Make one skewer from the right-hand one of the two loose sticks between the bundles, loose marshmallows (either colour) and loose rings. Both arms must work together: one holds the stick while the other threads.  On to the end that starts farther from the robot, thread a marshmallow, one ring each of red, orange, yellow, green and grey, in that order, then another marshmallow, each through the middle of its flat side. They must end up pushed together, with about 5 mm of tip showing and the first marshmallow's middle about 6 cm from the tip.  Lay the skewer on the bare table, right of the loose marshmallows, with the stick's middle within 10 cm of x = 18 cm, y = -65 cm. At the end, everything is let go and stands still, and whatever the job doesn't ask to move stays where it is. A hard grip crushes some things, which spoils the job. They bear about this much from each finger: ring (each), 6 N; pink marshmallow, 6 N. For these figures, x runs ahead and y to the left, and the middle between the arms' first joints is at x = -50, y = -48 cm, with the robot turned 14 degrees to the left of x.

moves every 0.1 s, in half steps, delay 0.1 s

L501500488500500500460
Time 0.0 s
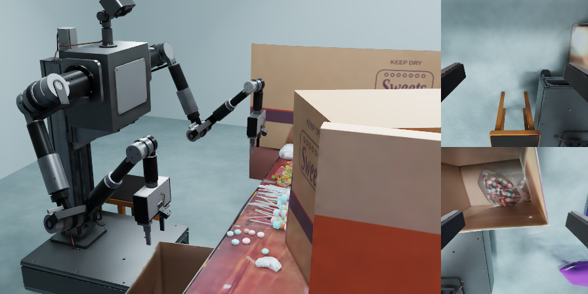C520 R455693586503600500465501406082e393682598 L544693777498600500466499406082e485675805

L500502480500498500460
L500502456500498500460
L502502436500498500465
L503502411499498498484
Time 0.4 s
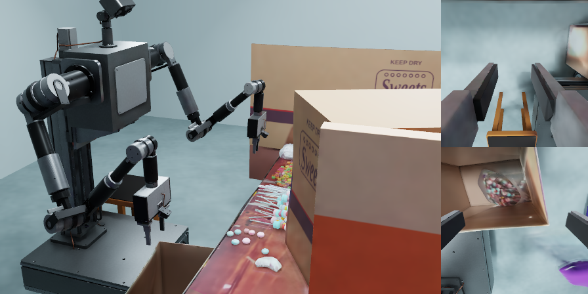C520 R455693586503600500465501406082e393682598 L544694768497600500466499406016e486674799

L504502395499496498495
L505502387
L504502385
L502502385499498498500
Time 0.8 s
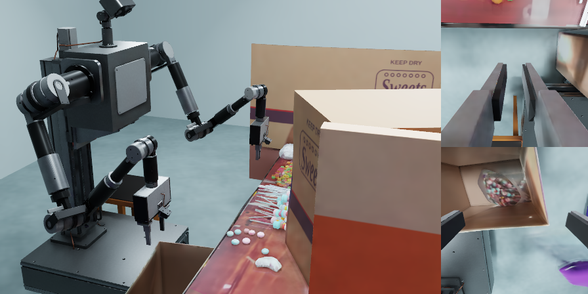C520 R455693586503600500465501406082e393682598 L545694744498600500467500406012e488670786

L505502387
L504514394500496500500
L502526401e517474469
L500538430499498498500e516486497
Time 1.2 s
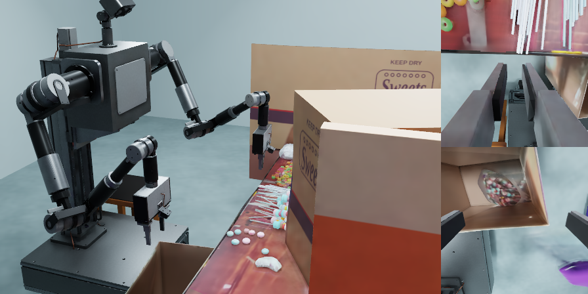C520 R455693586503600500465501406082e393682598 L546697720499600499469499405012e489665775

L500546461
L498536481
L497524493
L499512498e514498516
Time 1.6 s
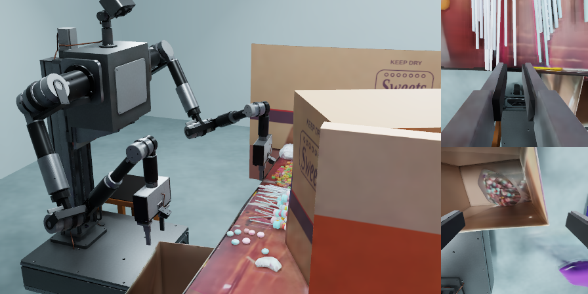C520 R455693586503600500465501406082e393682598 L547703715501600500469500405012e491664774

L498506501e514496518
L502502504
hold
hold
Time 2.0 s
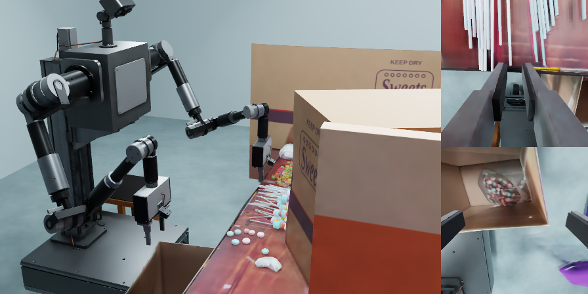C520 R455693586503600500465501406082e393682598 L546704714500600500469500405012e492664776

hold
hold
L500512504500498500500
L499524507
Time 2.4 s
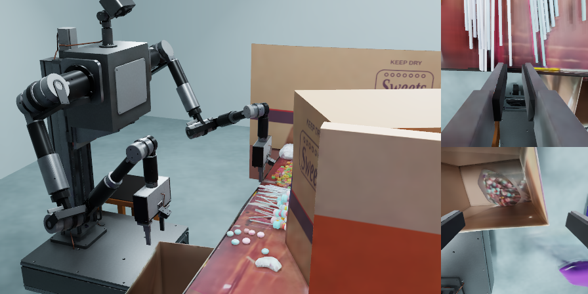C520 R455693586503600500465501406082e393682598 L546704714501600499469499405012e492664776

L497534508
L499540507e506508528
L498538505e510504528
L501530506
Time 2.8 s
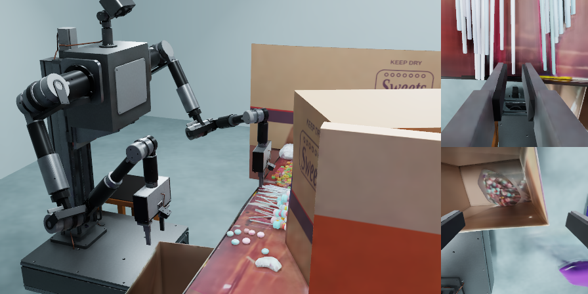C520 R455693586503600500465501406082e393682598 L547712716501600499470500405012e491666779

L501520502
L498514501
L498508501
Le508496508
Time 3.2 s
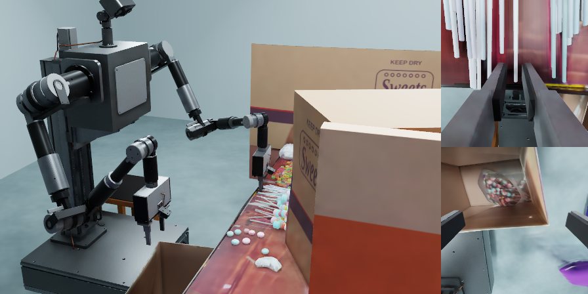C520 R455693586503600500465501406082e393682598 L546715716501600499470500405012e492666781

Le510496507
hold
hold
hold
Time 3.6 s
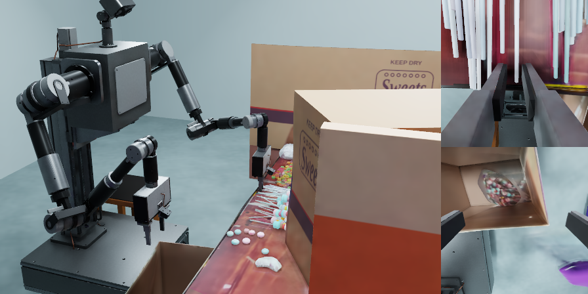C520 R455693586503600500465501406082e393682598 L546715716501600500470500405012e492666782

L500500500500498500488
L500500500500498500488
hold
hold
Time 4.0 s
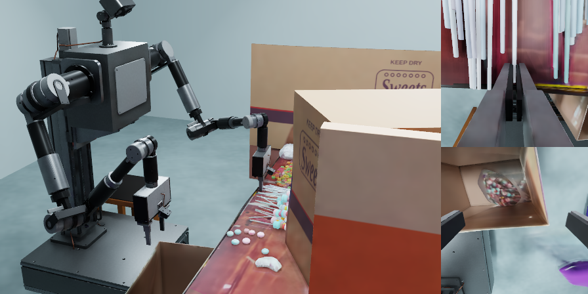C520 R455693586503600500465501406082e393682598 L546715716501600500471500404001e492666782

hold
R508498508503502497460 L500488500
R514496518504502494460 L500474500
R532492538511504486483 L500462500499504498500
R549490557517506479494 L500452500497508499500
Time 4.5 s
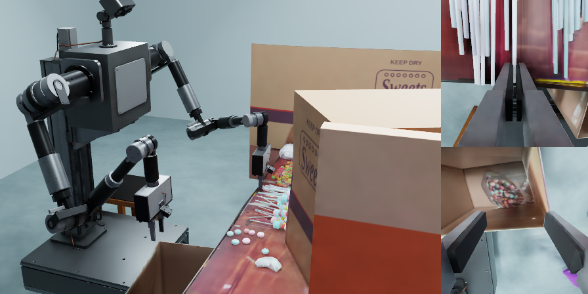C520 R459692589508600504463506407043e394682603 L546711716501600500470500405001e493665783

R565486579522508471500 L495452502492528492500e518496531
R575482592525510467500 L492454506490546487500e516504552
R578482599529510466500 L490460513489550485500
R581482600529510466500 L489460509487548486500
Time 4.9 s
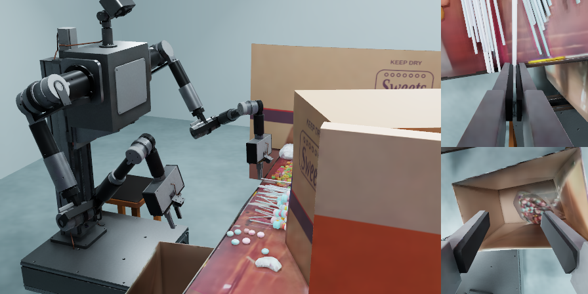C520 R475688607532593519462531413041e396684619 L545700717507599491444497417001e496665790

R579482601529512466500 L489460509487548486500
R577482602529512466500e473506593 L489458509487550486500
R575486602529510466500e461504585 L490458511490550487500
R575488601527510466500 L490458511490548487500
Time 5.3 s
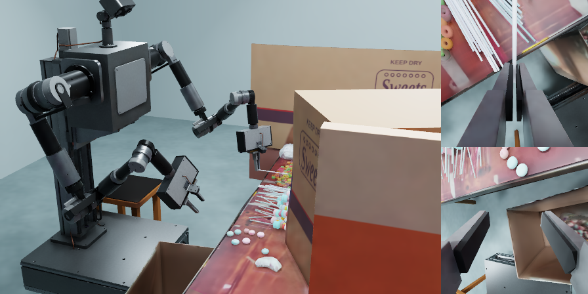C520 R493684627558575532467558426041e391685639 L542692719511597479417497444001e498666801

R572488604528510468500 L492468508491538489500
R571490607529510466500e439498566 L494476507492526492500
R569492607529510466500e430500550 L497488503497512497500
R564500605528508468500
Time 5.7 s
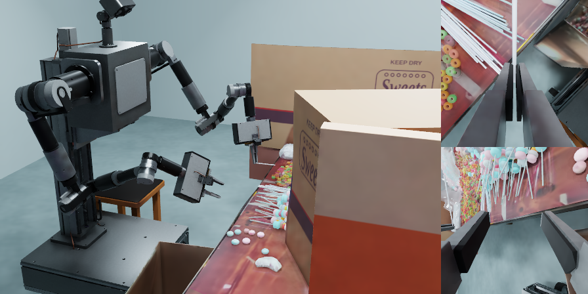C520 R509681647578549539480579442041e381684655 L540686720512595471407500463001e500665807

R567496608529510466500
R565498609529510467500e459492536
R565498609529510467500e471504504
R565502605525510467500
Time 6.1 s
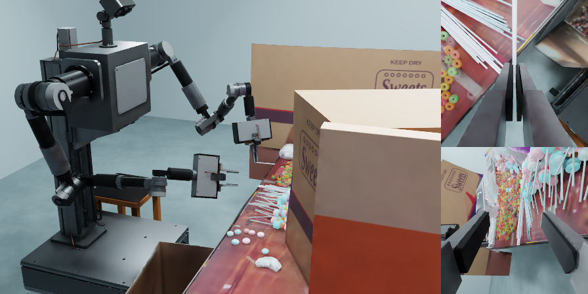C520 R525678669591517539500592461041e374682664 L540686720512595471407500463001e500665807

R569502592520506476500
R572502575515502485500e550504480
R567494549507502490500e556508464
R555502537
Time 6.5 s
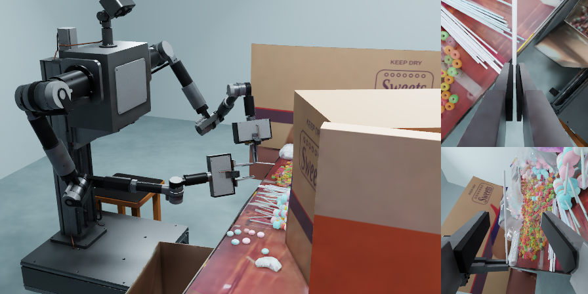C520 R539679686593500537511595471041e379683662 L540686720512595471407500463001e500665807

R534496518
R517498508e519510463
R507500501e508512464
hold
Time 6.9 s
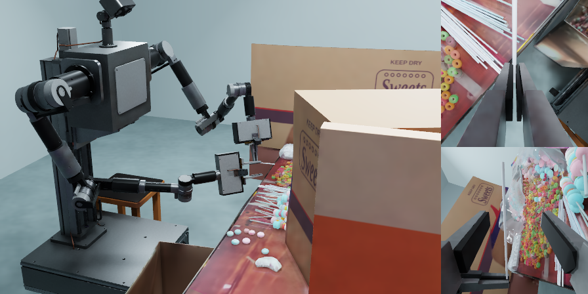C520 R544678688593500537512595471041e385683658 L540686720512595471407500463001e500665807

hold
hold
R503500512
R507500525
R512500536503500501500e517500488
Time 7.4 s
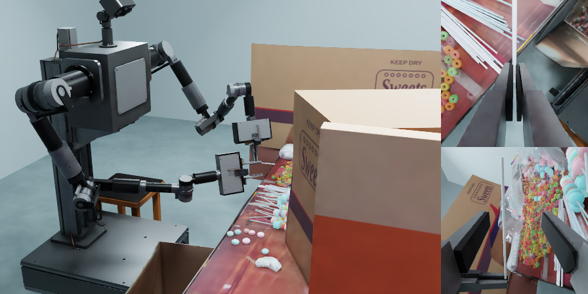C520 R544679690593500536512595471041e386683657 L540686720512595471407500463001e500665807

R516498546e521502484
R517500543
R519498538
R520498526e527496492
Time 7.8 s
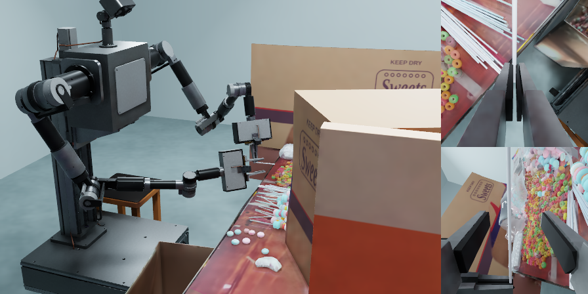C520 R548679698593500536511595472041e390683656 L540686720512595471407500463001e500665807

R520498515e528500479
R511500506498498501460
R504498500500498500460
R501500497499500498486e500498509
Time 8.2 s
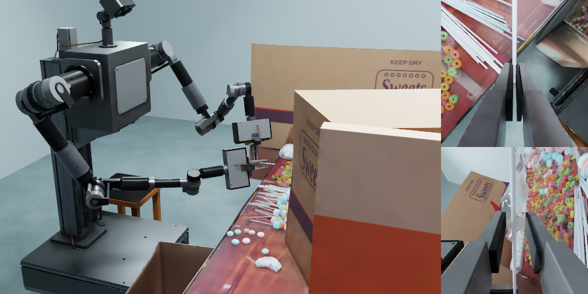C520 R551678700593500537511595472001e393682655 L540686719512595471407500463001e500665807

Re497496512
hold
hold
hold
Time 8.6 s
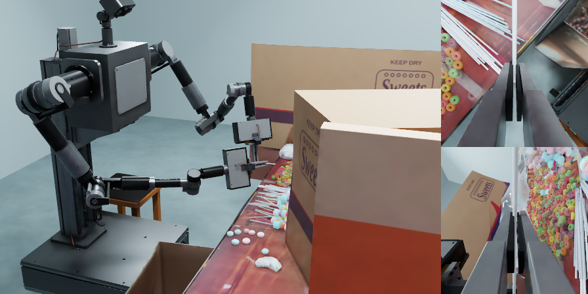C520 R551678700593499537512595472002e394682656 L541686719512595470407500463001e500665807

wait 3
L500500500500500500534
L501500502500500500534
L500500500499502498513
hold
hold
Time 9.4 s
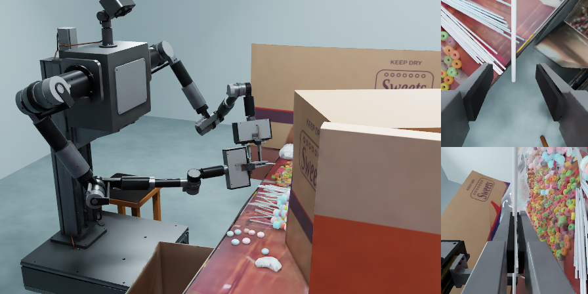C520 R551678700593499537512595472002e394682656 L540686720512595471407500463035e500665808

hold
L498490505
L496482511500498500500
Re507506475 L494458516497496497500
Re507508471 L494436520494496496500
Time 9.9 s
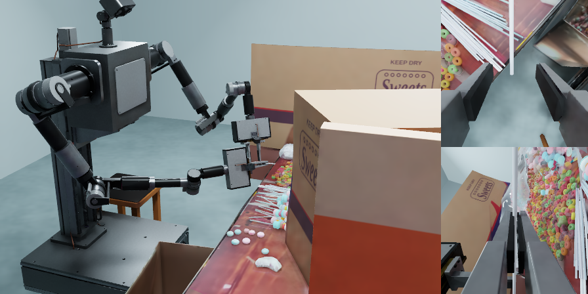C520 R551678700593499537511596473002e394682655 L539682722513595470407500462035e501663807

R501504502476500491500 L509414492491494495500
R501508502455500483500 L524400461491492495500
R499506503452500480500 L530400434490492493500
R498510501450500480500 L531406421490492493500
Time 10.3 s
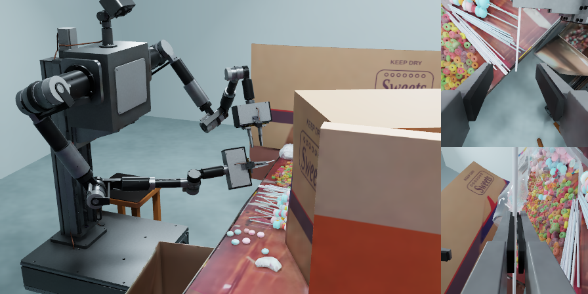C520 R551679701593499537522582447002e394682655 L543663716517592466410501457035e505658799

R499510503453500481500e500502496 L513440400490492493500
R501508502452500480500 L501472382490492493500e492482412
R501508502450500480500 L486502377491492495500e479496417
R499508503451502482500 L479516378491492495500
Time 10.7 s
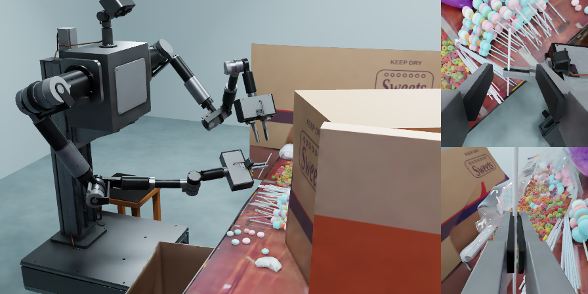C520 R551680702593499538533552421002e393681658 L544656693524589461413502450035e507651783

R501508502450502480500 L478524381492494497500
R499508503452500480500 L478526381492494497500
R501508502453500481500e501502493 L475536384493494494500
R501508502453500481500e502504490 L473546389493494494500e484492459
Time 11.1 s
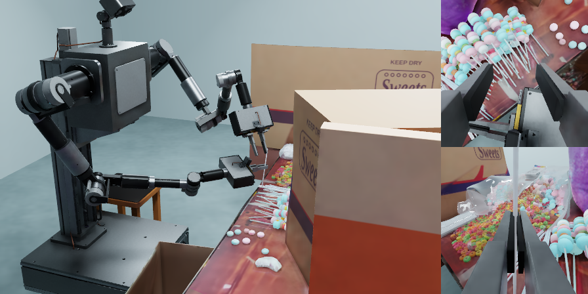C520 R550683702593499537537513408002e393681661 L541661668530585457416502446035e501651770

R499506503474500490500 L473564398491492495500e483498470
L477574407493492494500
Re505508476 L473588418494492496500
Re507510471 L471594423491494495500
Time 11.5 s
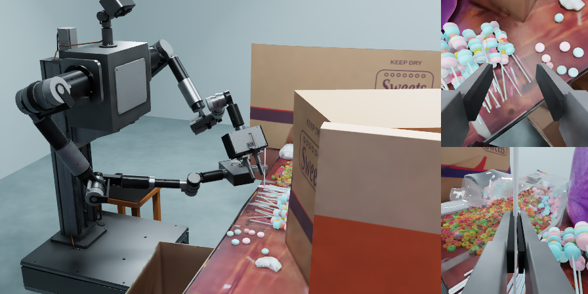C520 R550683702593499537537501407002e393681660 L536676647536581454420501440035e495652762

L471600430494494496500
L470598432494492496500
L478586440494494496500
L484580453497496497500
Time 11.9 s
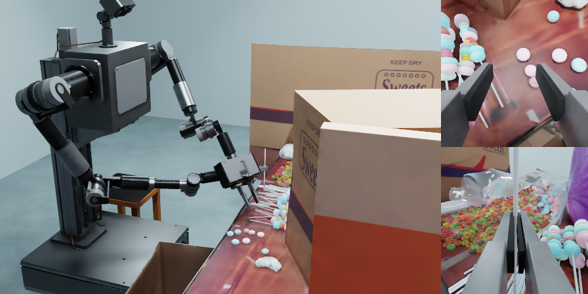C520 R550684702593499537537500407002e393682658 L531696633541577451423501436035e486656756

Re506506478 L497564469
Re506506478 L504552479
L504530489
L500512496e487504495
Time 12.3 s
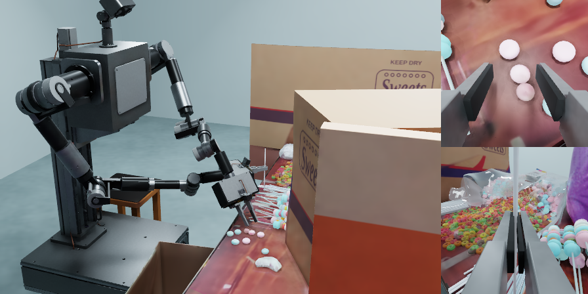C520 R550684702593499537537500407002e393682656 L532708628542577452424501435035e482656752

L501504497e488506497
hold
hold
hold
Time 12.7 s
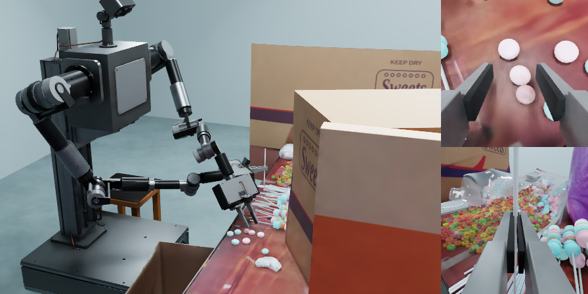C520 R550684702593499537537501407002e393682655 L532707628543576452424501435035e481656752

hold
hold
L498510496
L496520491
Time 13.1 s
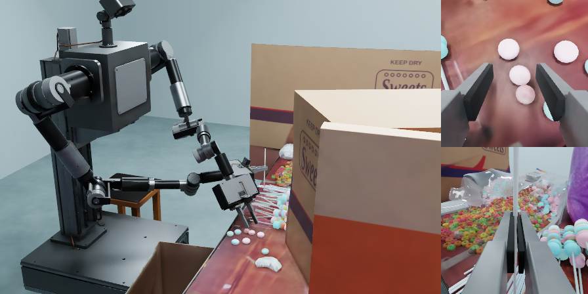C520 R550684702593499537537501407002e394682655 L532708627543576451424501435035e481656751

L499524492
L501524493
L503518497
L504512498
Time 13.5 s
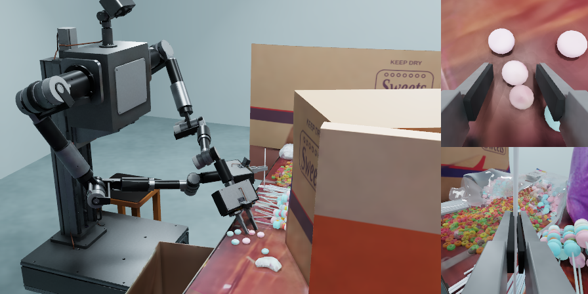C520 R550684702593499537537501407002e394682655 L532713626543576452424501435035e482654751

L502506499500500500485
L500502500500500500485
L500500500500500500495
hold
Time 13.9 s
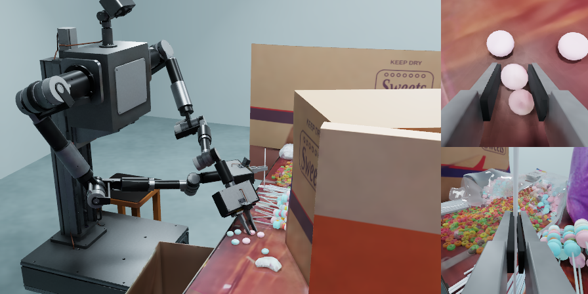C520 R550684702593499537537501407002e394682655 L532713625543576451424501435021e483654750

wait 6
L500488500500502500500
L500476500500504500500
L502452505500508500500
L504430514500512500500e509510520
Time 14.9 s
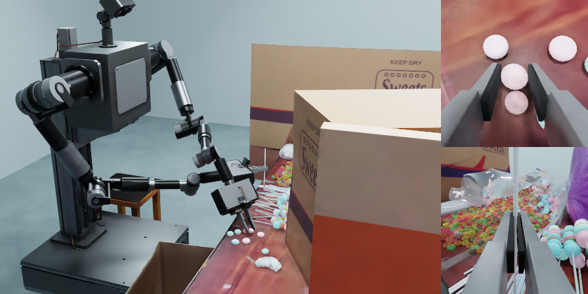C520 R550684702593499537537501407002e394682655 L531708626540577450422501438021e484654753

L512414538498518501500e519520544
L516410561498520501500
L524410575499518498500
L522406575499520498500
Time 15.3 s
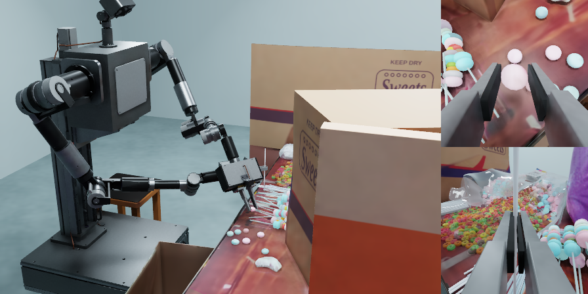C520 R550684702593499537537501407002e394682655 L533690637533576444414500450021e491656763

L525408581500520500500
L527412582498518501500
L530418587497518499500e544490566
L532424593499520498500
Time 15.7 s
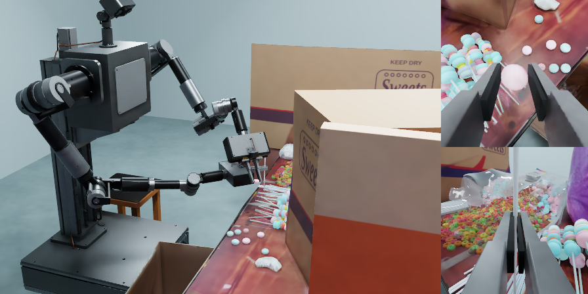C520 R550684702593499537537501407002e394682655 L537672654524576440407500463021e502654777

L534434598500520500500
L540440602499520498500
L539456605499518498500
L539466605500514500500
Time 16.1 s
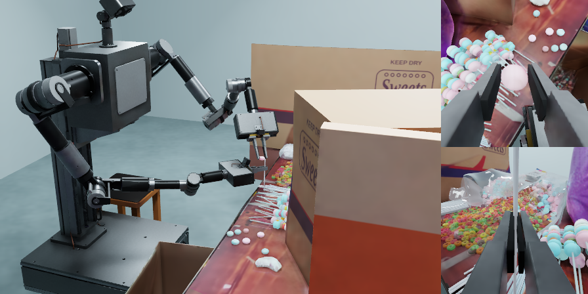C520 R550684702593499537537501407002e394682655 L544659675514576436402500479021e510651793

L531484587500506500500e507502560
L526496569e496510545
L511502541
L507504521
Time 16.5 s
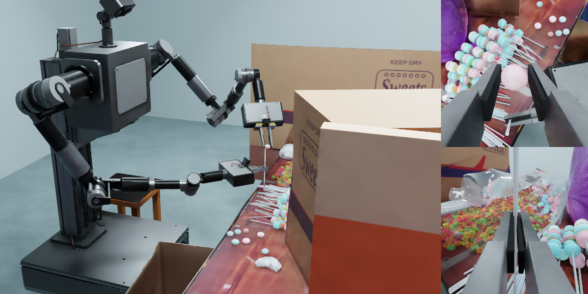C520 R550684702593499537537501407002e394682655 L549657690512576436402500481021e512651804

L504500509
hold
hold
hold
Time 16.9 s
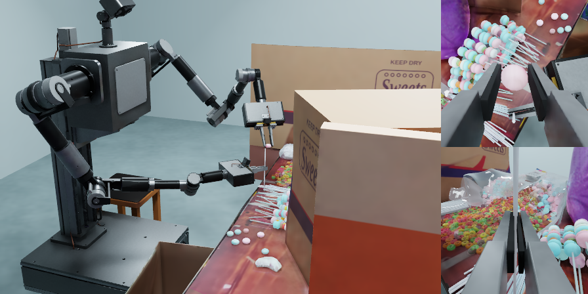C520 R550684702593499537537501407002e394682655 L550657691512576436402500481021e512651806

L500502509
L497502519
L496506521
L498510521
L499516512
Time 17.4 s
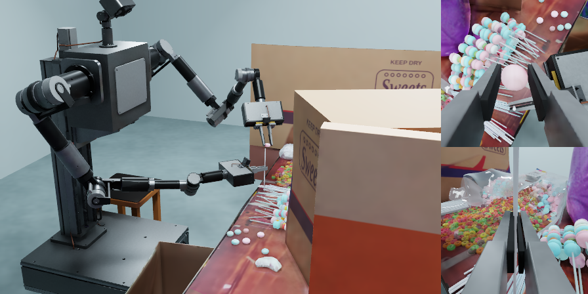C520 R550684702593499537537501407002e394682655 L549658695512576436402500481021e511652808

L499516503
L498510501
hold
hold
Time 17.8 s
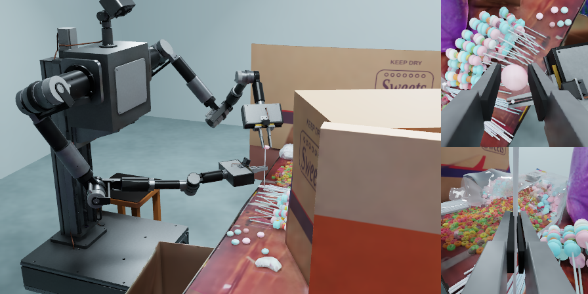C520 R550684702593499537537501407002e394682655 L549660695512576436402500481021e510654810

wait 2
L500498509
L498496521
L497496523
L497496523
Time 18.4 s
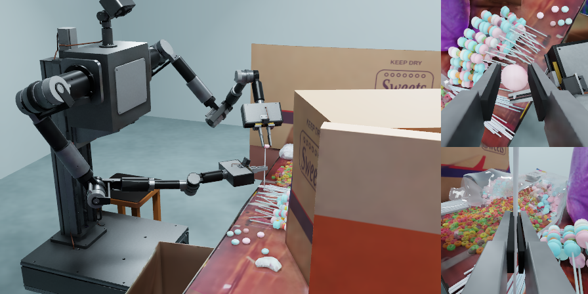C520 R550684702593499537537501407002e394682655 L549660698512576436402500481021e510654812

L499504513
L502510504
L500514500
L500514500
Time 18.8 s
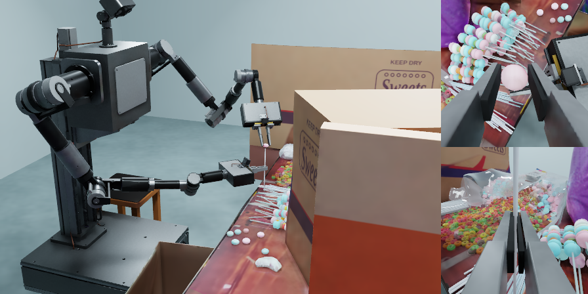C520 R550684702593499537537501407002e394682655 L548661700512576436402500482021e509655814

L498514501
L498512501
L500512500
L500512500
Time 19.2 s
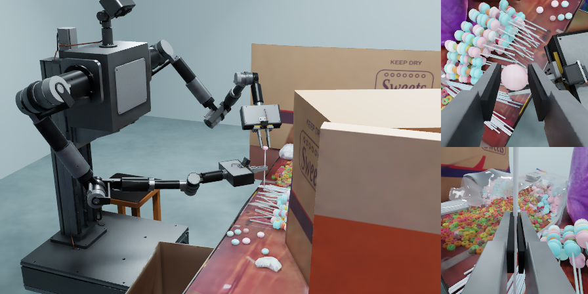C520 R550684702593499537537501407002e394682655 L548663700512576436402500482021e508656815

L500508500
hold
hold
hold
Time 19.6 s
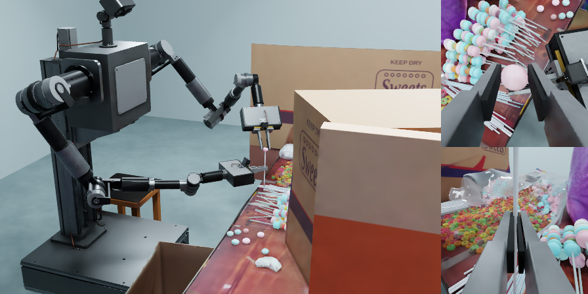C520 R550684702593499537537501407002e394682655 L548664700512576436402500482021e507657815

L500516500
L500530500
L498548501
L499560503
L499552503
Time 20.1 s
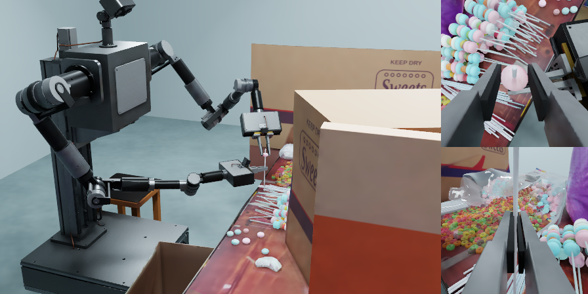C520 R550684702593500537537501407002e394682655 L548673700512576436402500482021e504660816

L498536501
L500516500500500500508
L498506501500500500508
hold
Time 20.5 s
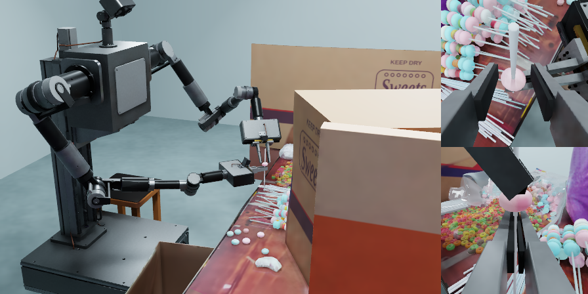C520 R550684702593500537537500407002e394682655 L548678700512576436402500482028e502662817

hold
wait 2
L500488500503500501500
L501478502
L502450499502502499500
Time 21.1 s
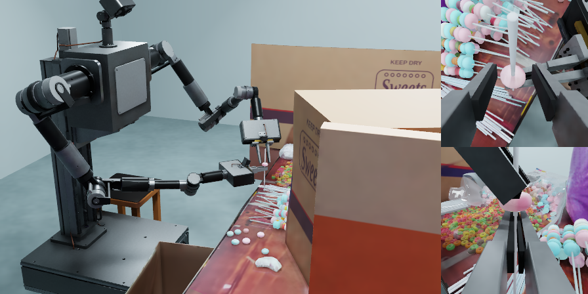C520 R550684702593500537537500407002e394682655 L548677700512577437402500482028e504660816

L502430499504504500500
L505410502506506499495
L504404505506506499495
L518466542506506499500
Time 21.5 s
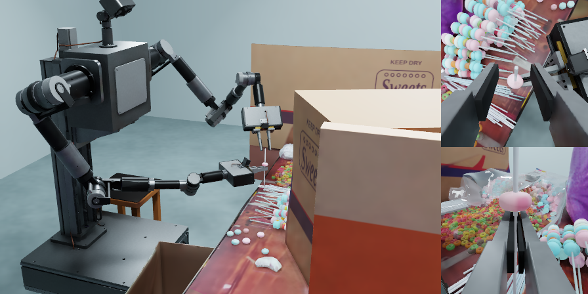C520 R550684702593500537537500407002e394682655 L548660702509580441401501485025e510653816

L530534579508506499500
L534570597510504502500e476520565
L533572595510504502500e473522562
L533574595509504500500
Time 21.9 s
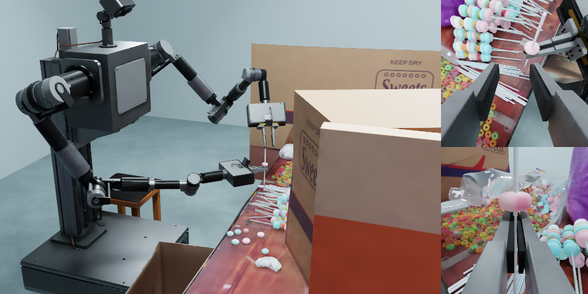C520 R550684702593500537537500407002e394682655 L555670719506583445400501490025e509652825

L533574595507506501500
L534574597508504503500
L534572597510504502500
L531572596509506500500
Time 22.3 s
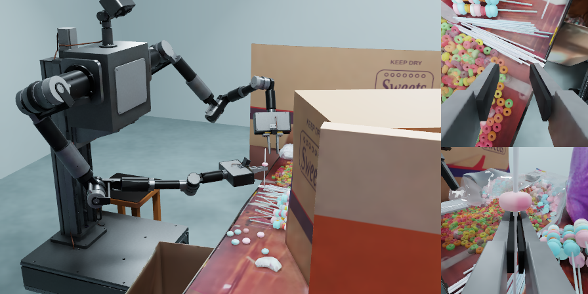C520 R550684702593500537537500407002e394682655 L562685738503586450400501495025e505653837

L531574596509504500500
L528570584510504502500
L522568571508504503500e486506517
L511560535e483518501
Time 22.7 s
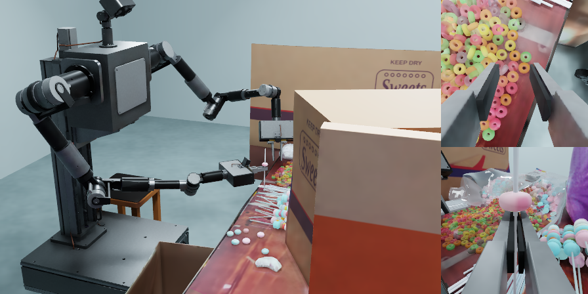C520 R550684702593500537537500407002e394682655 L568700756501589455400500499025e501654845

L498558505
L496538495
L496520495
L497508497
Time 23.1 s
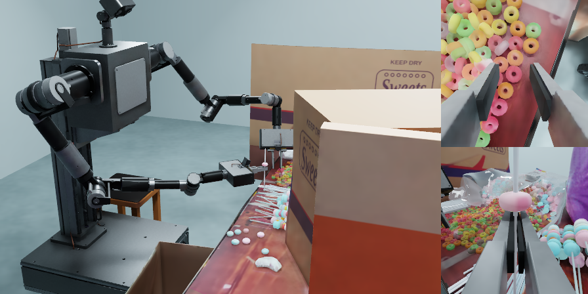C520 R550684702593500537537500407002e394682655 L567708757500589455400499499025e499656845

hold
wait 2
L502508499
L502518499
L499522498
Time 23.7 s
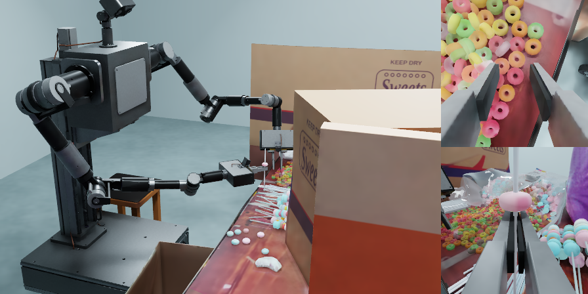C520 R550684702593500537537500407002e394682655 L568710757501589455400500499025e499657844

L497524499
L498518501
L500512500
L500506500500500500490
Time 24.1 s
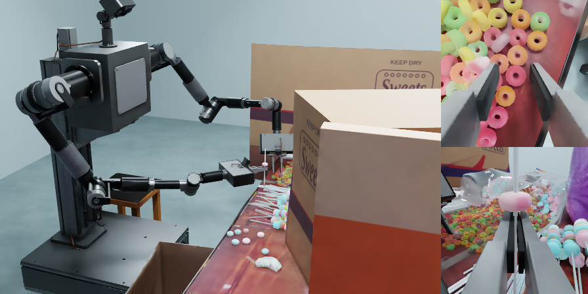C520 R550684702593500537537500407002e394682655 L568713757500589455400500499025e498658844

L500502500500500500490
hold
hold
hold
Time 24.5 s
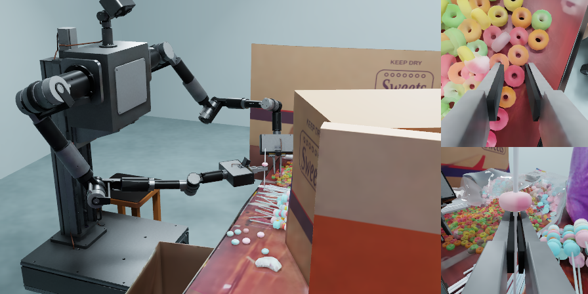C520 R550684702593500537537500407002e394682655 L568714757500589455400500499016e498658844

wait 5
L500488500
L500476500
L497448493500496500500
L495424485500494500500
L485410456499494498500
L477404433499492498500
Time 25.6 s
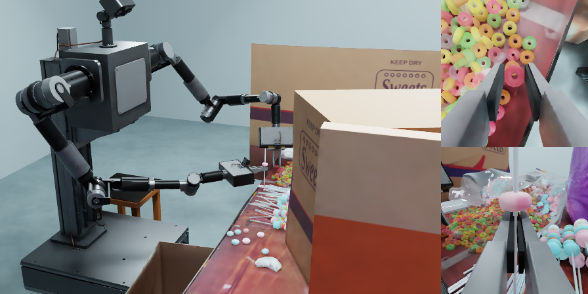C520 R550684702593500537537500407002e394682655 L566700753502590456400499494016e501656842

L473404422499492498500
L472404421499494498500
L470402417499494498500e534488428
L471402419499492498500e535484419
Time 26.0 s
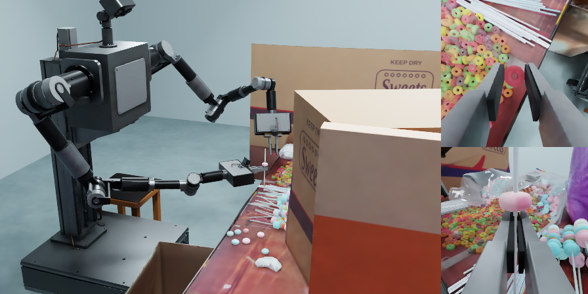C520 R550684702593500537537500407002e394682655 L560680737505590456401500488016e507652831

L470400417497494499500
L471402419500494500500
L468412411500494500500
L465422406499494498500
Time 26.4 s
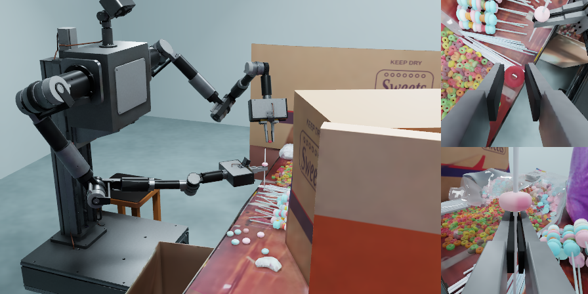C520 R550684702593500537537500407002e394682655 L553660719507590457401499483016e514647815

L466456412
L469486420
L481514456
L494528485e484522489
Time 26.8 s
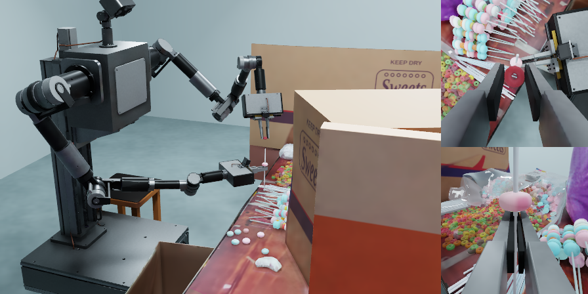C520 R550684702593500537537500407002e394682655 L546655703508589456402500482016e516644803

L503524501e487520499
L500520504
L499508503
hold
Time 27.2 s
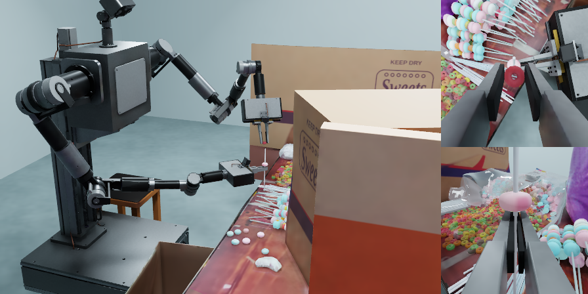C520 R550684702593500537537500407002e394682655 L547660705508590457402500482016e515646802

hold
hold
L502500490
L506500480
L506500478
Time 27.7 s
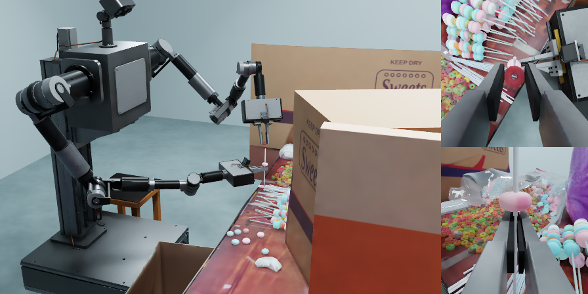C520 R550684702593500537537500407002e394682655 L548660703508590457402500481016e515646801

L504500479
L504506489
L503512501
L502514505
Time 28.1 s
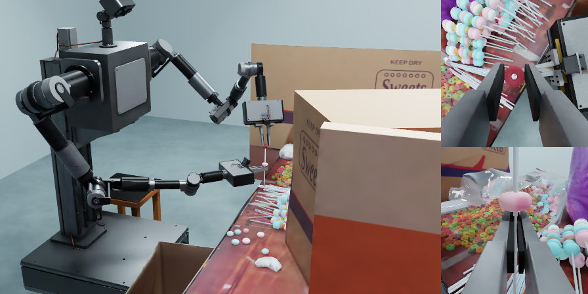C520 R550684702593500537537500407002e394682655 L548660700508590456402500482016e515646799

L502514504
L501514502
L500514500
L500514500
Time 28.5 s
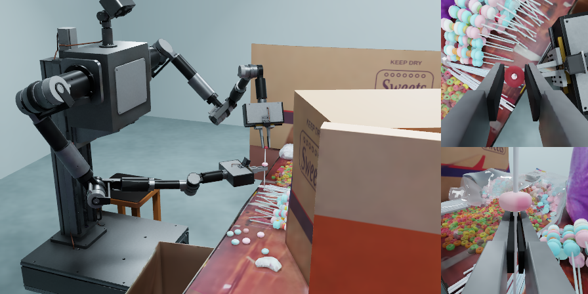C520 R550684702593500537537501407002e394682655 L549663700508589456402500482016e514647799

L500512500
L500506500
hold
hold
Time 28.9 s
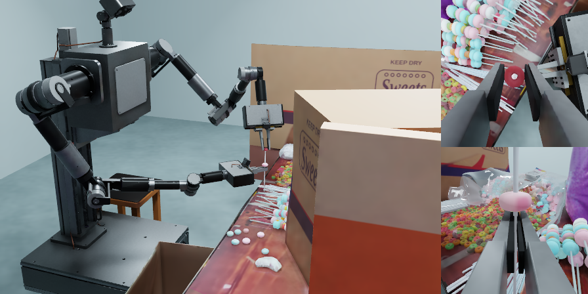C520 R550684702593500537537500407002e393682655 L548664700508589456402500482016e513648800

hold
L500512500
L500524500
L497538499
L497548499
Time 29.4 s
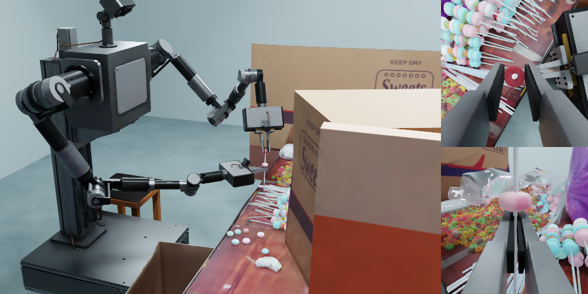C520 R550684702593500537537500407002e393682655 L548669700508589456402500482016e512650801

L497542499
L497528499
L497514499500500500507
L498504501500500500507
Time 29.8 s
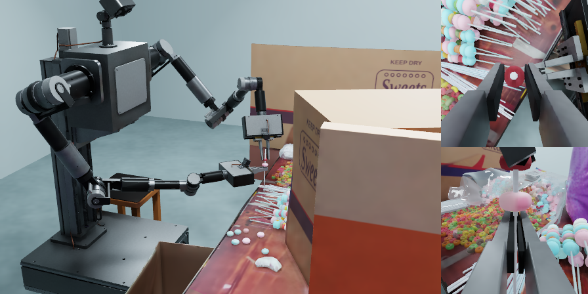C520 R550684702593500537537500407002e393682655 L548675700508590456402500482020e510653802

hold
hold
hold
hold
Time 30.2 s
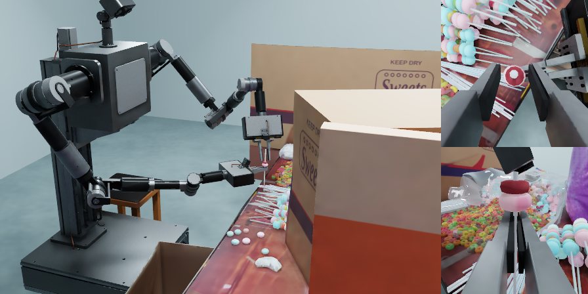C520 R550684702593500537537500407002e393682655 L548676700508590456402500482022e510653802

L500488500
L500478500500502500500
L503452503500504500500
L503428503500506500500
L511422515497508499500
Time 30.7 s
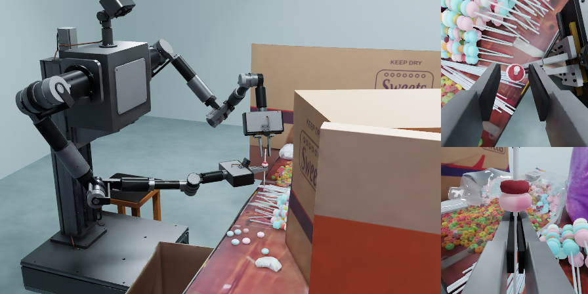C520 R550684702593500537537500407002e393682655 L549667701507590457401500484022e513649802

L515428529497508499500
L524488559500508500500
L533546586500508500500
L535572600501506502500e472540580
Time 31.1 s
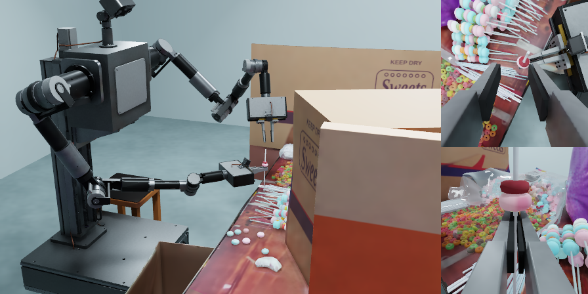C520 R550684702593500537537500407002e393682655 L553663712504590456400500491022e515647809

L533570599502508499500e469536575
L532570597500508500500
L533572599501508502500
L534570598501506502500
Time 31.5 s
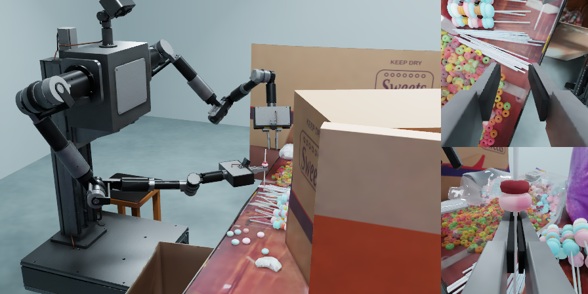C520 R550684702593500537537500407002e393682655 L560678732501589455400501499022e509653825

L534570597500506500500
L533570599502508499500
L533570599503508501500
L529568586501506502500
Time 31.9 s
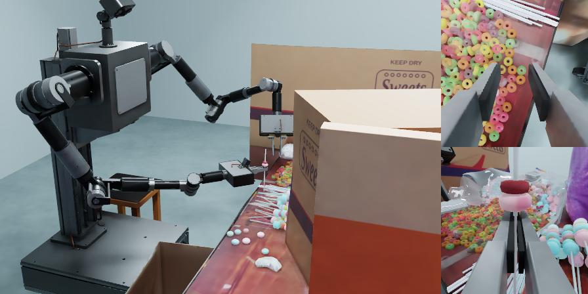C520 R550684702593500537537500407002e393682655 L567692752499590456400501505022e504655837

L524566575501506502500e479510527
L511560539e481518506
L499556507
L494538496
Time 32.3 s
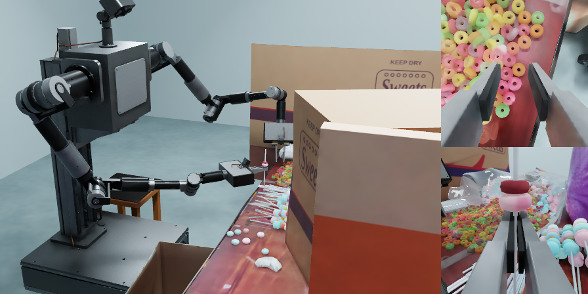C520 R550684702593500537537500407002e393682655 L571705762497590456400501507022e500656842

L496520495
L498508496
hold
hold
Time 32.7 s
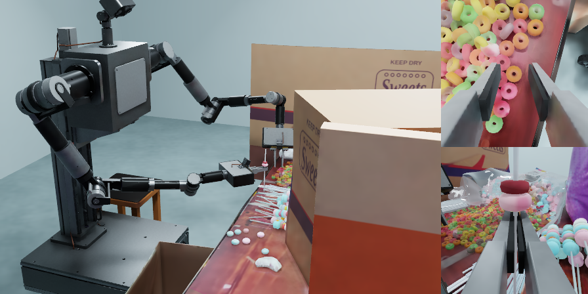C520 R550684702593500537537500407002e393682655 L570708762496590456400500507022e499658841

hold
L500510500
L501520497
L499524498
L499526498
L499520498
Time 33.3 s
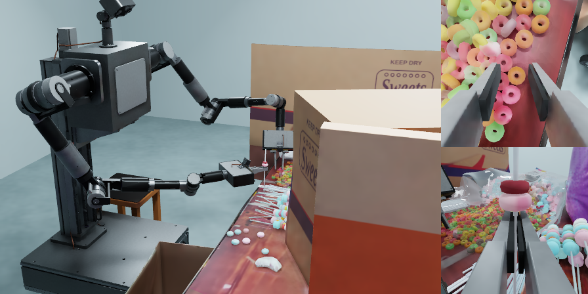C520 R550684702593500537537500407002e393682655 L570712761497590456400500507022e498659841

L498512501
L500506500500500500491
L500502500500500500491
hold
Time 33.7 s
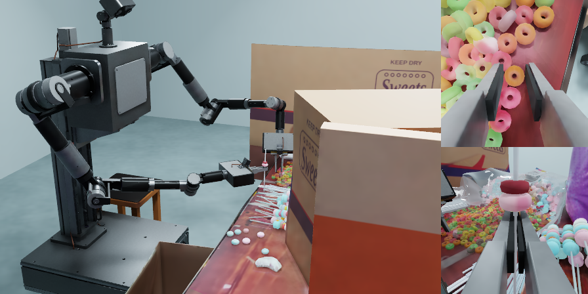C520 R550684702593500537537500407002e393682655 L570714761497590456400500507016e498659840

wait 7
L500490500
L500478500500498500500
L499454494500494500500
L496434486500494500500
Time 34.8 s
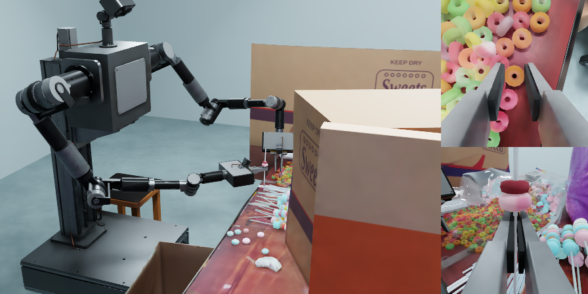C520 R550684702593500537537500407002e393682655 L569710760497590456400499506015e499659840

L488420457499492498500
L479416433499490498500
L474414420499492498500
L472414416499490498500
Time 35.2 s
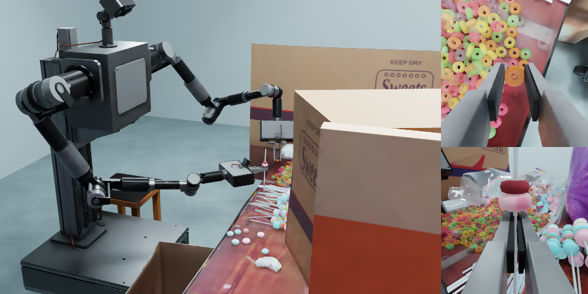C520 R550684702593500537537500407002e393682655 L565693749500590456400500498015e502657835

L471416414497490499500
L471416414498492501500
L473416414500492500500e528486420
L473414414499490498500e526484414
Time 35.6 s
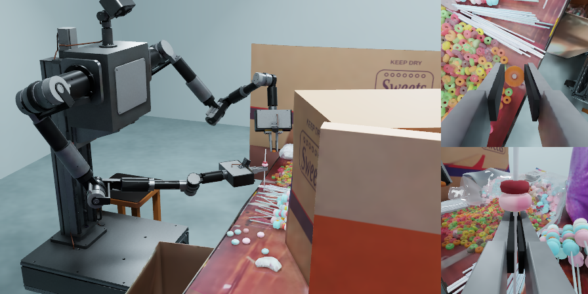C520 R550684702593500537537500407002e393682655 L559675732503590456400499490015e508654822

L470414413497490499500
L471414414499492498500
L469430409499494498500
L466444403499494498500
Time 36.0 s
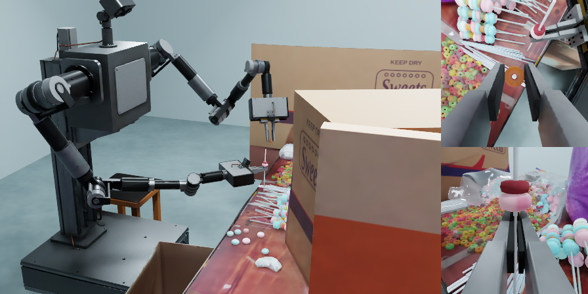C520 R550684702593500537537500407002e393682655 L553658713508589456401500483015e513649805

L470474417
L473496429
L487516464
L499528492
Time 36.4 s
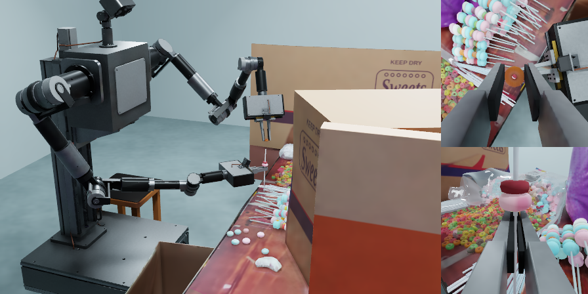C520 R550684702593500537537500407002e393682655 L547656699508589456402501482015e513647794

L501526502
L500518504
L502508504
hold
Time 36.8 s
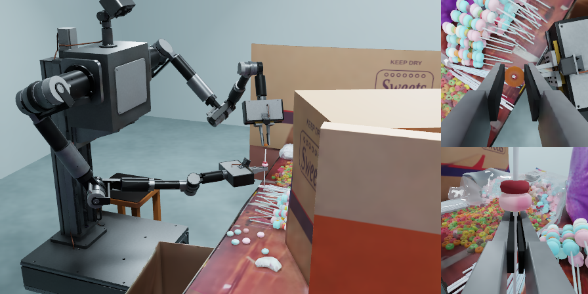C520 R550684702593500537537500407002e393682655 L548660700508590456402500482015e512648794

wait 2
L500502500
L499506498
L500510500
L500512500
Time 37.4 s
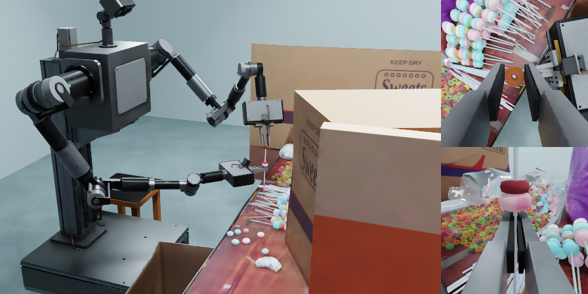C520 R550684702593500537537500407002e393682655 L548661700508590456402500482015e512649795

L500514500
L500514500
L500514500
L500514500
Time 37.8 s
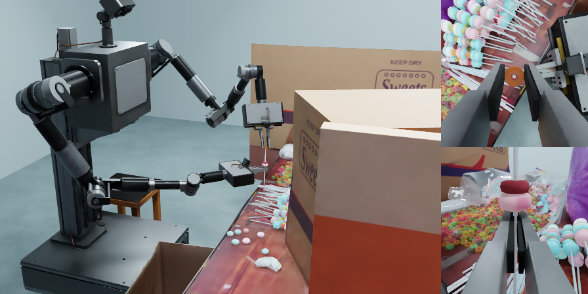C520 R550684702593500537537500407002e393682655 L548663700508589456402500482015e511650796

L500510500
hold
hold
hold
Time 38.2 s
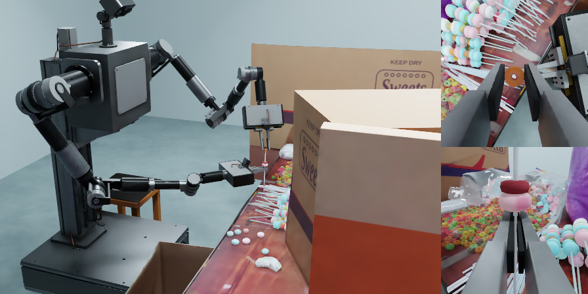C520 R550684702593500537537500407002e393682655 L548665700508590456402500482015e510651796

L500508500
L500518500
L500532500
L500540500
L498534501
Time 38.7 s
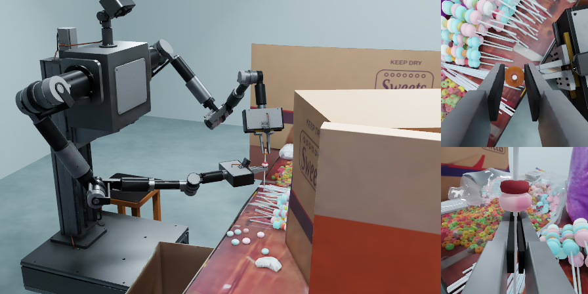C520 R550684702593500537537500407002e393682655 L548670699508589456402500482015e509653797

L498524501
L498512501500500500507
L498504501500500500507
hold
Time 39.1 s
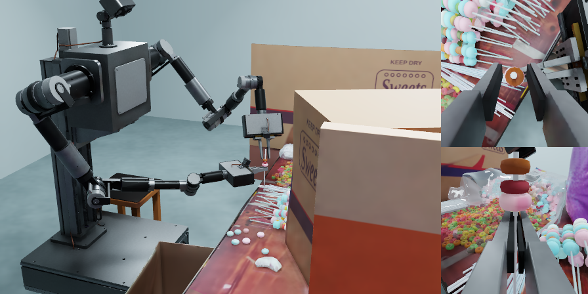C520 R550684702593500537537500407002e393682655 L548674700508590456402500482022e508655798

hold
hold
hold
L500490500500498500500
L500478500500496500500
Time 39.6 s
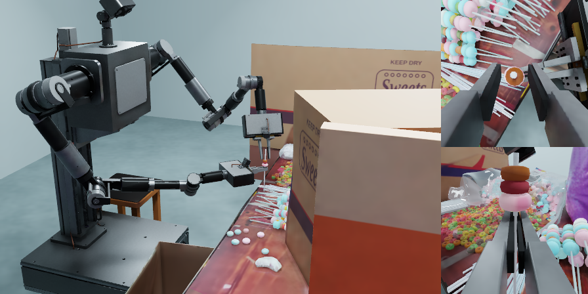C520 R550684702593500537537500407002e393682655 L548674700508590456402500481022e508654797

L502452499500490500500
L502428499500484500500
L512432517501480497500
L521446537500476496500
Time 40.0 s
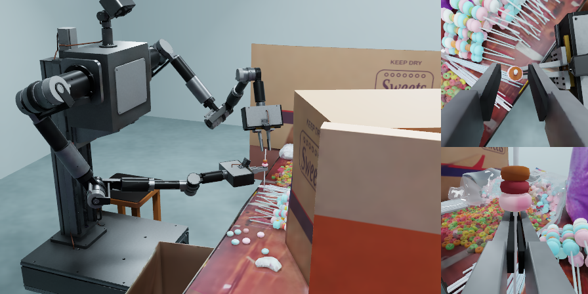C520 R550684702593500537537500407002e393682655 L549662701513590459404501471022e510652797

L532496567501474497500
L542542591501474497500
L545562603502474499500
L542560602502474499500e463546564
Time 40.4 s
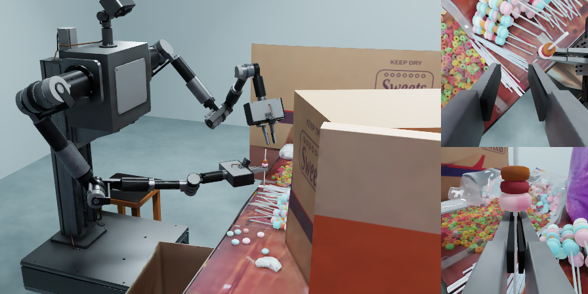C520 R550684702593500537537500407002e393682655 L557666718523590463412503453022e508656805

L543560603502472499500e459544562
L542560600502474499500
L542560602502474499500
L543562603502474499500
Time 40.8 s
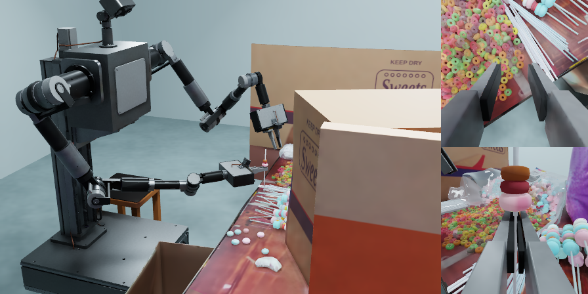C520 R550684702593500537537500407002e393682655 L567678739531590469423504437022e500663819

L543562603502474499500
L543560603502474499500
L543560603504472498500
L543560603503472497500e458522534
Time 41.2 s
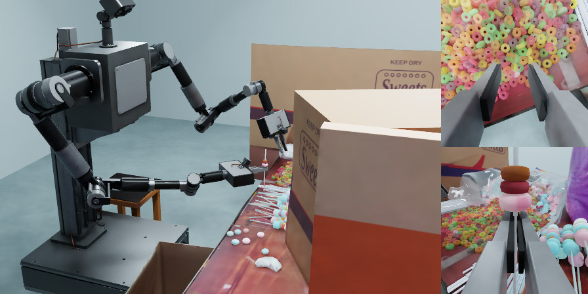C520 R550684702593500537537500407002e393682655 L577690761538590476437506423022e492668830

L535558590501476497500e460522524
L529560577500478500500
L515558539501488502500
L501556508
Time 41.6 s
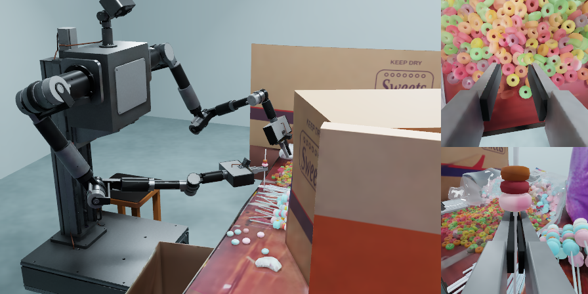C520 R550684702593500537537500407002e393682655 L584702776542589484450508414022e486671835

L496538495
L494520496
L499506498
hold
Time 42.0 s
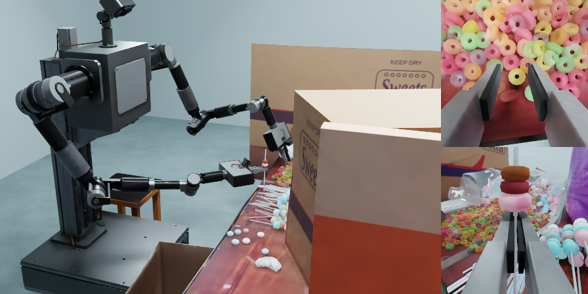C520 R550684702593500537537500407002e393682655 L583708776541590483449507414022e483673835

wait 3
L497508499
L495518498
L495522498
L497524499
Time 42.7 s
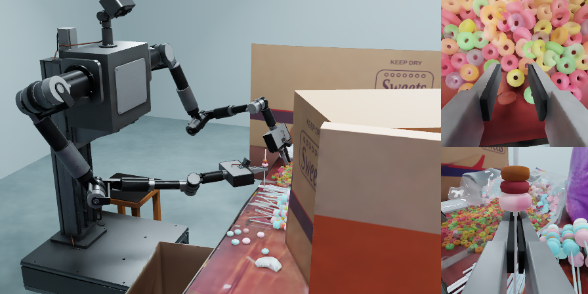C520 R550684702593500537537500407002e394682655 L583710775542589483449507414022e482673835

L498518501
L498512501
L500506500500500500492
L500502500500500500492
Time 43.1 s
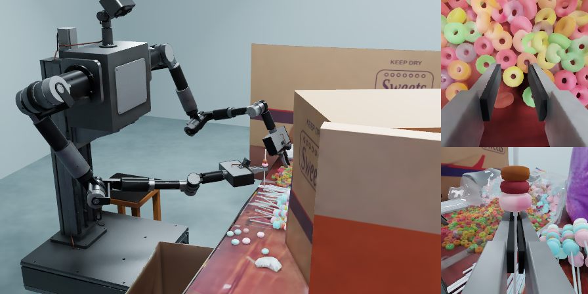C520 R550684702593500537537500407002e394682655 L583713775541589483450507414017e481674835

hold
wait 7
L500502500
L500504500
hold
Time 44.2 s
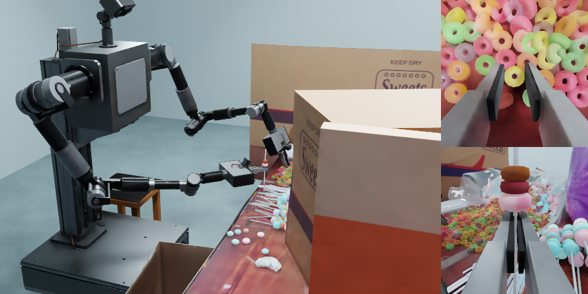C520 R550684702593500537537500407002e394682655 L583713775542589483450507414016e481674835

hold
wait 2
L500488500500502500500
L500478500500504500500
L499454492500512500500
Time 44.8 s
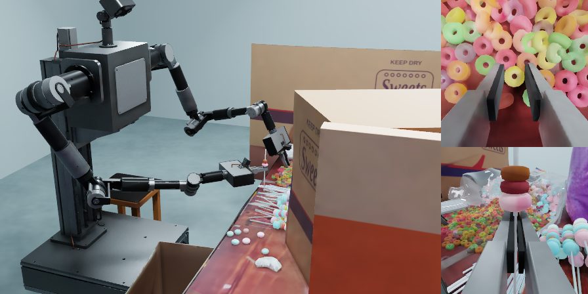C520 R550684702593500537537500407002e394682655 L582713775541590483448507415016e482673835

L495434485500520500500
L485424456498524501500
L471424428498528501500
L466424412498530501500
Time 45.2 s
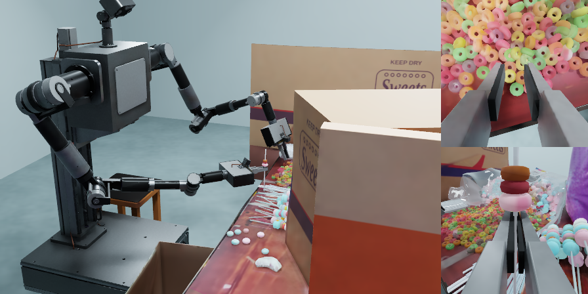C520 R550684702593500537537500407002e394682655 L578698767536590476434506425015e488669835

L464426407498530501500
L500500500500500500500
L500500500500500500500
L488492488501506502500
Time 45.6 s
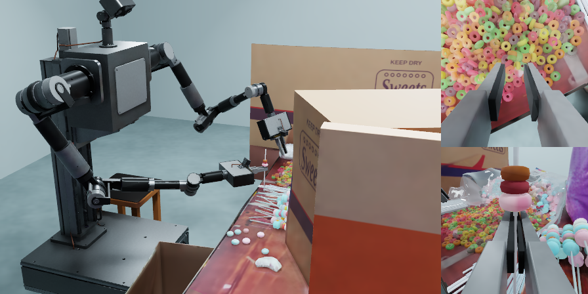C520 R550684702593500537537500407002e394682655 L574693760532591474428505431015e493667831

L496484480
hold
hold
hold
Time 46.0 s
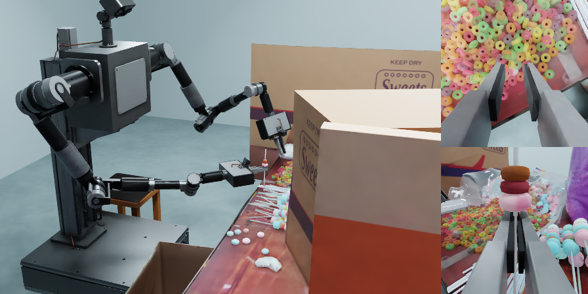C520 R550684702593500537537500407002e394682655 L573690755532590470426504433015e493667831

hold
L506506508502496499507
L511512519502492499507
L515522535500486500500
L520528546502480499500
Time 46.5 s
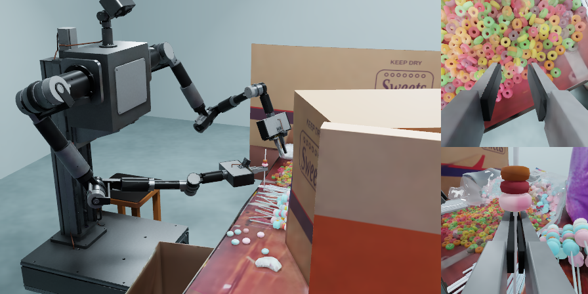C520 R550684702593500537537500407002e394682655 L575692760534590473430505429021e492668832

L522532549502478499500
L522532549501478497500
L522534549501478497500
L522534549502480499500
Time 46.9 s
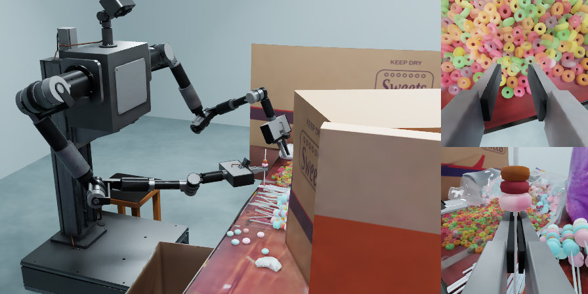C520 R550684702593500537537500407002e394682655 L580699770540589480442507419021e488670834

L512536532502484499500
L504536514500490500500
L497530497
L496522491e489512485
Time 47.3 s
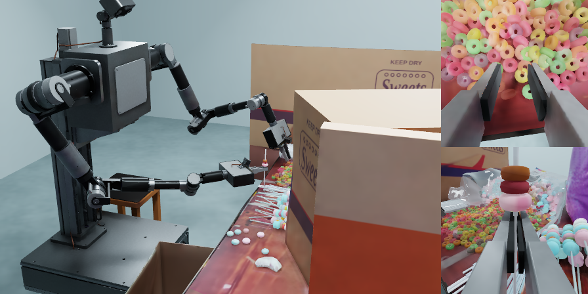C520 R550684702593500537537500407002e394682655 L583706775542589484450508414021e484672835

L498510495e492508486
L498504496
hold
hold
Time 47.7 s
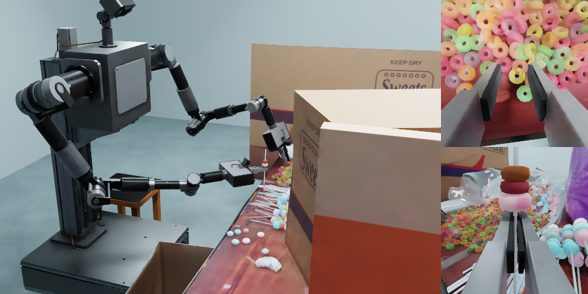C520 R550684702593500537537500407002e394682655 L582707774541590484450508414021e483673833

hold
L496510500
L494522501
L496528500
L497528499
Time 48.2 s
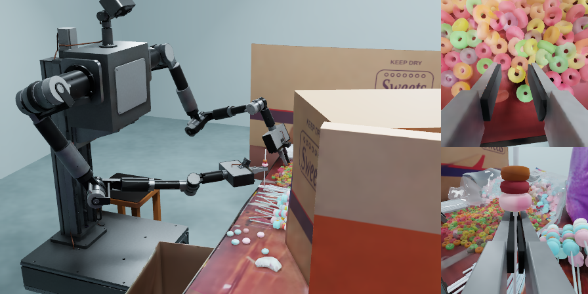C520 R550684702593500537537500407002e394682655 L582711774542589484450508414021e482674833

L497520499
L498514501
L500506500500500500493
L500502500500500500493
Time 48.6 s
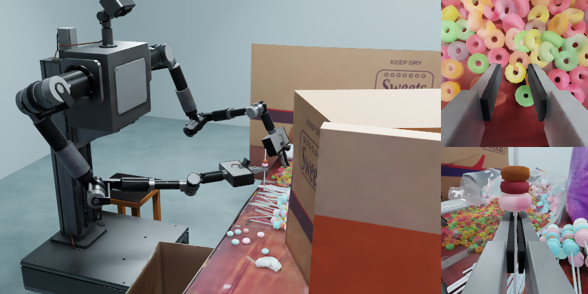C520 R550684702593500537537500407002e394682655 L582713774542589484450508414017e481675833

hold
hold
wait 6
L499490498500502500500
L499478498500506500500
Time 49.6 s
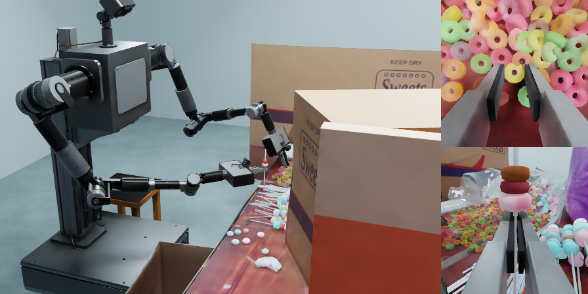C520 R550684702593500537537500407002e394682655 L582713774542589484450508414016e481674834

L497454493500514500500
L496434486498518501500
L485424456498524501500
L473424429498528501500
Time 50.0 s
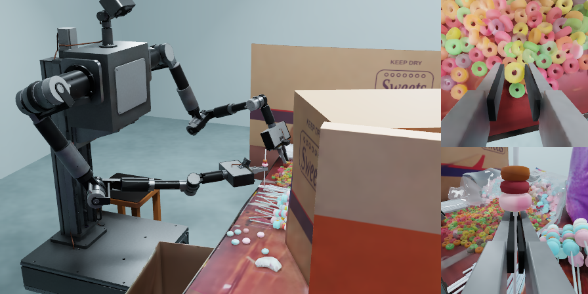C520 R550684702593500537537500407002e394682655 L579702770538590478438507422016e486671833

L467426414496530502500
L464426409497530503500
L464426409498532501500
L464426409498532501500
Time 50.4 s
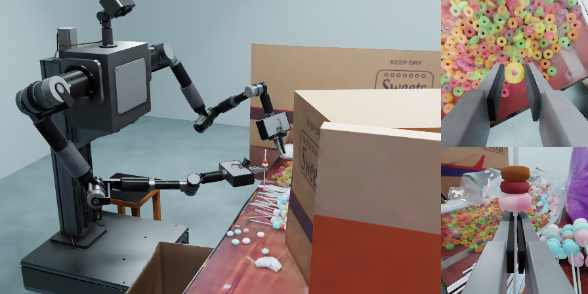C520 R550684702593500537537500407002e394682655 L571687752530590469422505438016e495666827

L462426409498530501500e542474436
L464426407496530502500e539472430
L461426406496530502500
L462426409498530501500
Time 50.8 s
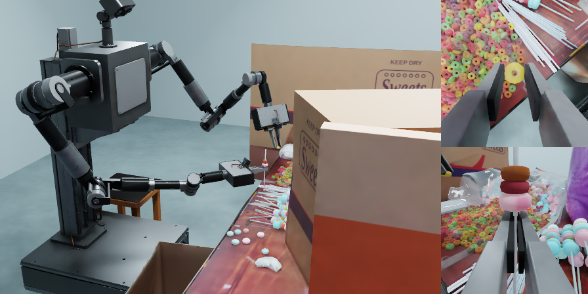C520 R550684702593500537537500407002e394682655 L563672733521590462410503457016e504660814

L462426408496532502500
L462426408497530503500
L461442406499524503500
L460456404498520501500
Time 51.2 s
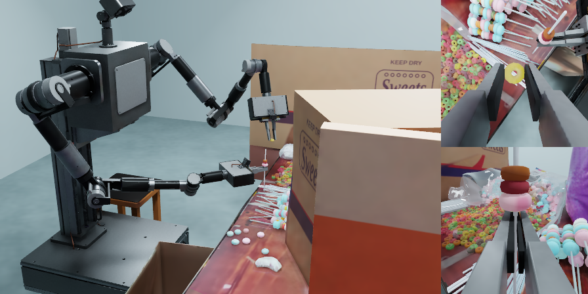C520 R550684702593500537537500407002e394682655 L555657713511590458403501476016e511651801

L465482419500510500500
L472500436
L486518467
L497528493
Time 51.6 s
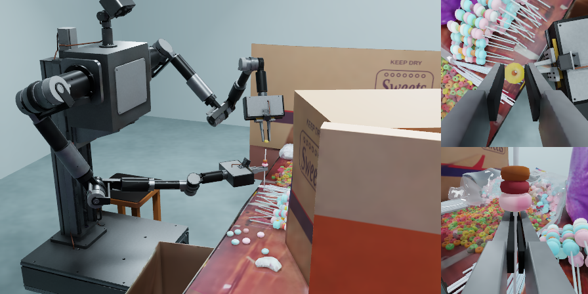C520 R550684702593500537537500407002e394682655 L548656699508590457402500482016e512648791

L500524504e486520504
L501516506e488516503
L501508502
hold
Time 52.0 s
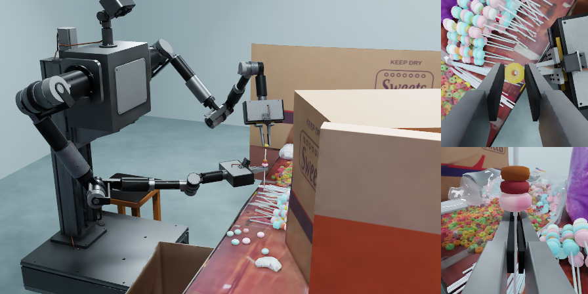C520 R550684702593500537537500407002e394682655 L549660701508590457402500481016e510651791

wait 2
L499502498
L496504495
L497508497
L499512498
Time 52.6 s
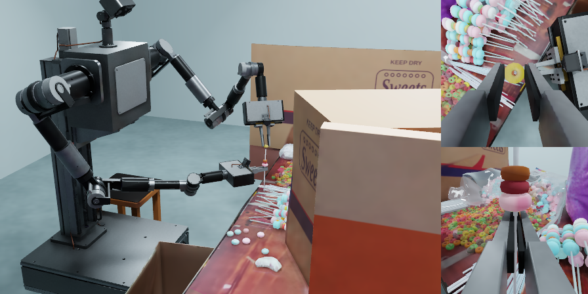C520 R550684702593500537537500407002e394682655 L548661701508590458402500481016e510651791

L500514500
L500516500
L500514500
L500514500
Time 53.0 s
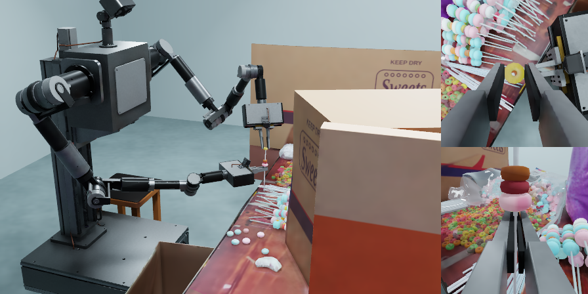C520 R550684702593500537537501407002e394682655 L548664700508590457402500481016e509652792

L500508500
hold
hold
hold
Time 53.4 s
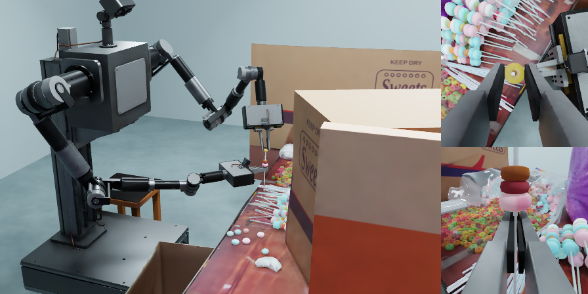C520 R550684702593500537537501407002e394682655 L548665700508590457402500481016e508654792

L500516500
L500530500
L498534501
L498532501
L498518501500500500507
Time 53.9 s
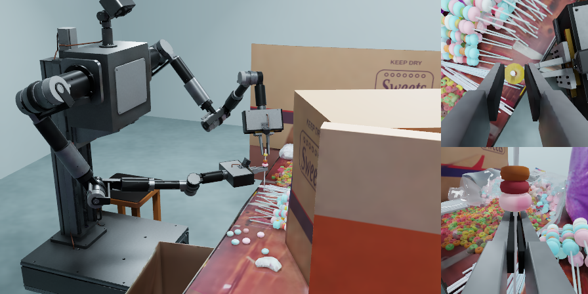C520 R550684702593500537537501407002e394682655 L548671700508590457402500481016e506656793

L498506501500500500507
hold
hold
hold
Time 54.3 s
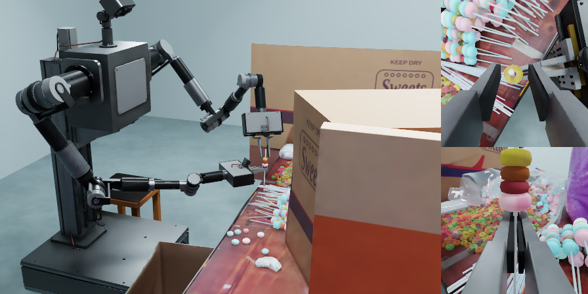C520 R550684702593500537537501407002e394682655 L548672700508590457402500481022e506656793

hold
L500490500
L500480500
L502454499
L502432499
L511442521
L519462544
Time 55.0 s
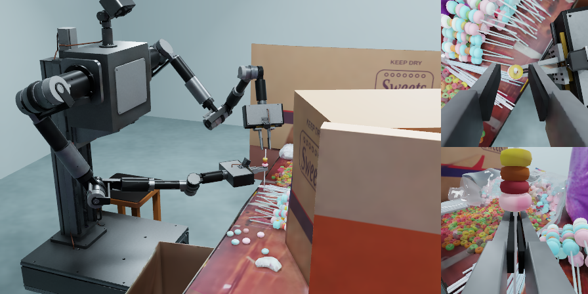C520 R550684702593500537537501407002e394682655 L549661701508590457402500482022e509653794

L530506574
L536544593
L538560601
L537558599
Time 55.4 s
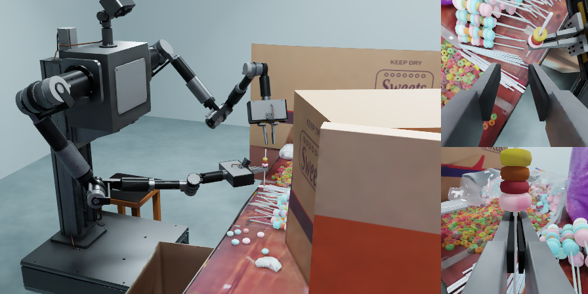C520 R550684702593500537537501407002e394682655 L556666719508590457402500482022e508655806

L536558602
L536560602e469528568
L538560601e467524565
L536558598
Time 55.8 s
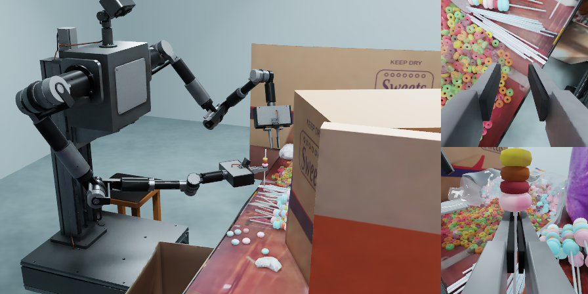C520 R550684702593500537537501407002e394682655 L563678740508590457402501482022e503660821

L536558602
L536558602
L535558600
L535558600
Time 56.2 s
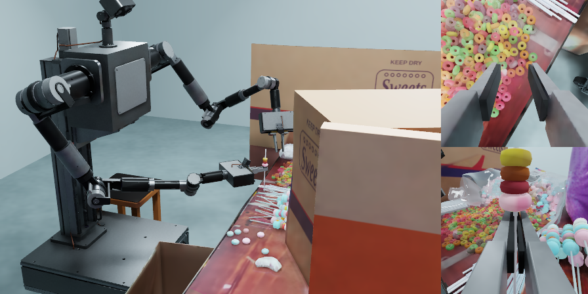C520 R550684702593500537537501407002e394682655 L571690760508590457402501482022e498662834

L530558587
L525556572
L512554536
L499554507
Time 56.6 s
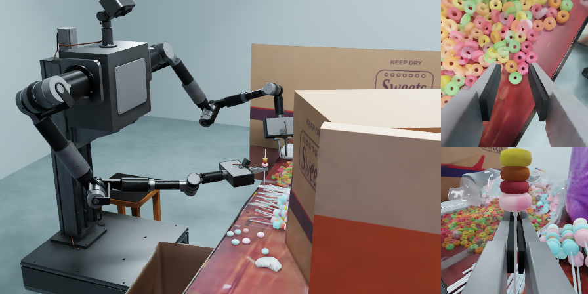C520 R550684702593500537537501407002e394682655 L577702775509590457402501481022e494662841

L496536495
L496518495
L499506498
hold
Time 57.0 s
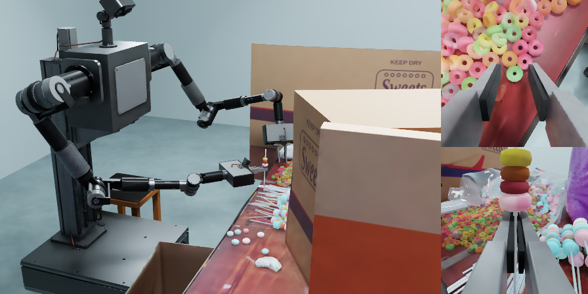C520 R550684702593500537537501407002e394682655 L576707774508590457402500481022e492664841

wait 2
L497512499
L497522499
L498526501
L498526501
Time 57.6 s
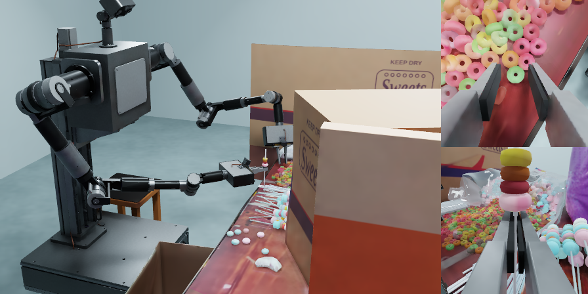C520 R550684702593500537537501407002e394682655 L576710774508590457402500481022e491665841

L498520501
L500514500
L500506500500500500492
L500502500500500500492
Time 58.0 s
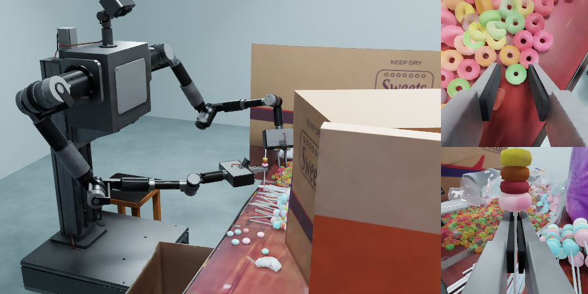C520 R550684702593500537537501407002e394682655 L576713774508590457402500481018e490665841

hold
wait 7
L500488500
L499478498
L497456493
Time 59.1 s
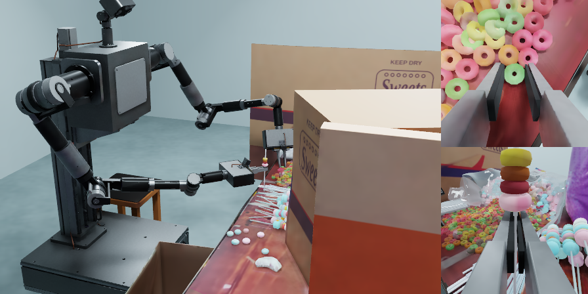C520 R550684702593500537537501407002e394682655 L576712774508590457402500481016e491665840

L496436486
L487426455
L477424427
L470426413
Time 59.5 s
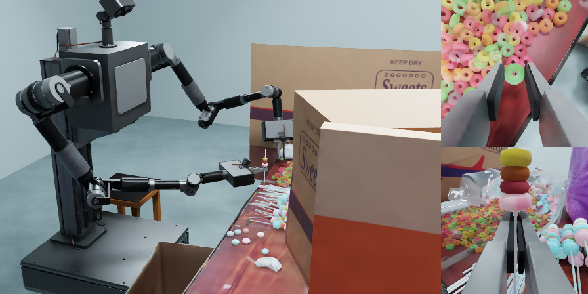C520 R550684702593500537537501407002e394682655 L572698765508590457402499481016e495663837

L469428409
L468428407
L468428407
L468428407
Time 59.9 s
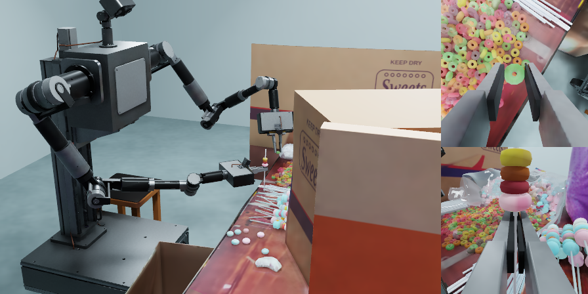C520 R550684702593500537537501407002e394682655 L565683747508590457402499481016e501661825

L468428407
L468426407
L468426407e525476413
L467426405e523472409
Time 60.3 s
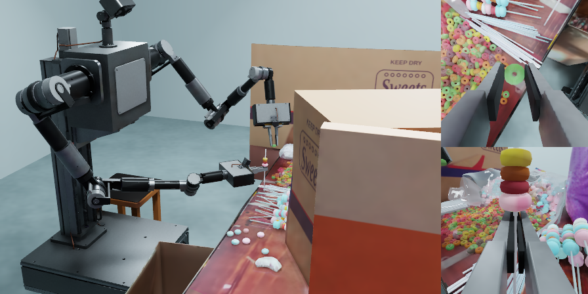C520 R550684702593500537537501407002e394682655 L559668728508590458402500481016e507656810

L466426403
L465442404
L464458402
L468484418
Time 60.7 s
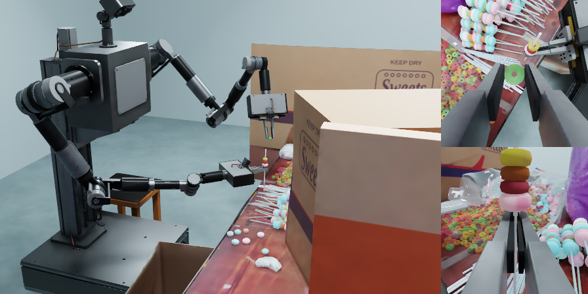C520 R550684702593500537537501407002e394682655 L551656708508590457402500481016e510651794

L475500432
L488518468
L496530495
L500524504
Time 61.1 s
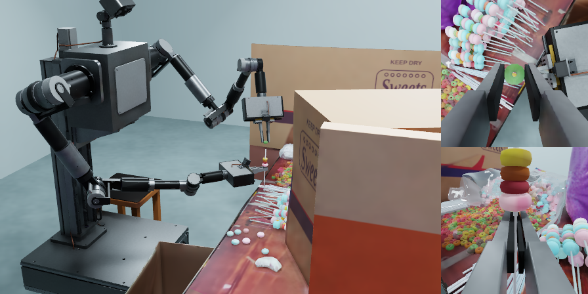C520 R550684702593500537537501407002e394682655 L548658699508590457402500482016e509650787

L501516506
L502508504
hold
hold
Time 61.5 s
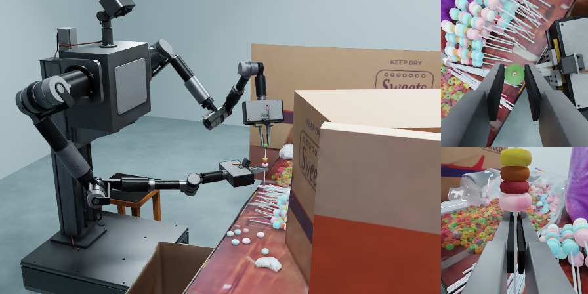C520 R550684702593500537537501407002e394682655 L548660700508590457402500482016e508652789

hold
L502502499
L502504499
L500508500
L500512500
L500514500
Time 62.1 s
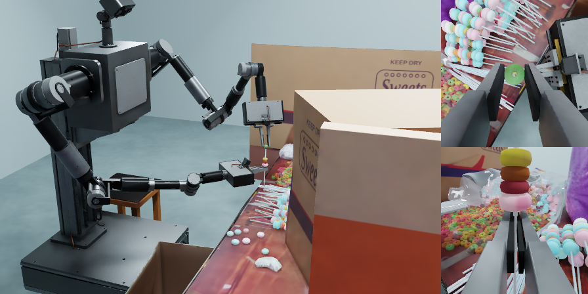C520 R550684702593500537537501407002e394682655 L548661700508590457402500482016e508653789

L500516500
L500516500
L500514500
L500508500
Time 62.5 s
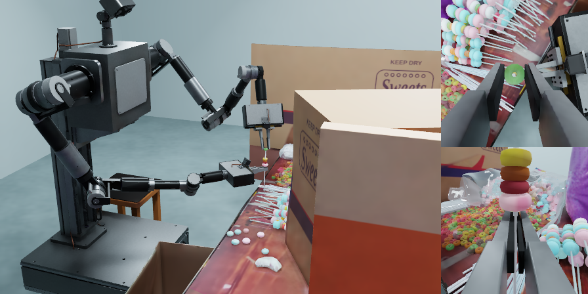C520 R550684702593500537537501407002e394682655 L548664700508590457402500482016e507654790

hold
hold
hold
L500512500
L500522500
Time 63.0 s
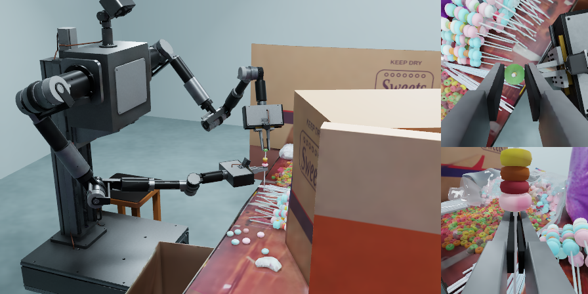C520 R550684702593500537537501407002e394682655 L548665700508590457402500482016e506655790

L500526500
L500522500
L498512501500500500507
L498504501500500500507
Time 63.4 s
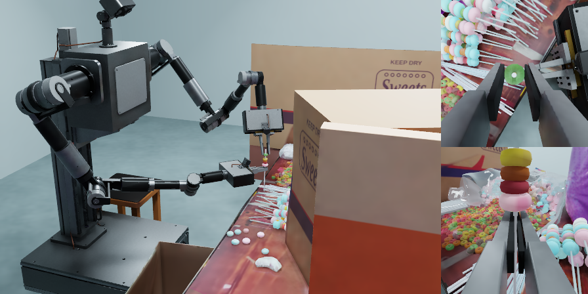C520 R550684702593500537537501407002e394682655 L548670700508590457402500482020e505656791

hold
hold
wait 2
L500488500501498502500
L500476500503494503500
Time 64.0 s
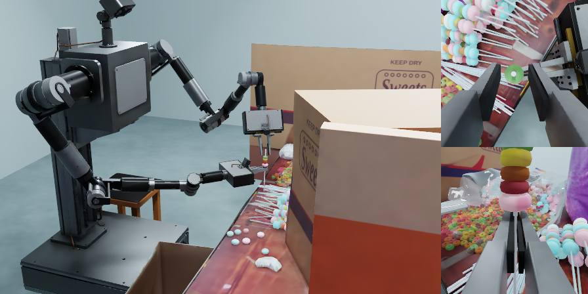C520 R550684702593500537537501407002e394682655 L548670700508590458402500481022e506655790

L502448499506486504500
L502426499510478507500
L510462518512474508500
L519506538515470509500
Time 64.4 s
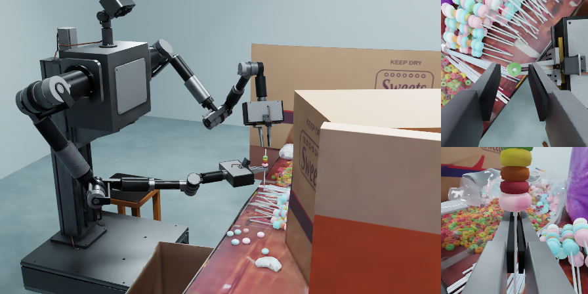C520 R550684702593500537537501407002e394682655 L549659701509593465406497467022e508651786

L524554559517468510500
L528580569517468510500
L529594577518464512500
L530594579519464514500
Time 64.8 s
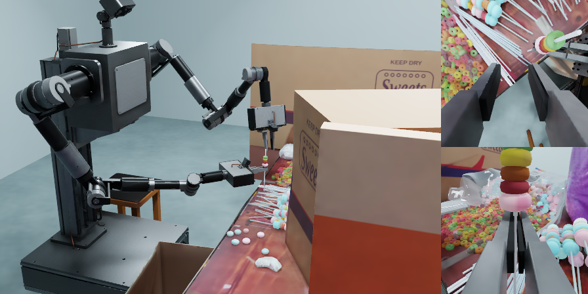C520 R550684702593500537537501407002e394682655 L555674715509598480418496443022e508653789

L531594580519464514500
L531594580518464512500
L525590572517466510500
L521586563516468511500
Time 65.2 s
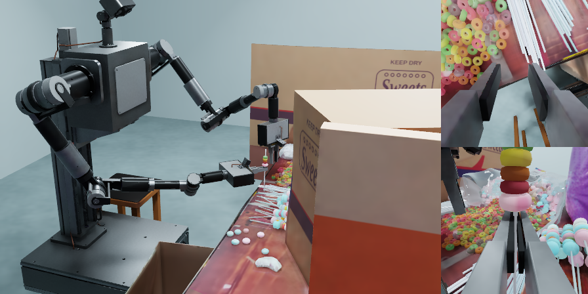C520 R550684702593500537537501407002e394682655 L561694732503600495436499423022e505657794

L510574533510482507500
L501564506503494503500
L496542495
L497524497
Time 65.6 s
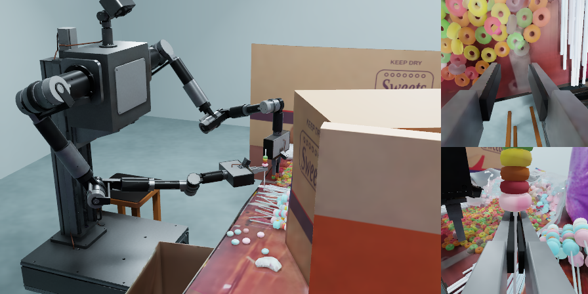C520 R550684702593500537537501407002e394682655 L563707736500600500443500418022e503659795

L498510496
hold
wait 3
L499510498
L498518495
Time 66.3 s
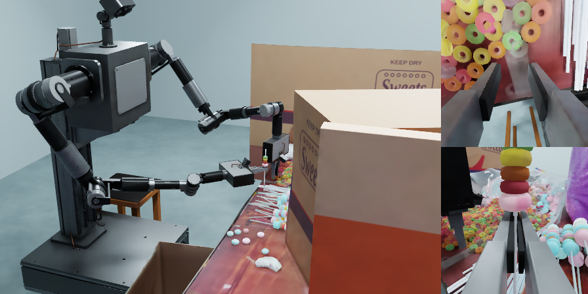C520 R550684702593500537537501407002e394682655 L563709735500600500443500418022e502660795

L498520495
L498522496
L501518497
L503514497
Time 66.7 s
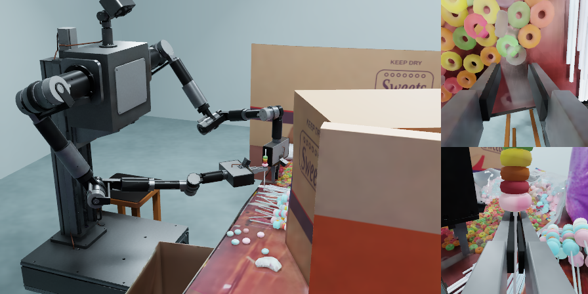C520 R550684702593500537537501407002e394682655 L563713735500600500443500418022e502661795

L505508496
L507504495
L504502498500500500491
L500500500500500500491
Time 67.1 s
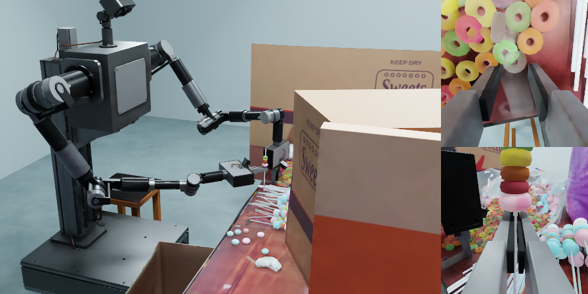C520 R550684702593500537537501407002e394682655 L563715734500600500444500417017e502661794

L500500500
hold
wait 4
L492496506500496500500
L482492510500494500500
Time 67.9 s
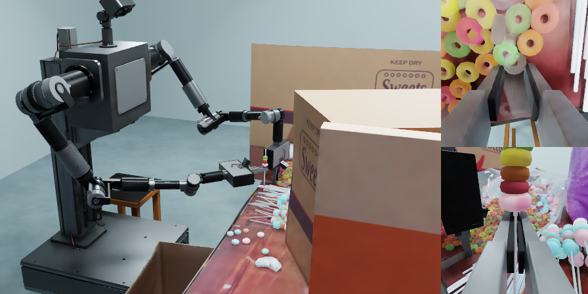C520 R550684702593500537537501407002e394682655 L563714734500600500444500417015e502661794

L489468505500488500500
L495446502500482500500
L495420483500474500500
L487404466500468500500
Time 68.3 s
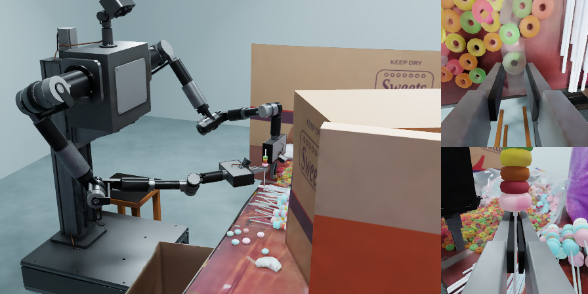C520 R550684702593500537537501407002e394682655 L560704735499600501456501410015e502660791

L484394448499468498500
L480392443499466498500
L479390442497466499500
L477392442497466499500
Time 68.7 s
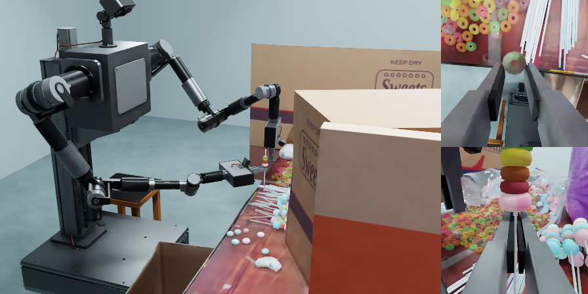C520 R550684702593500537537501407002e394682655 L556682724499600501481501402015e504652778

L477392442499466498500
L477390442499466498500e517434440
L468406433498470501500e513436446
L464422428499474498500
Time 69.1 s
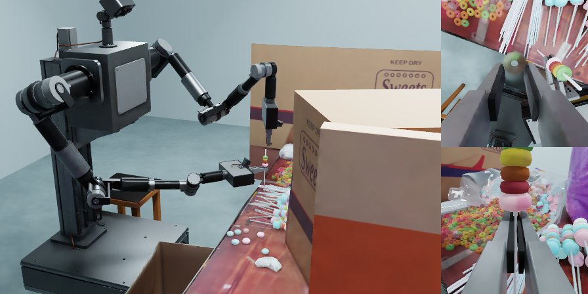C520 R550684702593500537537501407002e394682655 L551660712500600501508501400015e504642764

L461460430499488498500
L459492437
L478516466e510494509
L498528490e526500534
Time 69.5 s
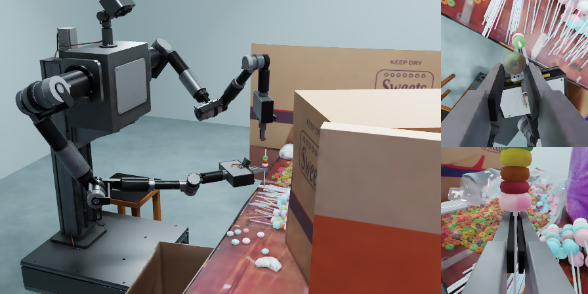C520 R550684702593500537537501407002e394682655 L542656698500600499511499401015e503636757

L510524507
L507516506
L503510503e512498517
Le512494512
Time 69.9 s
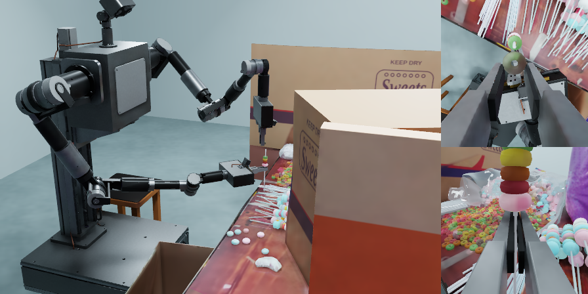C520 R550684702593500537537501407002e394682655 L544660700500600500512500401015e506636761

L503500503
hold
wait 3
L504504500
L511506500
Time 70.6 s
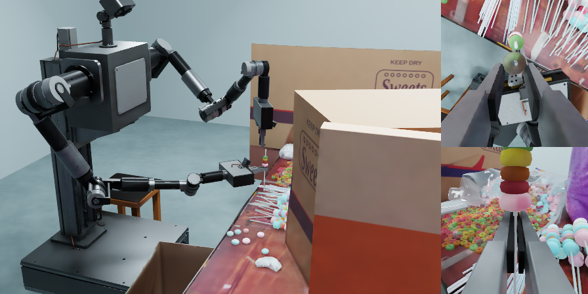C520 R550684702593500537537501407002e394682655 L544661700500600500512500401015e507636763

L511506500
L511506500e522484521
L506510499e525486526
L506514504
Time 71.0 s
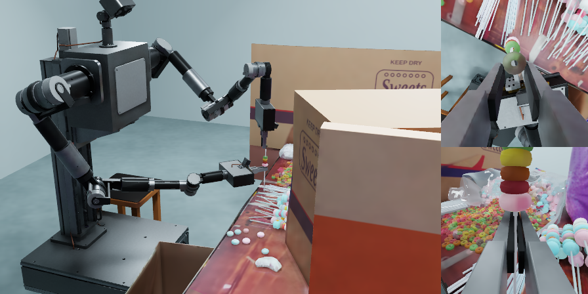C520 R550684702593500537537501407002e394682655 L547662700500600500512500401015e509635765

L500516500
L500514500
L501514502e512496519
L500514500e516494521
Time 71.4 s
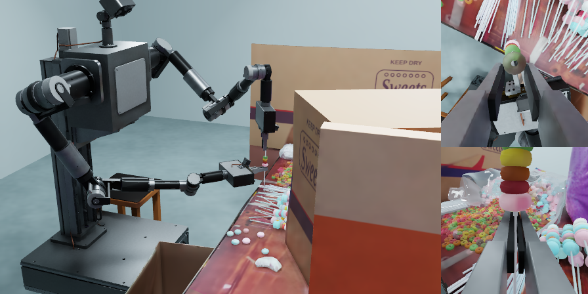C520 R550684702593500537537501407002e393682655 L547665700501600500512500401015e511635767

L502508504
hold
hold
hold
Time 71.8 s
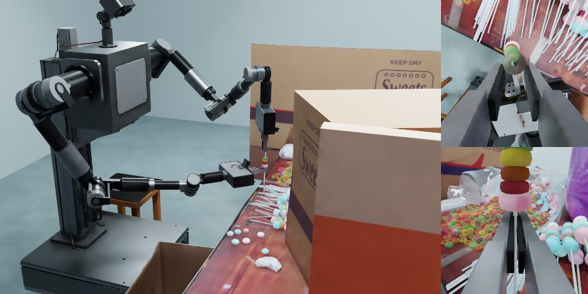C520 R550685702593500537537500407002e393682655 L547665700501600500512500401015e512634769

L500492500
L500484500
L502478499
L502476499e515476504
L497474499e516476506
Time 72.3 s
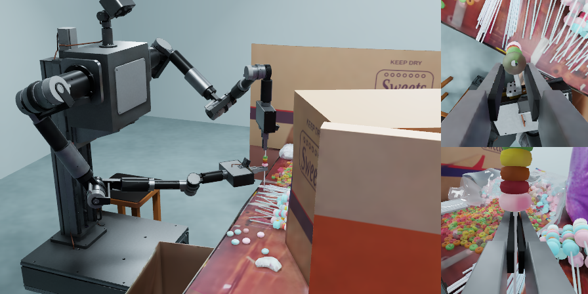C520 R550684702593500537537500407002e394682655 L546662700500600500512500401015e513632769

L493474499
L488486497
L482496495
L493506499
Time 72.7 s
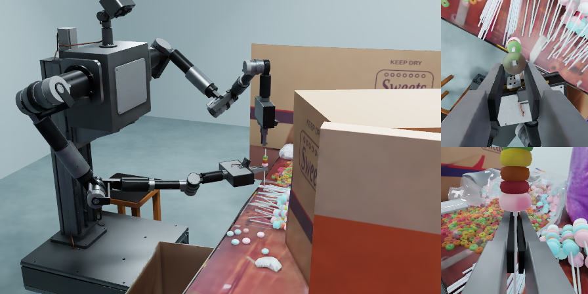C520 R550684702593500537537500407002e394682655 L545659700501600501513500401015e514630769

L503516503e509498516
L504512505e511494515
L504502505
hold
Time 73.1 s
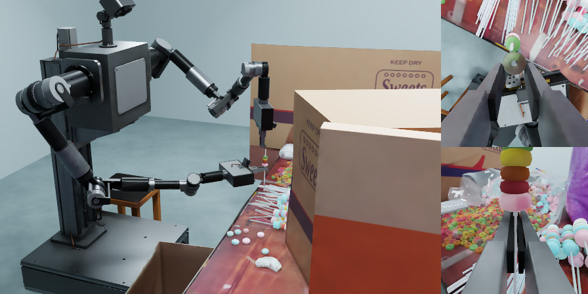C520 R550684702593500537537500407002e394682655 L544661700501600500512500401015e515630771

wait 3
L503504503
L508506503
L509506505
L509504505
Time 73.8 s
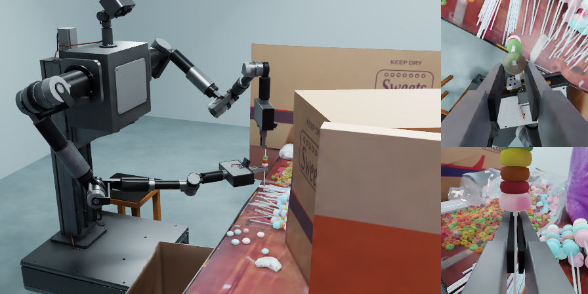C520 R550684702593500537537500407002e394682655 L545662700501600501513501401015e515630771

L505508502
L500514500
L500516500e505500511
L500516500e507498512
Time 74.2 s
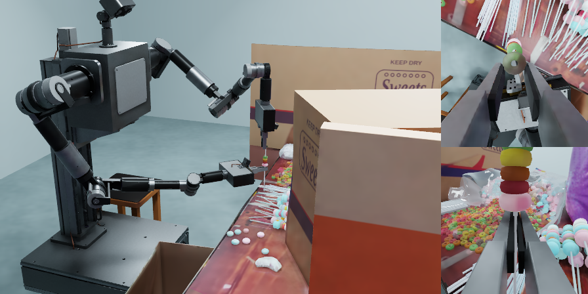C520 R550684702593500537537500407002e394682655 L546664700500600500512500401015e515631772

L502514504
L501514502
L500508500
hold
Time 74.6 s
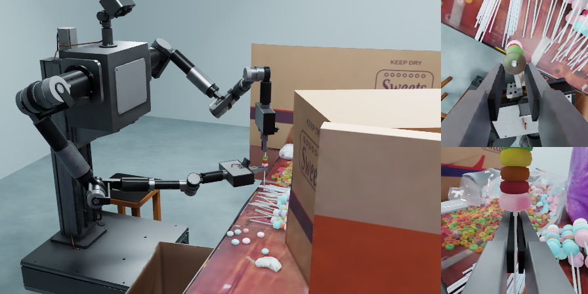C520 R550684702593500537537500407002e394682655 L546666701501600500512500401015e516631773

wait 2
L500508500
L500516500
L501518502
L501516502
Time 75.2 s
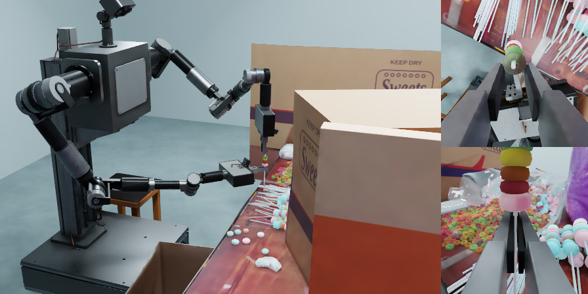C520 R550684702593500537537500407002e394682655 L546668700500600500513500401015e516632774

L498510501500500500508
L498504501501500502508
hold
hold
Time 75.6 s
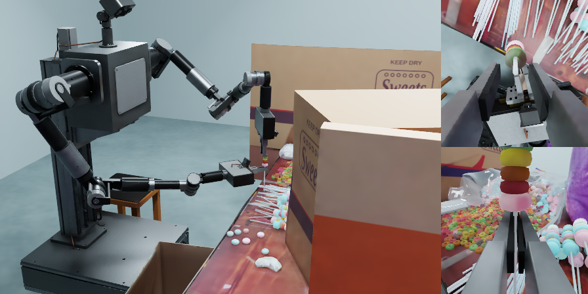C520 R550684702593500537537500407002e394682655 L546670701500600501513501401023e515633774

hold
hold
L504494500
L509488500
L509486500
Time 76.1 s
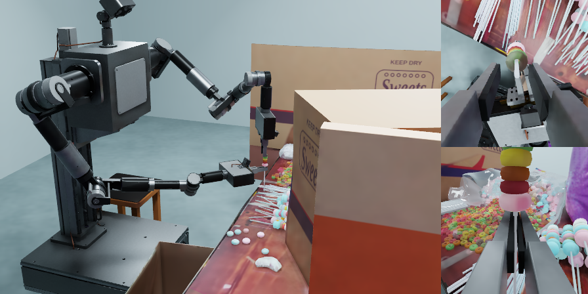C520 R550684702593500537537500407002e394682655 L547669701500600501513501401023e516632774

L506486499
L504492500499500498477
L503498501499500498477e505492507
Le505494507
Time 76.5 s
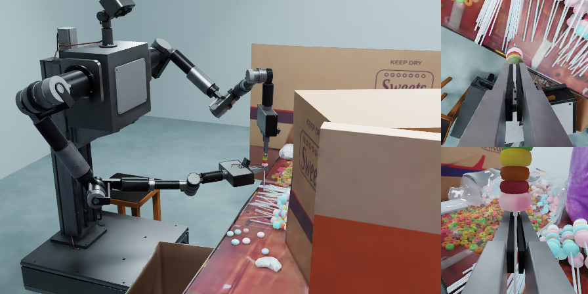C520 R550684702593499537537500407002e394682655 L548667701501600501513500401001e516631774

hold
hold
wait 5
R500500500500500500514
R500500500500500500508
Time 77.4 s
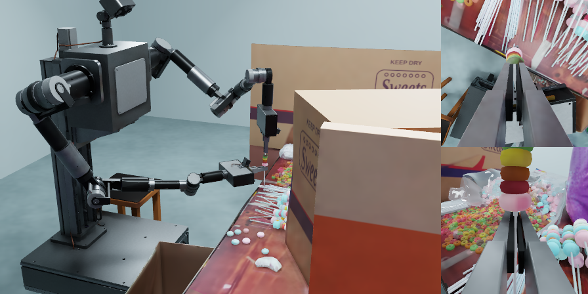C520 R550684702593499537537500407010e394682655 L548667701501600500513500401001e517630775

hold
hold
hold
hold
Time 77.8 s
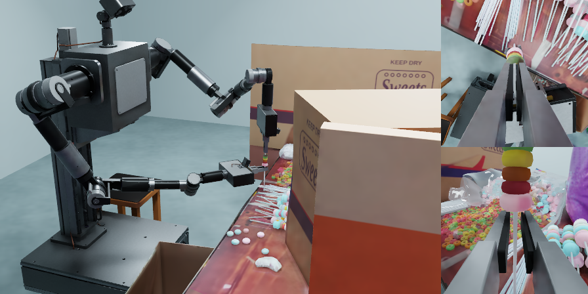C520 R550684702593499537537500407008e394683655 L548667701501600500513500401001e517630775

hold
R500494500
R499488498
R499492498499500498492
R500498500499500498492
Re503502492
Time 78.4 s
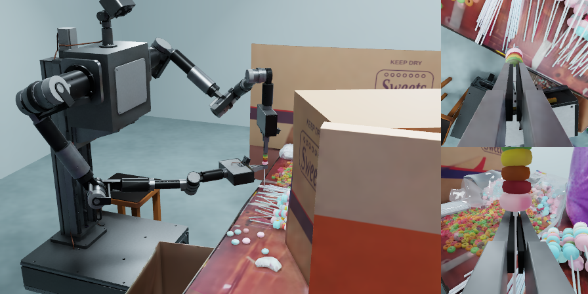C520 R550682702593499537537500407001e394683653 L548667701501600501513501401001e517630775

Re503504488
hold
hold
hold
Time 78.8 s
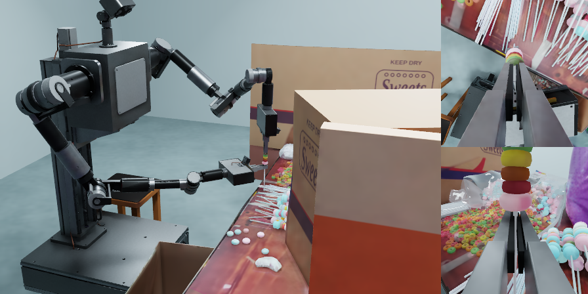C520 R550682702593499537537501407001e394683653 L548667701501600501513501401001e517630775

hold
hold
Re502502490 L500500500500500500514
Re502502490 L499500498501500502509
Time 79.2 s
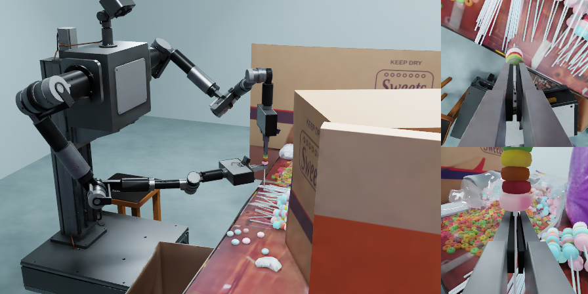C520 R550682702593499537537500407001e394683653 L548667701501600501513501401009e517630775

hold
hold
hold
hold
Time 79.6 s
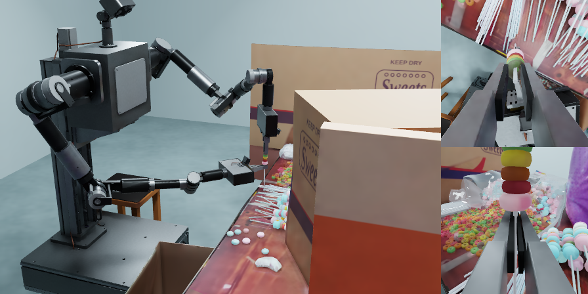C520 R550682702593499537537500407001e394683652 L548668701500600501513501401010e517630775

hold
L500488500498504496500
L500476500498508495500
L499454492493520490500
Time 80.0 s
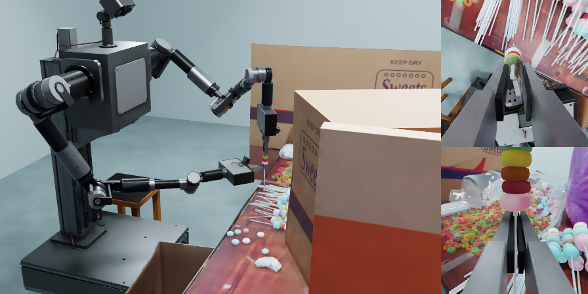C520 R550682702593499537537500407002e394683652 L548665701502600500510500401010e517629775

L498436481492530486500
L488464438489536481500
L479500398487540480500
L468518383487544480500
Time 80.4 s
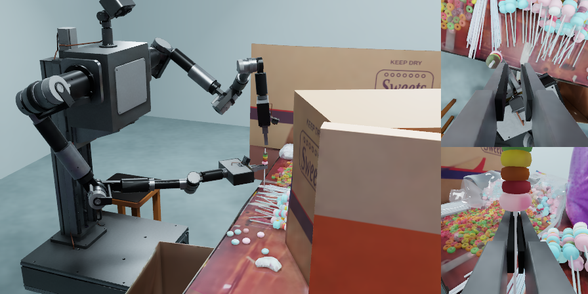C520 R550682702593499537537500407002e394683652 L546658688514598489483492402010e517627772

L470522382489544479500
L471532384489544479500e467522454
L474540387488544477500e463532460
L475560393487544480530
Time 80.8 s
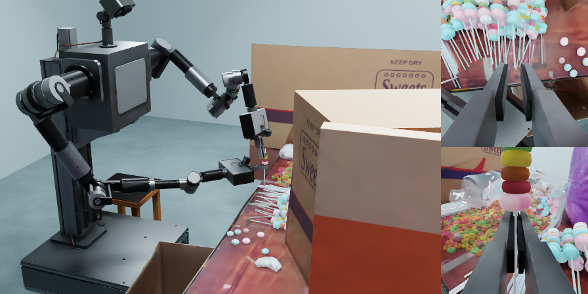C520 R550682702593499537537500407002e394683652 L541664663524593473450488414010e512630765

L480572400489546479530
L487586412489544479508
L491596421489542479500e455564491
L491602425489542479500e447568488
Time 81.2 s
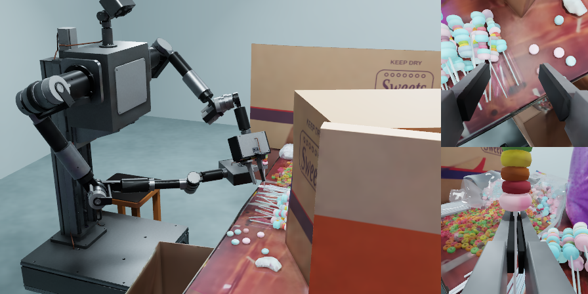C520 R550682702593499537537500407002e394683652 L539680643527585455422493438040e506638762

L486602423488542481500
L492592436490536482500
L496584445493532484500e458530479
L500570461497518493500e453524468
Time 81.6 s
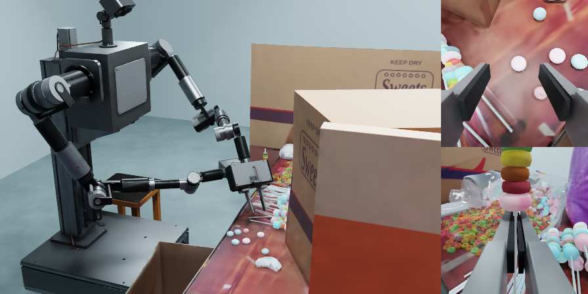C520 R550682702593499537537500407002e394683652 L538699628524577441407501464040e498646759

L500562474
L502536484
L500518491
L501508497
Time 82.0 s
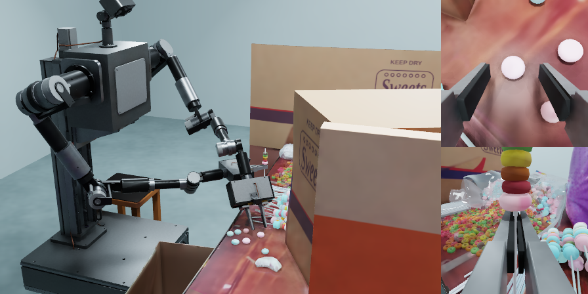C520 R550682702593499537537500407002e394683652 L537708624522577440406500465040e493648754

Le493506499
hold
hold
hold
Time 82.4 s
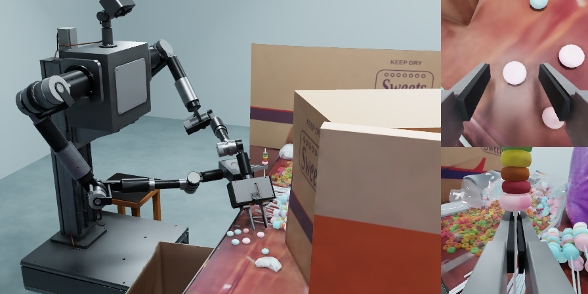C520 R550682702593499537537500407002e394683652 L538708624523577440406500465040e492648753

hold
Re502502490 L500508496
Re502502490 L501516493
L503520492
L504522494
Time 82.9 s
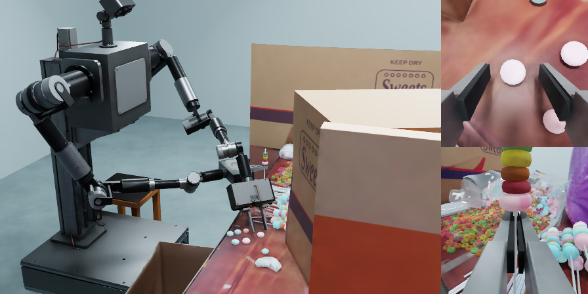C520 R550682702593499537537500407001e395683651 L538712623523577440406500465040e491647752

L501518497
L501512497
L501506497500500500481
L500502500500500500482
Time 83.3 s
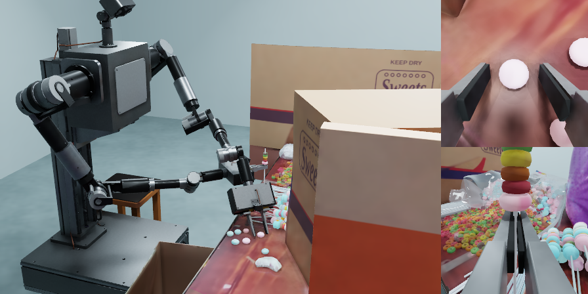C520 R550682702593499537537500407002e395683651 L539713622523577440406500465028e490646750

L500500500500500500494
hold
hold
hold
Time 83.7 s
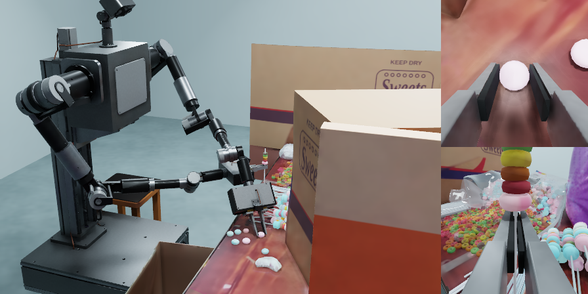C520 R550682702593499537537500407002e395683651 L539713622523577440406501465023e491646751

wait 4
L498488501
L500478500
L501452506499502498500
L501430513500504500500
L502418539498506501500
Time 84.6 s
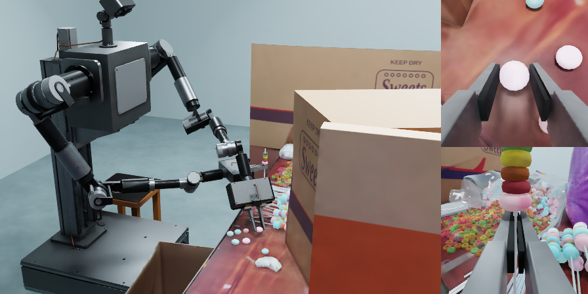C520 R550682702593499537537500407002e395683651 L537704623522577440406500466023e493647755

L503410566499506498500
L505414581499506498500
L503412582500506500500
L505414585500506500500e528512564
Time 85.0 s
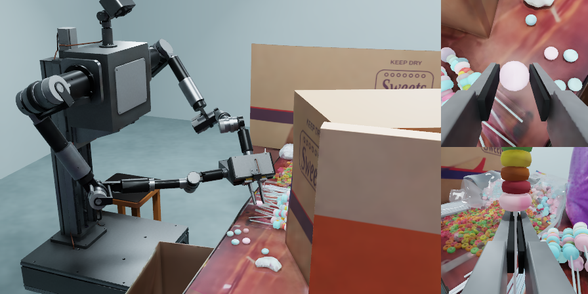C520 R550682702593499537537500407002e395683651 L537686638519577439404500471023e501650767

L505414585497506499500e522510560
L513420590498506501500
L518428595500506500500
L529434601499506498500
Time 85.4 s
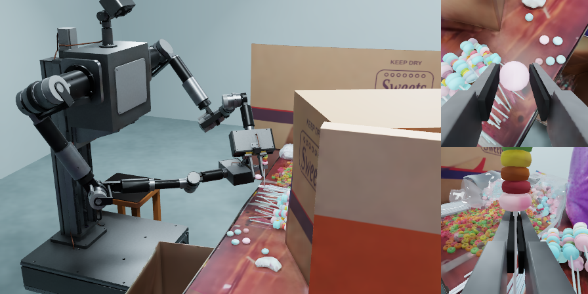C520 R550682702593499537537500407002e395683651 L539669657515577438403500476023e507651781

L532442604499506498500
L538454601500504500500e519496568
L535460596500506500500e514496562
L527472578
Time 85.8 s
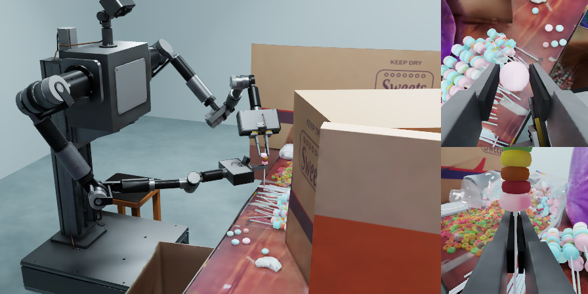C520 R550682702593499537537500407002e395683651 L545658678512577437402500481023e512649795

L521484563
L513496555
L512502552
L509510540
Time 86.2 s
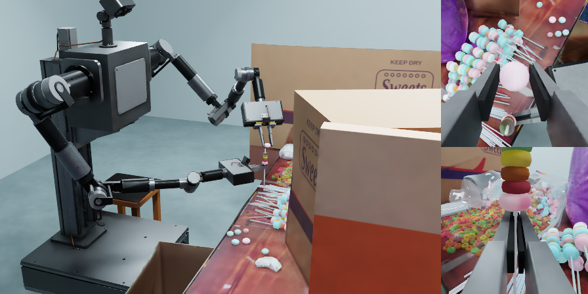C520 R550682702593499537537500407002e395683651 L549656690512576437402500481023e513649805

L507514530
L503516516
L500514504
L498508501
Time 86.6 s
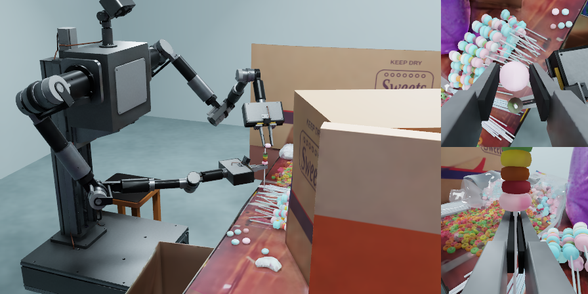C520 R550682702593499537537500407002e395683651 L549659694512577437402500481023e512651809

hold
hold
hold
L499500512
L495500524
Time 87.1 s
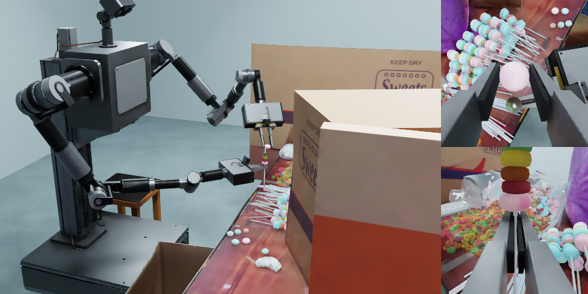C520 R550682702593499537537500407002e395683651 L549659695512576437402500481023e511652810

L493500529
L495500528
L498506516
L500512504
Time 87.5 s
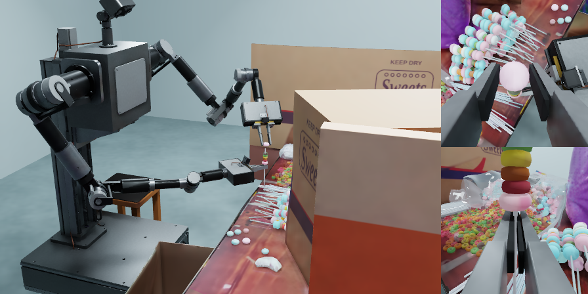C520 R550682702593499537537500407002e395683651 L548659700512576437402500481023e511653814

L500514500
L500514500
L498514501
L498512501
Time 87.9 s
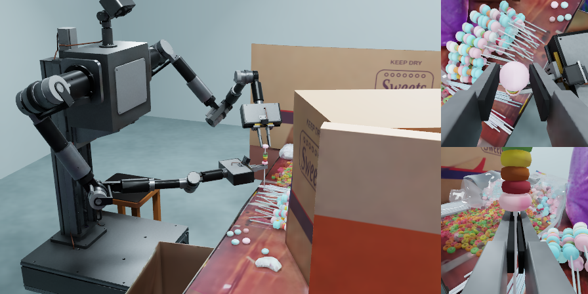C520 R550682702593499537537500407002e395683651 L548662700512576436402500481023e509654815

L500512500
L500512500
L500508500
hold
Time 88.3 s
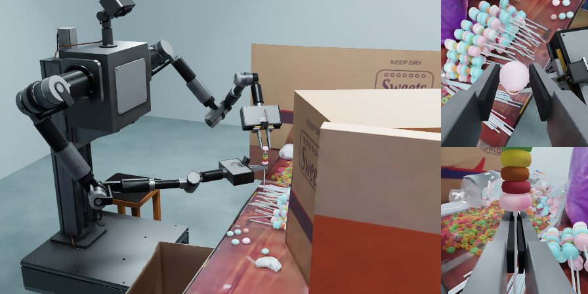C520 R550682702593499537537500407002e395684651 L548664700512576437402500481023e509655815

hold
hold
L500508500
L500516500
Re502502490 L498512501500500500508
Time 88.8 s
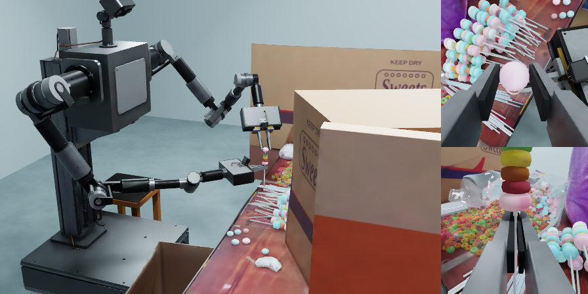C520 R550682702593499537537500407002e395684650 L548665700512576436402500481023e508655816

Re502502490 L498504501500500500508
hold
hold
hold
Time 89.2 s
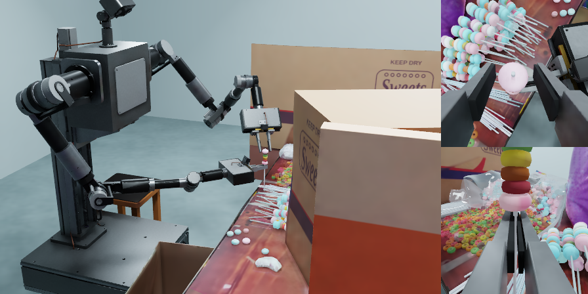C520 R550682702593499537537500407002e395684650 L548666700512576437402500481031e508656816

hold
L500488500
L500476500
L502452504
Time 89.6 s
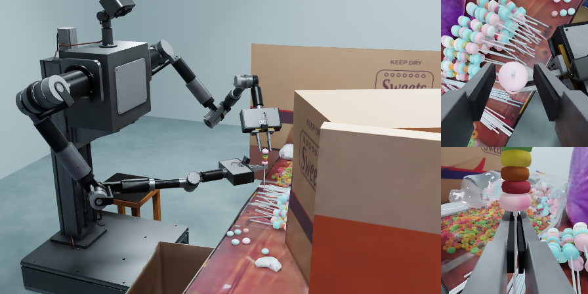C520 R550682702593499537537500407002e395684649 L548665700512577437402500481031e509655816

L501434508
R496498491500506504500 L506440543
R491496480501512506500 L509454579
R481486456500526511500 L510470583
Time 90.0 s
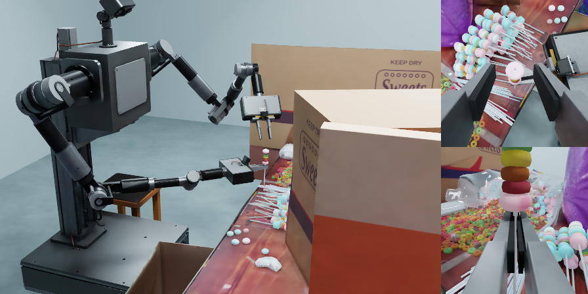C520 R550681700594500533533501406001e393684651 L549652709512576437402500481031e512650819

R474486435502540519500 L508480568
R465478426503548521500e466498532 L505488546
R462478418502552523500e483496525 L504492529
R465474415499552522500 L501496513
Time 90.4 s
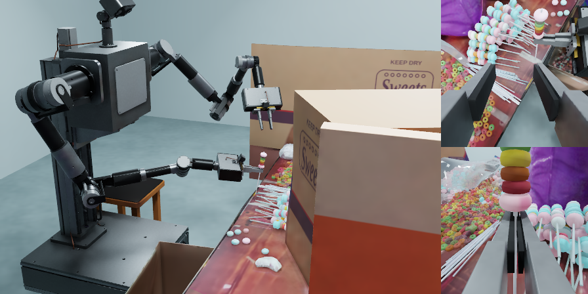C520 R543678683599517498498503400001e387683660 L550649719512576436402500481031e511649828

R467478419502552523500 L502500504
R468488418503550523500e526476543
R470492417508548523500e547484508
R473498403514536522500
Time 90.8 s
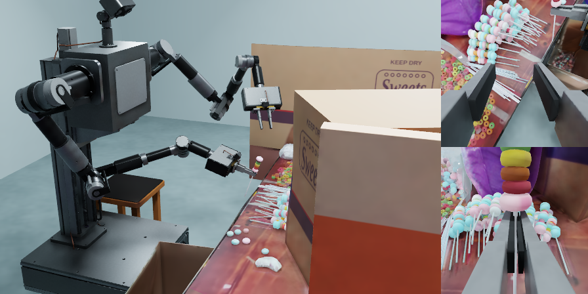C520 R536676663585535462459501409001e390679668 L550649720512576436402500481031e511649829

R474504391521528523500
R472520381524528524500e542494482
R476522381526526524500e551492471
R475524378526528524500
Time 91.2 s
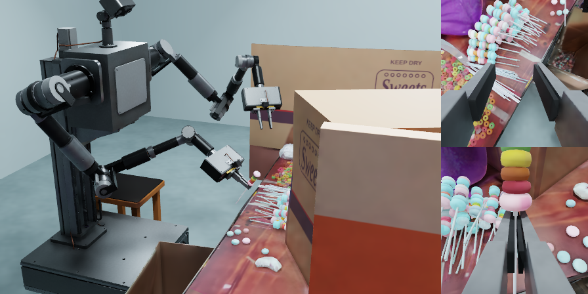C520 R530681639568557454440506420001e400676666 L550649720512576436402500481031e511649829

R477524379524528524500
R477528379524528524500
R477526379526528524500e573486433
R476526380526528524500e575486412
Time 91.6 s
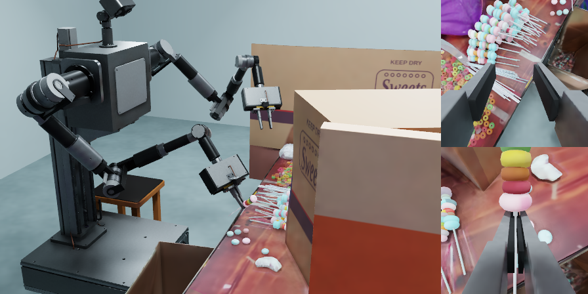C520 R524688614545577456424507436001e413671659 L550649720512576436402500481031e511649829

R479520372521528523500
R479528383520526522500
R480532389520524520500
R481540412527520521500
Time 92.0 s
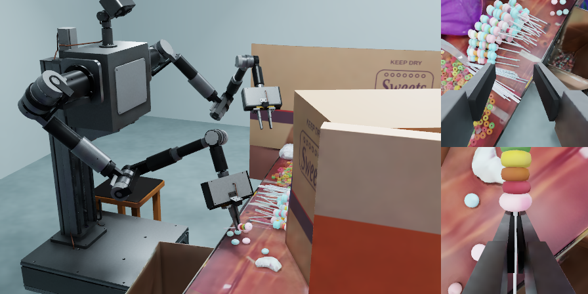C520 R519695589523590462412502452001e427666643 L550649720512576436402500481031e511649829

R486542432533516520500
R489548450537514519500
R489554461540514517500
R493548475529510511500e541454473
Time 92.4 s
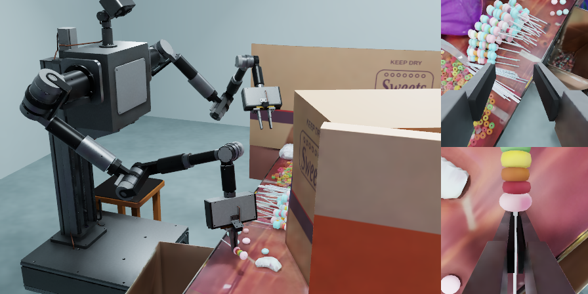C520 R516706579505599487407500462001e437659632 L550649720512576436402500481031e511649829

R496538482516506506500e527466497
R502528504510502502500
R500514500
R500506500
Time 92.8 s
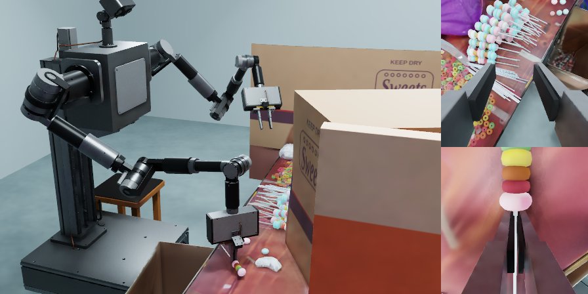C520 R516712577503600494406501465002e441654629 L550649720512576436402500481031e511649829

Re505494507
Re505494507
R500500504
hold
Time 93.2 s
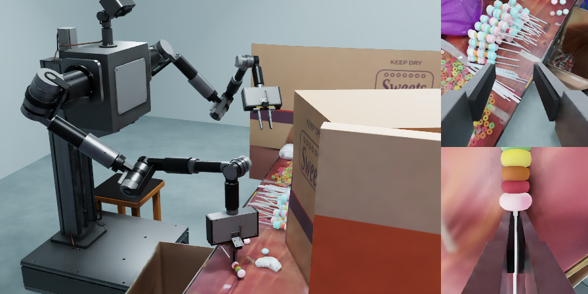C520 R515712576502600494406500465002e441653629 L550649720512576436402500481031e511649829

hold
R500502500
R500504500
R500504500
R500506500
R500506500
R500506500e505492511
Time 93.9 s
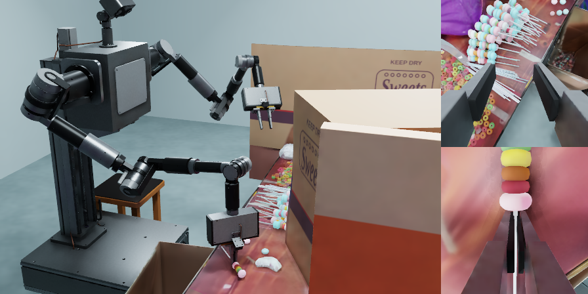C520 R516713576503600494406500465002e441653630 L550649720512576436402500481031e511649829

R500506500e505492511
R501506506
R501504502
R500504500
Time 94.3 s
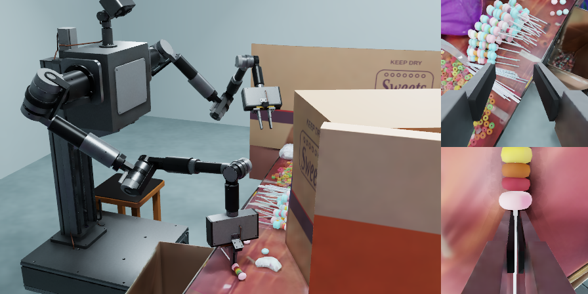C520 R515714576502600494406500465002e442653631 L550649720512576436402500481031e511649829

R498504501
R500506500
R500500500
R500500500
hold
R500500500
R498498501
R498496501
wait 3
R500500500500500500524
R500500500500500500524
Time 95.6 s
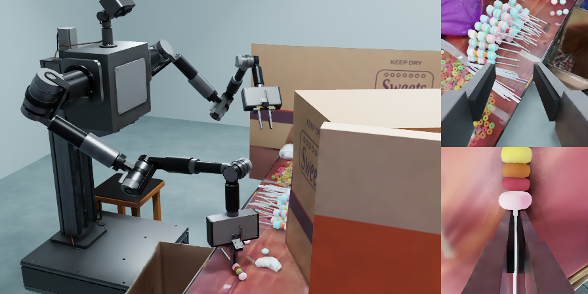C520 R516714576503600494406500465017e442652630 L550649720512576436402500481031e511649829

R500500500500500500508
hold
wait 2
R500488500
R500476500
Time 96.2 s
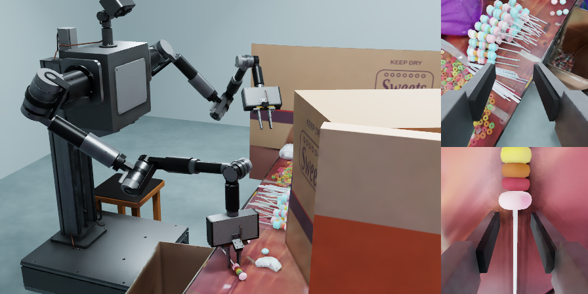C520 R515713576502600494406500465025e442652631 L550649720512576436402500481031e511649829

R501460497
R503448497
R510438483495500498500
R513432470491500495500
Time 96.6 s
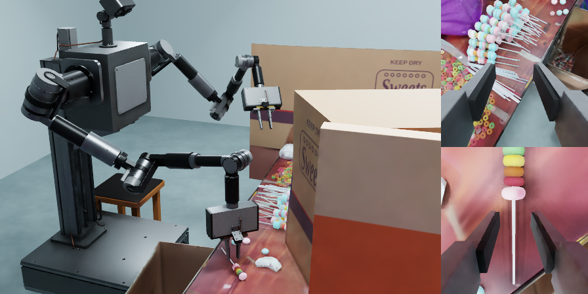C520 R516704575503600494406500465025e444650630 L550649720512576436402500481031e511649829

R514436468489500496500
R514442468490500498500
R509460476495500498500
R505474487497500497500
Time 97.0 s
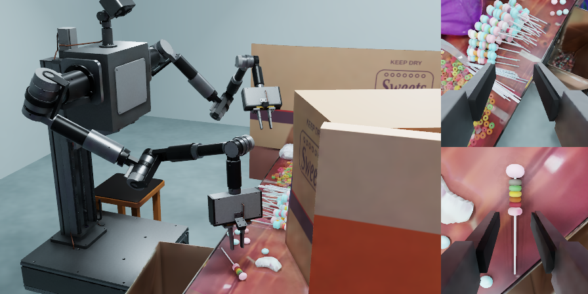C520 R519692569506599487406501465025e447646628 L550649720512576436402500481031e511649829

R504486494
hold
hold
hold
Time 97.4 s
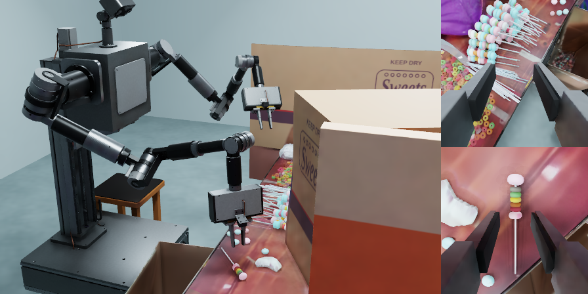C520 R519691568506599487406501465025e447645627 L550649720512576436402500481031e511649829

R502508490503500501486
R505516482505500502486
R511528465511500504495
R516540452516500506500
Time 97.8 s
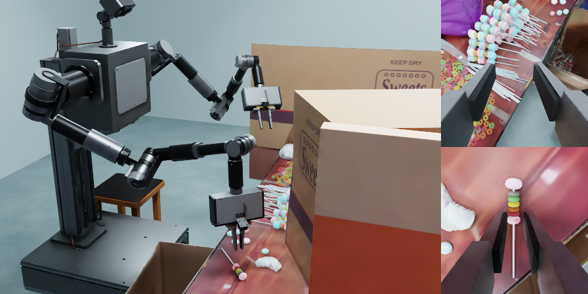C520 R520694565504599490407500464012e449641620 L550649720512576436402500481031e511649829

R519548439518500507500
R521552434521500508500
R512548453516502506500
R505542472508502503500
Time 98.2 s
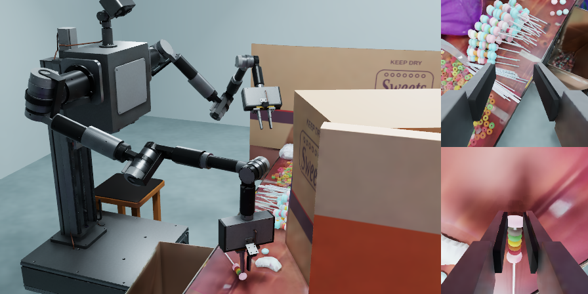C520 R524705553499600503406500465012e452630603 L550649720512576436402500481031e511649829

R500540491
R496532500
R496524506
R496518506e501498502
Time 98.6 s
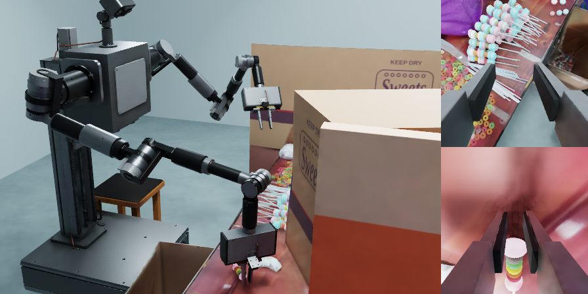C520 R524712552498600505407500464012e452626596 L550649720512576436402500481031e511649829

R498510505e502492499
R503502512
R502500504
hold
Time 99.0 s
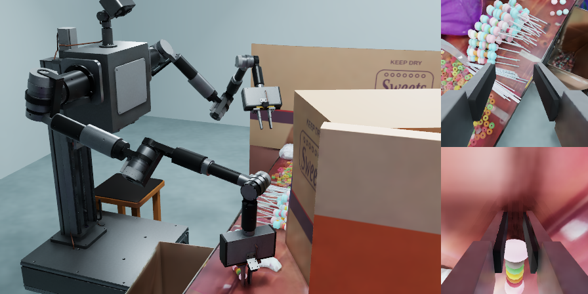C520 R524713553498600505406500465012e452626597 L550649720512576436402500481031e511649829

hold
R500500504
R497500508
R496500511
R496502511
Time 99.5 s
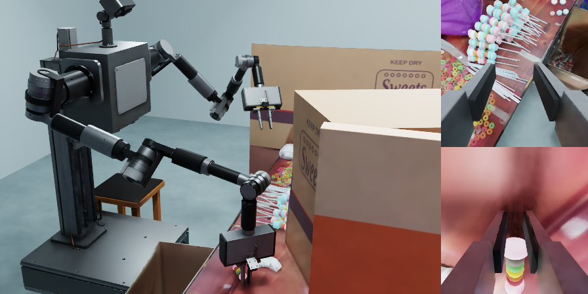C520 R524713554499600505406501465012e452627599 L550649720512576436402500481031e511649829

R498502510e500508509
R498500510
R497500508
R498502510
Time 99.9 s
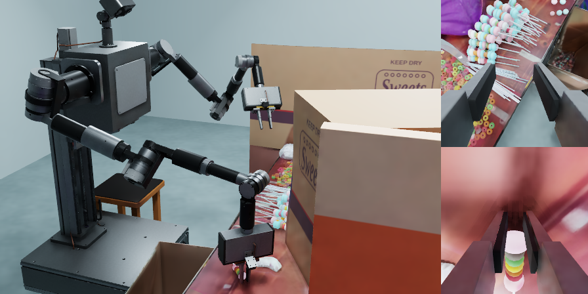C520 R523713556499600505406500465012e452630603 L550649720512576436402500481031e511649829

R496500511
R496500511
R498502505
hold
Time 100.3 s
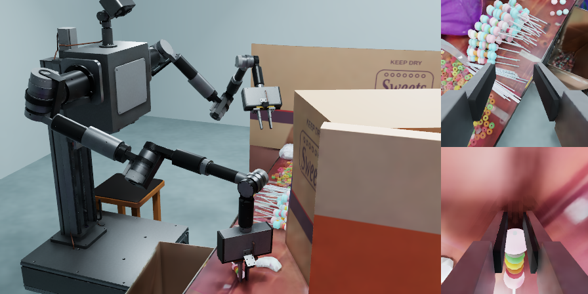C520 R522713558499600505406500465012e452632605 L550649720512576436402500481031e511649829

hold
hold
L496504491500500500469
L495506483500500500469
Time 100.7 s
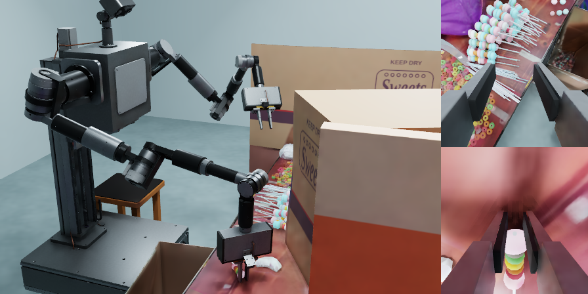C520 R522713558499600505406500465012e451632605 L550649719512576437402500481006e511649828

L489514459497502499494
L484522439496500500500
L476532415494500501500
L473536398493502499500
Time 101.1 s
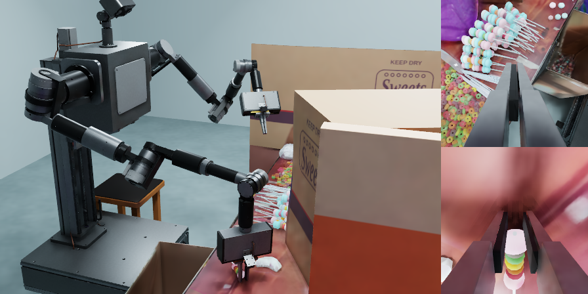C520 R522713558499600505406500465012e451632605 L547654707513574434402501481000e510653820

L470540391493502499500
L469540389491500500500
L468540387491500500500
L466540388494502501500
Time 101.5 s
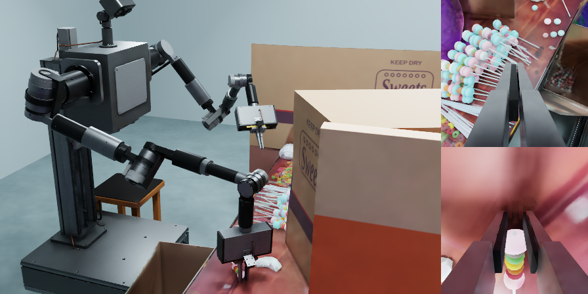C520 R522713558499600505406500465012e451632605 L542662684514570430402501481000e505659806

L465540391494502501500
L463542392491500500500e456532423
L456546395491500500500e446534427
L449548398491500500500
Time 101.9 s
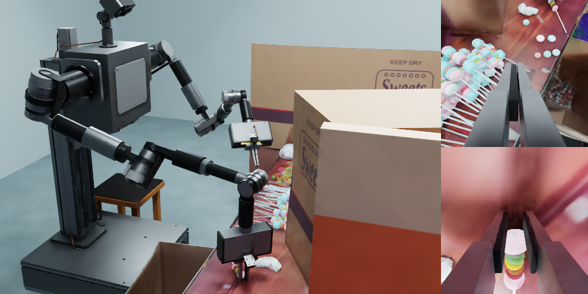C520 R522713558499600505406500465012e451632605 L535670661515565426402500481000e497664791

L445552404493500499500
L439556406494502501500
L436556408494502501500
L437554412493500499500
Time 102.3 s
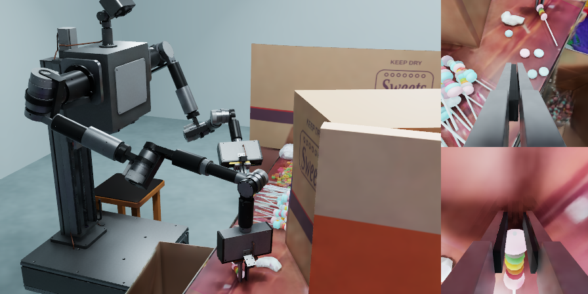C520 R522713558499600505406500465012e451632605 L523681641515561422402501481000e486669779

L435556411491500500500
L435556411492500501500
L434556413494500501500e455500448
L436554414493500499500e458494449
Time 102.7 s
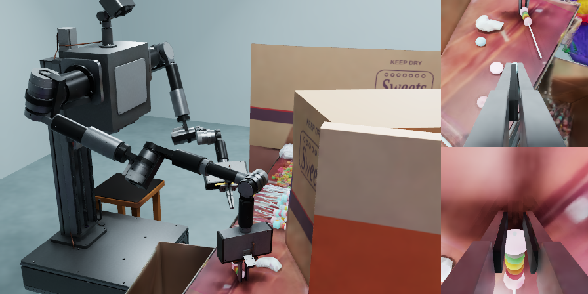C520 R522713558499600505406500465012e451632605 L511693622516556418402500481000e476671768

L453552427
L465548439496502500500
L482544453
L496544467
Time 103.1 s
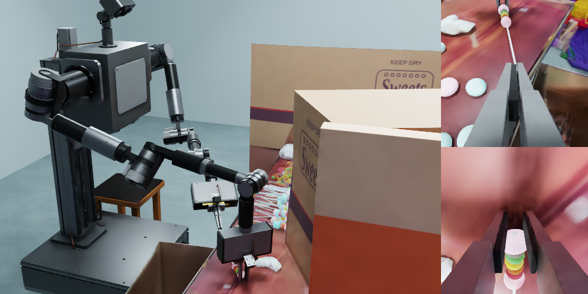C520 R522713558499600505406500465012e451632605 L503703609516552416402500482000e470669759

L500526480
L500508491
L503502497
hold
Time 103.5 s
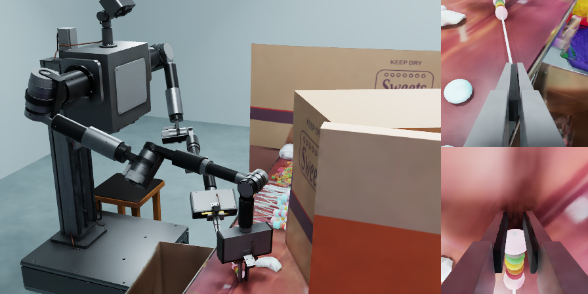C520 R522713558499600505406500465012e451632605 L503707606516553417402500482000e469667756

hold
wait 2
L501510493
L503520488
L504522485
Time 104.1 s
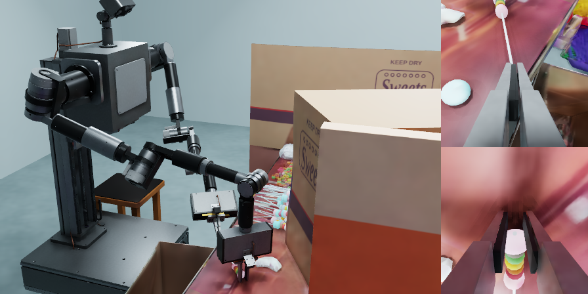C520 R522713558499600505406500465012e451632605 L503709605516553416402500481000e471665755

L504520485
L505512487
L506506489
R501500502 L504504494
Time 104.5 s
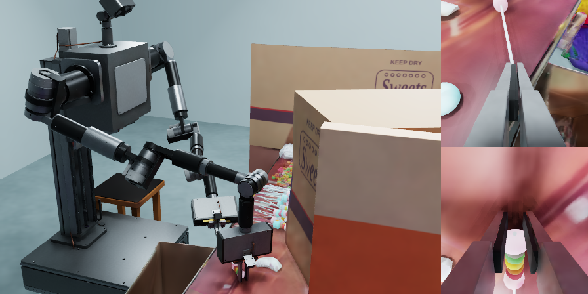C520 R522713558499600505406500465012e451632606 L504712602516553417402500481000e476661753

R500500504
R499500503
R498500505
hold
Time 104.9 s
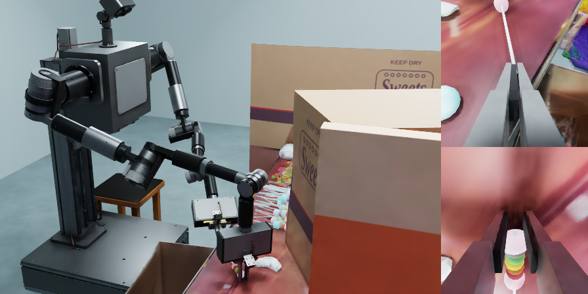C520 R522713558499600505406500465012e451632606 L505713602516553417402500481000e477660752

hold
hold
hold
R505498491 L497494508
R507498482 L494492516
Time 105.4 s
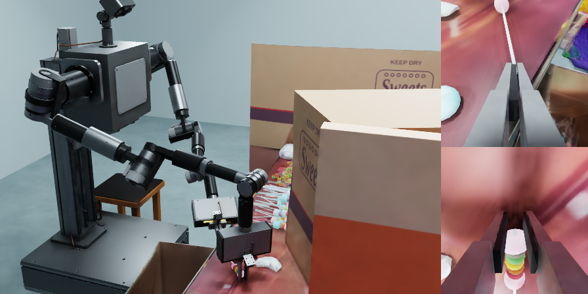C520 R522714559498600505407500464012e452632606 L504712602516553417402500481000e477661753

R505478481497500499513 L495480518
R503460488495500498513 L498474521e483526521
R500436511489500496500 L500452526e483530525
R494416527484500494500 L502440534
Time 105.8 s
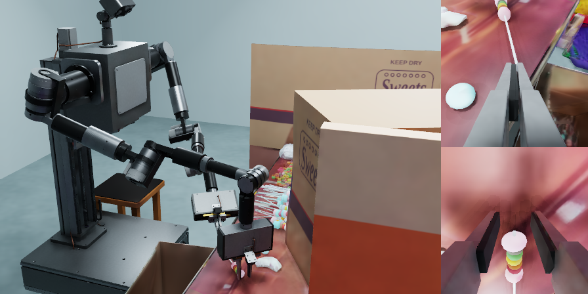C520 R522705556500600501406500465025e452632610 L503706607516554417402500481000e477664758

R491424543483500492500 L504432533
R487438549486500493500 L504442535
R491460539489500496500 L502458523e492512512
R497474523495500498500e487526515 L501474513e482512504
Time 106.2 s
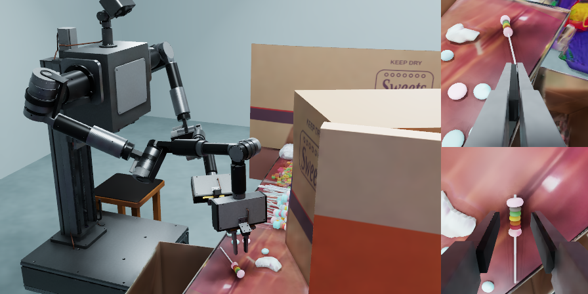C520 R520691565504599490406501465025e451638625 L505693613516552416402501482000e478667763

R499490512e490520493 L501492506
R498498495
hold
hold
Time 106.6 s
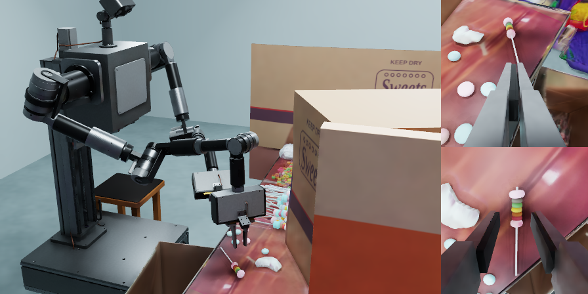C520 R520690566504599490407501464025e450640627 L505692614516553417402501481000e477668764

hold
hold
hold
hold
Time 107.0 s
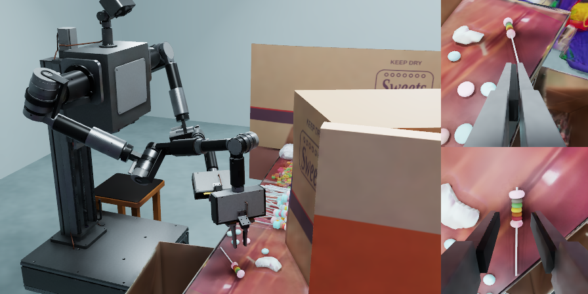C520 R520690566504599490407501465025e450640626 L505692614516553417402501481000e477668764

hold
hold
hold
hold
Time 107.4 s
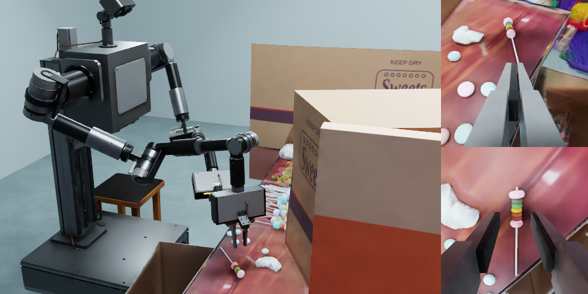C520 R520690566504599490407501465025e450640626 L505692614516553417402501481000e477668764

hold
hold
hold
hold
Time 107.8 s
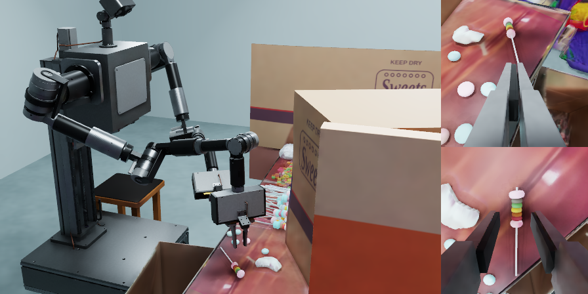C520 R520690566504599490406501465025e450640626 L505692614516553417402501481000e477668764

done
